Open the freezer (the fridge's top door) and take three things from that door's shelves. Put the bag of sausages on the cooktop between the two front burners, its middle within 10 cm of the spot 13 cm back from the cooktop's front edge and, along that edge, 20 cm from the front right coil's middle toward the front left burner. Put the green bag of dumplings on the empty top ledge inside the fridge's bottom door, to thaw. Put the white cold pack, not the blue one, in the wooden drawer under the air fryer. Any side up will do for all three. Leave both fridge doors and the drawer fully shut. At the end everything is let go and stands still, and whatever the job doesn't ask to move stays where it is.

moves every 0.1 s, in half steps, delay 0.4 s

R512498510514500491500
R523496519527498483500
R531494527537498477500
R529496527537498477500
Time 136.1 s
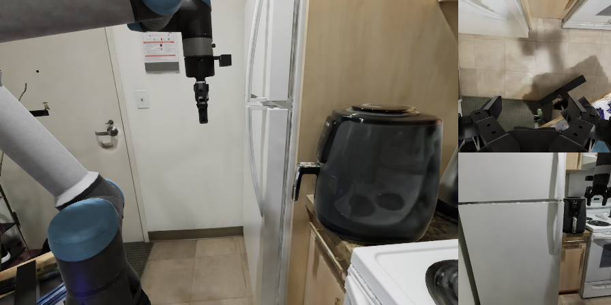C518 R483529401501600502510502401085

R529496525537498477500
R529498525537498477500
R529498523537496477500
R527498525537498477500
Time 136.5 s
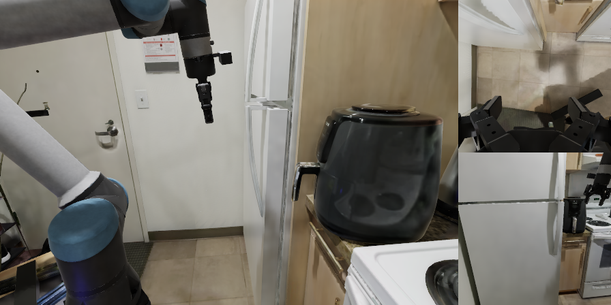C518 R488528404511598519512517402085

R527498523537496477500
R527498525537498477500
R529498523537498477500
R527496525537498479500
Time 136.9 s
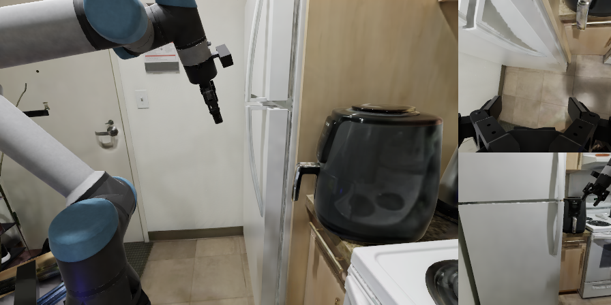C518 R493526409525587541517538409085

R529496523537496479500
R527498525537496477500
R529498523537498477500
R527498525537498477500
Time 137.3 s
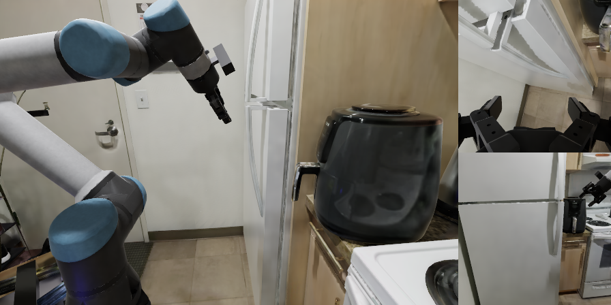C518 R499525413537570561526555420085

R527498523535498481500
R525500521533498483500
R521502517530496489500
R517506515526496493500
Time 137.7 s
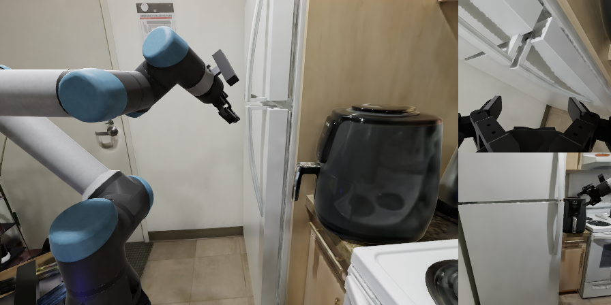C518 R504523418545548576537567436085

R515506515524494495500
R515508515524494495500
R515508517524492497500
R513508518524494497500
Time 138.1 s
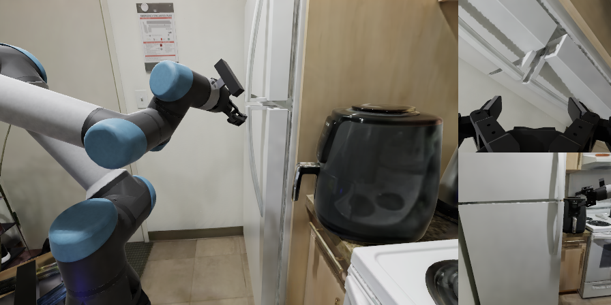C518 R508522422548526584546574451085

R506506512516496499500
R502506504508498500500
hold
hold
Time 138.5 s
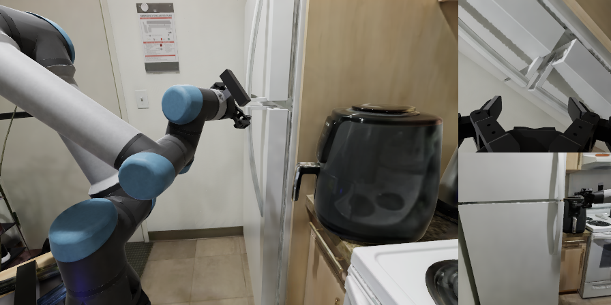C518 R511522425545511589551578464085

hold
hold
R507504520502496502500
R511506540504492502500
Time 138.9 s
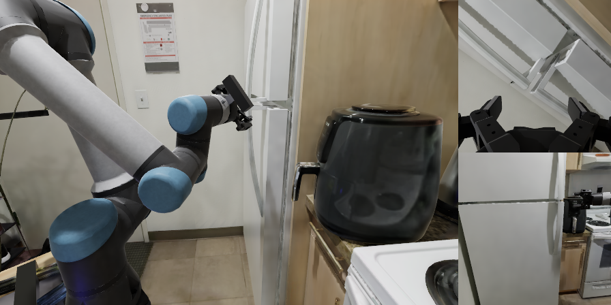C518 R512522425544506590552579469085

R518508553506490504500
R518506553506490502500
R518506553506490502500
R518506553506488500500
R518506553506488502500
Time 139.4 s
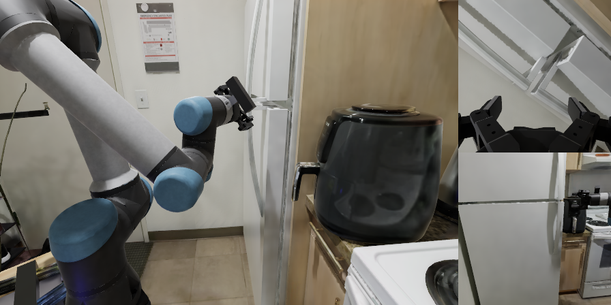C518 R513523430541505591552580472085

R518506553506488502500
R511502534504494502500
R505502514
hold
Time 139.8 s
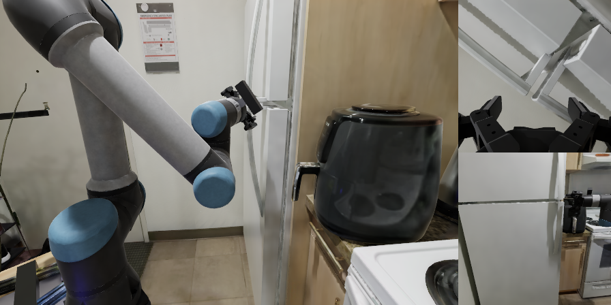C518 R516524439535502594553582478085

hold
hold
R500498500500500504500
R502498500502500508500
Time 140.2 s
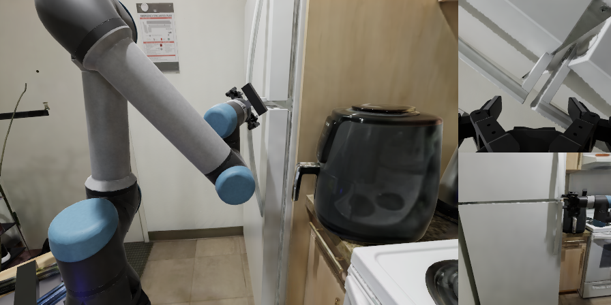C518 R518524445531500595554583482085

R500498500504500510500
R500498500504500510500
R498498500504500512500
R498500502502500512500
R494500502504498512500
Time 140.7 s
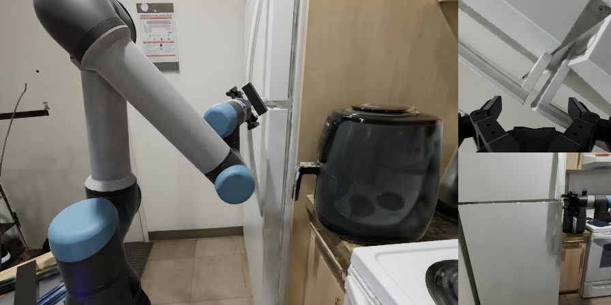C518 R518524445531501595551584483085

R490500502504498512500
R488500502505498516500
R488502504505498518500
R486502505505498518500
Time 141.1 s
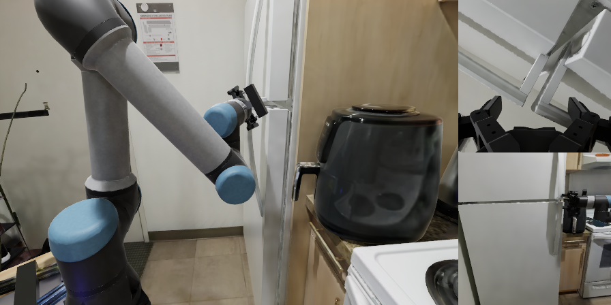C518 R519524445532500595545588485085

R486502505507498520500
R486502505507498520500
R486502507507496522500
R484502507507496522500
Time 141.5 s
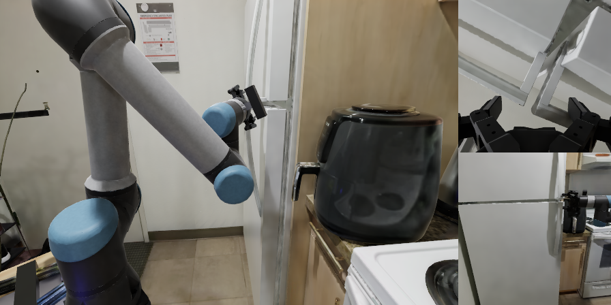C518 R518524444532500595538591487085

R484502505507498522500
R484502505507498522500
R484502505507498522500
R484502507507498524500
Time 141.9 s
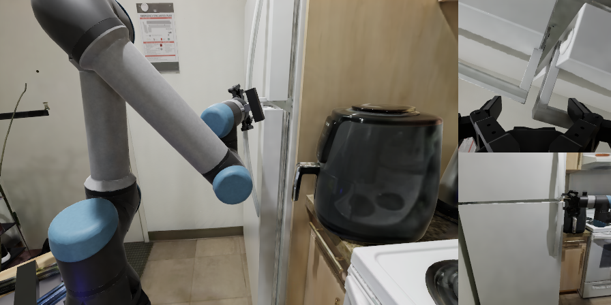C518 R517524445532500595528596491085

R484502505507498524500
R482500505505498520500
R480500505505498516500
R476500507502500510500
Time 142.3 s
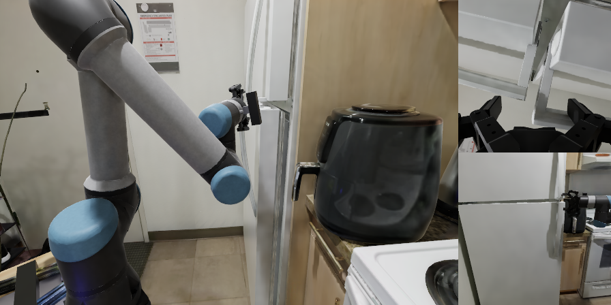C518 R515524445532500595516599495085

R472500507
R466498507
R466498507500500500500
R466498507
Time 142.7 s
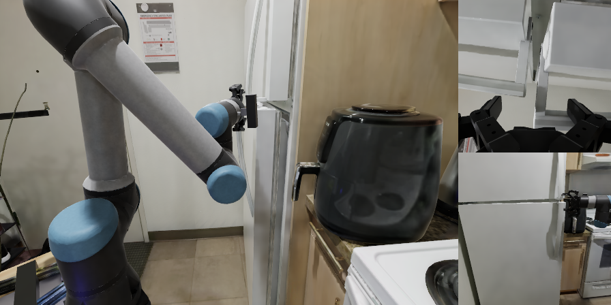C518 R514524445532500595505600498085

R466498507500504500500
R468498505
R468498505
R474498505500502500500
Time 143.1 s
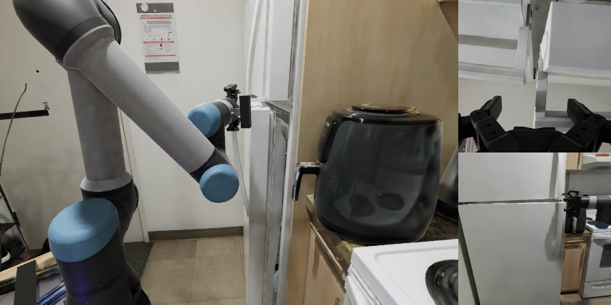C518 R509524446533501594503600498085

R476498505
R478498503500504500500
R480500503
R480500503
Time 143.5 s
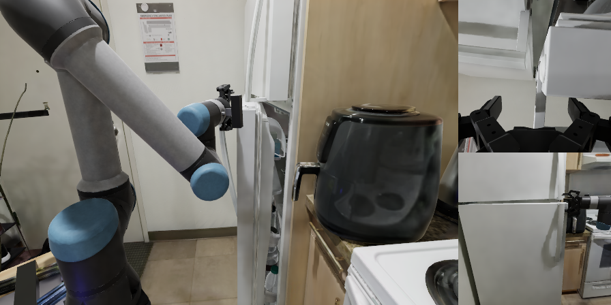C518 R504524447534501594503600498085

R482500505500502500500
R478500505
R478500505
R476498505500500500500
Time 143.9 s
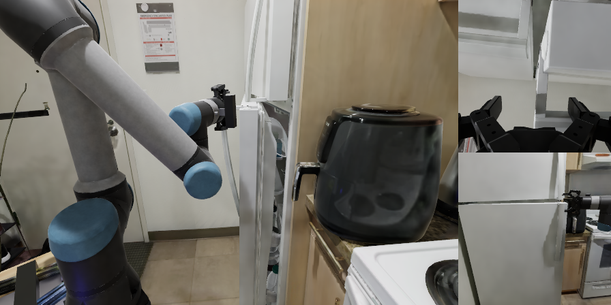C518 R501524448537501593503600498085

R474500507
R470500507500502500500
R466498509
R460498509500502500500
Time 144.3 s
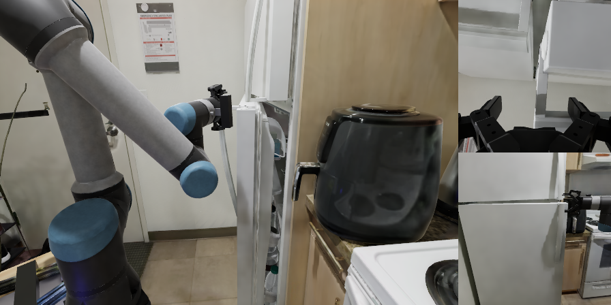C518 R499524448538501592503600498085

R454500512500502500500
R446498514500504500500
R443498516500504500500
R437498518500506500500
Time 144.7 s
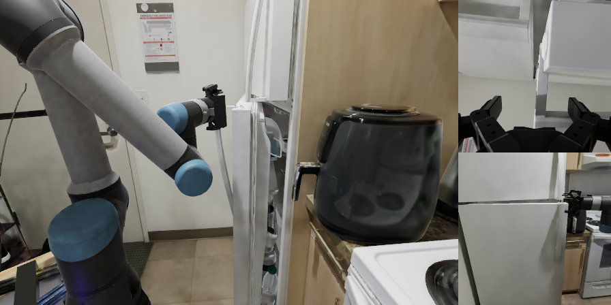C518 R495524449540501592503600498085

R433498521502506500500
R427498525502506500500
R423498527500506500500
R417498531500508500500
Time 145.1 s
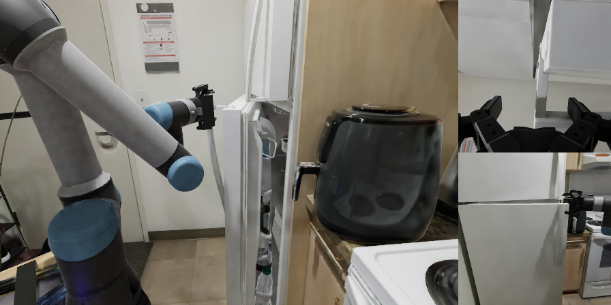C518 R487524451544501590503600498085

R415498533500510500500
R411498537500510500500
R411498539500510500500
R410498545500510500500
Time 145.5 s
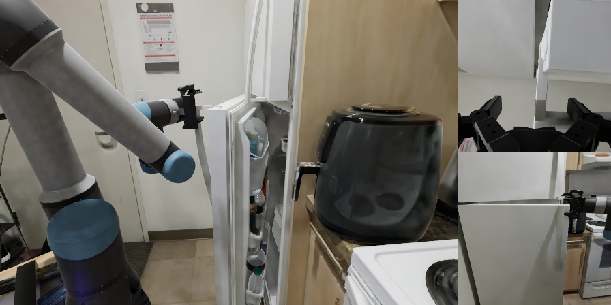C518 R475523455549501587503600498085

R410498547500510500500
R408498553500510500500
R406498556500510500500
R406498560500510500500
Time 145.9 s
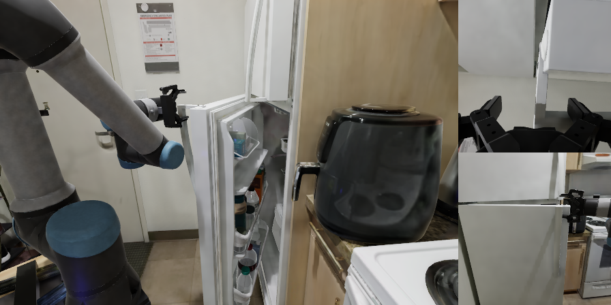C518 R460523461555501583503600498085

R408498561500512500500
R414498561500512500500
R418498561500512500500
R426498557500510500500
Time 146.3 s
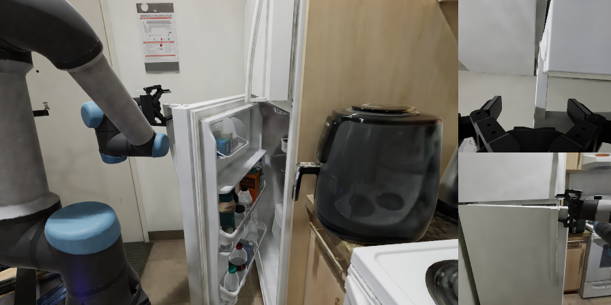C518 R444523470562501579503600497085

R432498557500508500500
R440498550500508500500
R446498548500506500500
R452500544502506500500
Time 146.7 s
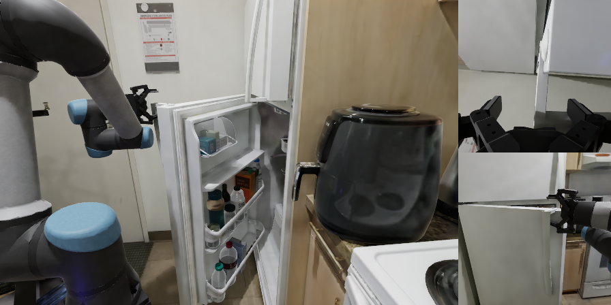C518 R429523480568501573502600497085

R458500542502506500500
R463500535
R467500531498504500500
R475500525
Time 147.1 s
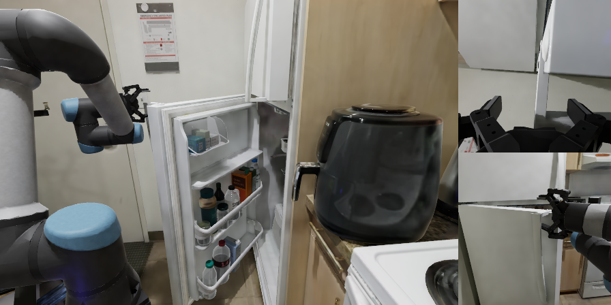C518 R419522489572501569502600497085

R479500523500504500500
R486500513
R492500508
R496500502
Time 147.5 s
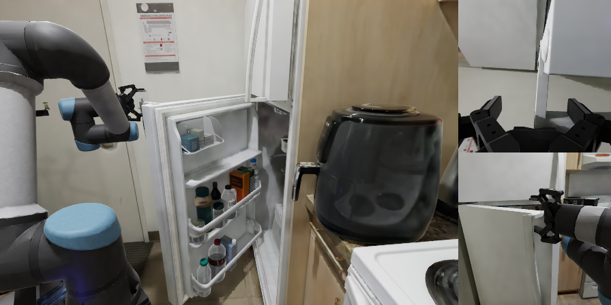C518 R413522495574500567502600497085

hold
hold
hold
hold
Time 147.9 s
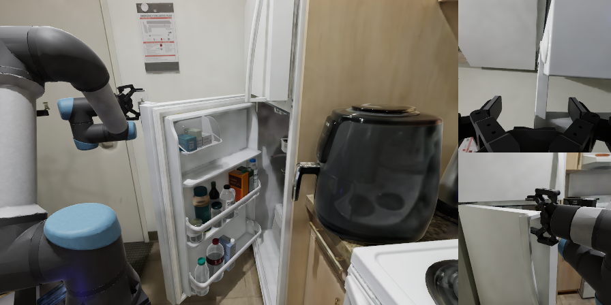C518 R411522497575500566502600497085

R485498477498494500500
R472496453498488500500
R463472433492486494500
R467450433486486491500
R474418437473488483500
R478406439467490481500
R498404444463492475500
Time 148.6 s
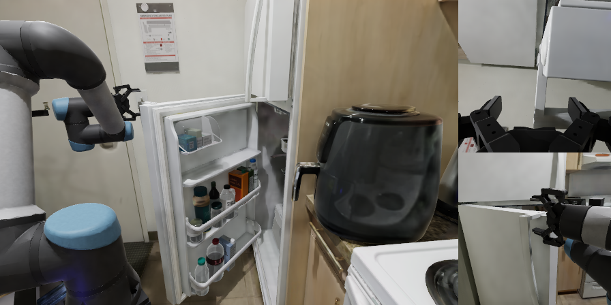C518 R408522492572501569503600496085

R518416443465492475500
R564442450465492469491
R598460452465492467491
R624476457465494465485
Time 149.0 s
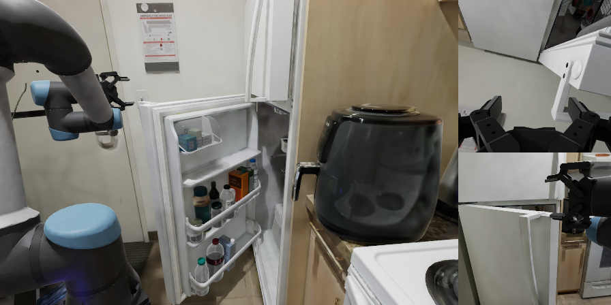C518 R403509481568506573514597480085

R627478459467494467493
R627480461469494467487
R627482461467492465493
R625482459467492465488
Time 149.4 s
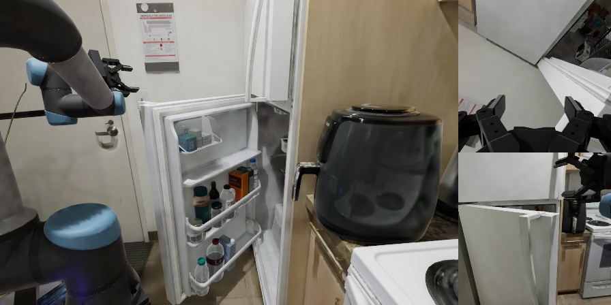C518 R415499473565510575533586460076

R625484459467492465494
R622486455471492467490
R622490449473492467495
R618496440479490469494
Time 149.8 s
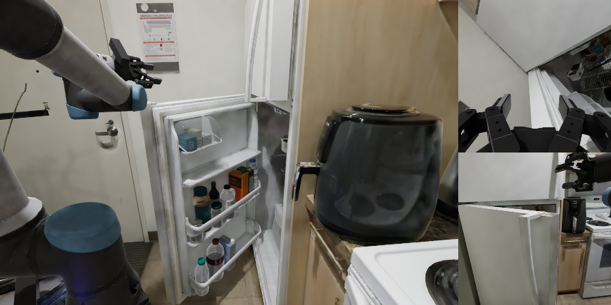C518 R438495466564512576551567446062

R614500434481488469500
R609506426485486469500
R605506424487486468500
R603510420489486468500
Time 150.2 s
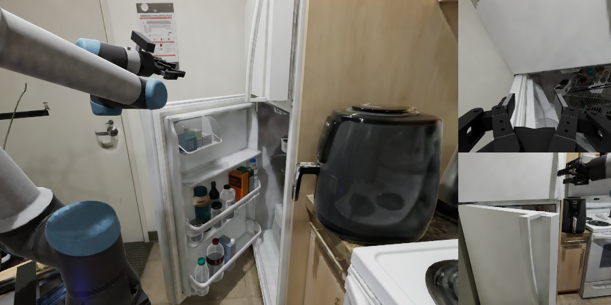C518 R460493459563513577566543439052

R603510422487486468500
R603510424489484468500
R603510428489484470500
R602512456495482478500
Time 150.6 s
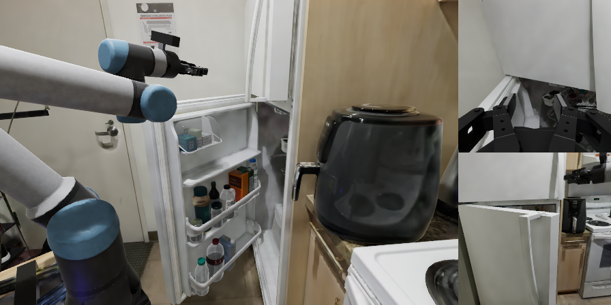C518 R480493446558509581578523442050

R601512482499480484500
R585510519504482492500
R569506531502486496500
R544504546502494500494
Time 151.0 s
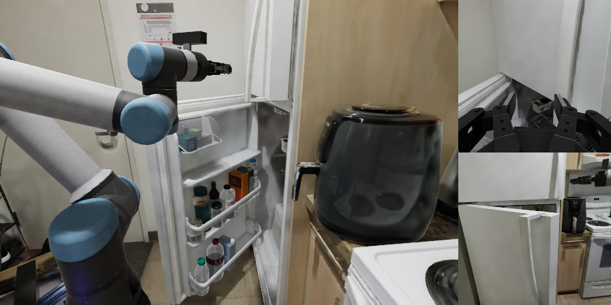C518 R499495433550504586586504450050

R532500545500498500494
R522500547500500500491
R522498547
R513500532
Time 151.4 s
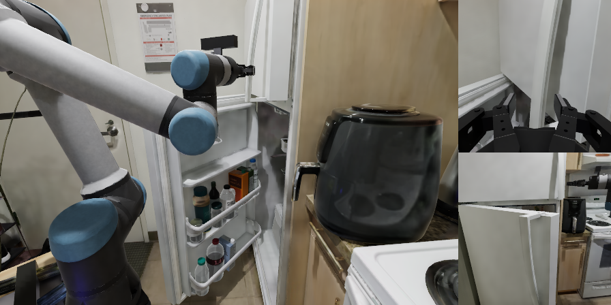C518 R514496436541501591591500459050

R504500512
hold
hold
hold
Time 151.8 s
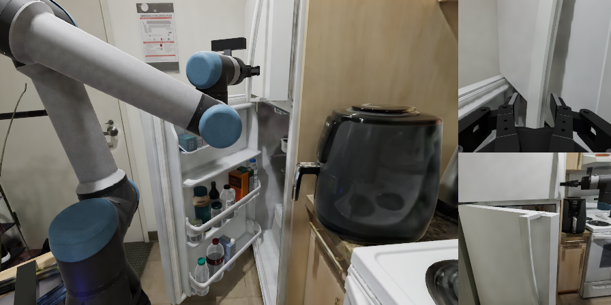C518 R518497444540501591591500460041

hold
R496498498502500498500
R492496498504498498500
R490498498
R490500500500496502500
R492502500
R488502500500496500500
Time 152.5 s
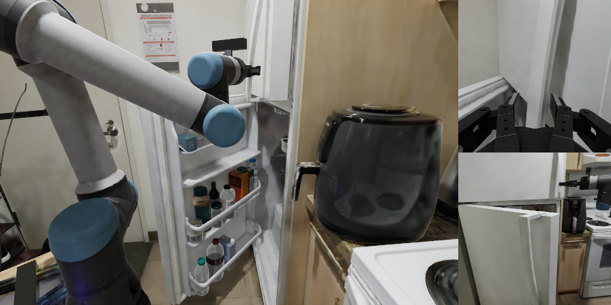C518 R518496445540500591591499460041

R486500503
R484500503500494500500
R484500505500494500500
R480500505500492500500
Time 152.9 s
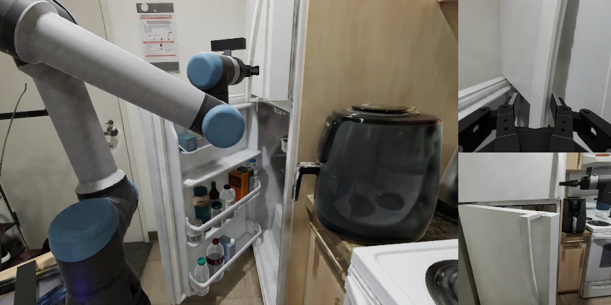C518 R517496445539500592592500461041

R478498507500494498500
R478498507500492498500
R476498507500492498500
R474498507500492500500
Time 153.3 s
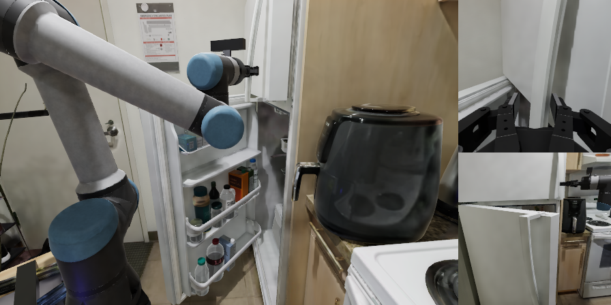C518 R516496444538499592592500462041

R472498509500492500500
R472498509500492498500
R470498509500490498500
R468498509500490498500
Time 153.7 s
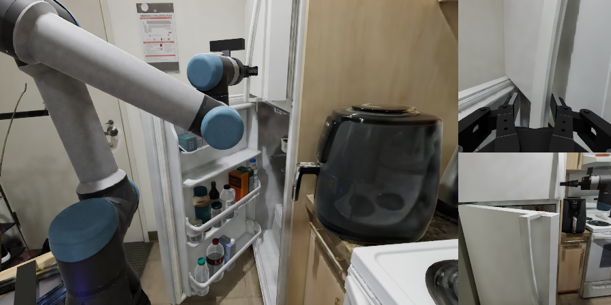C518 R515496444537499593593500463041

R466498509500490500500
R466498509500490498500
R464498511500492498500
R464498511
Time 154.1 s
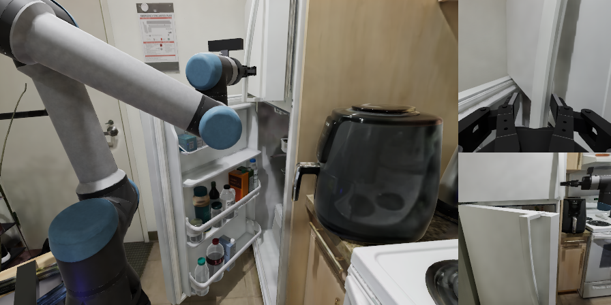C518 R514496445535500594594500465041

R464498509500498500500
R468498507
R468498507
R470498507500500498500
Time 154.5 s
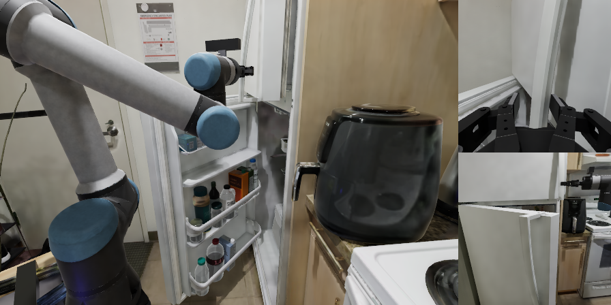C518 R511496445533500595595500467041

R468500507
R470500507
R470500507500502500500
R470498507
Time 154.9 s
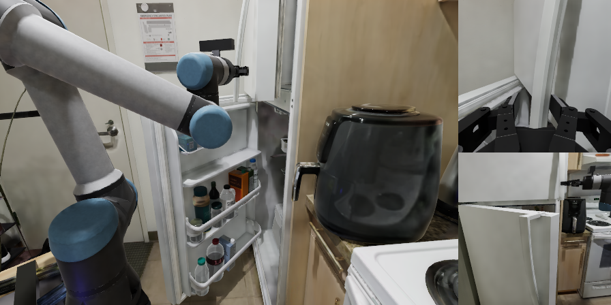C518 R506496446533500594594500467041

R472500505500504500500
R500500500500500500500
R500500500
R498502498
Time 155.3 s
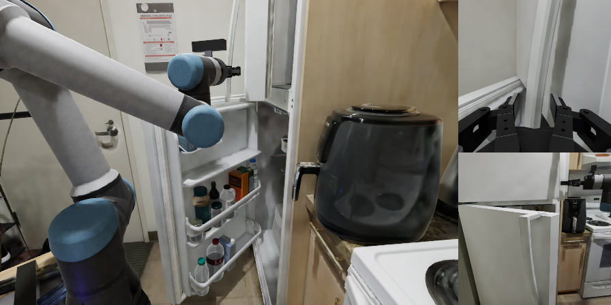C518 R501496447534499594594500466041

hold
hold
hold
hold
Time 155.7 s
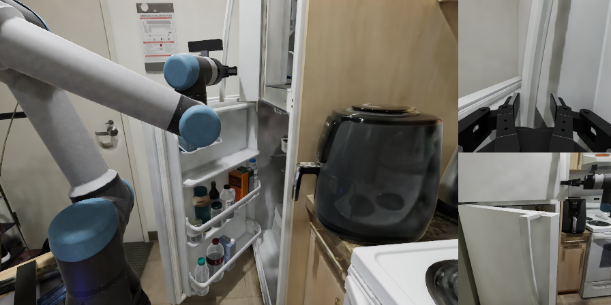C518 R499496448533499594594500467041

R498502500
R492504500498504502500
R488504500
R486502503500506502500
R484500503
R482500505
R482502503
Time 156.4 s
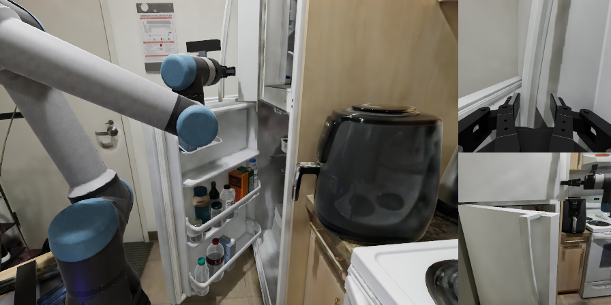C518 R498496448534500594594500466041

R482502505500502500500
R482502505
R480500505500504500500
R480500505
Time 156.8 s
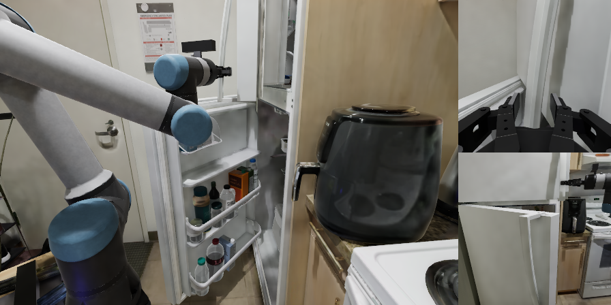C518 R496496449536500593593501464041

R480500505
R476500507498502500500
R472500507
R464500509500504500500
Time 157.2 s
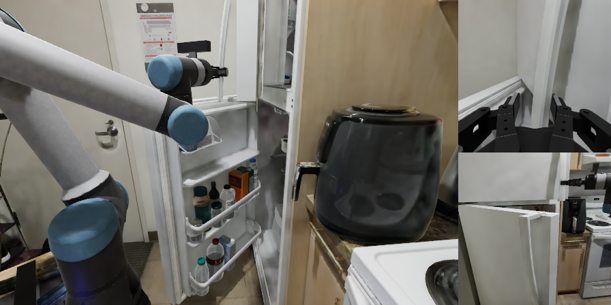C518 R493496449538500593593500462041

R462500509500504500500
R454500514500506500500
R450500514500506500500
R445500518500506498500
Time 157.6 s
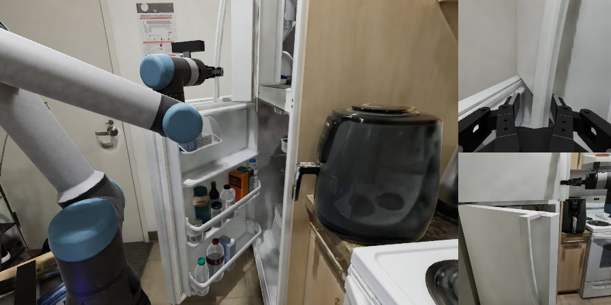C518 R489496450540500592592500460041

R441500518500506500500
R435500522500506500500
R431500525500508500500
R427500531500508500500
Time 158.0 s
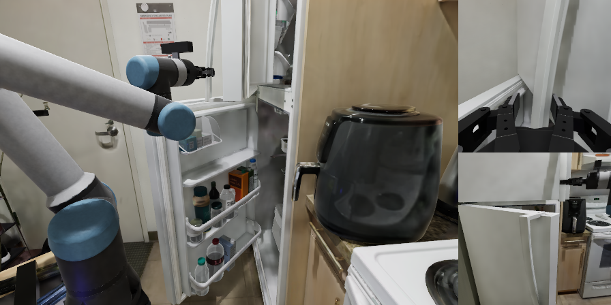C518 R482496453544500590590500456041

R425500533500510500500
R421498537500510500500
R421498539500510500500
R423498541500510500500
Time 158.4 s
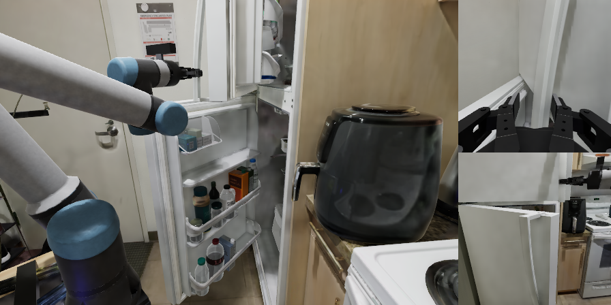C518 R470496456548500588588500452041

R424498543500510500500
R426498545500510500500
R426498547500510500500
R426500547500510500500
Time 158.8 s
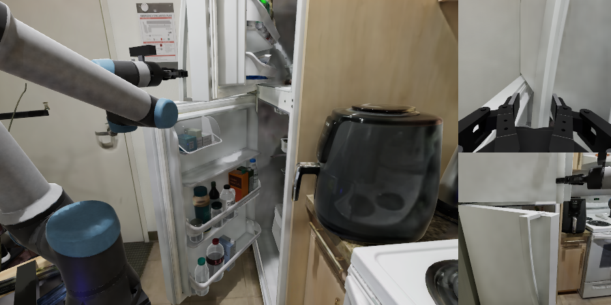C518 R457496463554500584584500446041

R426500549500510500500
R428500551500510500500
R428498553500510500500
R432498553500510500500
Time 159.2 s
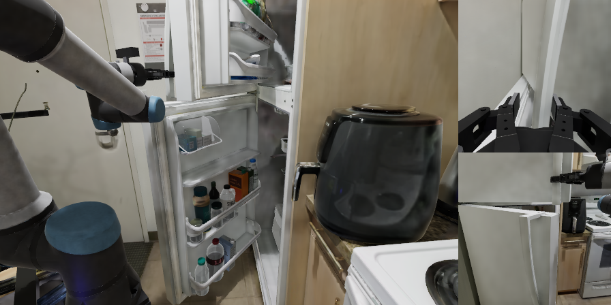C518 R444496470560500580580500440041

R434500552500508500500
R442500548500508500500
R446502546500508500500
R456502542500508500500
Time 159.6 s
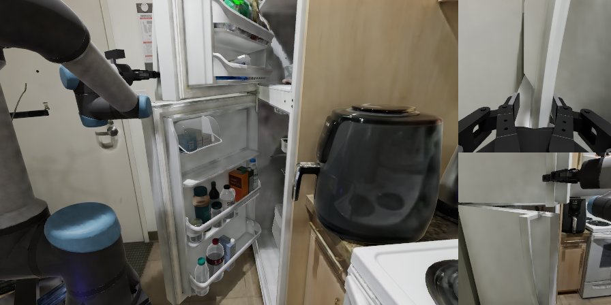C518 R431496479565500576576500435041

R459502538
R467502531498504500500
R471502527
R477502523500504500500
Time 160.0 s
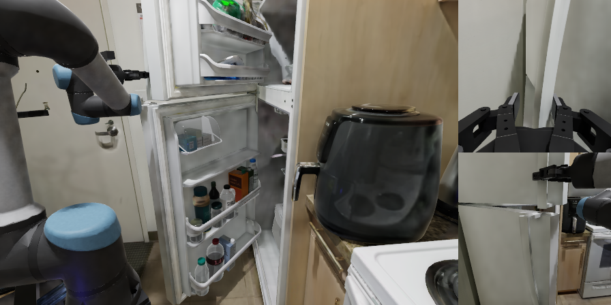C518 R421495487570500572572501430041

R481502519
R488502512
R494502506
R498502504
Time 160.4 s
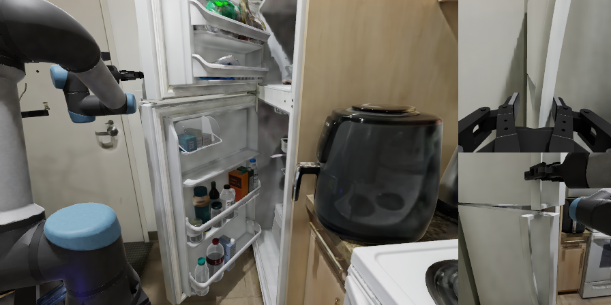C518 R416495492572500570570500428041

R498502504
R498502504
hold
hold
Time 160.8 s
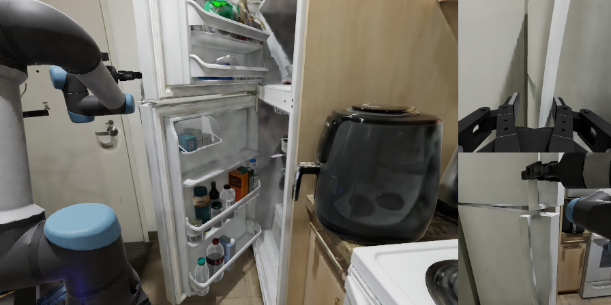C518 R414495494572500569569501428041

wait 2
R483494479498498498500
R466490455496494498500
R458480438496492498500
R464474435498492500500
R487442430500492506500
R507416426498490510500
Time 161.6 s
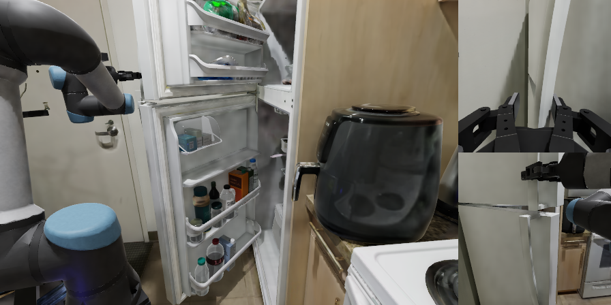C518 R412495493572500570570500428041

R525394423501488516500
R529392427501490516500
R531392427501490516500
R531390427499490514500
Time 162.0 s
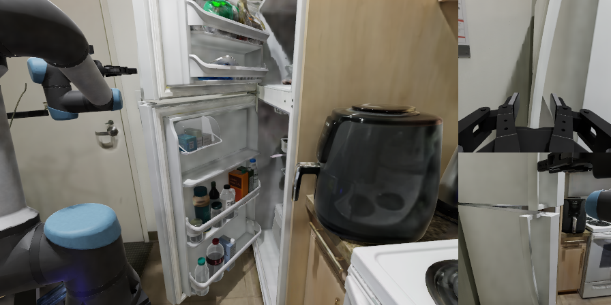C518 R407489482567502574574499433041

R537390429501490516500
R544388432501490516500
R560394440501490518500
R572396447501490518500
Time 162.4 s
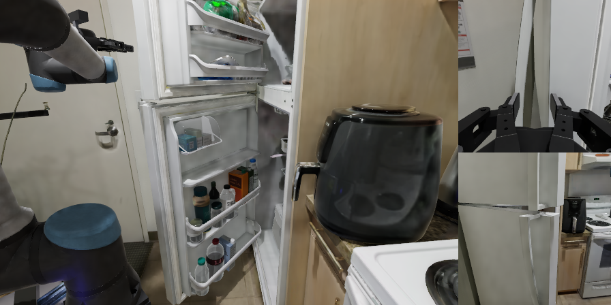C518 R411470469561510578578505438041

R588404457503492518509
R593406463503492516509
R597410466503492516513
R597410464501492518505
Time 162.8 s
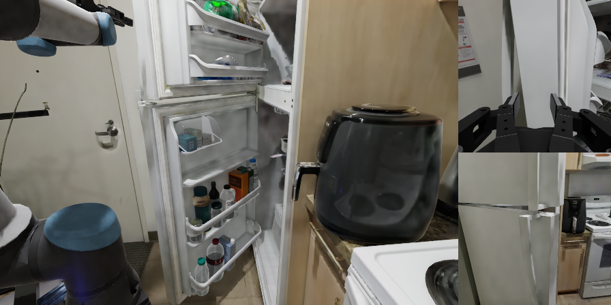C518 R419452459554517582582512444041

R597410464501492518510
R595410464501492516505
R595412472503492516509
R597414480503492518500
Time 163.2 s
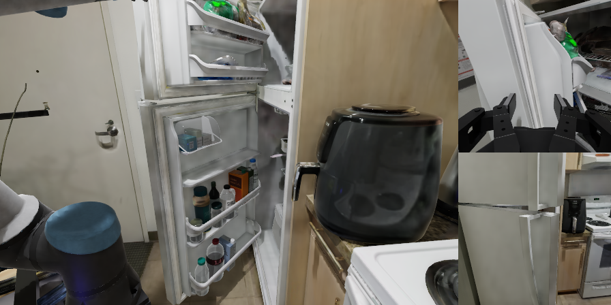C518 R436436453547522585583521449052

R595434516501492522507
R592454551499492524500
R581482587499492526500
R576494597501494526500
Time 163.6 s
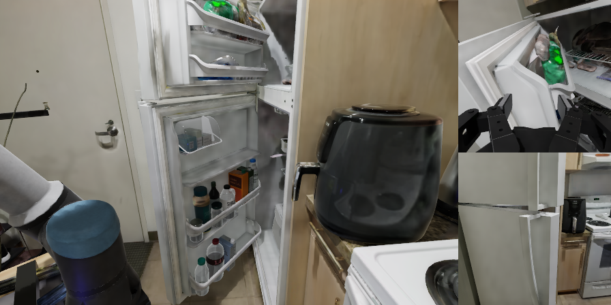C518 R453421449539527588583531453061

R568504608501494526500
R566504608499494526500
R566504608499494526500
R566502608499494526500
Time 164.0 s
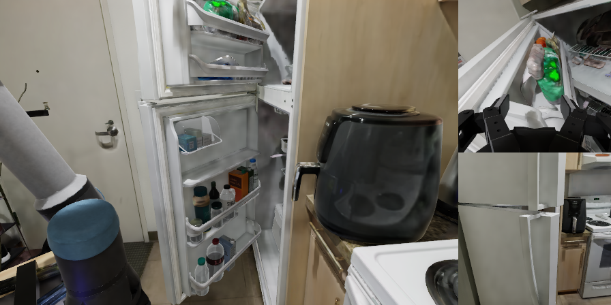C518 R469414459530533590580543458066

R543502566501496518500
R517500527500498508500
hold
R498496498
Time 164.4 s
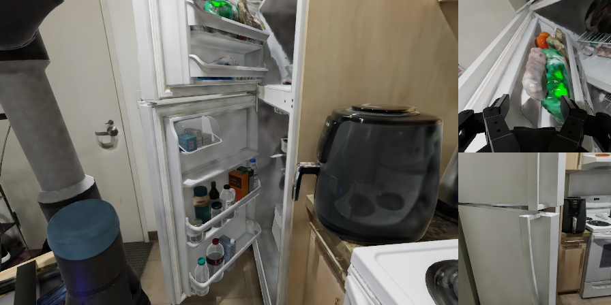C518 R482415479520538590573556461066

R498496498
R500496498
hold
hold
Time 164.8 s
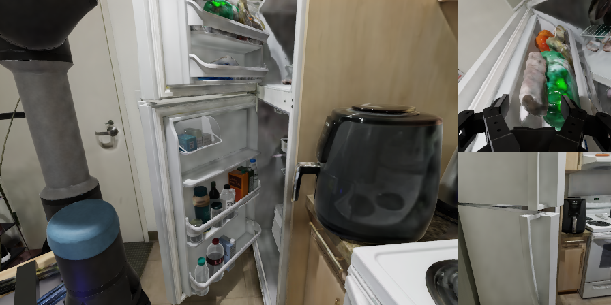C518 R486415485517539591570560462066

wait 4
R503506516
R505514534
R508520548
R510522550
R512524552
R512524554
R512524554
R510524554
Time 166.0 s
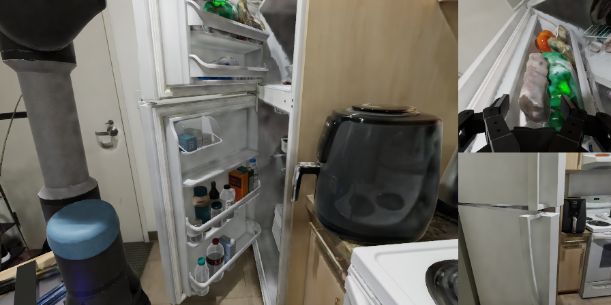C518 R486417490517538591570560462066

R507518534
R505510518
R502504504500500502460
R502504504500500502460
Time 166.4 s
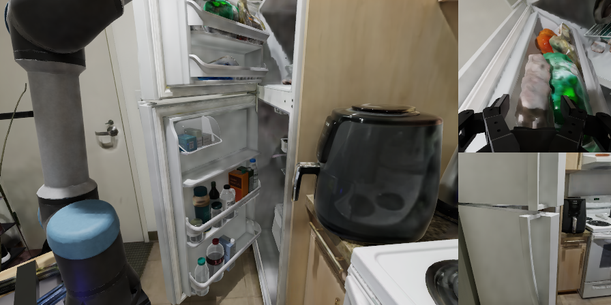C518 R488421499517538591570560462066

R502506504500500502460
R502506504498500500460
R502506504498500500460
R502506502498500500460
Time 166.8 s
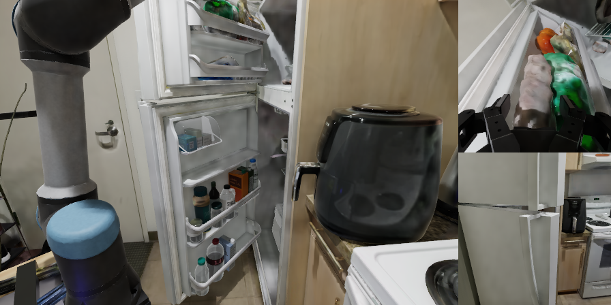C518 R489422502517538591570560462057

R502506502500500502460
R502506502
R502506502
R502506502
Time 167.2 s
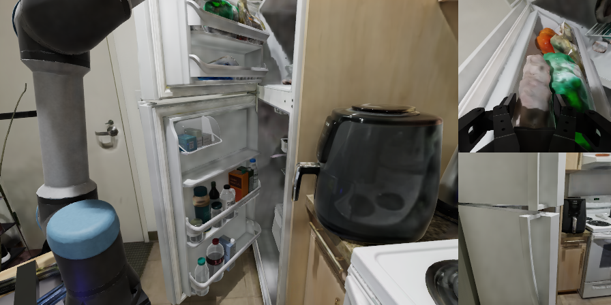C518 R488422502517538591570560461049

R502506502
R502506502
R502506502
R502506502
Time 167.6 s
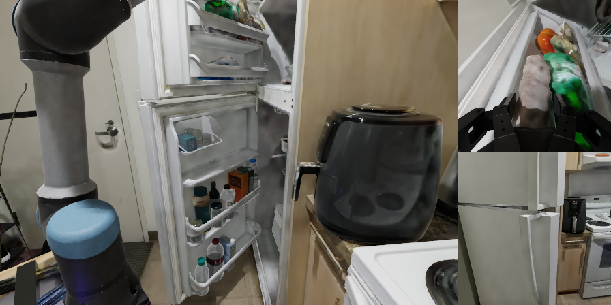C518 R488421502517538591570561462049

R502506502
R502506502
R502506502
R502506502
R502506502
R516500491504500510490
R529494479513500520490
R539486469517500525490
R537482465519500525490
R537478463519500525490
R537478461519500527490
R534472457521502529490
R532470457521502529490
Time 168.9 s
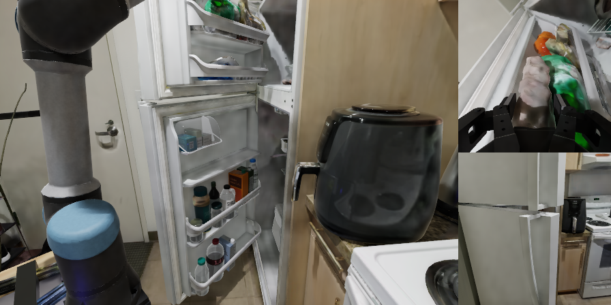C518 R493420499513533594562571467049

R532470455523502529490
R532472453521500529490
R532474449521500529490
R532472447521500529490
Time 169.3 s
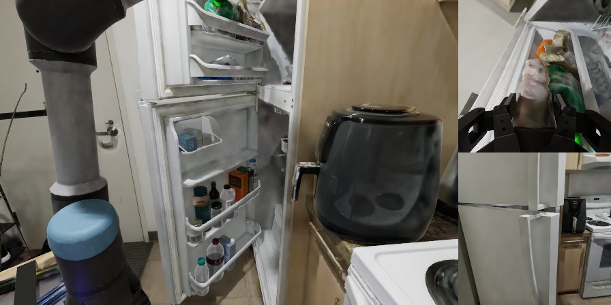C518 R500416492508522597549584477049

R526476435521504525490
R519478423521508525490
R505486408517514519490
R492488398515518515490
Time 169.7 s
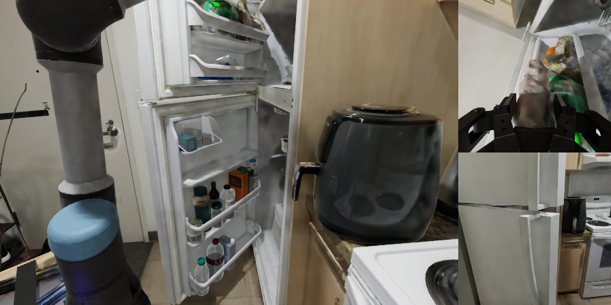C518 R506412484505510599532594488049

R486492392510520512490
R486494392510522512490
R492502390506524512490
R496510390504526512490
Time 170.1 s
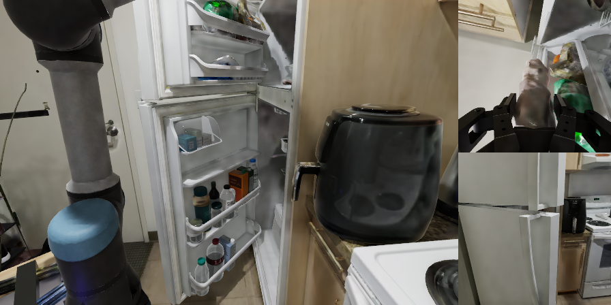C518 R510408470511499599517599499049

R508524382498532512490
R513532377495536514490
R521544375491540514490
R525548377488540512490
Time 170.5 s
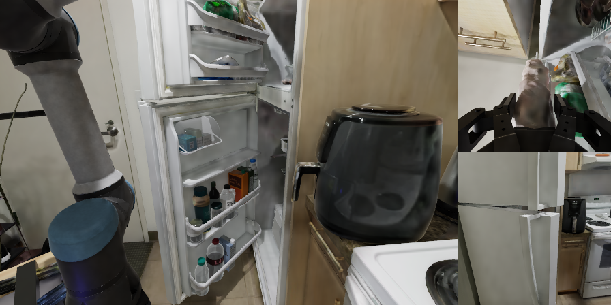C518 R508408450525495597510600502049

R528552379486542513490
R528552379486542513490
R530558381488542512490
R534564379490544512490
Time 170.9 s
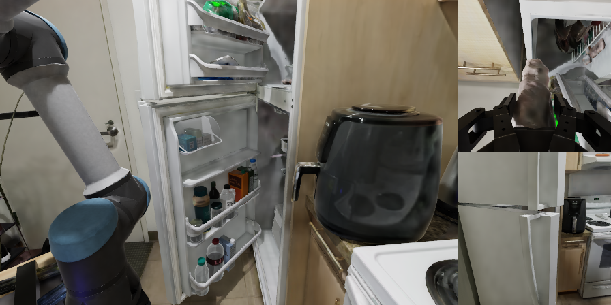C518 R512415428546502589501600498049

R538574379492546512490
R539580376494550512490
R541584376496550512490
R541584378498550512490
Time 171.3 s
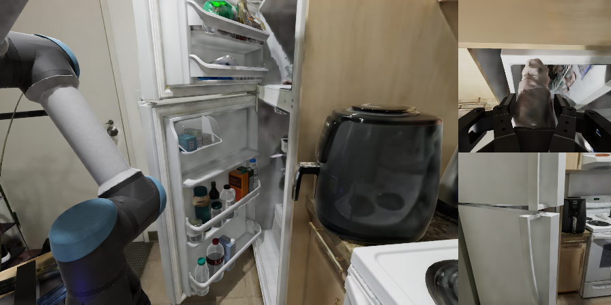C518 R517425406567513573491599491049

R542584380498550512490
R542586380496550512490
R541584378496550512490
R541584378496550512490
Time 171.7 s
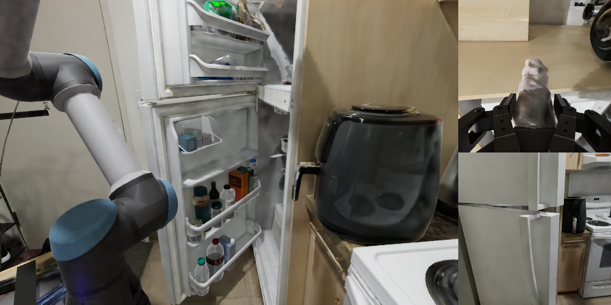C518 R525439383585521548480598492049

R541588378498548510490
R541594378498546510490
R542602380500538506490
R544604384500532502490
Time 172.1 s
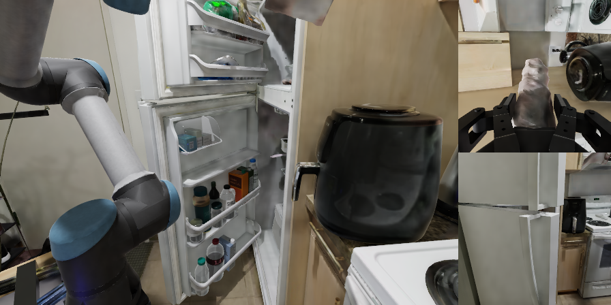C518 R533455361594529519471596498049

R544610388500526498490
R542612390500522496490
R542614390500520496490
R542614390502520496490
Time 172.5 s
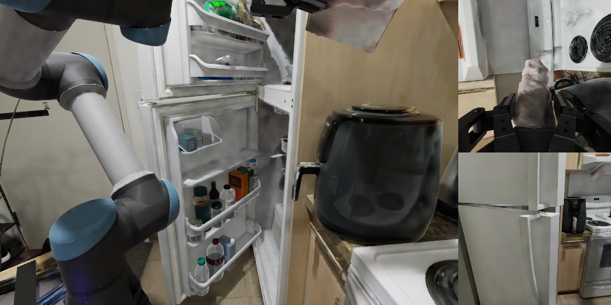C518 R540472339594533493467594506049

R542612390502520496490
R540614390502522496490
R540612390500520496490
R542614392500522496490
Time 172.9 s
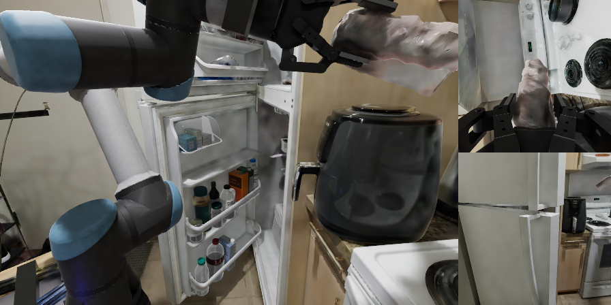C518 R548492319593531480471595510049

R542612390500520496490
R542614390502520496490
R542610396502518496490
R544606402502516498490
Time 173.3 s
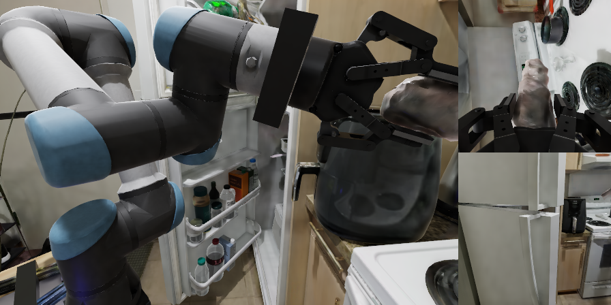C518 R555512300590528468475596514049

R551596408500514498490
R553590412500510498490
R555588416500508496490
R557588418500508498490
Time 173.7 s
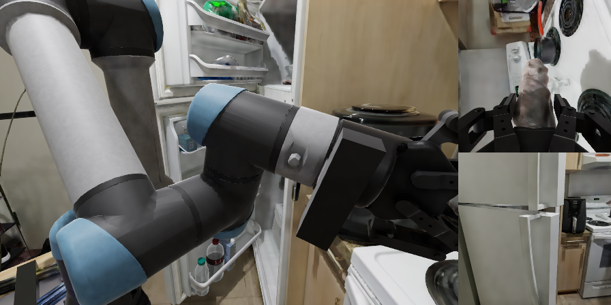C518 R563533281587527458479596518049

R557588418500508498490
R559586416500508498490
R548574432500506498490
R536560449
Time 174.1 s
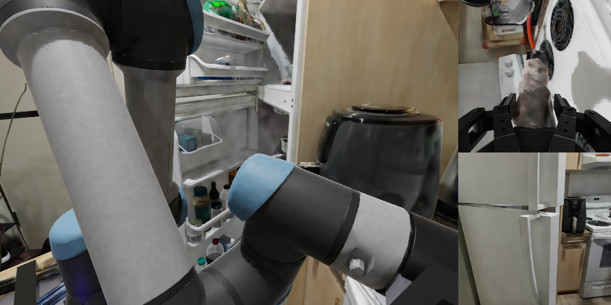C518 R572550265584526452482596519049

R523544469
R519538477
R517536483
R515536485
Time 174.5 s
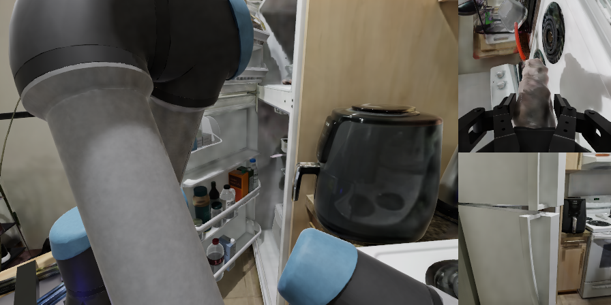C518 R582565252582525449483596520049

R515538485
R515536485
R510524490
R506510496
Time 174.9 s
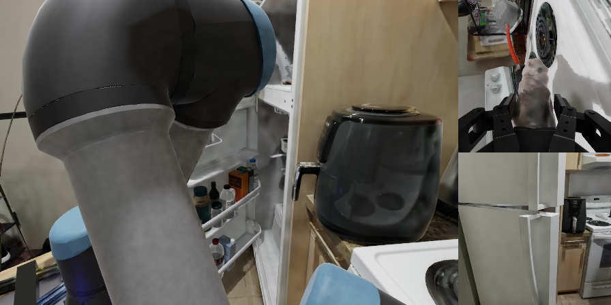C518 R585572248582525448483596520049

hold
R502504500
hold
R502504500
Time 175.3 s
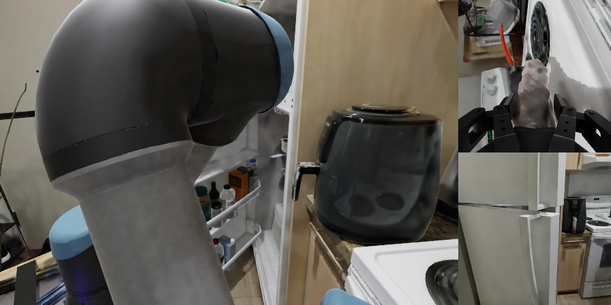C518 R587577246582525448484597520049

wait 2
R502508500502502504490
R502514500504502506490
R504518502504502510490
R504516502504500510490
R502510504502500508518
R502502502502500504518
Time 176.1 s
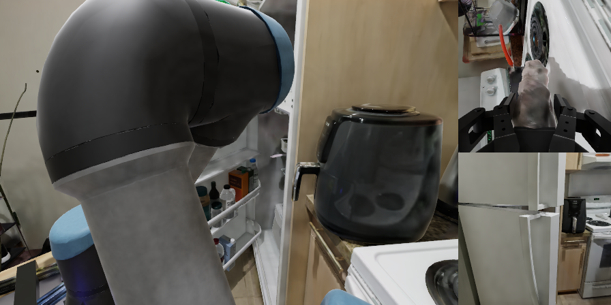C518 R587578245581526448483596521049

R502496504500500500518
R502494502500500500512
R500496502
R500500500
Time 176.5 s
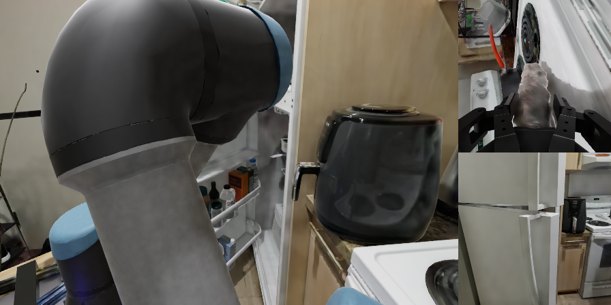C518 R587581245579531448478595523051

hold
hold
R498498502
hold
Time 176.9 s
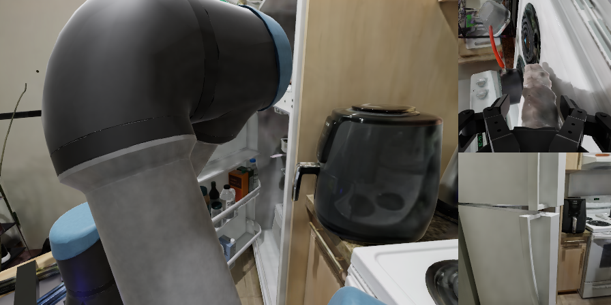C518 R588581245579531448478595524066

hold
R492496504
R484492509
R469486519
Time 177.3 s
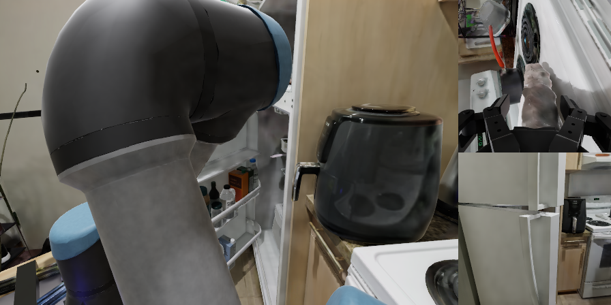C518 R587581245579531448478595524066

R461478525
R445472536
R437466540
R434466549
R436468552498498500500
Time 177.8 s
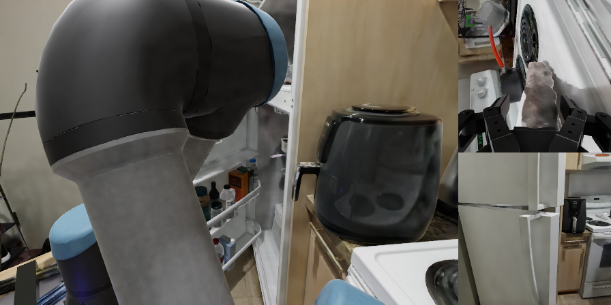C518 R584581248579532448478594524066

R431470587500490504500
R424470615500484506500
R421470639500480508500
R423472637498480508500
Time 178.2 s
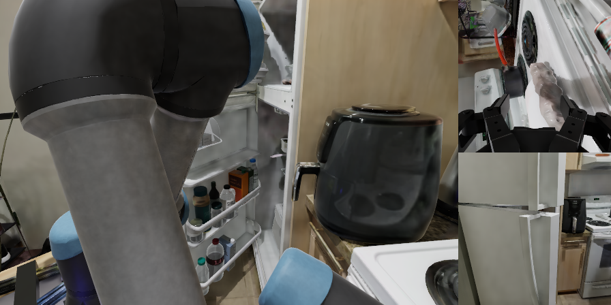C518 R573576255579532448477594524066

R425474639498478508500
R425476641500478508500
R433490647500480508500
R443502648500484508500
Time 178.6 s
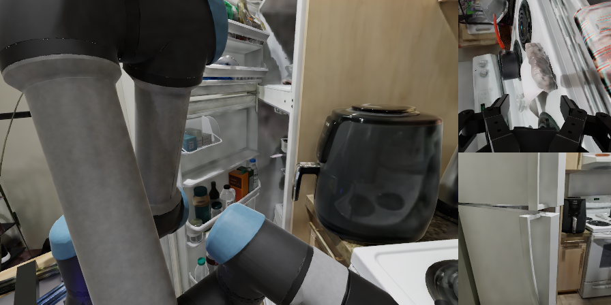C518 R560572276582536456471593522066

R462526652498486508490
R472540651498488508490
R480552651500490508484
R482556649500492508493
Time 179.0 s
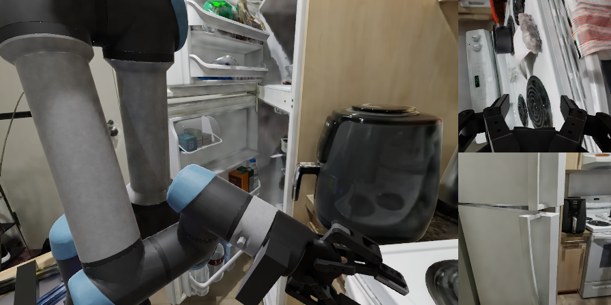C518 R548569302585541467464591518066

R481558647500492508487
R484560649500492508493
R487564641500490506489
R493570634500488502495
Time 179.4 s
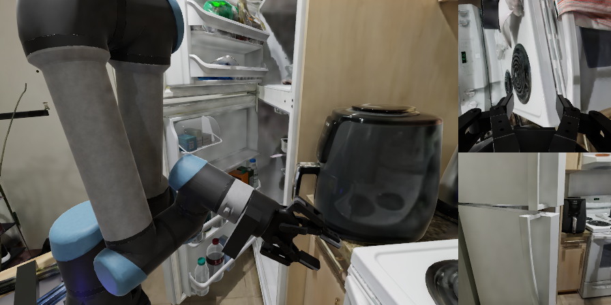C518 R543577329585545473458589515052

R498578616500486498494
R504582608500486496500
R508590596498486494500
R509594592498486494500
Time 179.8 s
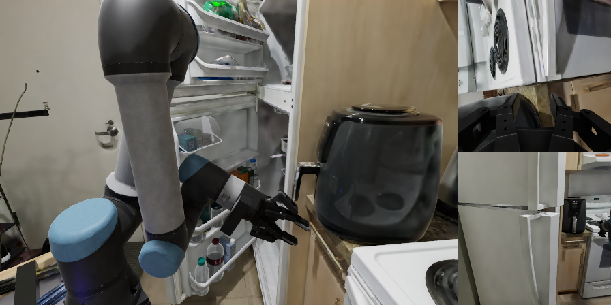C518 R540588355585549478453587512040

R529592585500482488500
R547584580499480486500
R579568569499474478500
R596556560499472476500
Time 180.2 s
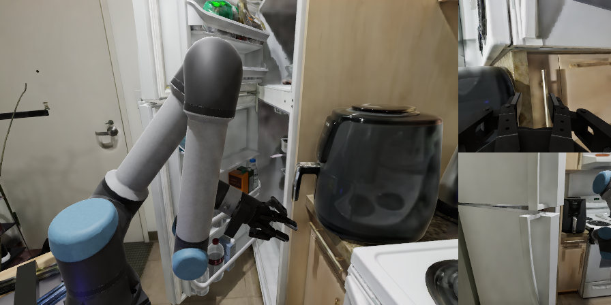C518 R541604375587547486454588507036

R571530533499480482500
R531514515500492494500
hold
hold
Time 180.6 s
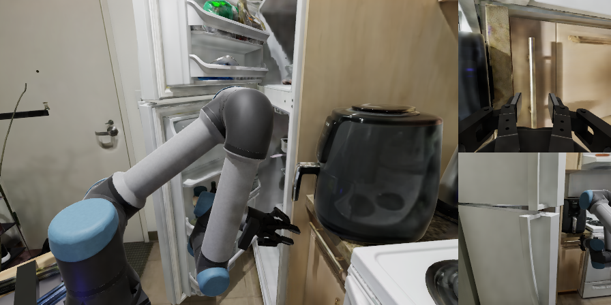C518 R551618389593537498463593501036

R500496498
R500496498
R500496500
hold
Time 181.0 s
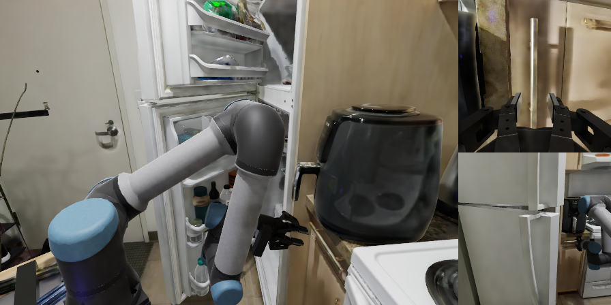C518 R557621392594533504467594499036

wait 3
R522506503
R542514506
R560518508500498500493
R558520508498498500493
R550520506498498500491
R542520504
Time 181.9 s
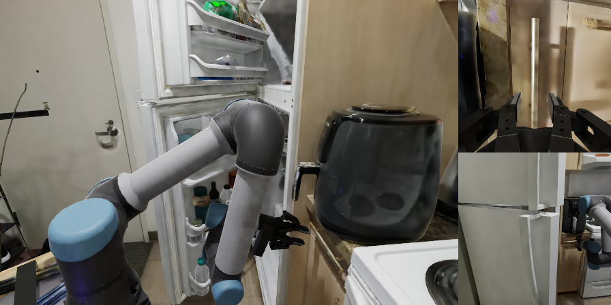C518 R559621392594533503467594499036

R528516503
R520514501
R514512501
R516512499
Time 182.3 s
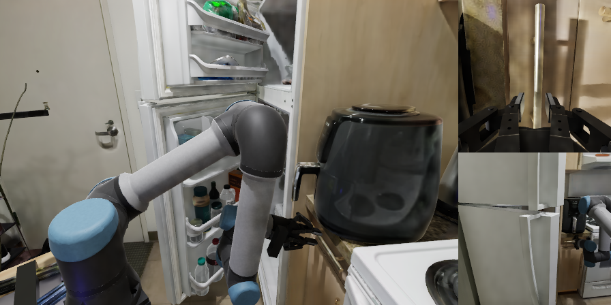C518 R569624393595532504468595498027

R510510500
R504510500
R500510500500500502474
R500508500500500500474
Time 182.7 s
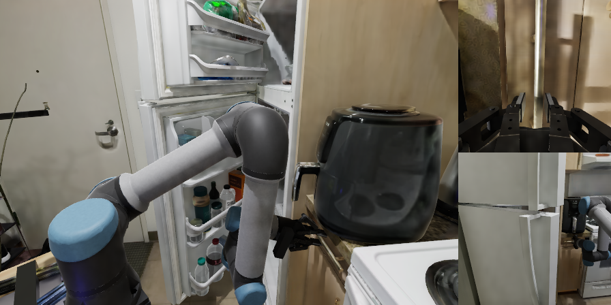C518 R573625394595532504468595498026

R498508500500500500476
R494504500500500498488
R496504500500500500488
R496504500500500500488
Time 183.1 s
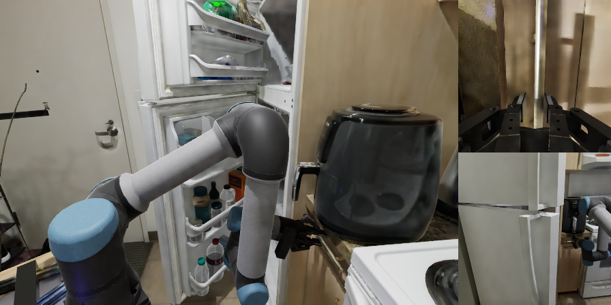C518 R574626394594533504467594498018

R498504500
R498504500
R498504500
R498504500
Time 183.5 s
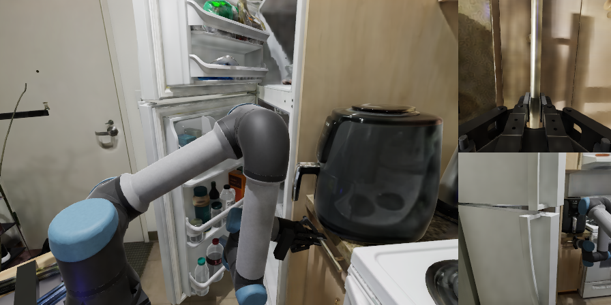C518 R573626394594533504468595498012

R498504500
R498504500
R498504500
R498504500
R498504500
R498504500
R498504500
R498504500
R494504500
R490504500
R480504499
R474504499
R462504497
R456504498
R444504496
R438504496
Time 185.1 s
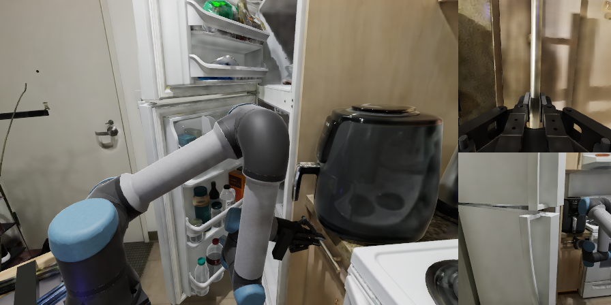C518 R571626394594533504467595498012

R426504495500500510490
R420506495499500518490
R410506493499500524490
R408506493499500524490
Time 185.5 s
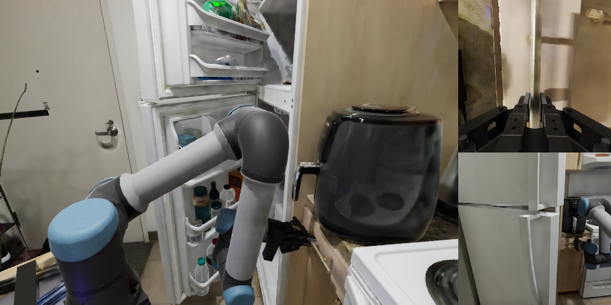C518 R563626393594533504467595498012

R404506494499500524490
R404506494499502526490
R408506493499502524490
R412506493499500524490
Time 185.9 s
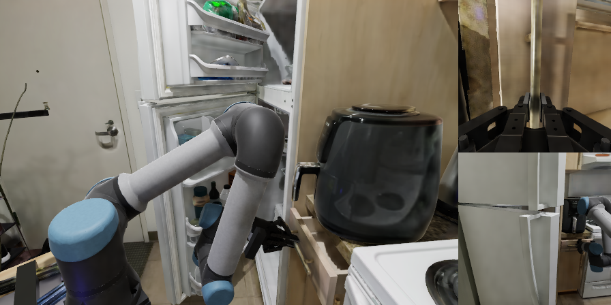C518 R549627392591542504458591497012

R422506495499500520490
R428506495499500520490
R438508494499500518490
R444508496499500516490
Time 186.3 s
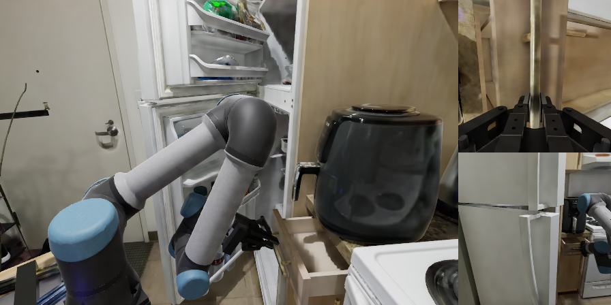C518 R532627391584555504446584497012

R456508498498500512490
R462508497498500512490
R472508497500500510490
R478508499500500508490
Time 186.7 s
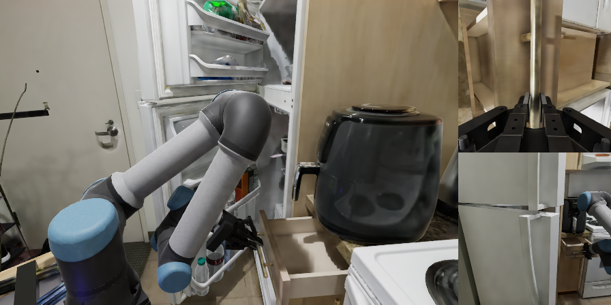C518 R520627390578563504437578497012

R488508498
R492508498
R494508500
R494508500
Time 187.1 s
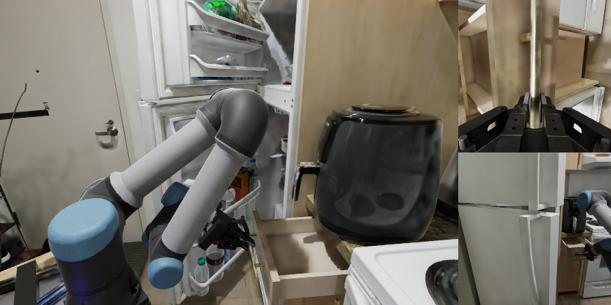C518 R515627390574567503433574497012

R494508500
R494508500
R494508500
R494508500
R494508500500500502514
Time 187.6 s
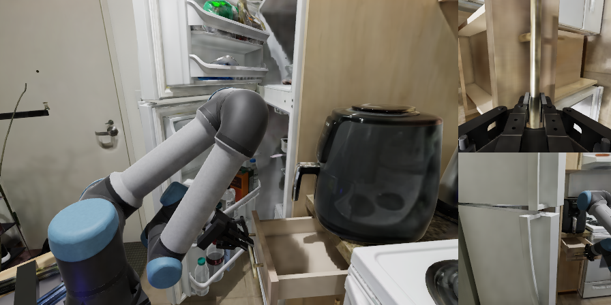C518 R514627390574567503433574497012

R494508500500500502509
R494508500500500502509
R496506500
R498504500
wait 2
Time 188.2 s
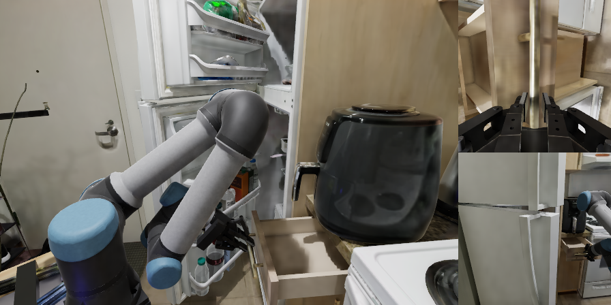C518 R514627390574567503433574497021

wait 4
R498498498500500500507
R494496498500500500507
R486484501500500502507
R480474501
R488438508498496504500
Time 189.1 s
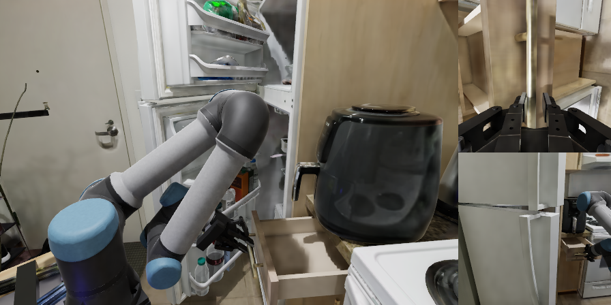C518 R514628390573568503432574497021

R501412516498492506500
R513386534500482502500
R514384542504478498500
R516374561506466488505
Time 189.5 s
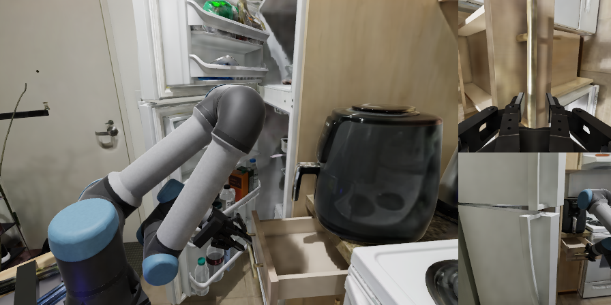C518 R511625390572569503431572496028

R519362573507458482505
R521356585507452478508
R521354583507452478500
R519354583509454480507
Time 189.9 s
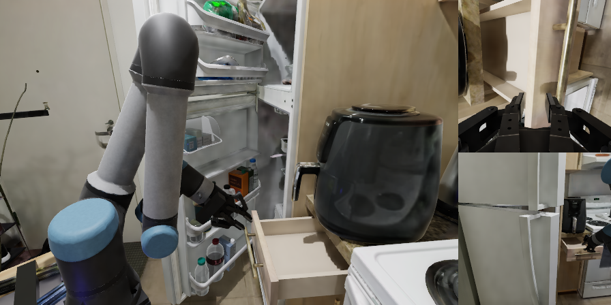C518 R512606396570570512431571489029

R517352581509452480500
R509350580509452482505
R503348576507450484500
R493346572510450488500
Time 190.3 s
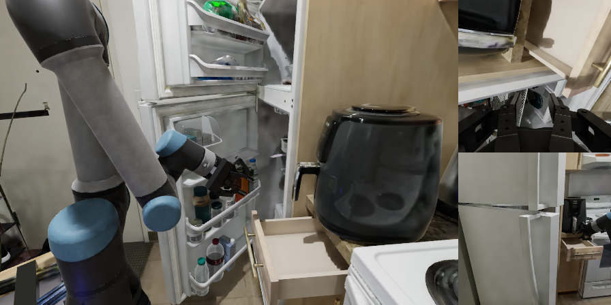C518 R515582411571561536445579474037

R487346571510450490500
R483346569510450490500
R483346569510448490500
R483346569510448490500
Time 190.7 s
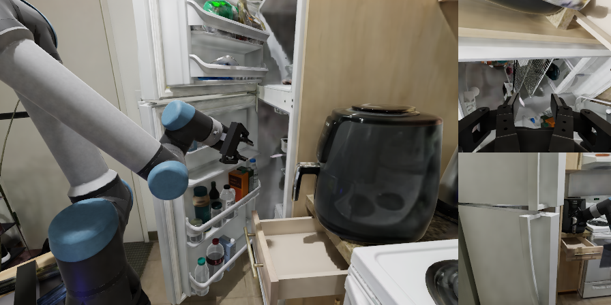C518 R516556425561552560462586465042

R481346569510448490500
R481348571510450490500
R481350571510448490500
R479364579512452492500
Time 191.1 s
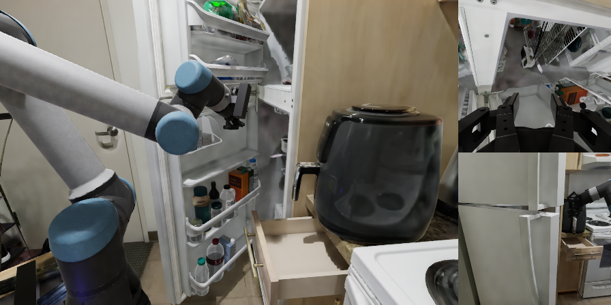C518 R513530438541545580479589461042

R477376583512456492500
R473396593516460493500
R474406597516462493500
R472414605518462495500
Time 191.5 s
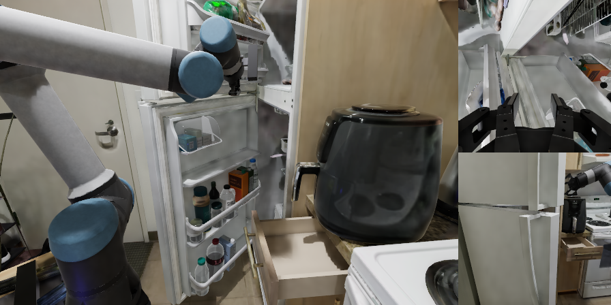C518 R509503451515538591496592462042

R472416605518464495500
R483446569512476498500
R491476528506490498500
R500496500
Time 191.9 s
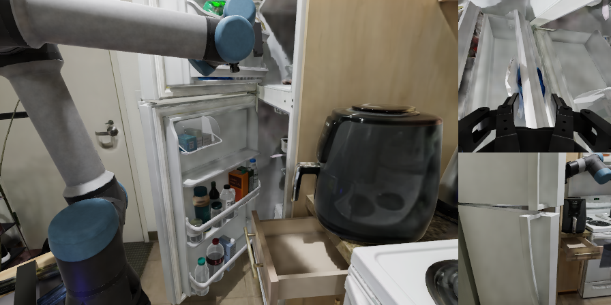C518 R504485468492529595507596471042

R500494498
R500494498
R500494498
R498494498
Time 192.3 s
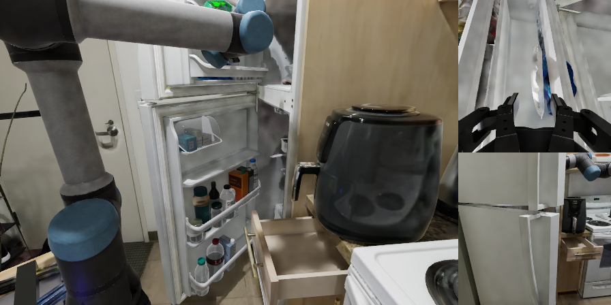C518 R502477479479523595512597479042

R498496498
R500496500
R500498500
hold
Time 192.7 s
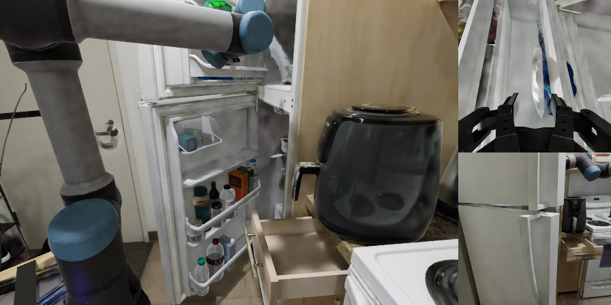C518 R502477479479523595512597479042

hold
hold
R503506522
R504510546500500502500
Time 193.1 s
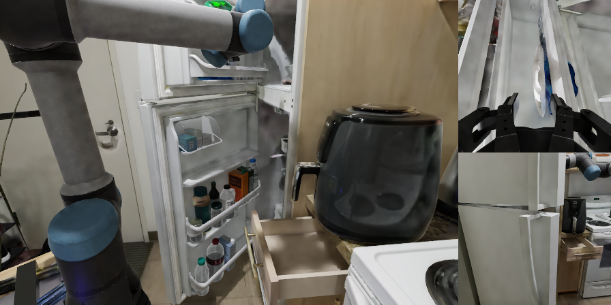C518 R502476479480523595512597479042

R502512554
R498510546
R495510536
R495508536
R495508532
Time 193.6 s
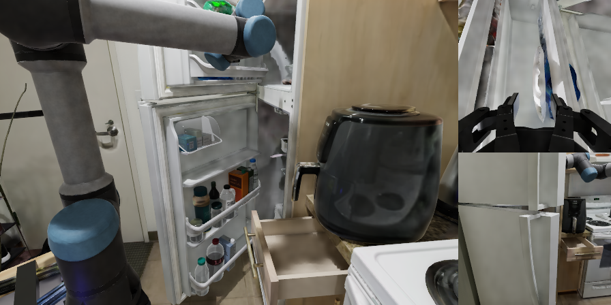C518 R502477484480523595512597479042

R493508532
R493510532
R493510534
R497506522
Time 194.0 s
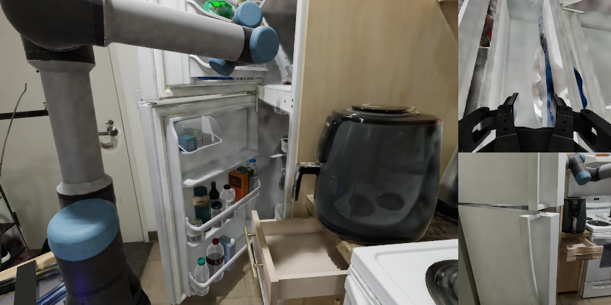C518 R501479490480523595512597479042

R500504512
R502502502500500502460
R500502502500500502460
R500502502500500500460
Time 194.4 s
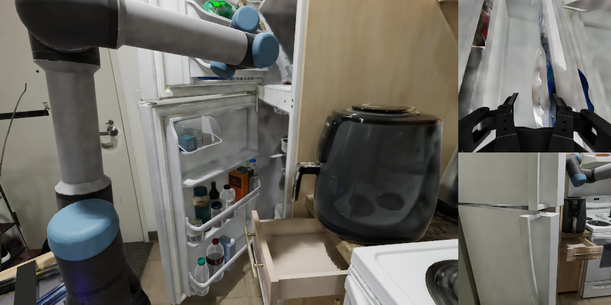C518 R500480496480523595512597479042

R500502502500498500474
R500502502500498500476
R500502502500500502476
R500502502500500500476
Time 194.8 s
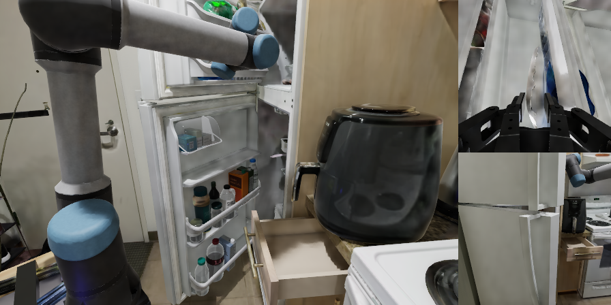C518 R500480496480522595511597480025

hold
hold
hold
hold
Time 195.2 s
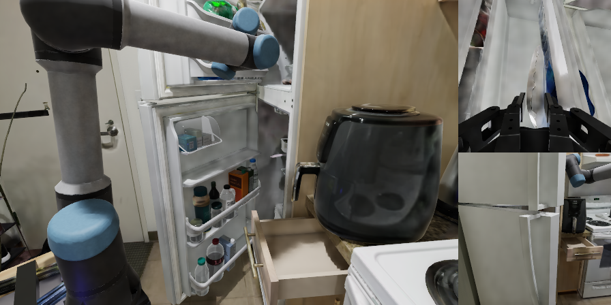C518 R500480497479522595511597480025

hold
hold
hold
hold
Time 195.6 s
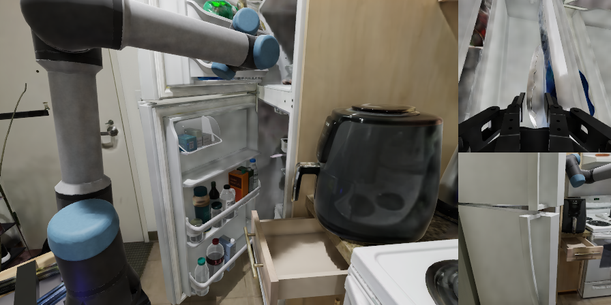C518 R500480497479522595512597480025

R506492488510502502490
R511482474520504503490
R517478461524506505490
R516478459522506505490
R522480449516510503490
R526478439512514502490
R527480431508518502490
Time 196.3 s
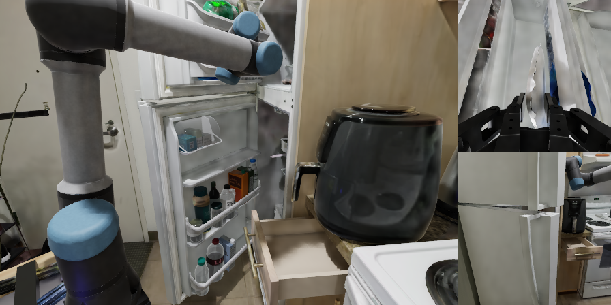C518 R501478494480515597510599487025

R521478429508518502490
R517482415506520502490
R514484403502524500490
R512490393500528502490
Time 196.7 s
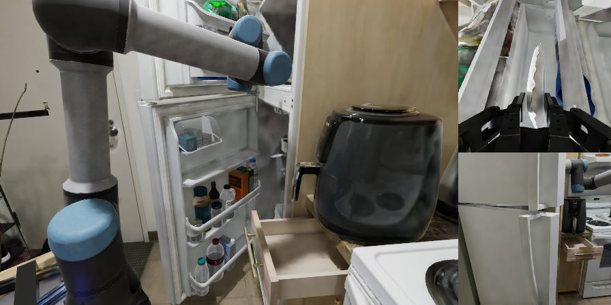C518 R505475485487505599508600496025

R510492392498528502490
R508496390498528502490
R508498390496528500490
R504522394494528502490
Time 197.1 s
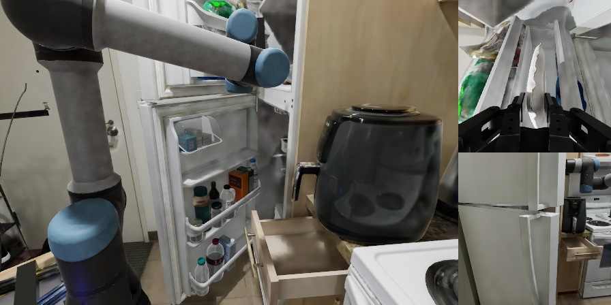C518 R509473470500502600506600498025

R502546400490528502490
R499582414486526503490
R497602428484524503490
R496618436482520503490
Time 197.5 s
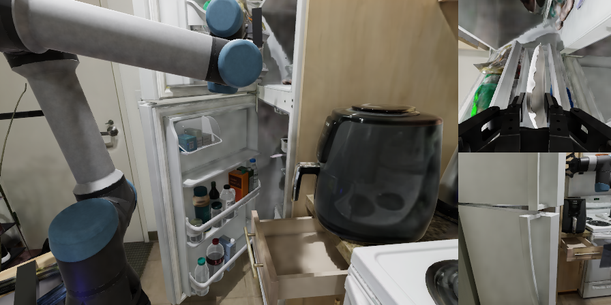C518 R511473450517504598503600495025

R494620438482520503490
R494620438482520503490
R496618438482520503490
R498620438482520505490
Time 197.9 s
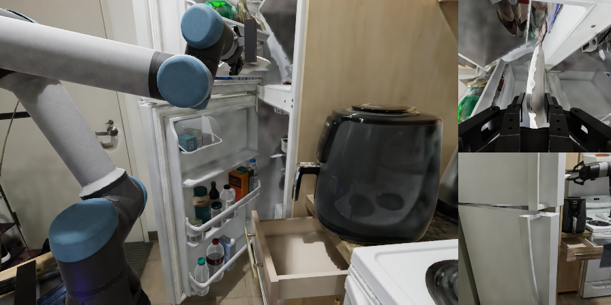C518 R512488435532513594499599486025

R498620438480520505490
R502622440480520507490
R506620440478518509490
R514622441477518515490
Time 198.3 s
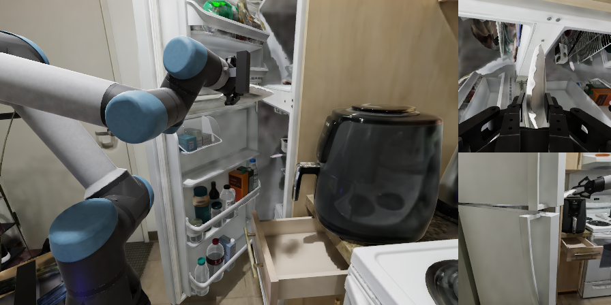C518 R511510424543524587494597476025

R520622441473518521490
R526622443471518525490
R528622445471516525490
R528624445473516525490
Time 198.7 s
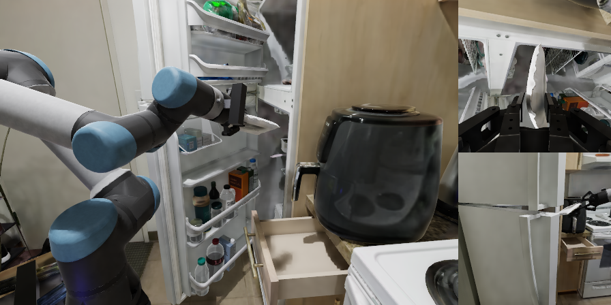C518 R512532413551538577485592465025

R526624445473516525490
R528624445473516527490
R528622447475516525490
R528606455487516519490
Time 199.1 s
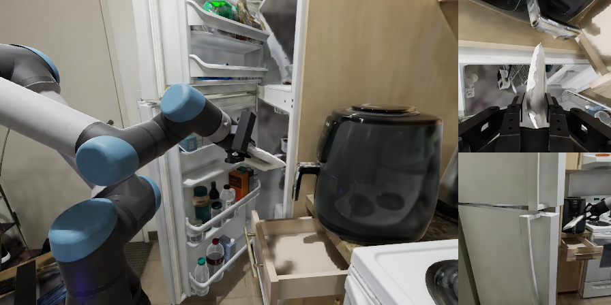C518 R517555403551558563467581452025

R527584465496516508490
R529568473508516502490
R531564475514516497490
R533562475518516495490
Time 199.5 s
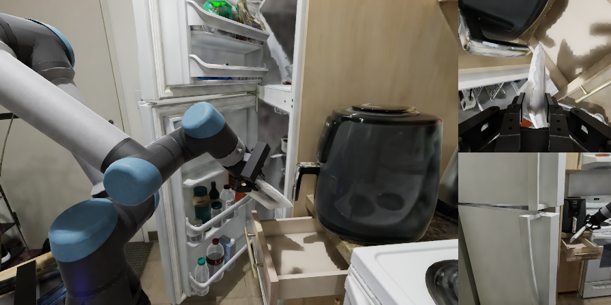C518 R522577393546575547450566444025

R533562475518516495490
R533562475518516495490
R531562475520516495490
R531558479516514493490
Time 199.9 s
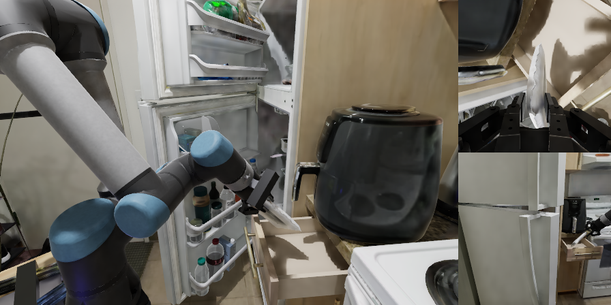C518 R528590388550573546444568453025

R533554483514510491490
R534538493504498488490
R534524499497488482490
R534512505489482478490
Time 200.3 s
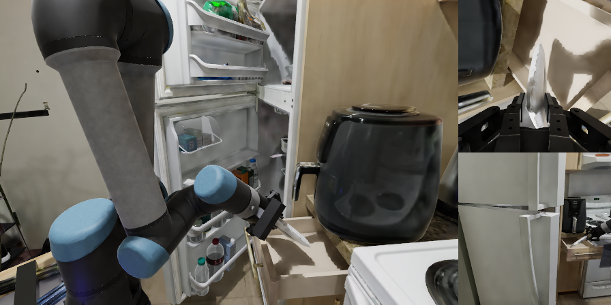C518 R534601383557566549442574466025

R536514505489482478490
R536512505487480478490
R536514505489480478490
R534514507489480478490
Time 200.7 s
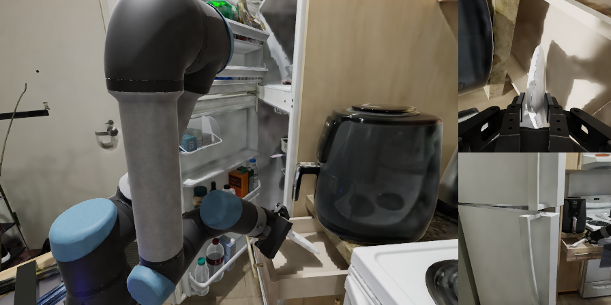C518 R540608382561560551449579467025

R534514507489480478490
R534514507487480478490
R534514507487480478490
R522508505493488486490
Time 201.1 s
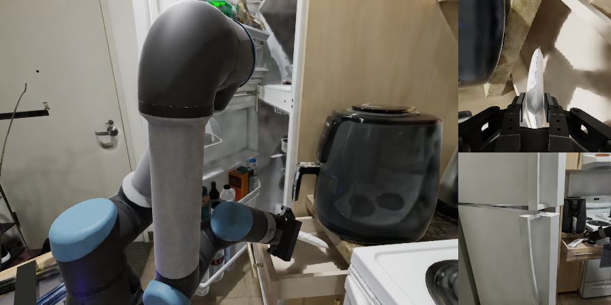C518 R546611383562556555465583456024

R510502502498494494490
hold
hold
hold
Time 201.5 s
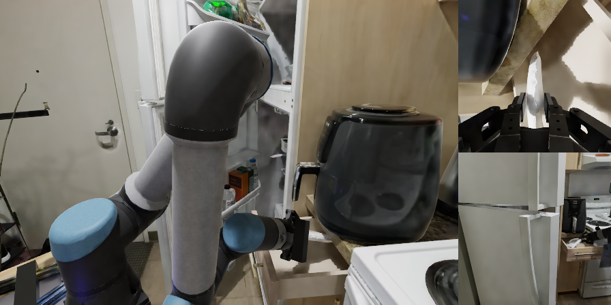C518 R552613384562552558481583447024

hold
hold
hold
hold
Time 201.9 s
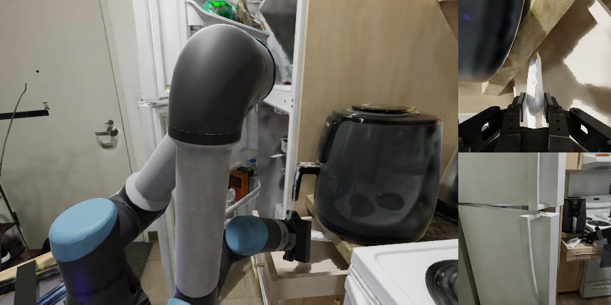C518 R553613384562551559483583446024

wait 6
R500500500500500500515
R500500500500500500515
R500500500500500500515
R500500500500500500509
hold
hold
hold
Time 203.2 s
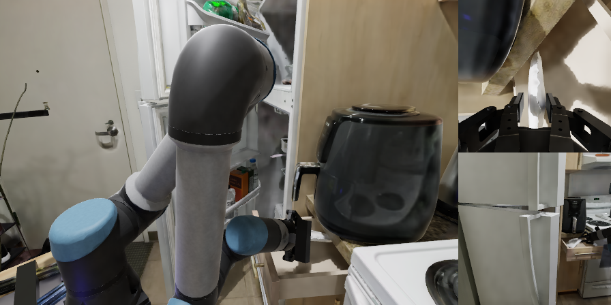C518 R553613384562551559483583446035

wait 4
R498500498500500500507
R496500496500500500507
R490504492492498504507
R486506489486496509500
R479512481477494517500
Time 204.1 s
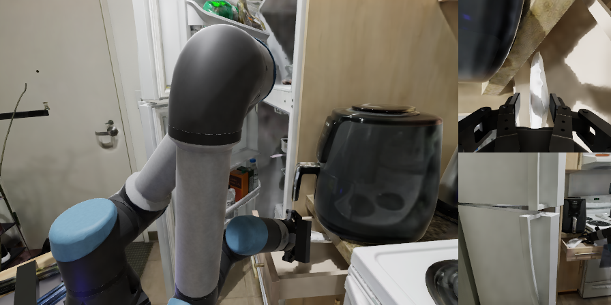C518 R553614384562551559483583446039

R477514477473494521500
R469514471471498523500
R465512467473502523500
R459492474479508517495
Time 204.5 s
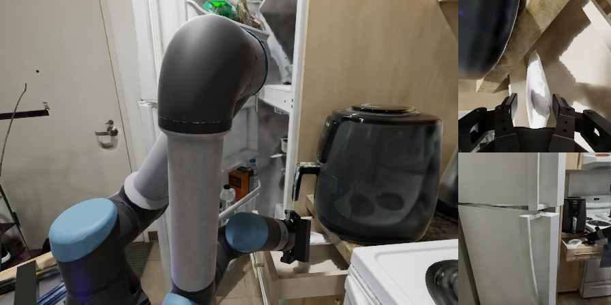C518 R551615383559557557481579442046

R457470482482512511495
R446436504488518496482
R437418518492524488487
R411440535488528490477
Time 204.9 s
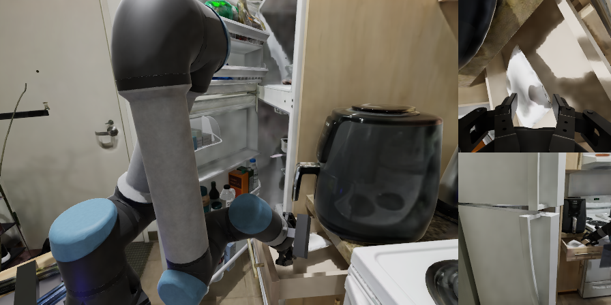C518 R546617378549574546471564429046

R395476540484530499489
R382504544480532505480
R381504542482532505490
R395518538484530501484
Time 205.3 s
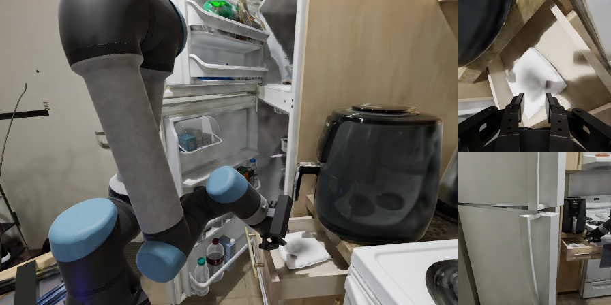C518 R536607378555576534463559428028

R413532531484524499493
R453558518490516494493
R480568509494508492500
R502578500498502490500
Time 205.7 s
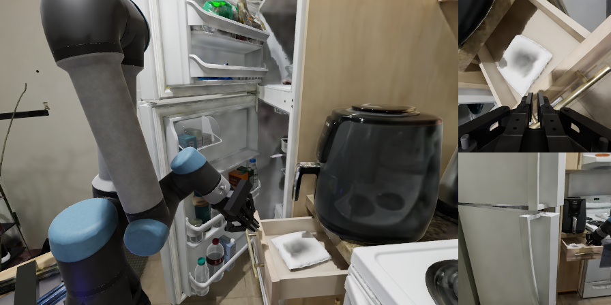C518 R515606386559580514448550431007

R502576500498500490500
R502550498
R500524498
hold
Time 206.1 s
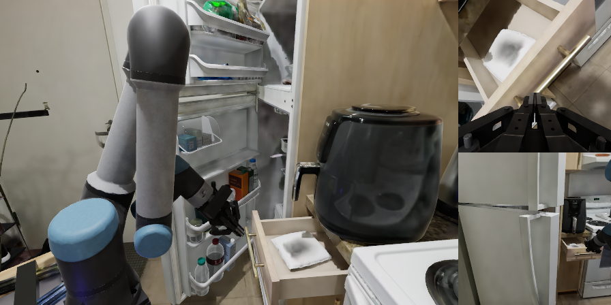C518 R507616390563578504444549433001

hold
hold
hold
R508500500500502498499
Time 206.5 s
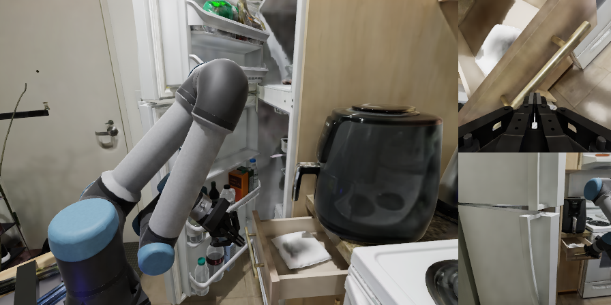C518 R508624389566575503446550433001

R516500501502502496499
R520500501502502492499
R520500501502500492499
R520502501500500492499
R520502501500500492499
R526502501500500490499
R532502503502500488499
R544504502501500482499
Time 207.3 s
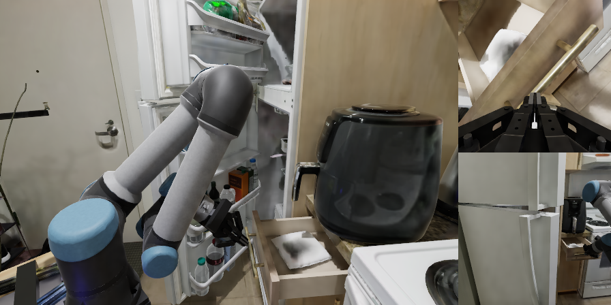C518 R511624390569572503448553433001

R552504504501500478499
R564504504501500474499
R572504505501500472499
R580506505501500468499
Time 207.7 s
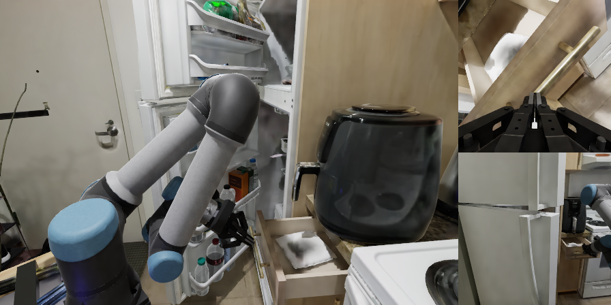C518 R516624390574567503451557434001

R584506505501500466499
R586506505501500466499
R584506505501500466499
R584506505501500480499
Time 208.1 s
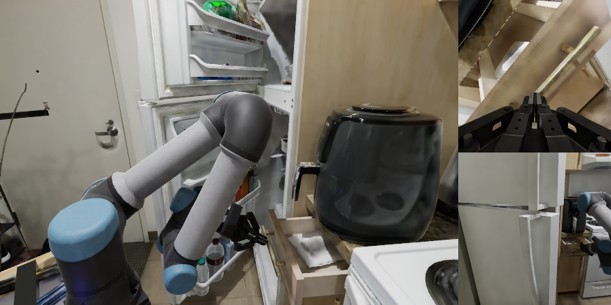C518 R528624391584554504462565434001

R584506505502500492499
R580504503
R574504503
R564502504
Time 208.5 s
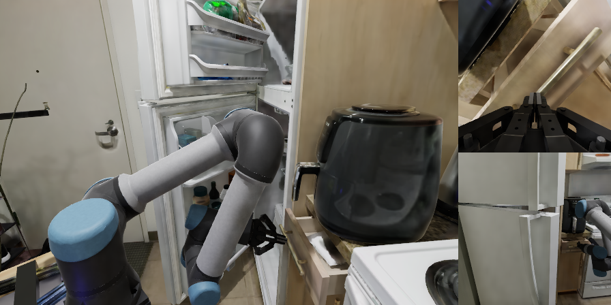C518 R543624392594534504477572435001

R558502504
R546500502
R540500501
R528500501
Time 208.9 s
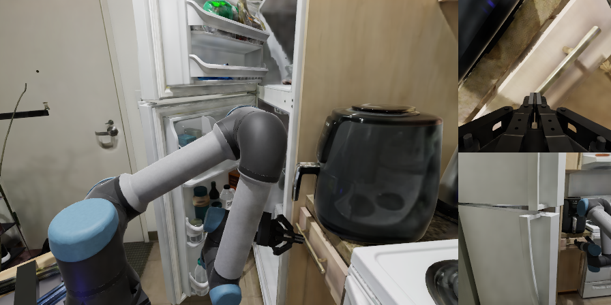C518 R557625393594532504478573435001

R522500501
R512500500
R508500500
hold
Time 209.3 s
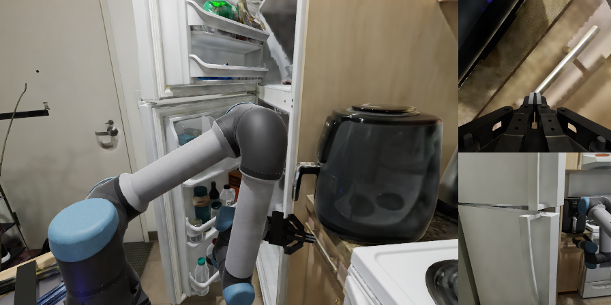C518 R565625393594533504478573435001

hold
hold
hold
R504500500
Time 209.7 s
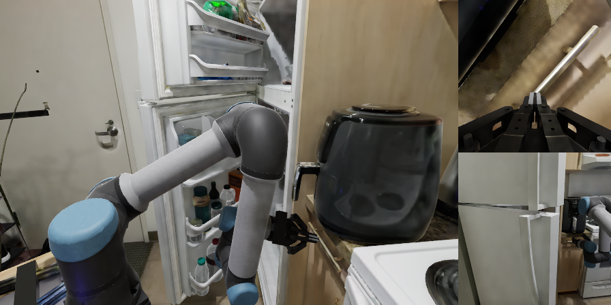C518 R567625394594533504478573435001

R508500500
R510500500
R510500500
R508500500
R508500500
R500500500
R500500500
R496498498
hold
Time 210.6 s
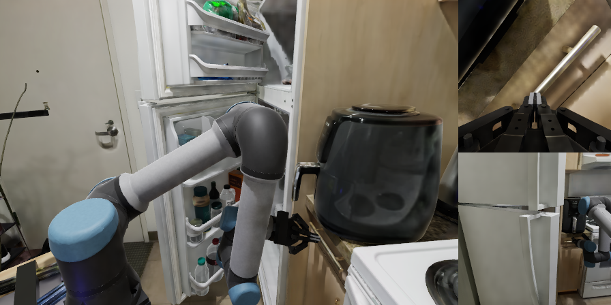C518 R568625394594533504478573435001

hold
hold
hold
R464486499
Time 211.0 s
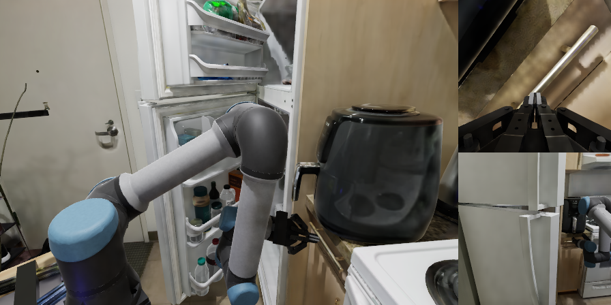C518 R568625393594533504478573435001

R428474497
R402462496
R404460496
R410442503500494500499
R418426507498490500499
R439390518496478500499
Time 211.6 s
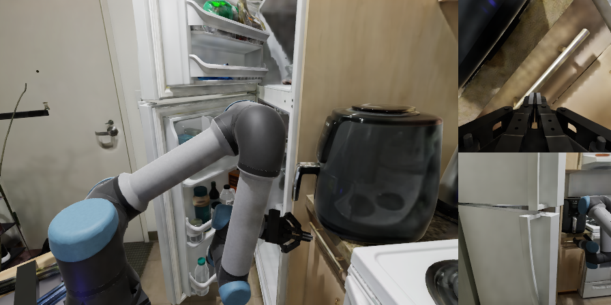C518 R560622393594533504478573435001

R453366526494472500499
R463348531494466500499
R463348531494466500499
R465348531494466500499
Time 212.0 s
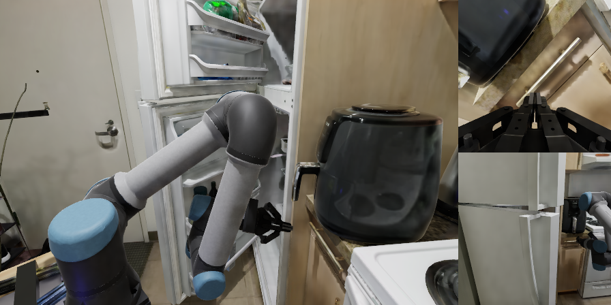C518 R544612394594533508480572433001

R465348531494468500499
R465348531494468500499
R465350531494468500499
R463350535494468500514
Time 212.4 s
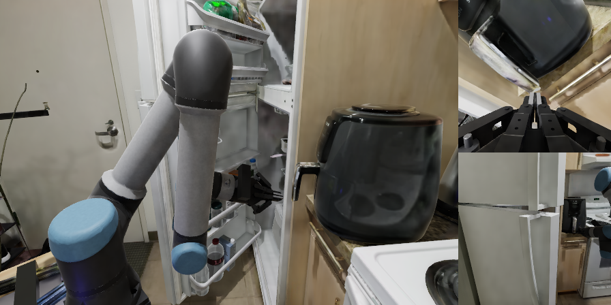C518 R537585399590535526494569428001

R463350537494468498506
R464350541492470496518
R466352543492470494506
R466350547490472494523
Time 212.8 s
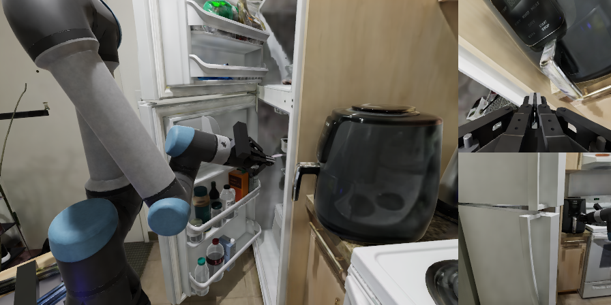C518 R531558405583537542509567426001

R464352547492472494513
R464352549490472494525
R464354549492472494517
R464352549490470494525
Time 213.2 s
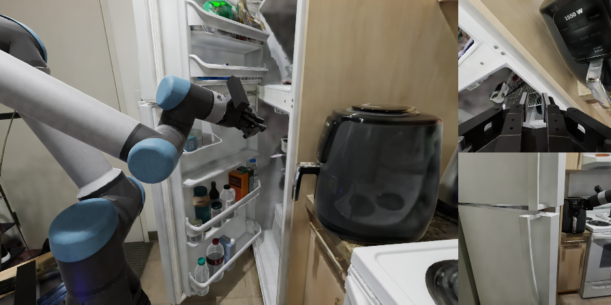C518 R525532413574538556524563426019

R464354549492470494514
R464354549490470494524
R464354549492472494513
R464356549490472494522
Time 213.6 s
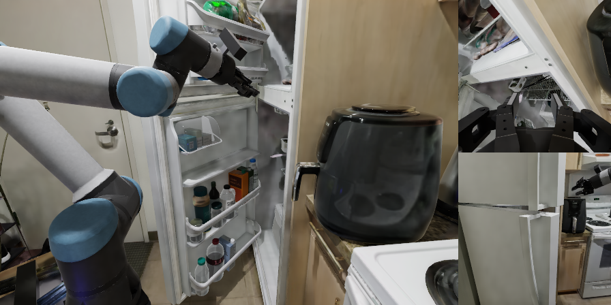C518 R518505421564539566539557428044

R464358551492472494511
R464362561490472494515
R465366569488474494505
R465372579486476495505
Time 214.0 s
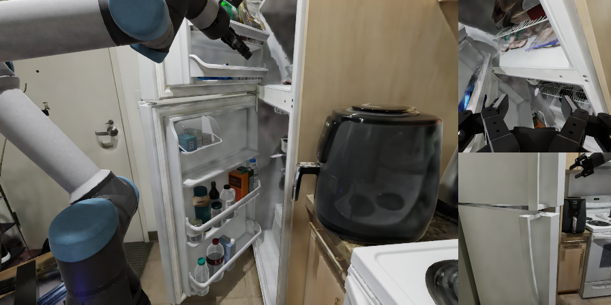C518 R511478430553541574553552433069

R465374581486476495500
R465378585486476495500
R465378587486476495500
R465380589486476495500
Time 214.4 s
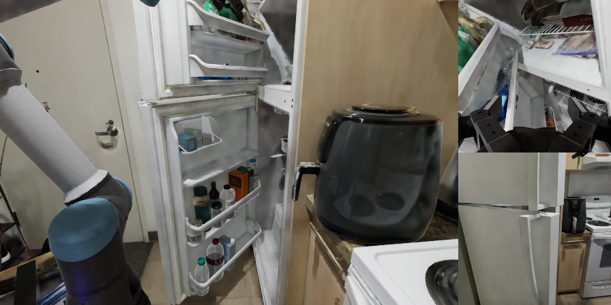C518 R504453441541545579566545440085

R465380591486476495500
R470422603488482496500
R474462617492486496500
R483518623496494498500
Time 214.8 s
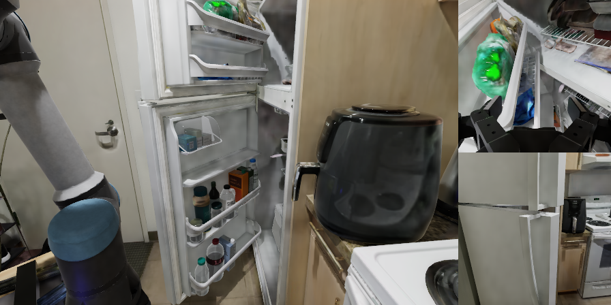C518 R498430456531551580576538447085

R486544621
R495544576
R499522536
R504506504
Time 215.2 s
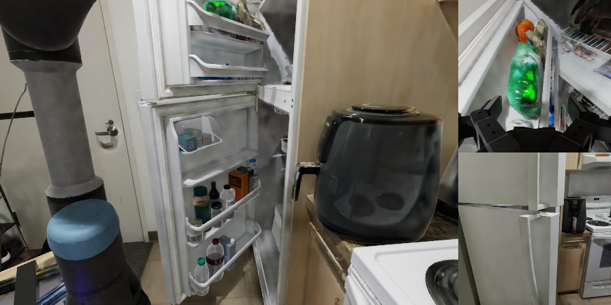C518 R492417475524555580582532453085

R504506504
R504506504
R502504504
hold
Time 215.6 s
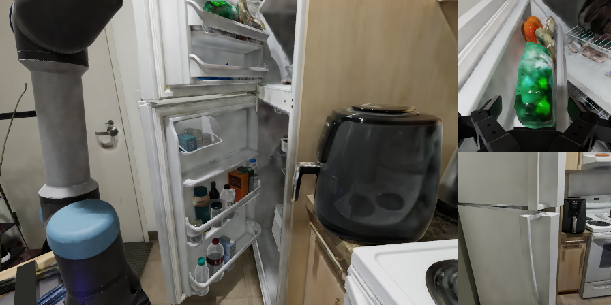C518 R490422487524555580583532454085

hold
hold
hold
R507516522
R512532544
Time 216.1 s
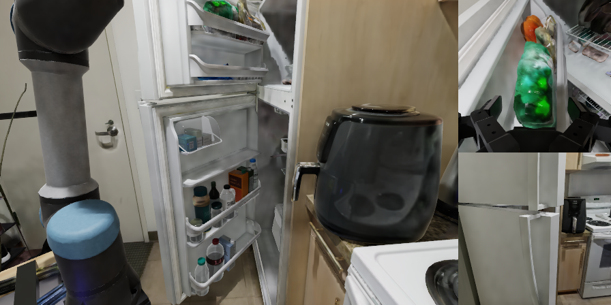C518 R491422487523556580583532453085

R516544559498498502500
R516542557
R514536548
R509528540
R509524534
R509524536
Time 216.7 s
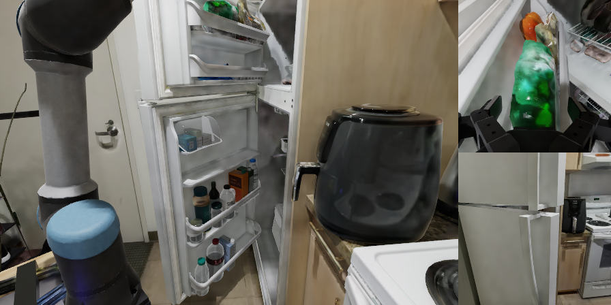C518 R493428495523556579583532454085

R509522530
R507520528
R505516522
R505514520
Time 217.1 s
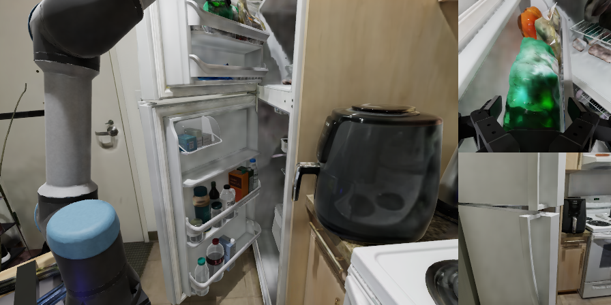C518 R495433502522557579583532454085

R502506510
R500502506
R498500500500500498460
R498500500500500498460
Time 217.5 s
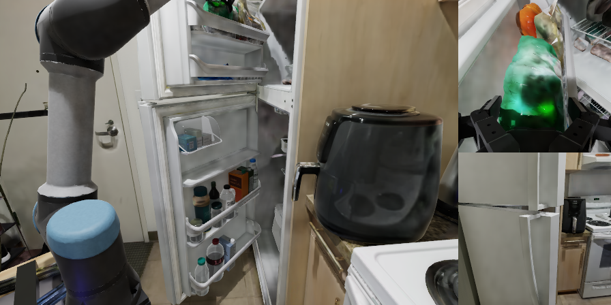C518 R496436507522557579583532454085

R500498500500500500460
R500498500500500500460
R500498500500500500460
R500500498500500500460
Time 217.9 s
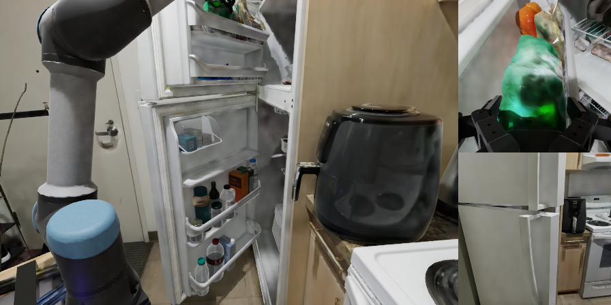C518 R496437508523557579583532454080

hold
hold
hold
hold
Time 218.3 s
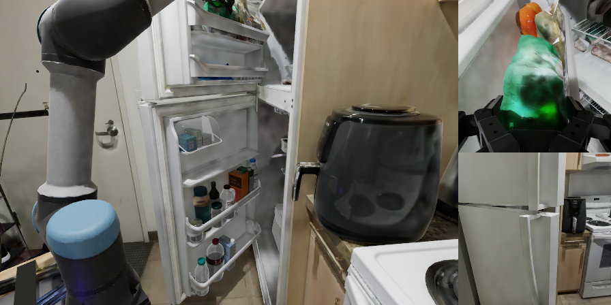C518 R497437508523557579583532454076

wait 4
R500484496506502508490
R502468492511502516490
R504456488515500521490
R506454488517500521490
R509448484519500523490
R511438478519500525490
R515434467521500527490
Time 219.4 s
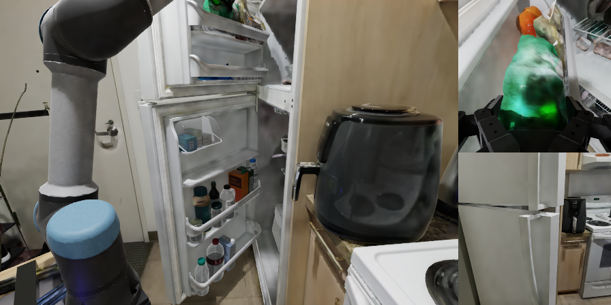C518 R497434507520555581580539455076

R519438461521500527490
R532458441521500525490
R539468422519500523490
R547482406517500521490
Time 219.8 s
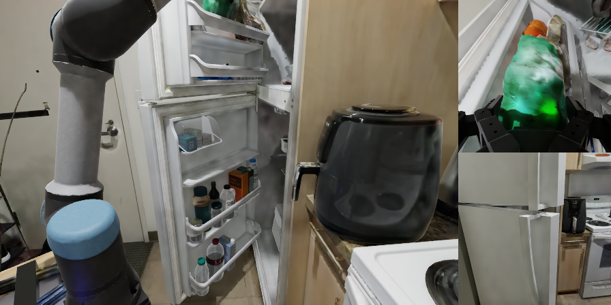C518 R498425504512548587573555460076

R544484404517500521490
R546490404517500519490
R544490404519500521490
R544496404517502519490
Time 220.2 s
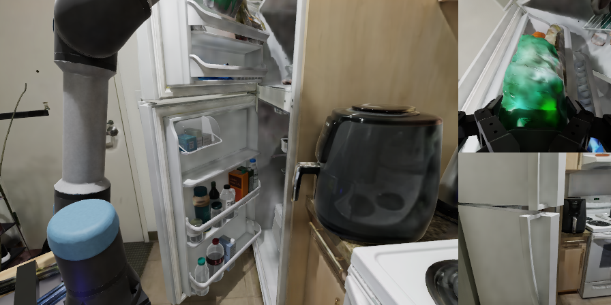C518 R505419493504539592562571467076

R542502404517502521490
R531538415513508518490
R521570423511514516490
R504604442504520512490
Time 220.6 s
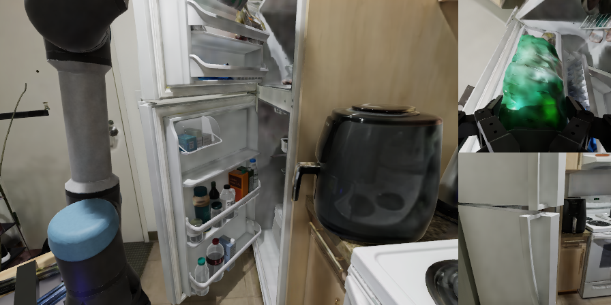C518 R514418476500529596551582475076

R496614452502522510490
R491622462500522508490
R493622462502522508490
R493624472502518508490
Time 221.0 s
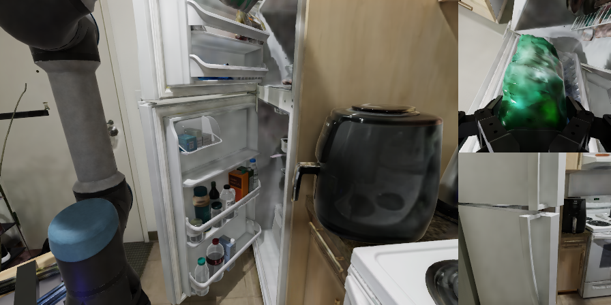C518 R520427461503522597540589478077

R493626478502514506490
R496626492502508504490
R498628500502506502490
R498628510
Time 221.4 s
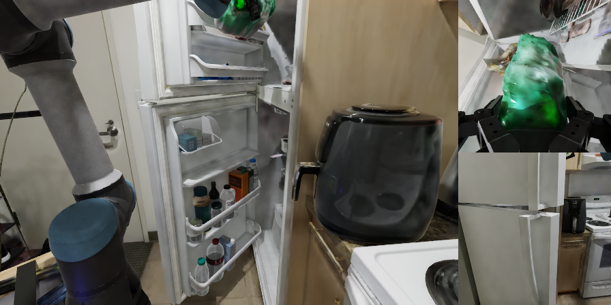C518 R520450454515522596531592474077

R499630514502500502490
R499630516
R499632516502500504490
R499632516
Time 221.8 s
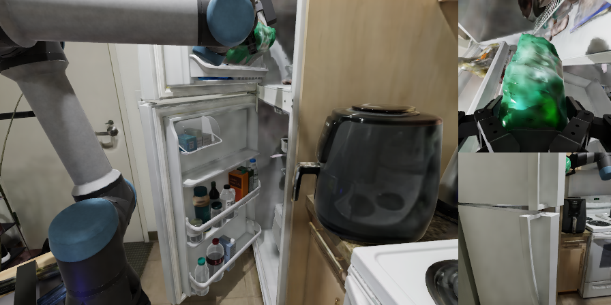C518 R520473453520522596526593474077

R499632518502500504490
R499632518
R499632518502498504490
R499632518
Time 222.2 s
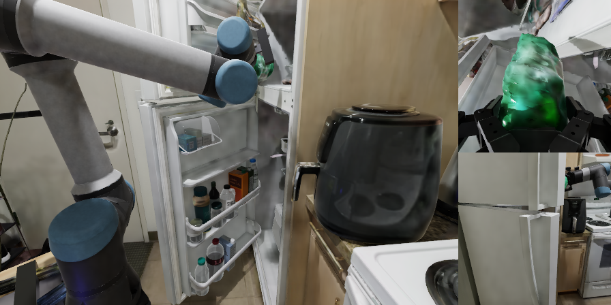C518 R520497455520521596525593475077

R499632518502500502490
R501628532504500502490
R504626544504498504490
R507614568504496506490
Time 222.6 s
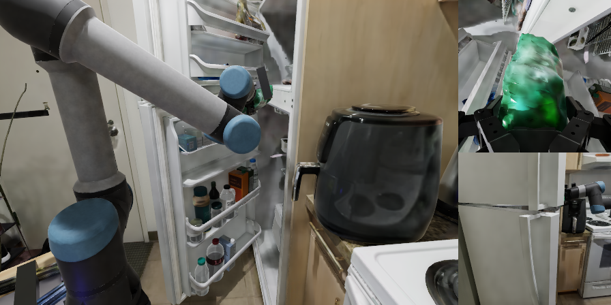C518 R520521458519520596523594476077

R509602580504496506490
R512588598506496506490
R514584602506496506490
R514580606506496506490
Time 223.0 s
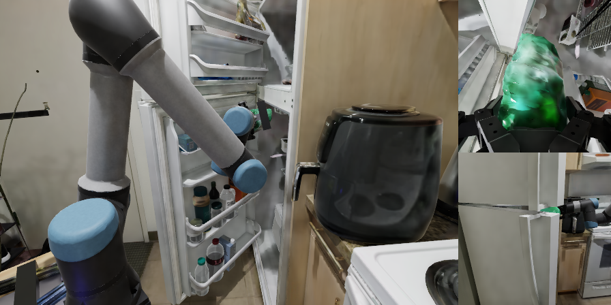C518 R520544464518519597522595478077

R514580606506496506490
R514580606506496506490
R514580606506496506490
R514580606506496506490
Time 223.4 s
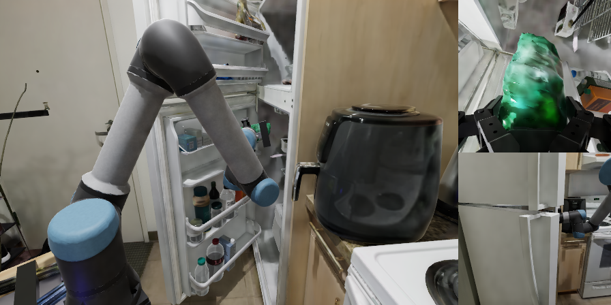C518 R523561481515516598518597481077

R512580606506496506490
R507550568
R501520528
R500498500
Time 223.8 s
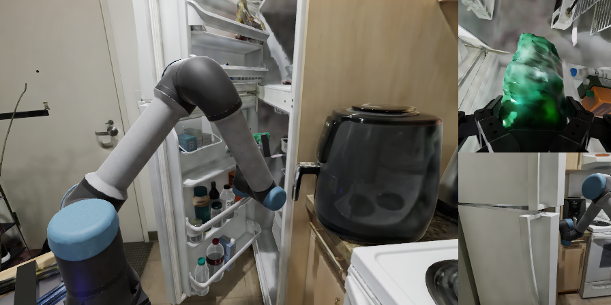C518 R525575500512513598514598485077

hold
hold
hold
hold
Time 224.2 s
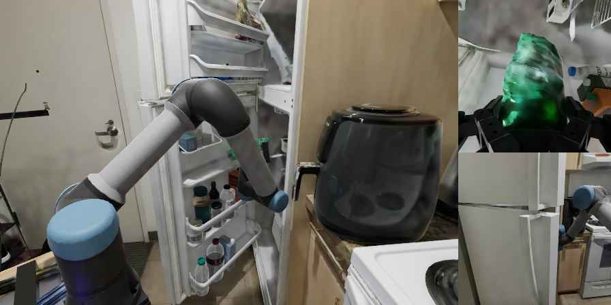C518 R527584511511512599512598487076

R483506523
R468516543
R454524560
R454526560
R454526560500498498490
R454526560
R458526556
R460526552
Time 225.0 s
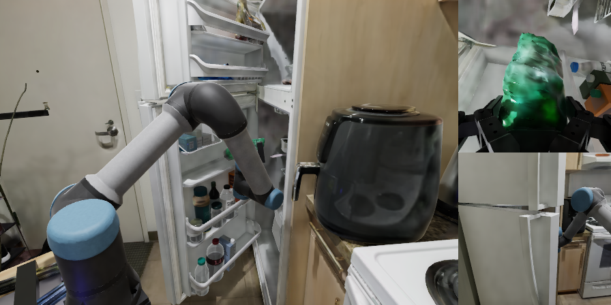C518 R521586518511511599513598487076

R471522537
R479518525
R485516515
R484518513
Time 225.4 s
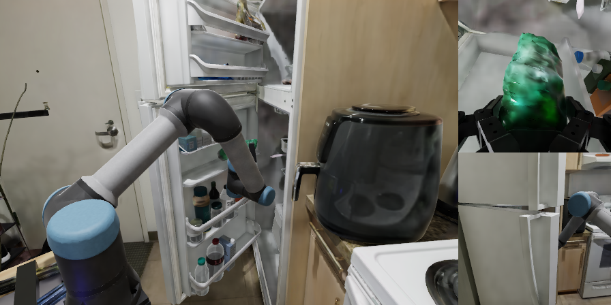C518 R513590529510511599514598488076

R484518513
R486516513
R484518513
R484518513
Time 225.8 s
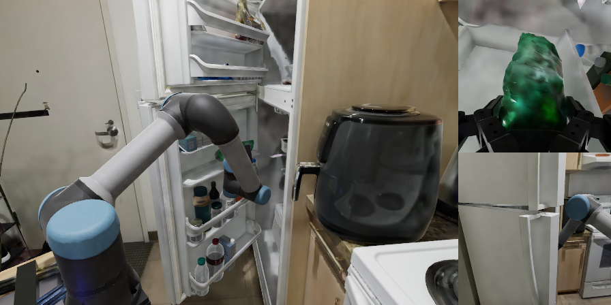C518 R509593533510511599514598487076

R488514508
R490510504
R492510502
R492510502
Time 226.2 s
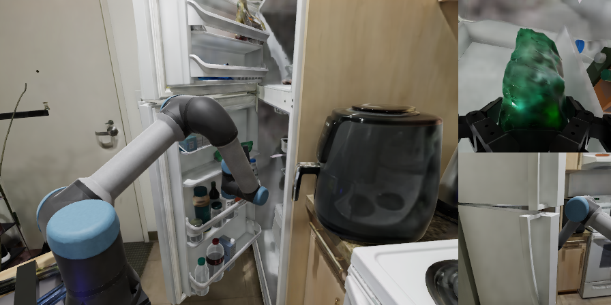C518 R507595535510511599514598488076

R492508502
R492508502
R492510502
R492508502
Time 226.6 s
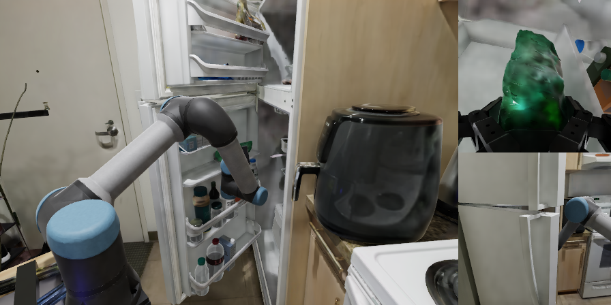C518 R507595536510511599514598488075

R488510504502498506490
R486514507506498510490
R484514507509498514490
R484514507509498514490
R484514507504498510514
R484514507502498504511
R500500500500500500511
R500500500500500500506
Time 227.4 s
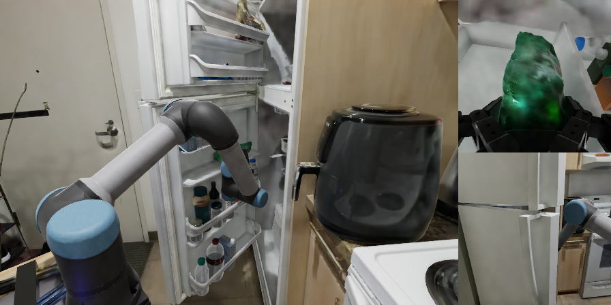C518 R507596536510507599509599492074

R500504496
R488504502
R494502500
R496500502
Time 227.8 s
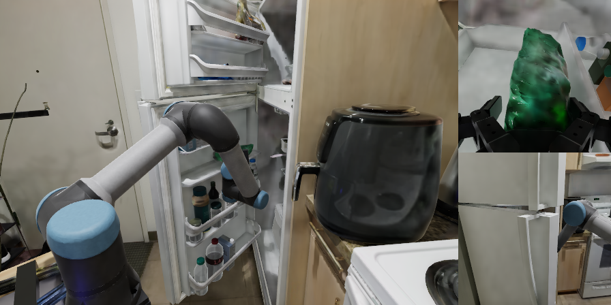C518 R508596535511505599507600494085

hold
hold
hold
hold
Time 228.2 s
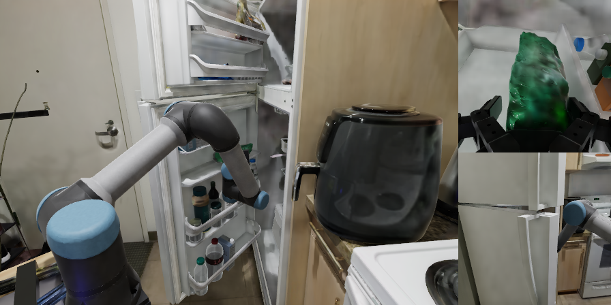C518 R508596535511505599507600494085

hold
R502500494
R504502490
R507502486
R507500486
R509500486
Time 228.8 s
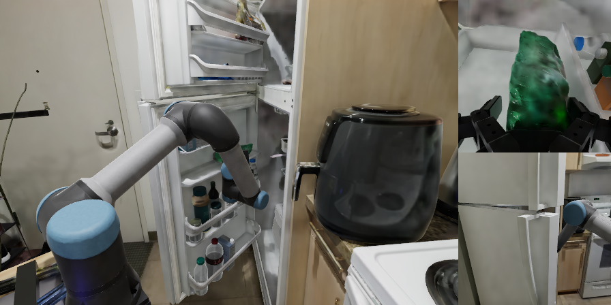C518 R507597535510506599507600494085

R507500486
R509502486
R507504486
R508506488
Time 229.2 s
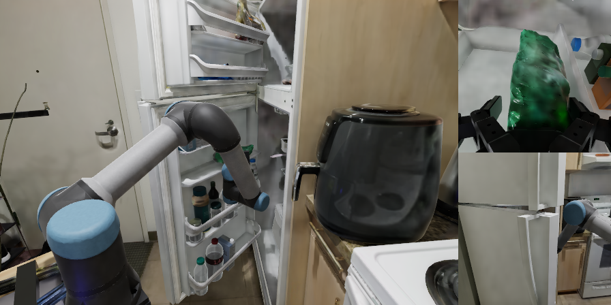C518 R508597533510506599506600493085

R506510488
R506508490
R504508494
R502506496
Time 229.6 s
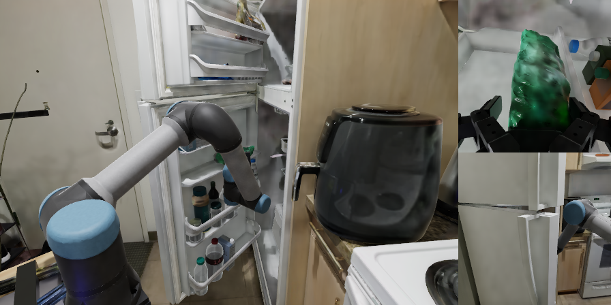C518 R509598531510506599506600494085

R502506498
R502506498
R502504498
R502504498
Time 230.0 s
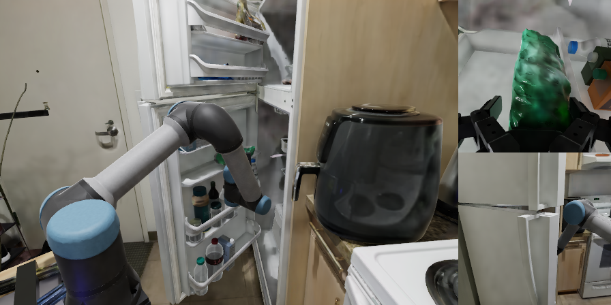C518 R509598530510505599507600494085

R502504498
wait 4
R500504500
R502506502
R502508502
R502506502
R500508500
R502508502
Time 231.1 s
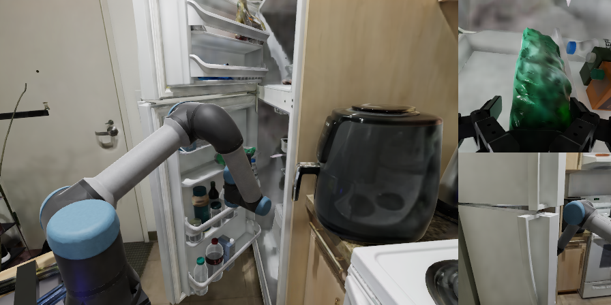C518 R510599530510506599507600494085

R502508502
R502506502
R500504500
hold
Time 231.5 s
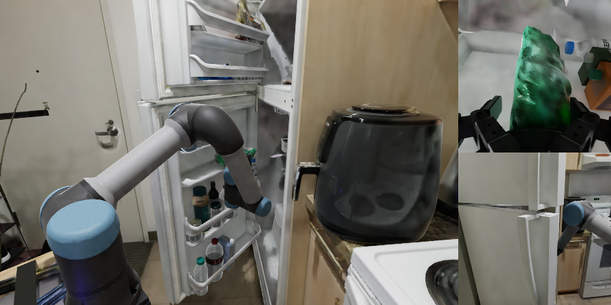C518 R510601530510506599507600494085

hold
hold
R498494504494490496500
R496488506488482492500
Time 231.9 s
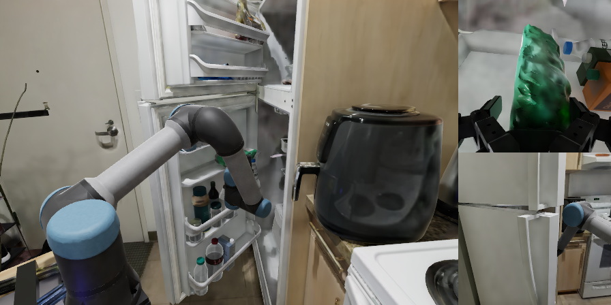C518 R510602530510506599507600494085

R496482506486474489500
R494478506485474487500
R494474506485474487500
R494472506485474487500
R492472508483478487500
R490472508481484485500
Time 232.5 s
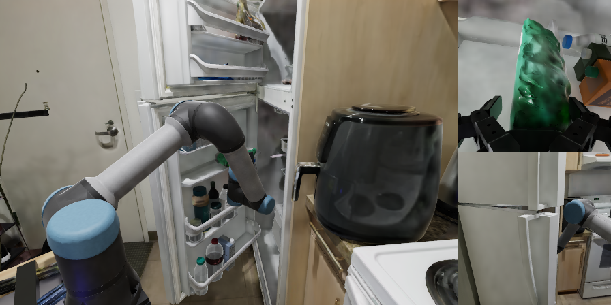C518 R509601531500513599512598487085

R488470510479488481500
R486470511481490481500
R484470513481490481500
R484472513479490481500
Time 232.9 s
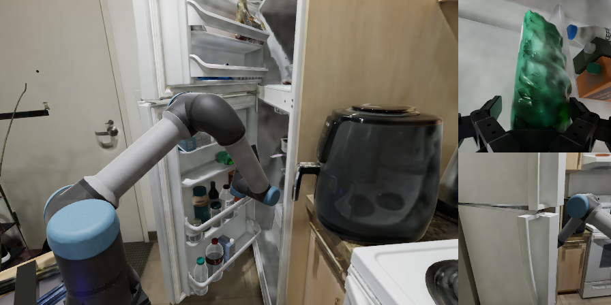C518 R508598532486524596522595480085

R484472513479490481500
R484472511479490481500
R490472504485492487500
R496472500490494490500
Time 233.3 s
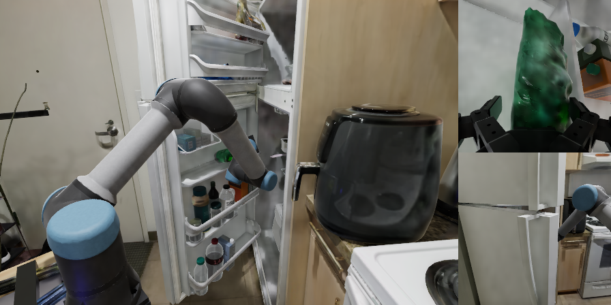C518 R506595534484538591534589470085

R504474496498496494500
R508474494
R512474492
R512474492
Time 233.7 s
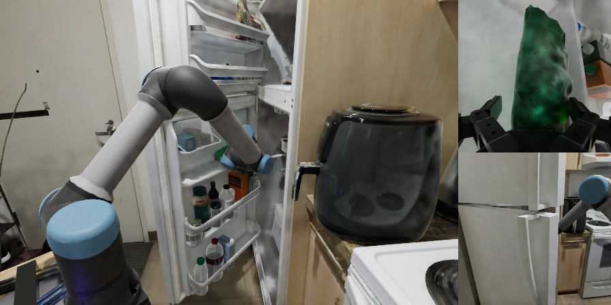C518 R505592535483550585545581461085

R512476490
R510476490
R506480494
R502486498
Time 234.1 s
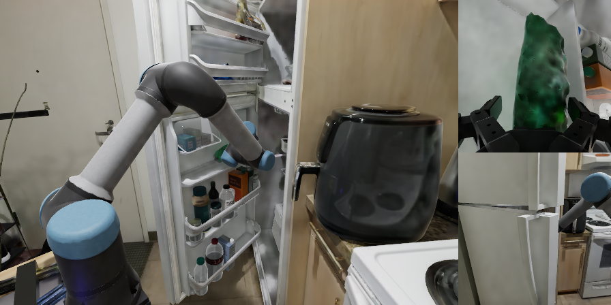C518 R506590534483551584547580461085

R498490498
R498490498
R498490500
R500494500
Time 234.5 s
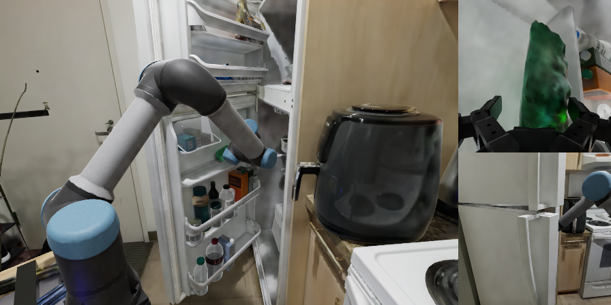C518 R508587533483551584547580461085

hold
hold
hold
hold
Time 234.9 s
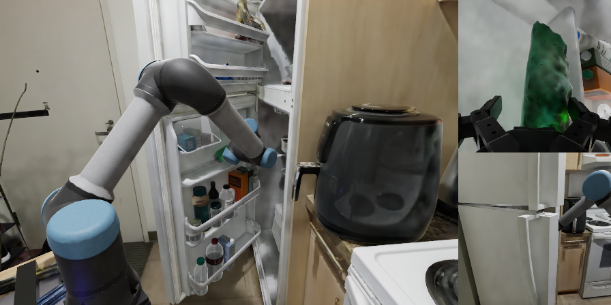C518 R508587532483551584547580462085

hold
R502508496502502504500
R506514494504502508500
R510522490506502510500
R512526490506500510500
R512528490506500510500
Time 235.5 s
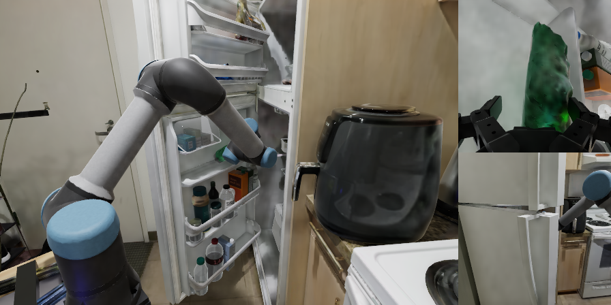C518 R508586532483550585547580462085

R510530490506500512500
R508530492506500512500
R506530494508500512500
R504530498508500512500
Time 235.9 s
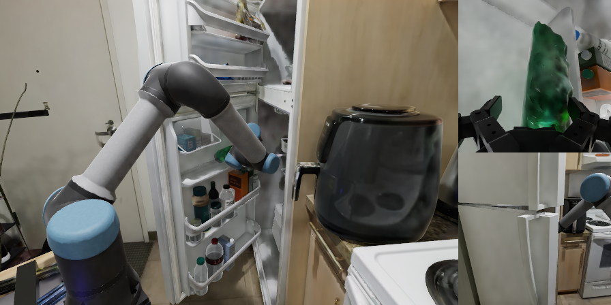C518 R510588531481546587543583465085

R502530500508502512500
R496526504504502510500
R492522508502500506500
R490516510
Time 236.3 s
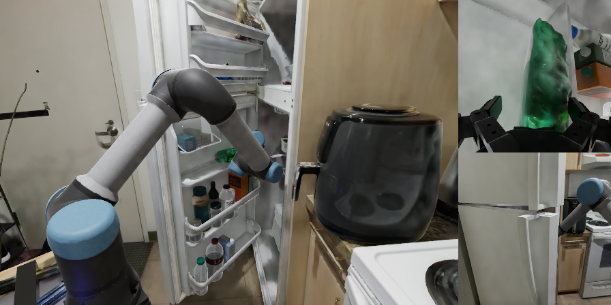C518 R511592529478540589537588469085

R488514512
R486512511
R488514510
R490512508
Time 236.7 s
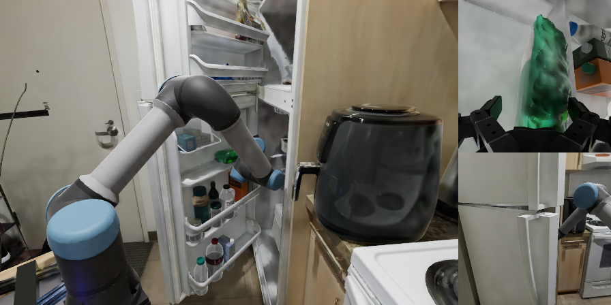C518 R510595530477536590532590472085

R490512508
R488510508
R486510511
R486508509
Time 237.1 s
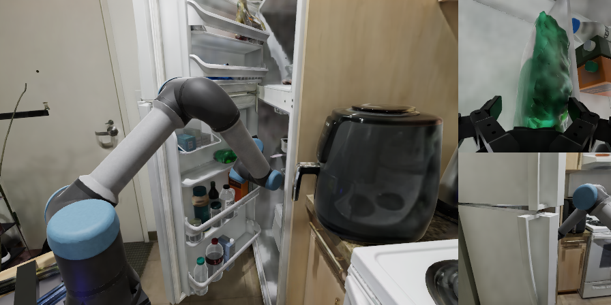C518 R508596532477536590532590472085

R488508506
R488508504
R488508504
R490506504
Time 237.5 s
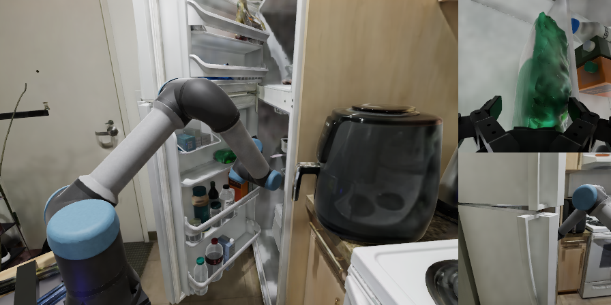C518 R508596532477536590532590472085

R490508504
R488508504
R488508504
R490506504
R490506504
R490510502
R492516500
R492518498
R494520498
R498520496502498500500
R500522494
R504520490
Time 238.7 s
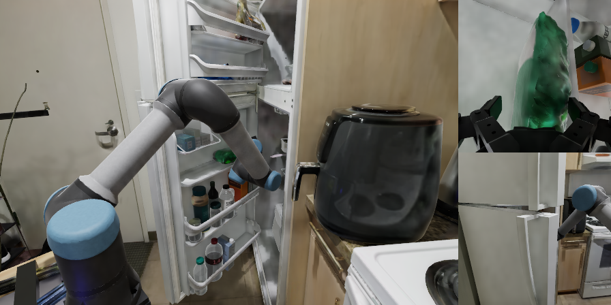C518 R508597533477536590532590472085

R506518488
R509520486
R509520486
R506518490
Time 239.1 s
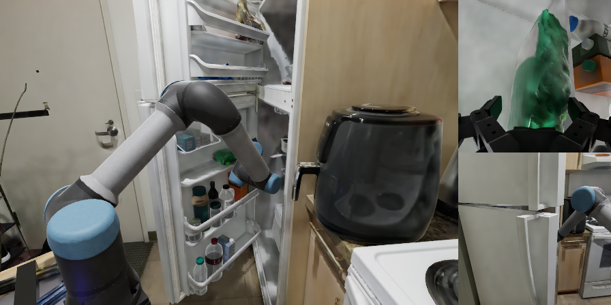C518 R508599532476535591533591473085

R502514494
R500514498
R500514498
R500512498
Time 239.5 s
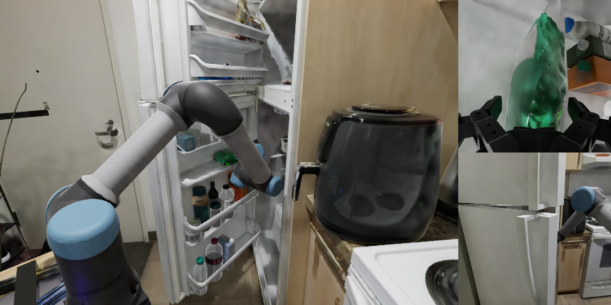C518 R509600530476535591533591474085

R500512498
R500508498
R500506498
hold
hold
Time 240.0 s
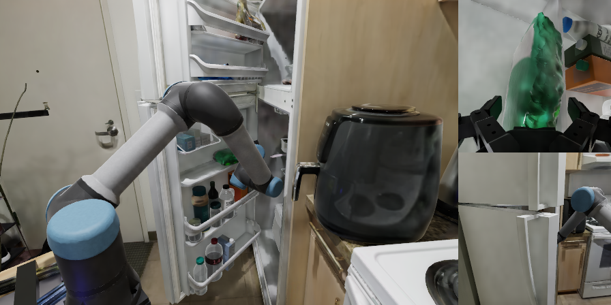C518 R509601529476535591533591473085

hold
R501498480504514506500
R503494460508530512500
R504490446511540516500
R504490446511542516500
R500480436509536514500
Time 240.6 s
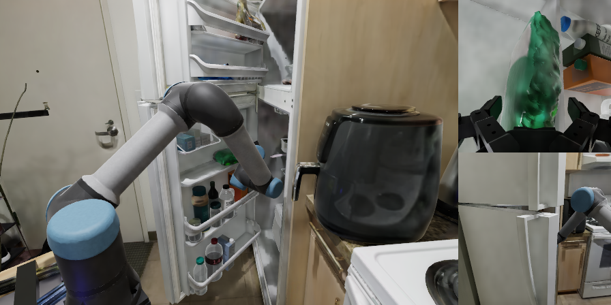C518 R509601529477535591532591473085

R495470426508534512500
R487452406506524508500
R480442395506520506500
R476432385504516504500
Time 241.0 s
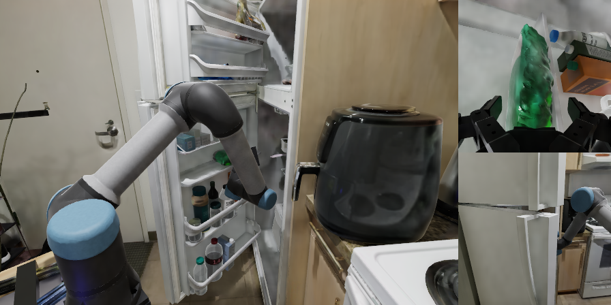C518 R510601520496528596518595473085

R474432387504516504500
R474430387504516504500
R474430387506514504500
R466424393506516502500
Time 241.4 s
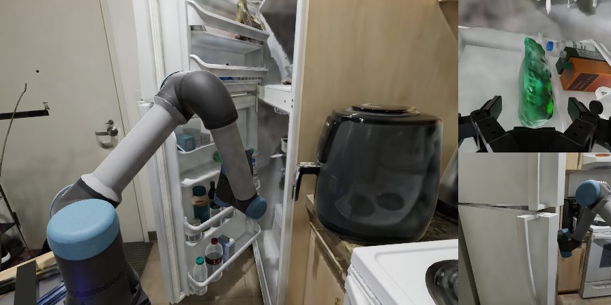C518 R507594502509525596508596474085

R460418401506518502500
R449408416508522502500
R443402426510524502500
R434398438510526500500
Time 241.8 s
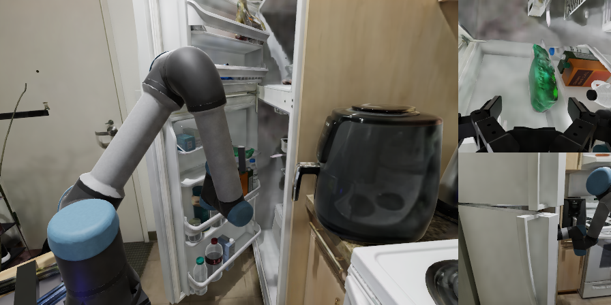C518 R502583482518523596503597476085

R432396442510528500500
R428396445510528500500
R428398445510526502500
R416406455510524500500
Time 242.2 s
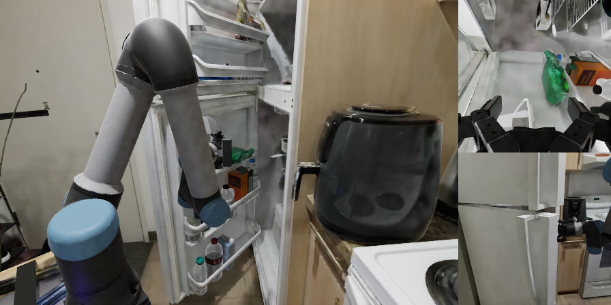C518 R492568466530520593498598480085

R405414464510524500500
R387440484508522498500
R378458497508520498500
R370480515506516498500
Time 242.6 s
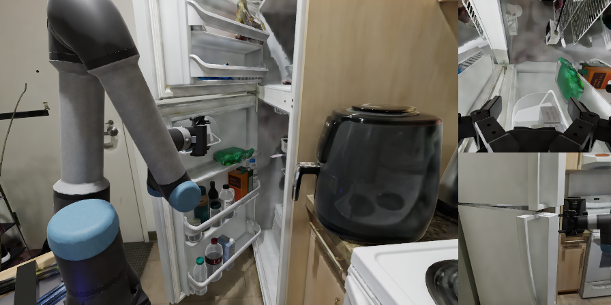C518 R479550456546515588495599486085

R369488521506514498500
R371494527504514498500
R371496527506514496500
R371494529506514496500
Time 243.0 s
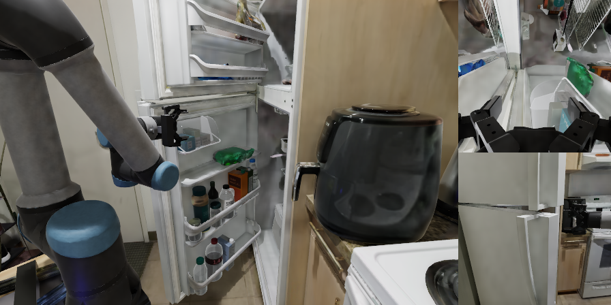C518 R459540454557510581495599491085

R371498531506512498500
R378500545506510500500
R382504558506510500500
R391506574508508500500
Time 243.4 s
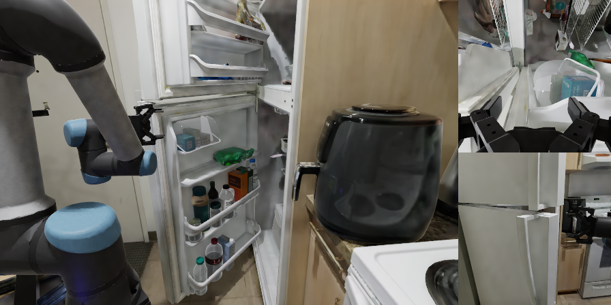C518 R436540458565507576496600494085

R395508582508508500500
R423508581508506500500
R447508578506506500500
R490504560
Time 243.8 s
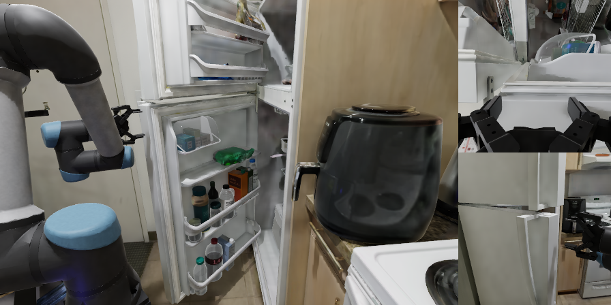C518 R414540467570504572497600498085

R514500550502504500500
R533496537
R535496539
R523498525
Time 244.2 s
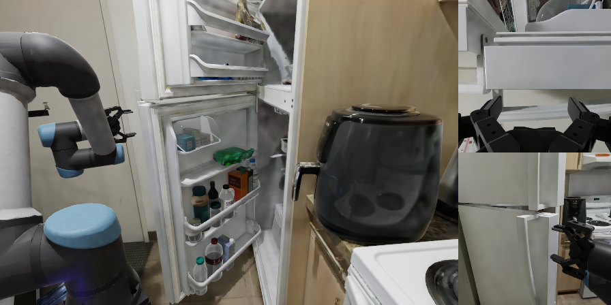C518 R401542481573501569497600502085

R510498512
hold
hold
hold
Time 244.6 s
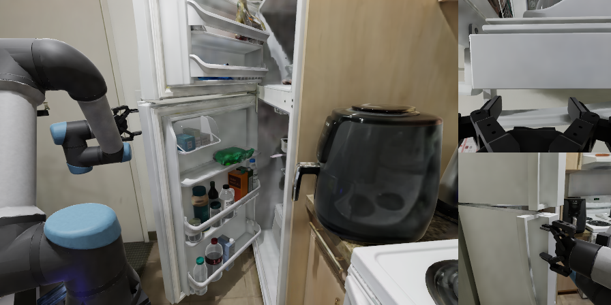C518 R407542488574500568497600502085

R498496500
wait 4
R502496498498502500500
R506494494
R510496490
R512498488
R512498488
R514498487
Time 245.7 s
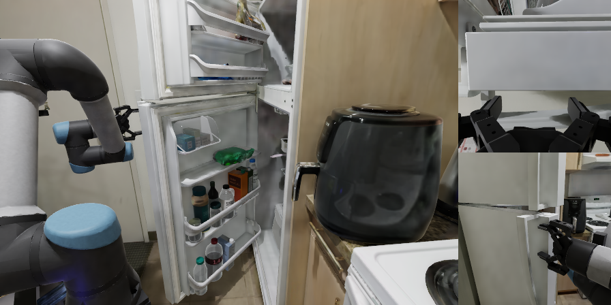C518 R407542489574501567497600502085

R515498485500498500500
R517498483
R523498479502496500500
R527498475
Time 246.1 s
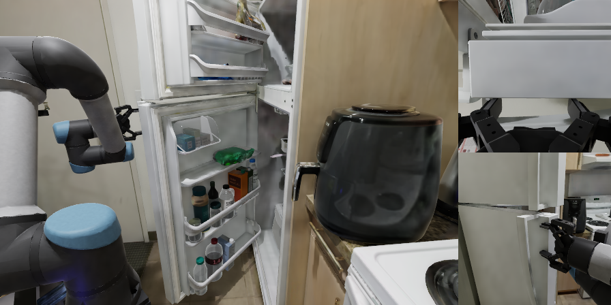C518 R409542487574501567497600501085

R535500469
R539500465500498500500
R549500460500496500500
R552498456500494500500
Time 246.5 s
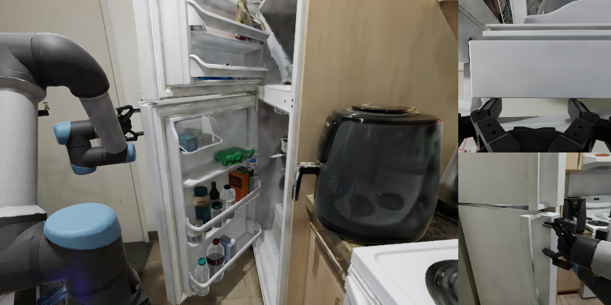C518 R412542484573501568497600501085

R562498452500494500500
R566498448500494500500
R576500443500494500500
R580500441502494500500
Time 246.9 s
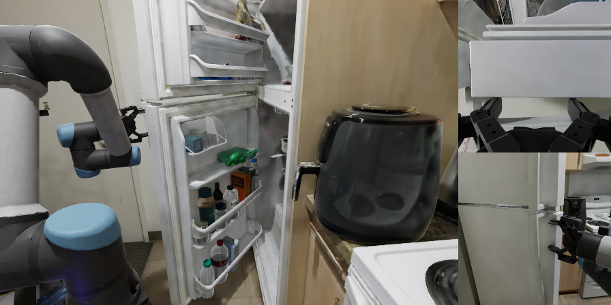C518 R419542478571501570498600501085

R590500439502494500500
R598500438500494500500
R608500436500494500500
R614500436500494502500
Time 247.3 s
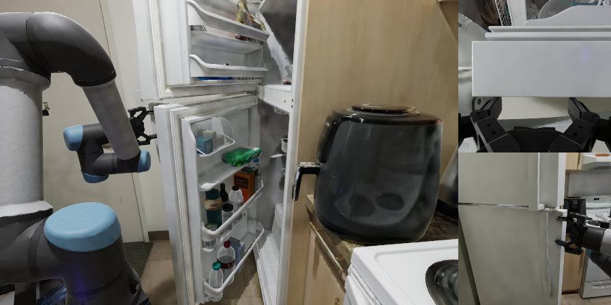C518 R431542469568501573498600501085

R624500435
R630500435500496500500
R642502439
R650502440502496500500
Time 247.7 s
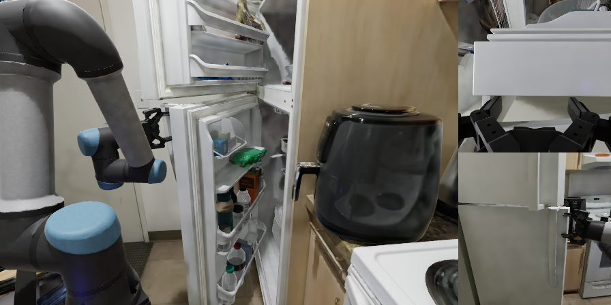C518 R449543458565501576497600501085

R662502446
R668502448
R667502458500496500500
R665504466500492500500
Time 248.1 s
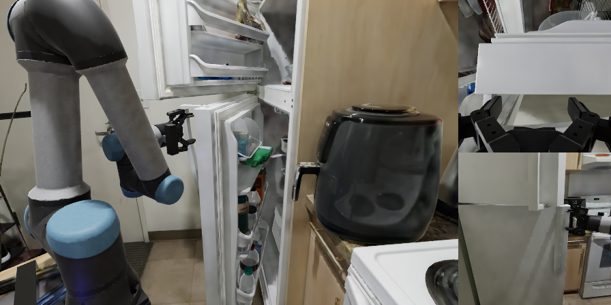C518 R473543447563501578497600501085

R623504479500490500500
R586504487500490500500
R540502495500494502500
R526502495
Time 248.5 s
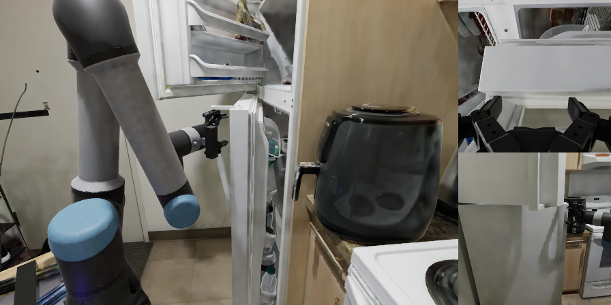C518 R503543439561500579497600502085

R500500500500500500500
R500500500
R486500503
R494502498
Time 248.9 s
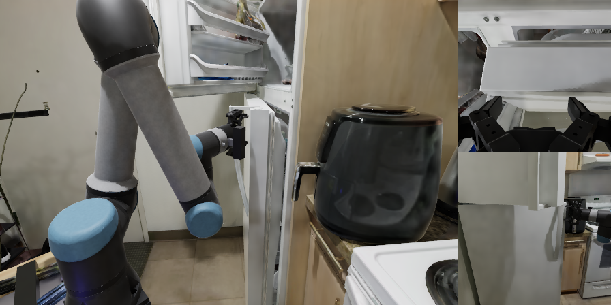C518 R516543437557500582498600502085

hold
hold
R504502498
R508502496
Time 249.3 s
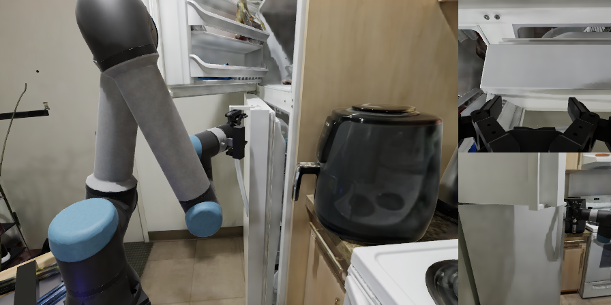C518 R515543438556500583498600502085

R508502496
R508502496
R508502496
R510502496
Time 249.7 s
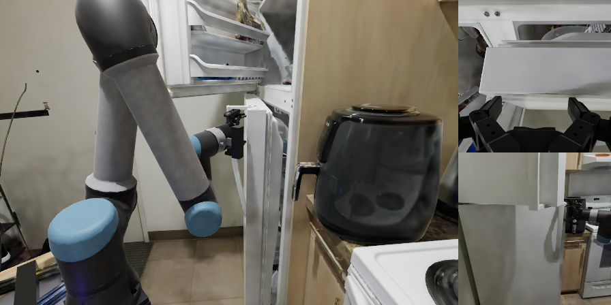C518 R515543438556500583498600502085

R510502496
R512502496
R512502496
R514502495
R514502495
R514502493
R512502494
R514502495
R514502495500500502500
R516504495
R514504493
R516504493
R516502493
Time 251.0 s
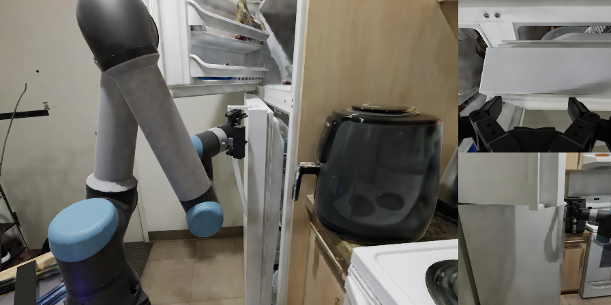C518 R516543438555500583498600502085

R516502493
R516504493
R516504493
R518502493500500500500
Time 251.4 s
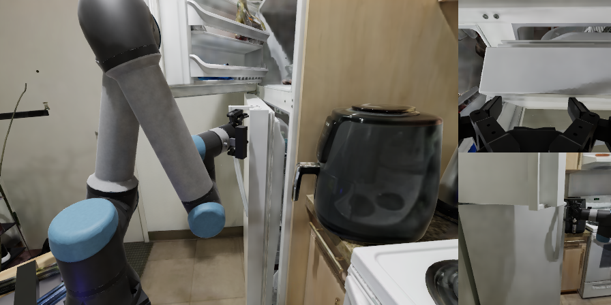C518 R517543438555500584498600502085

R518502493
R518504493
R516504495
R516504495
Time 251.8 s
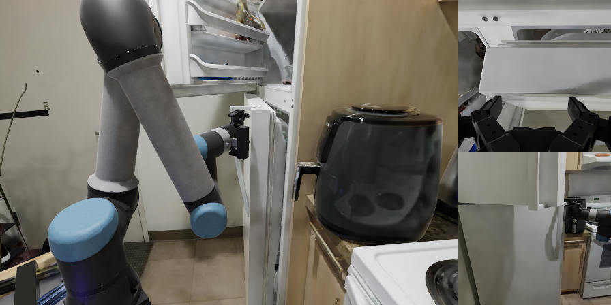C518 R518543438555500584498600502085

R514502495
R514504495500498502500
R514504497
R514504497
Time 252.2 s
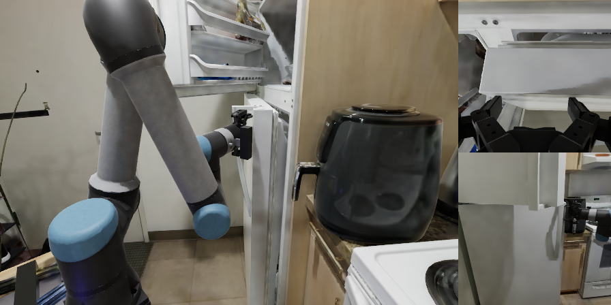C518 R520543437554500584498600502085

R512502498
R512504498
R512504500500498500500
R514504499
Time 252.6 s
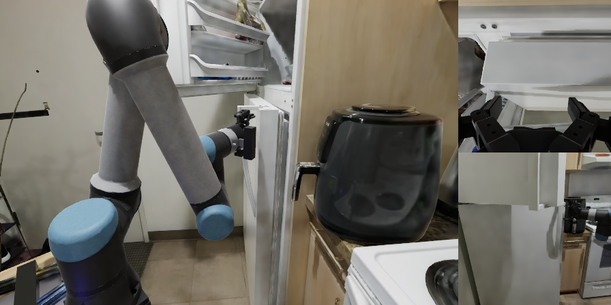C518 R522543437553500585498600502085

R512502498
R512502498500498502500
R512504498
R514504497
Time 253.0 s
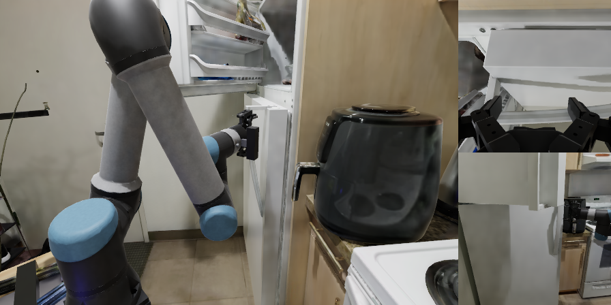C518 R524543437553500585498600502085

R510504498
R508502500
R508504500500498500500
R508504500
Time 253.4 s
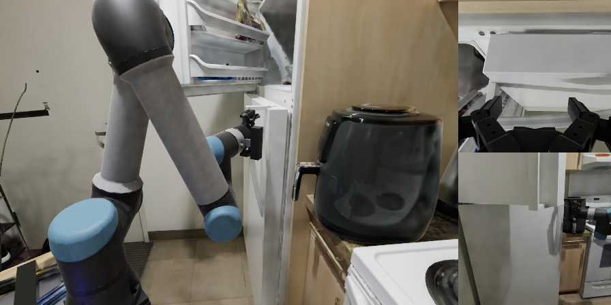C518 R526543436552500585498600501085

R508504498
R506502500
R508502500
R506502500
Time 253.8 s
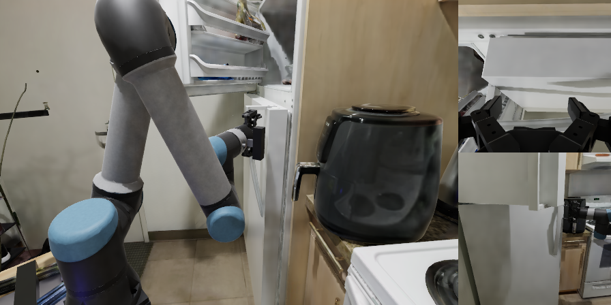C518 R527543436551500586498600501085

R506504498500498502500
R506504498
R508504500
R506502500
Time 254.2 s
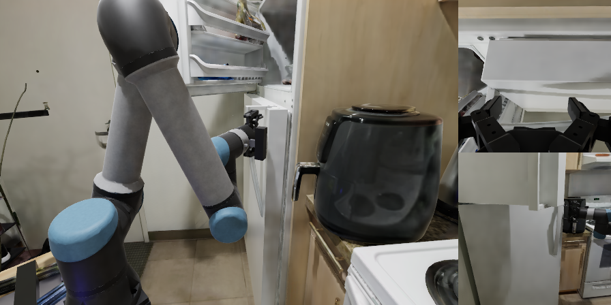C518 R528543436551500586498600501085

R506502500
R504504500
R506502500
R506504500500498500500
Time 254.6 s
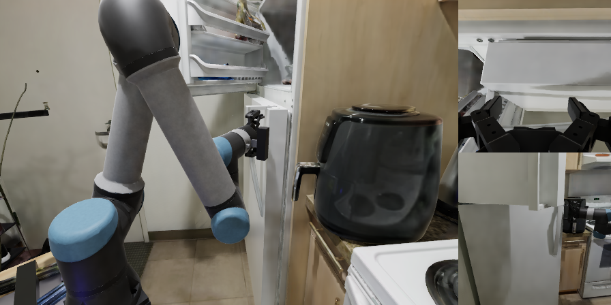C518 R529544436550500586498600501085

R506502500
R504502500
R504502498
R504502498
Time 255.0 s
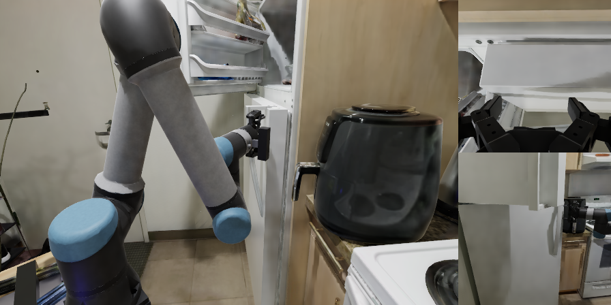C518 R530544436550500586498600501085

hold
hold
hold
R483498477
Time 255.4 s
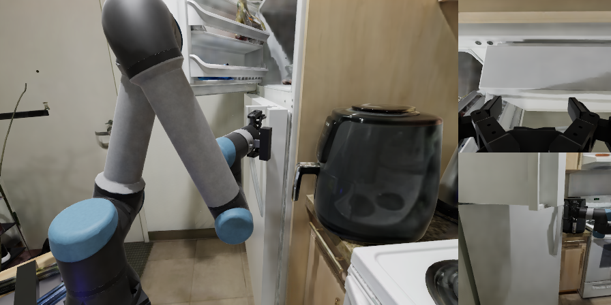C518 R531544436550500587498600501085

R466494453
R440484450500502500500
R429478463500506500500
R407468485500512498500
R398464496498514498500
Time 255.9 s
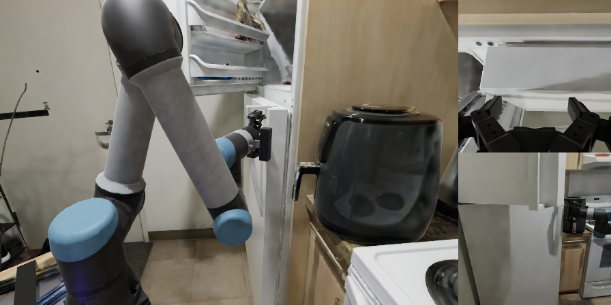C518 R529544434550500587498600501085

R388460506498514498500
R388460506498514498500
R390460510500514498500
R390458514500512498500
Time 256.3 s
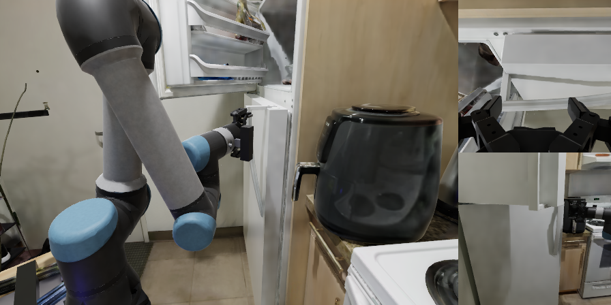C518 R516540428554500584498600501085

R393456520500510498500
R393456526498508498500
R395454530
R395452534
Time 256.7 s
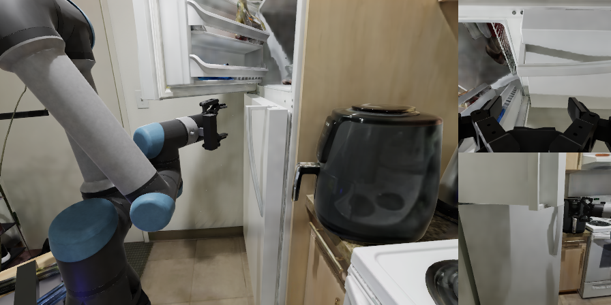C518 R497532429561500579499600500085

R397450534500502500500
R399452536
R399452538500504500500
R401456540
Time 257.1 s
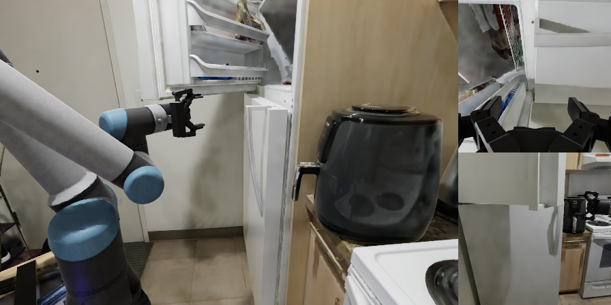C518 R478524434565501576500600499085

R398458546502504500500
R398460548
R394462558502506502500
R392466562500506502500
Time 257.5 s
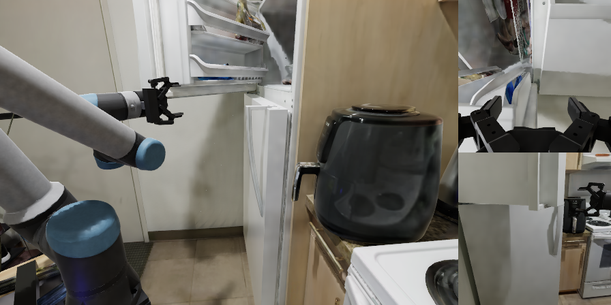C518 R459516441566500575500600499085

R390470568500506502500
R392470568502506502500
R392470568502506502500
R393470570502506504500
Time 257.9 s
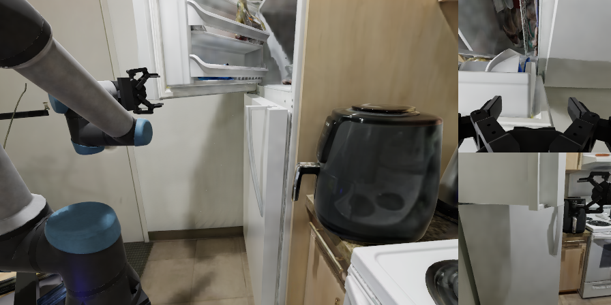C518 R441508450568500573500600500085

R416476567500506502500
R444482564
R488492554500504500500
R514498546
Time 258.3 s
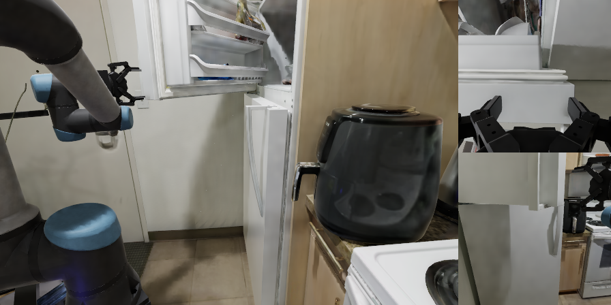C518 R421502462571500571498600501085

R532502541
R534502541500502500500
R521502527
R508502512
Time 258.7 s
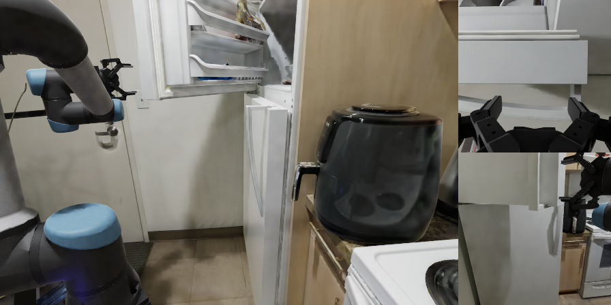C518 R413499473573501569498600502085

hold
hold
hold
R504500498
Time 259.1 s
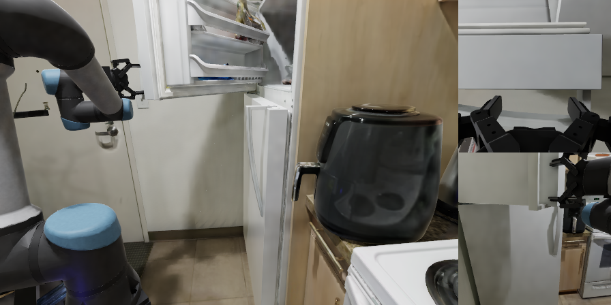C518 R418499479574500568498600502085

R506498496
R510498492
R512498490
R514498487
R514498487
R515498485
R517498483500498500500
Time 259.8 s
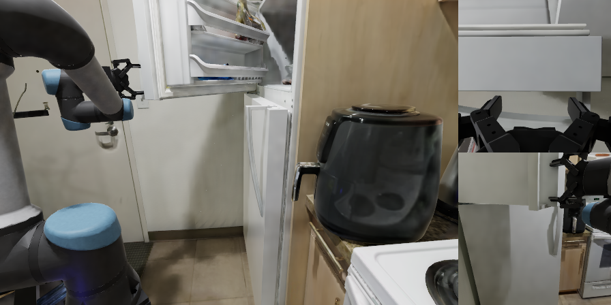C518 R419499479573501568498600502085

R523498479
R527496475500496500500
R533496471
R537498469
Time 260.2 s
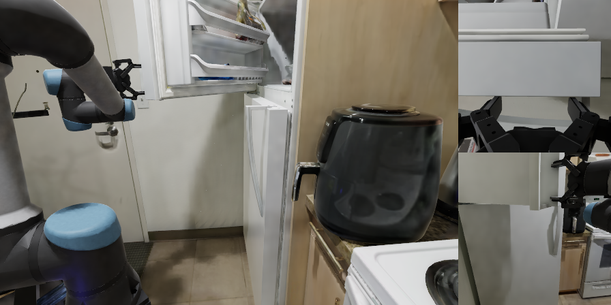C518 R421500477573501568498600501085

R543498466502498500500
R547498464502496500500
R553496460502494500500
R556496458
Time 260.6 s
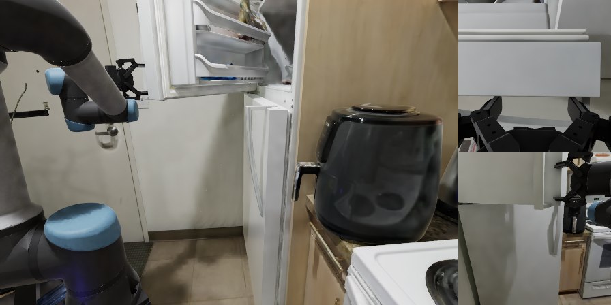C518 R425500474572501570498600501085

R564496454500494500500
R566498453500494500500
R574498451502492500500
R578498451502494500500
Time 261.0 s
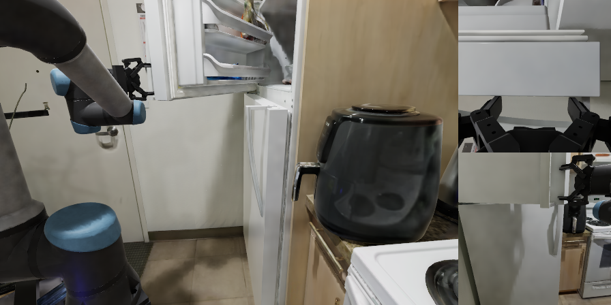C518 R434500468570501572498600501085

R586498449502494500500
R588498449500492500500
R594500448
R596500450
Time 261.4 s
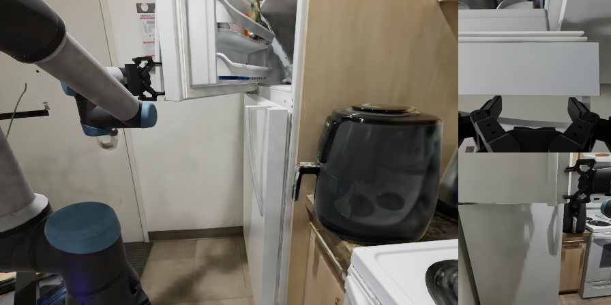C518 R446500461566501575498600501085

R594500456
R591500461502498500500
R585500465
R583502467
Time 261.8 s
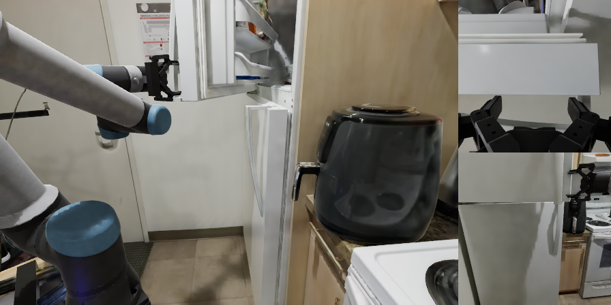C518 R462500452563501578497600501085

R575502471
R573502473
R565500478
R561502482
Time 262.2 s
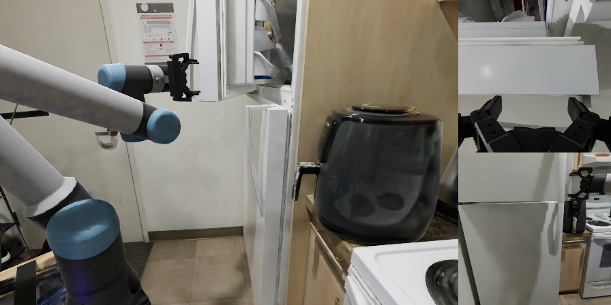C518 R479500446562500578497600502085

R553500484500498500500
R552500486
R546500488
R542500490500498500500
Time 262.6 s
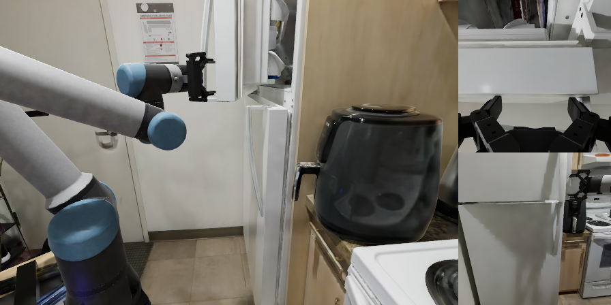C518 R491500442562500578497600502085

R536500493
R532498493
R526500495
R524498493
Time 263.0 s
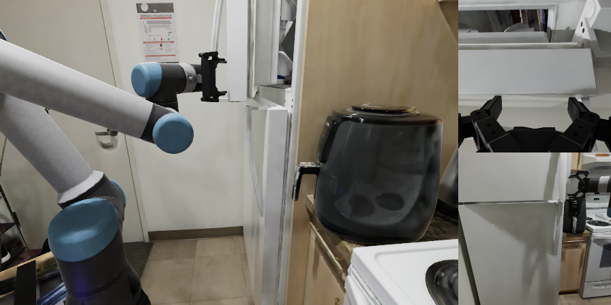C518 R500500440561500579497600502085

R522500495500498500500
R524498495
R524500495
R526500495
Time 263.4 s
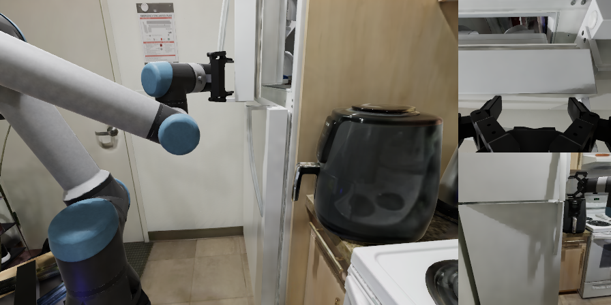C518 R505500439560500580497600502085

R526500493
R528500493500500500500
R530502493
R532502493500498500500
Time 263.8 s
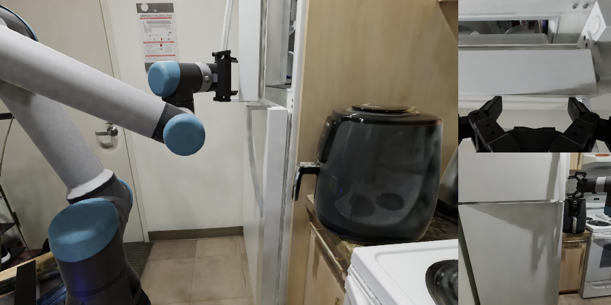C518 R509500438559500581497600502085

R530502493
R530502491
R530502493500500502500
R532502493
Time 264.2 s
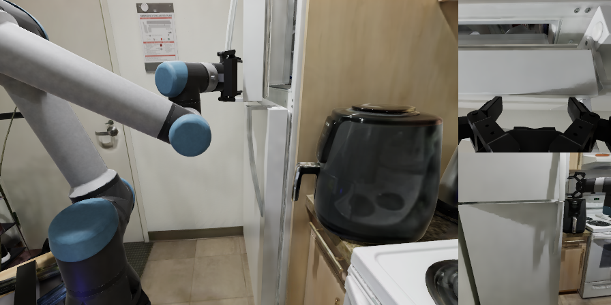C518 R512500438558500582497600502085

R530500493500498502500
R530502493500498500500
R530500493
R530500495500498500500
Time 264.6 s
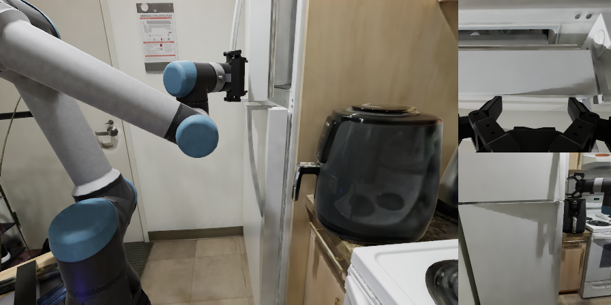C518 R516500437556500583497600502085

R530500495500496500500
R530500497
R528500497500496500500
R526498497
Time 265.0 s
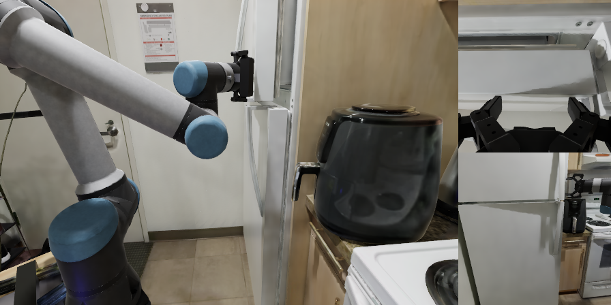C518 R521500437555500584497600502085

R524500497
R520500497500498500500
R516500499
R514498499500496500500
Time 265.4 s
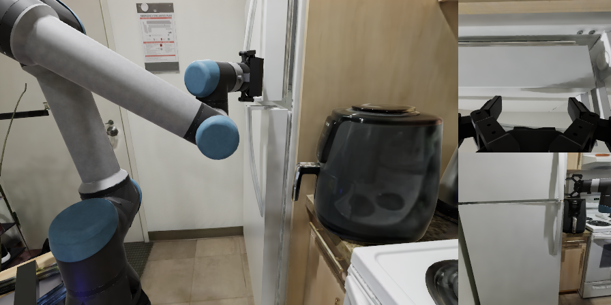C518 R526500436553501585497600502085

R512498500
R510498498
R504498498
hold
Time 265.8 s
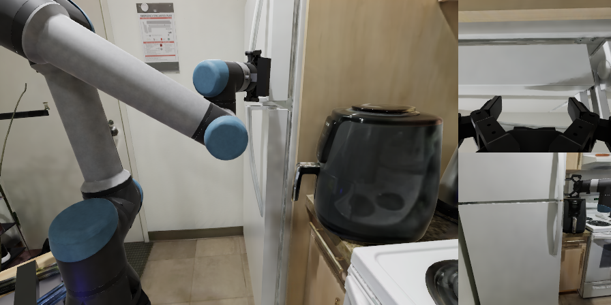C518 R530500436551501586496600501085

hold
hold
R485500481
R471500463
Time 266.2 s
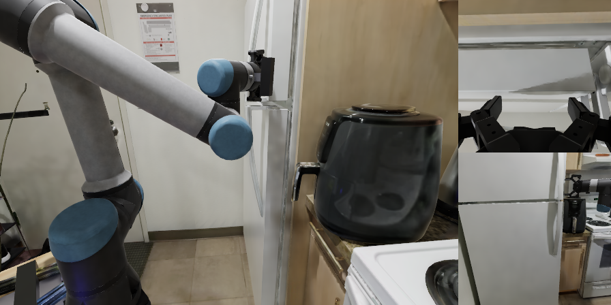C518 R531500436551501586496600501085

R452500438494508498500
R441500428486514499500
R433500418482520497500
R431500419480520497500
R456500448488512498500
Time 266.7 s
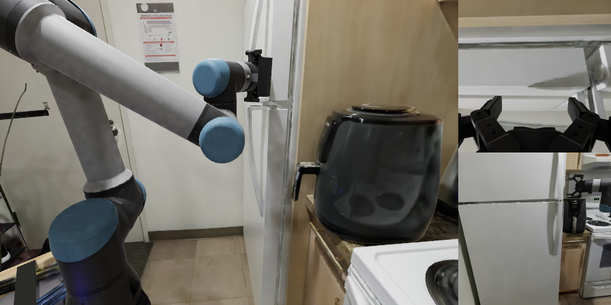C518 R528500432551501586496600501085

R479502479494504500500
hold
hold
hold
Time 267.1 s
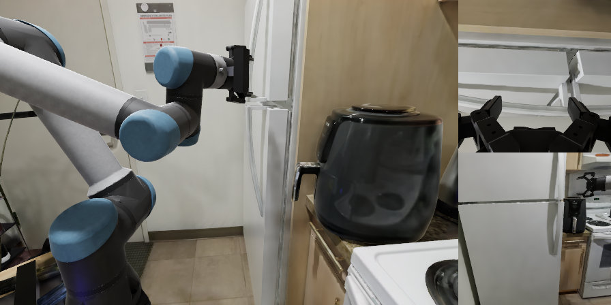C518 R517500418560509579497600491085

hold
hold
hold
hold
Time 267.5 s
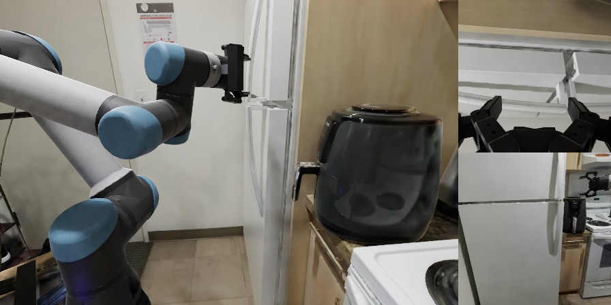C518 R516500417561510579497599490085

hold
hold
hold
hold
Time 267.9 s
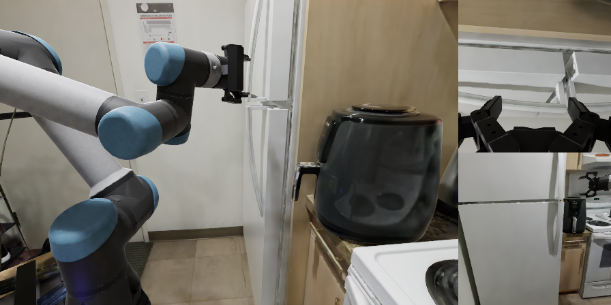C518 R516501417561510579497599490085

hold
hold
hold
hold
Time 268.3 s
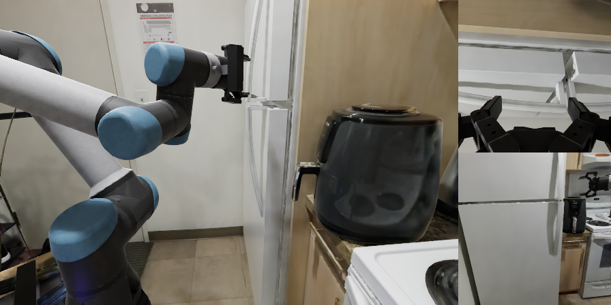C518 R516501417561510579497599490085

done
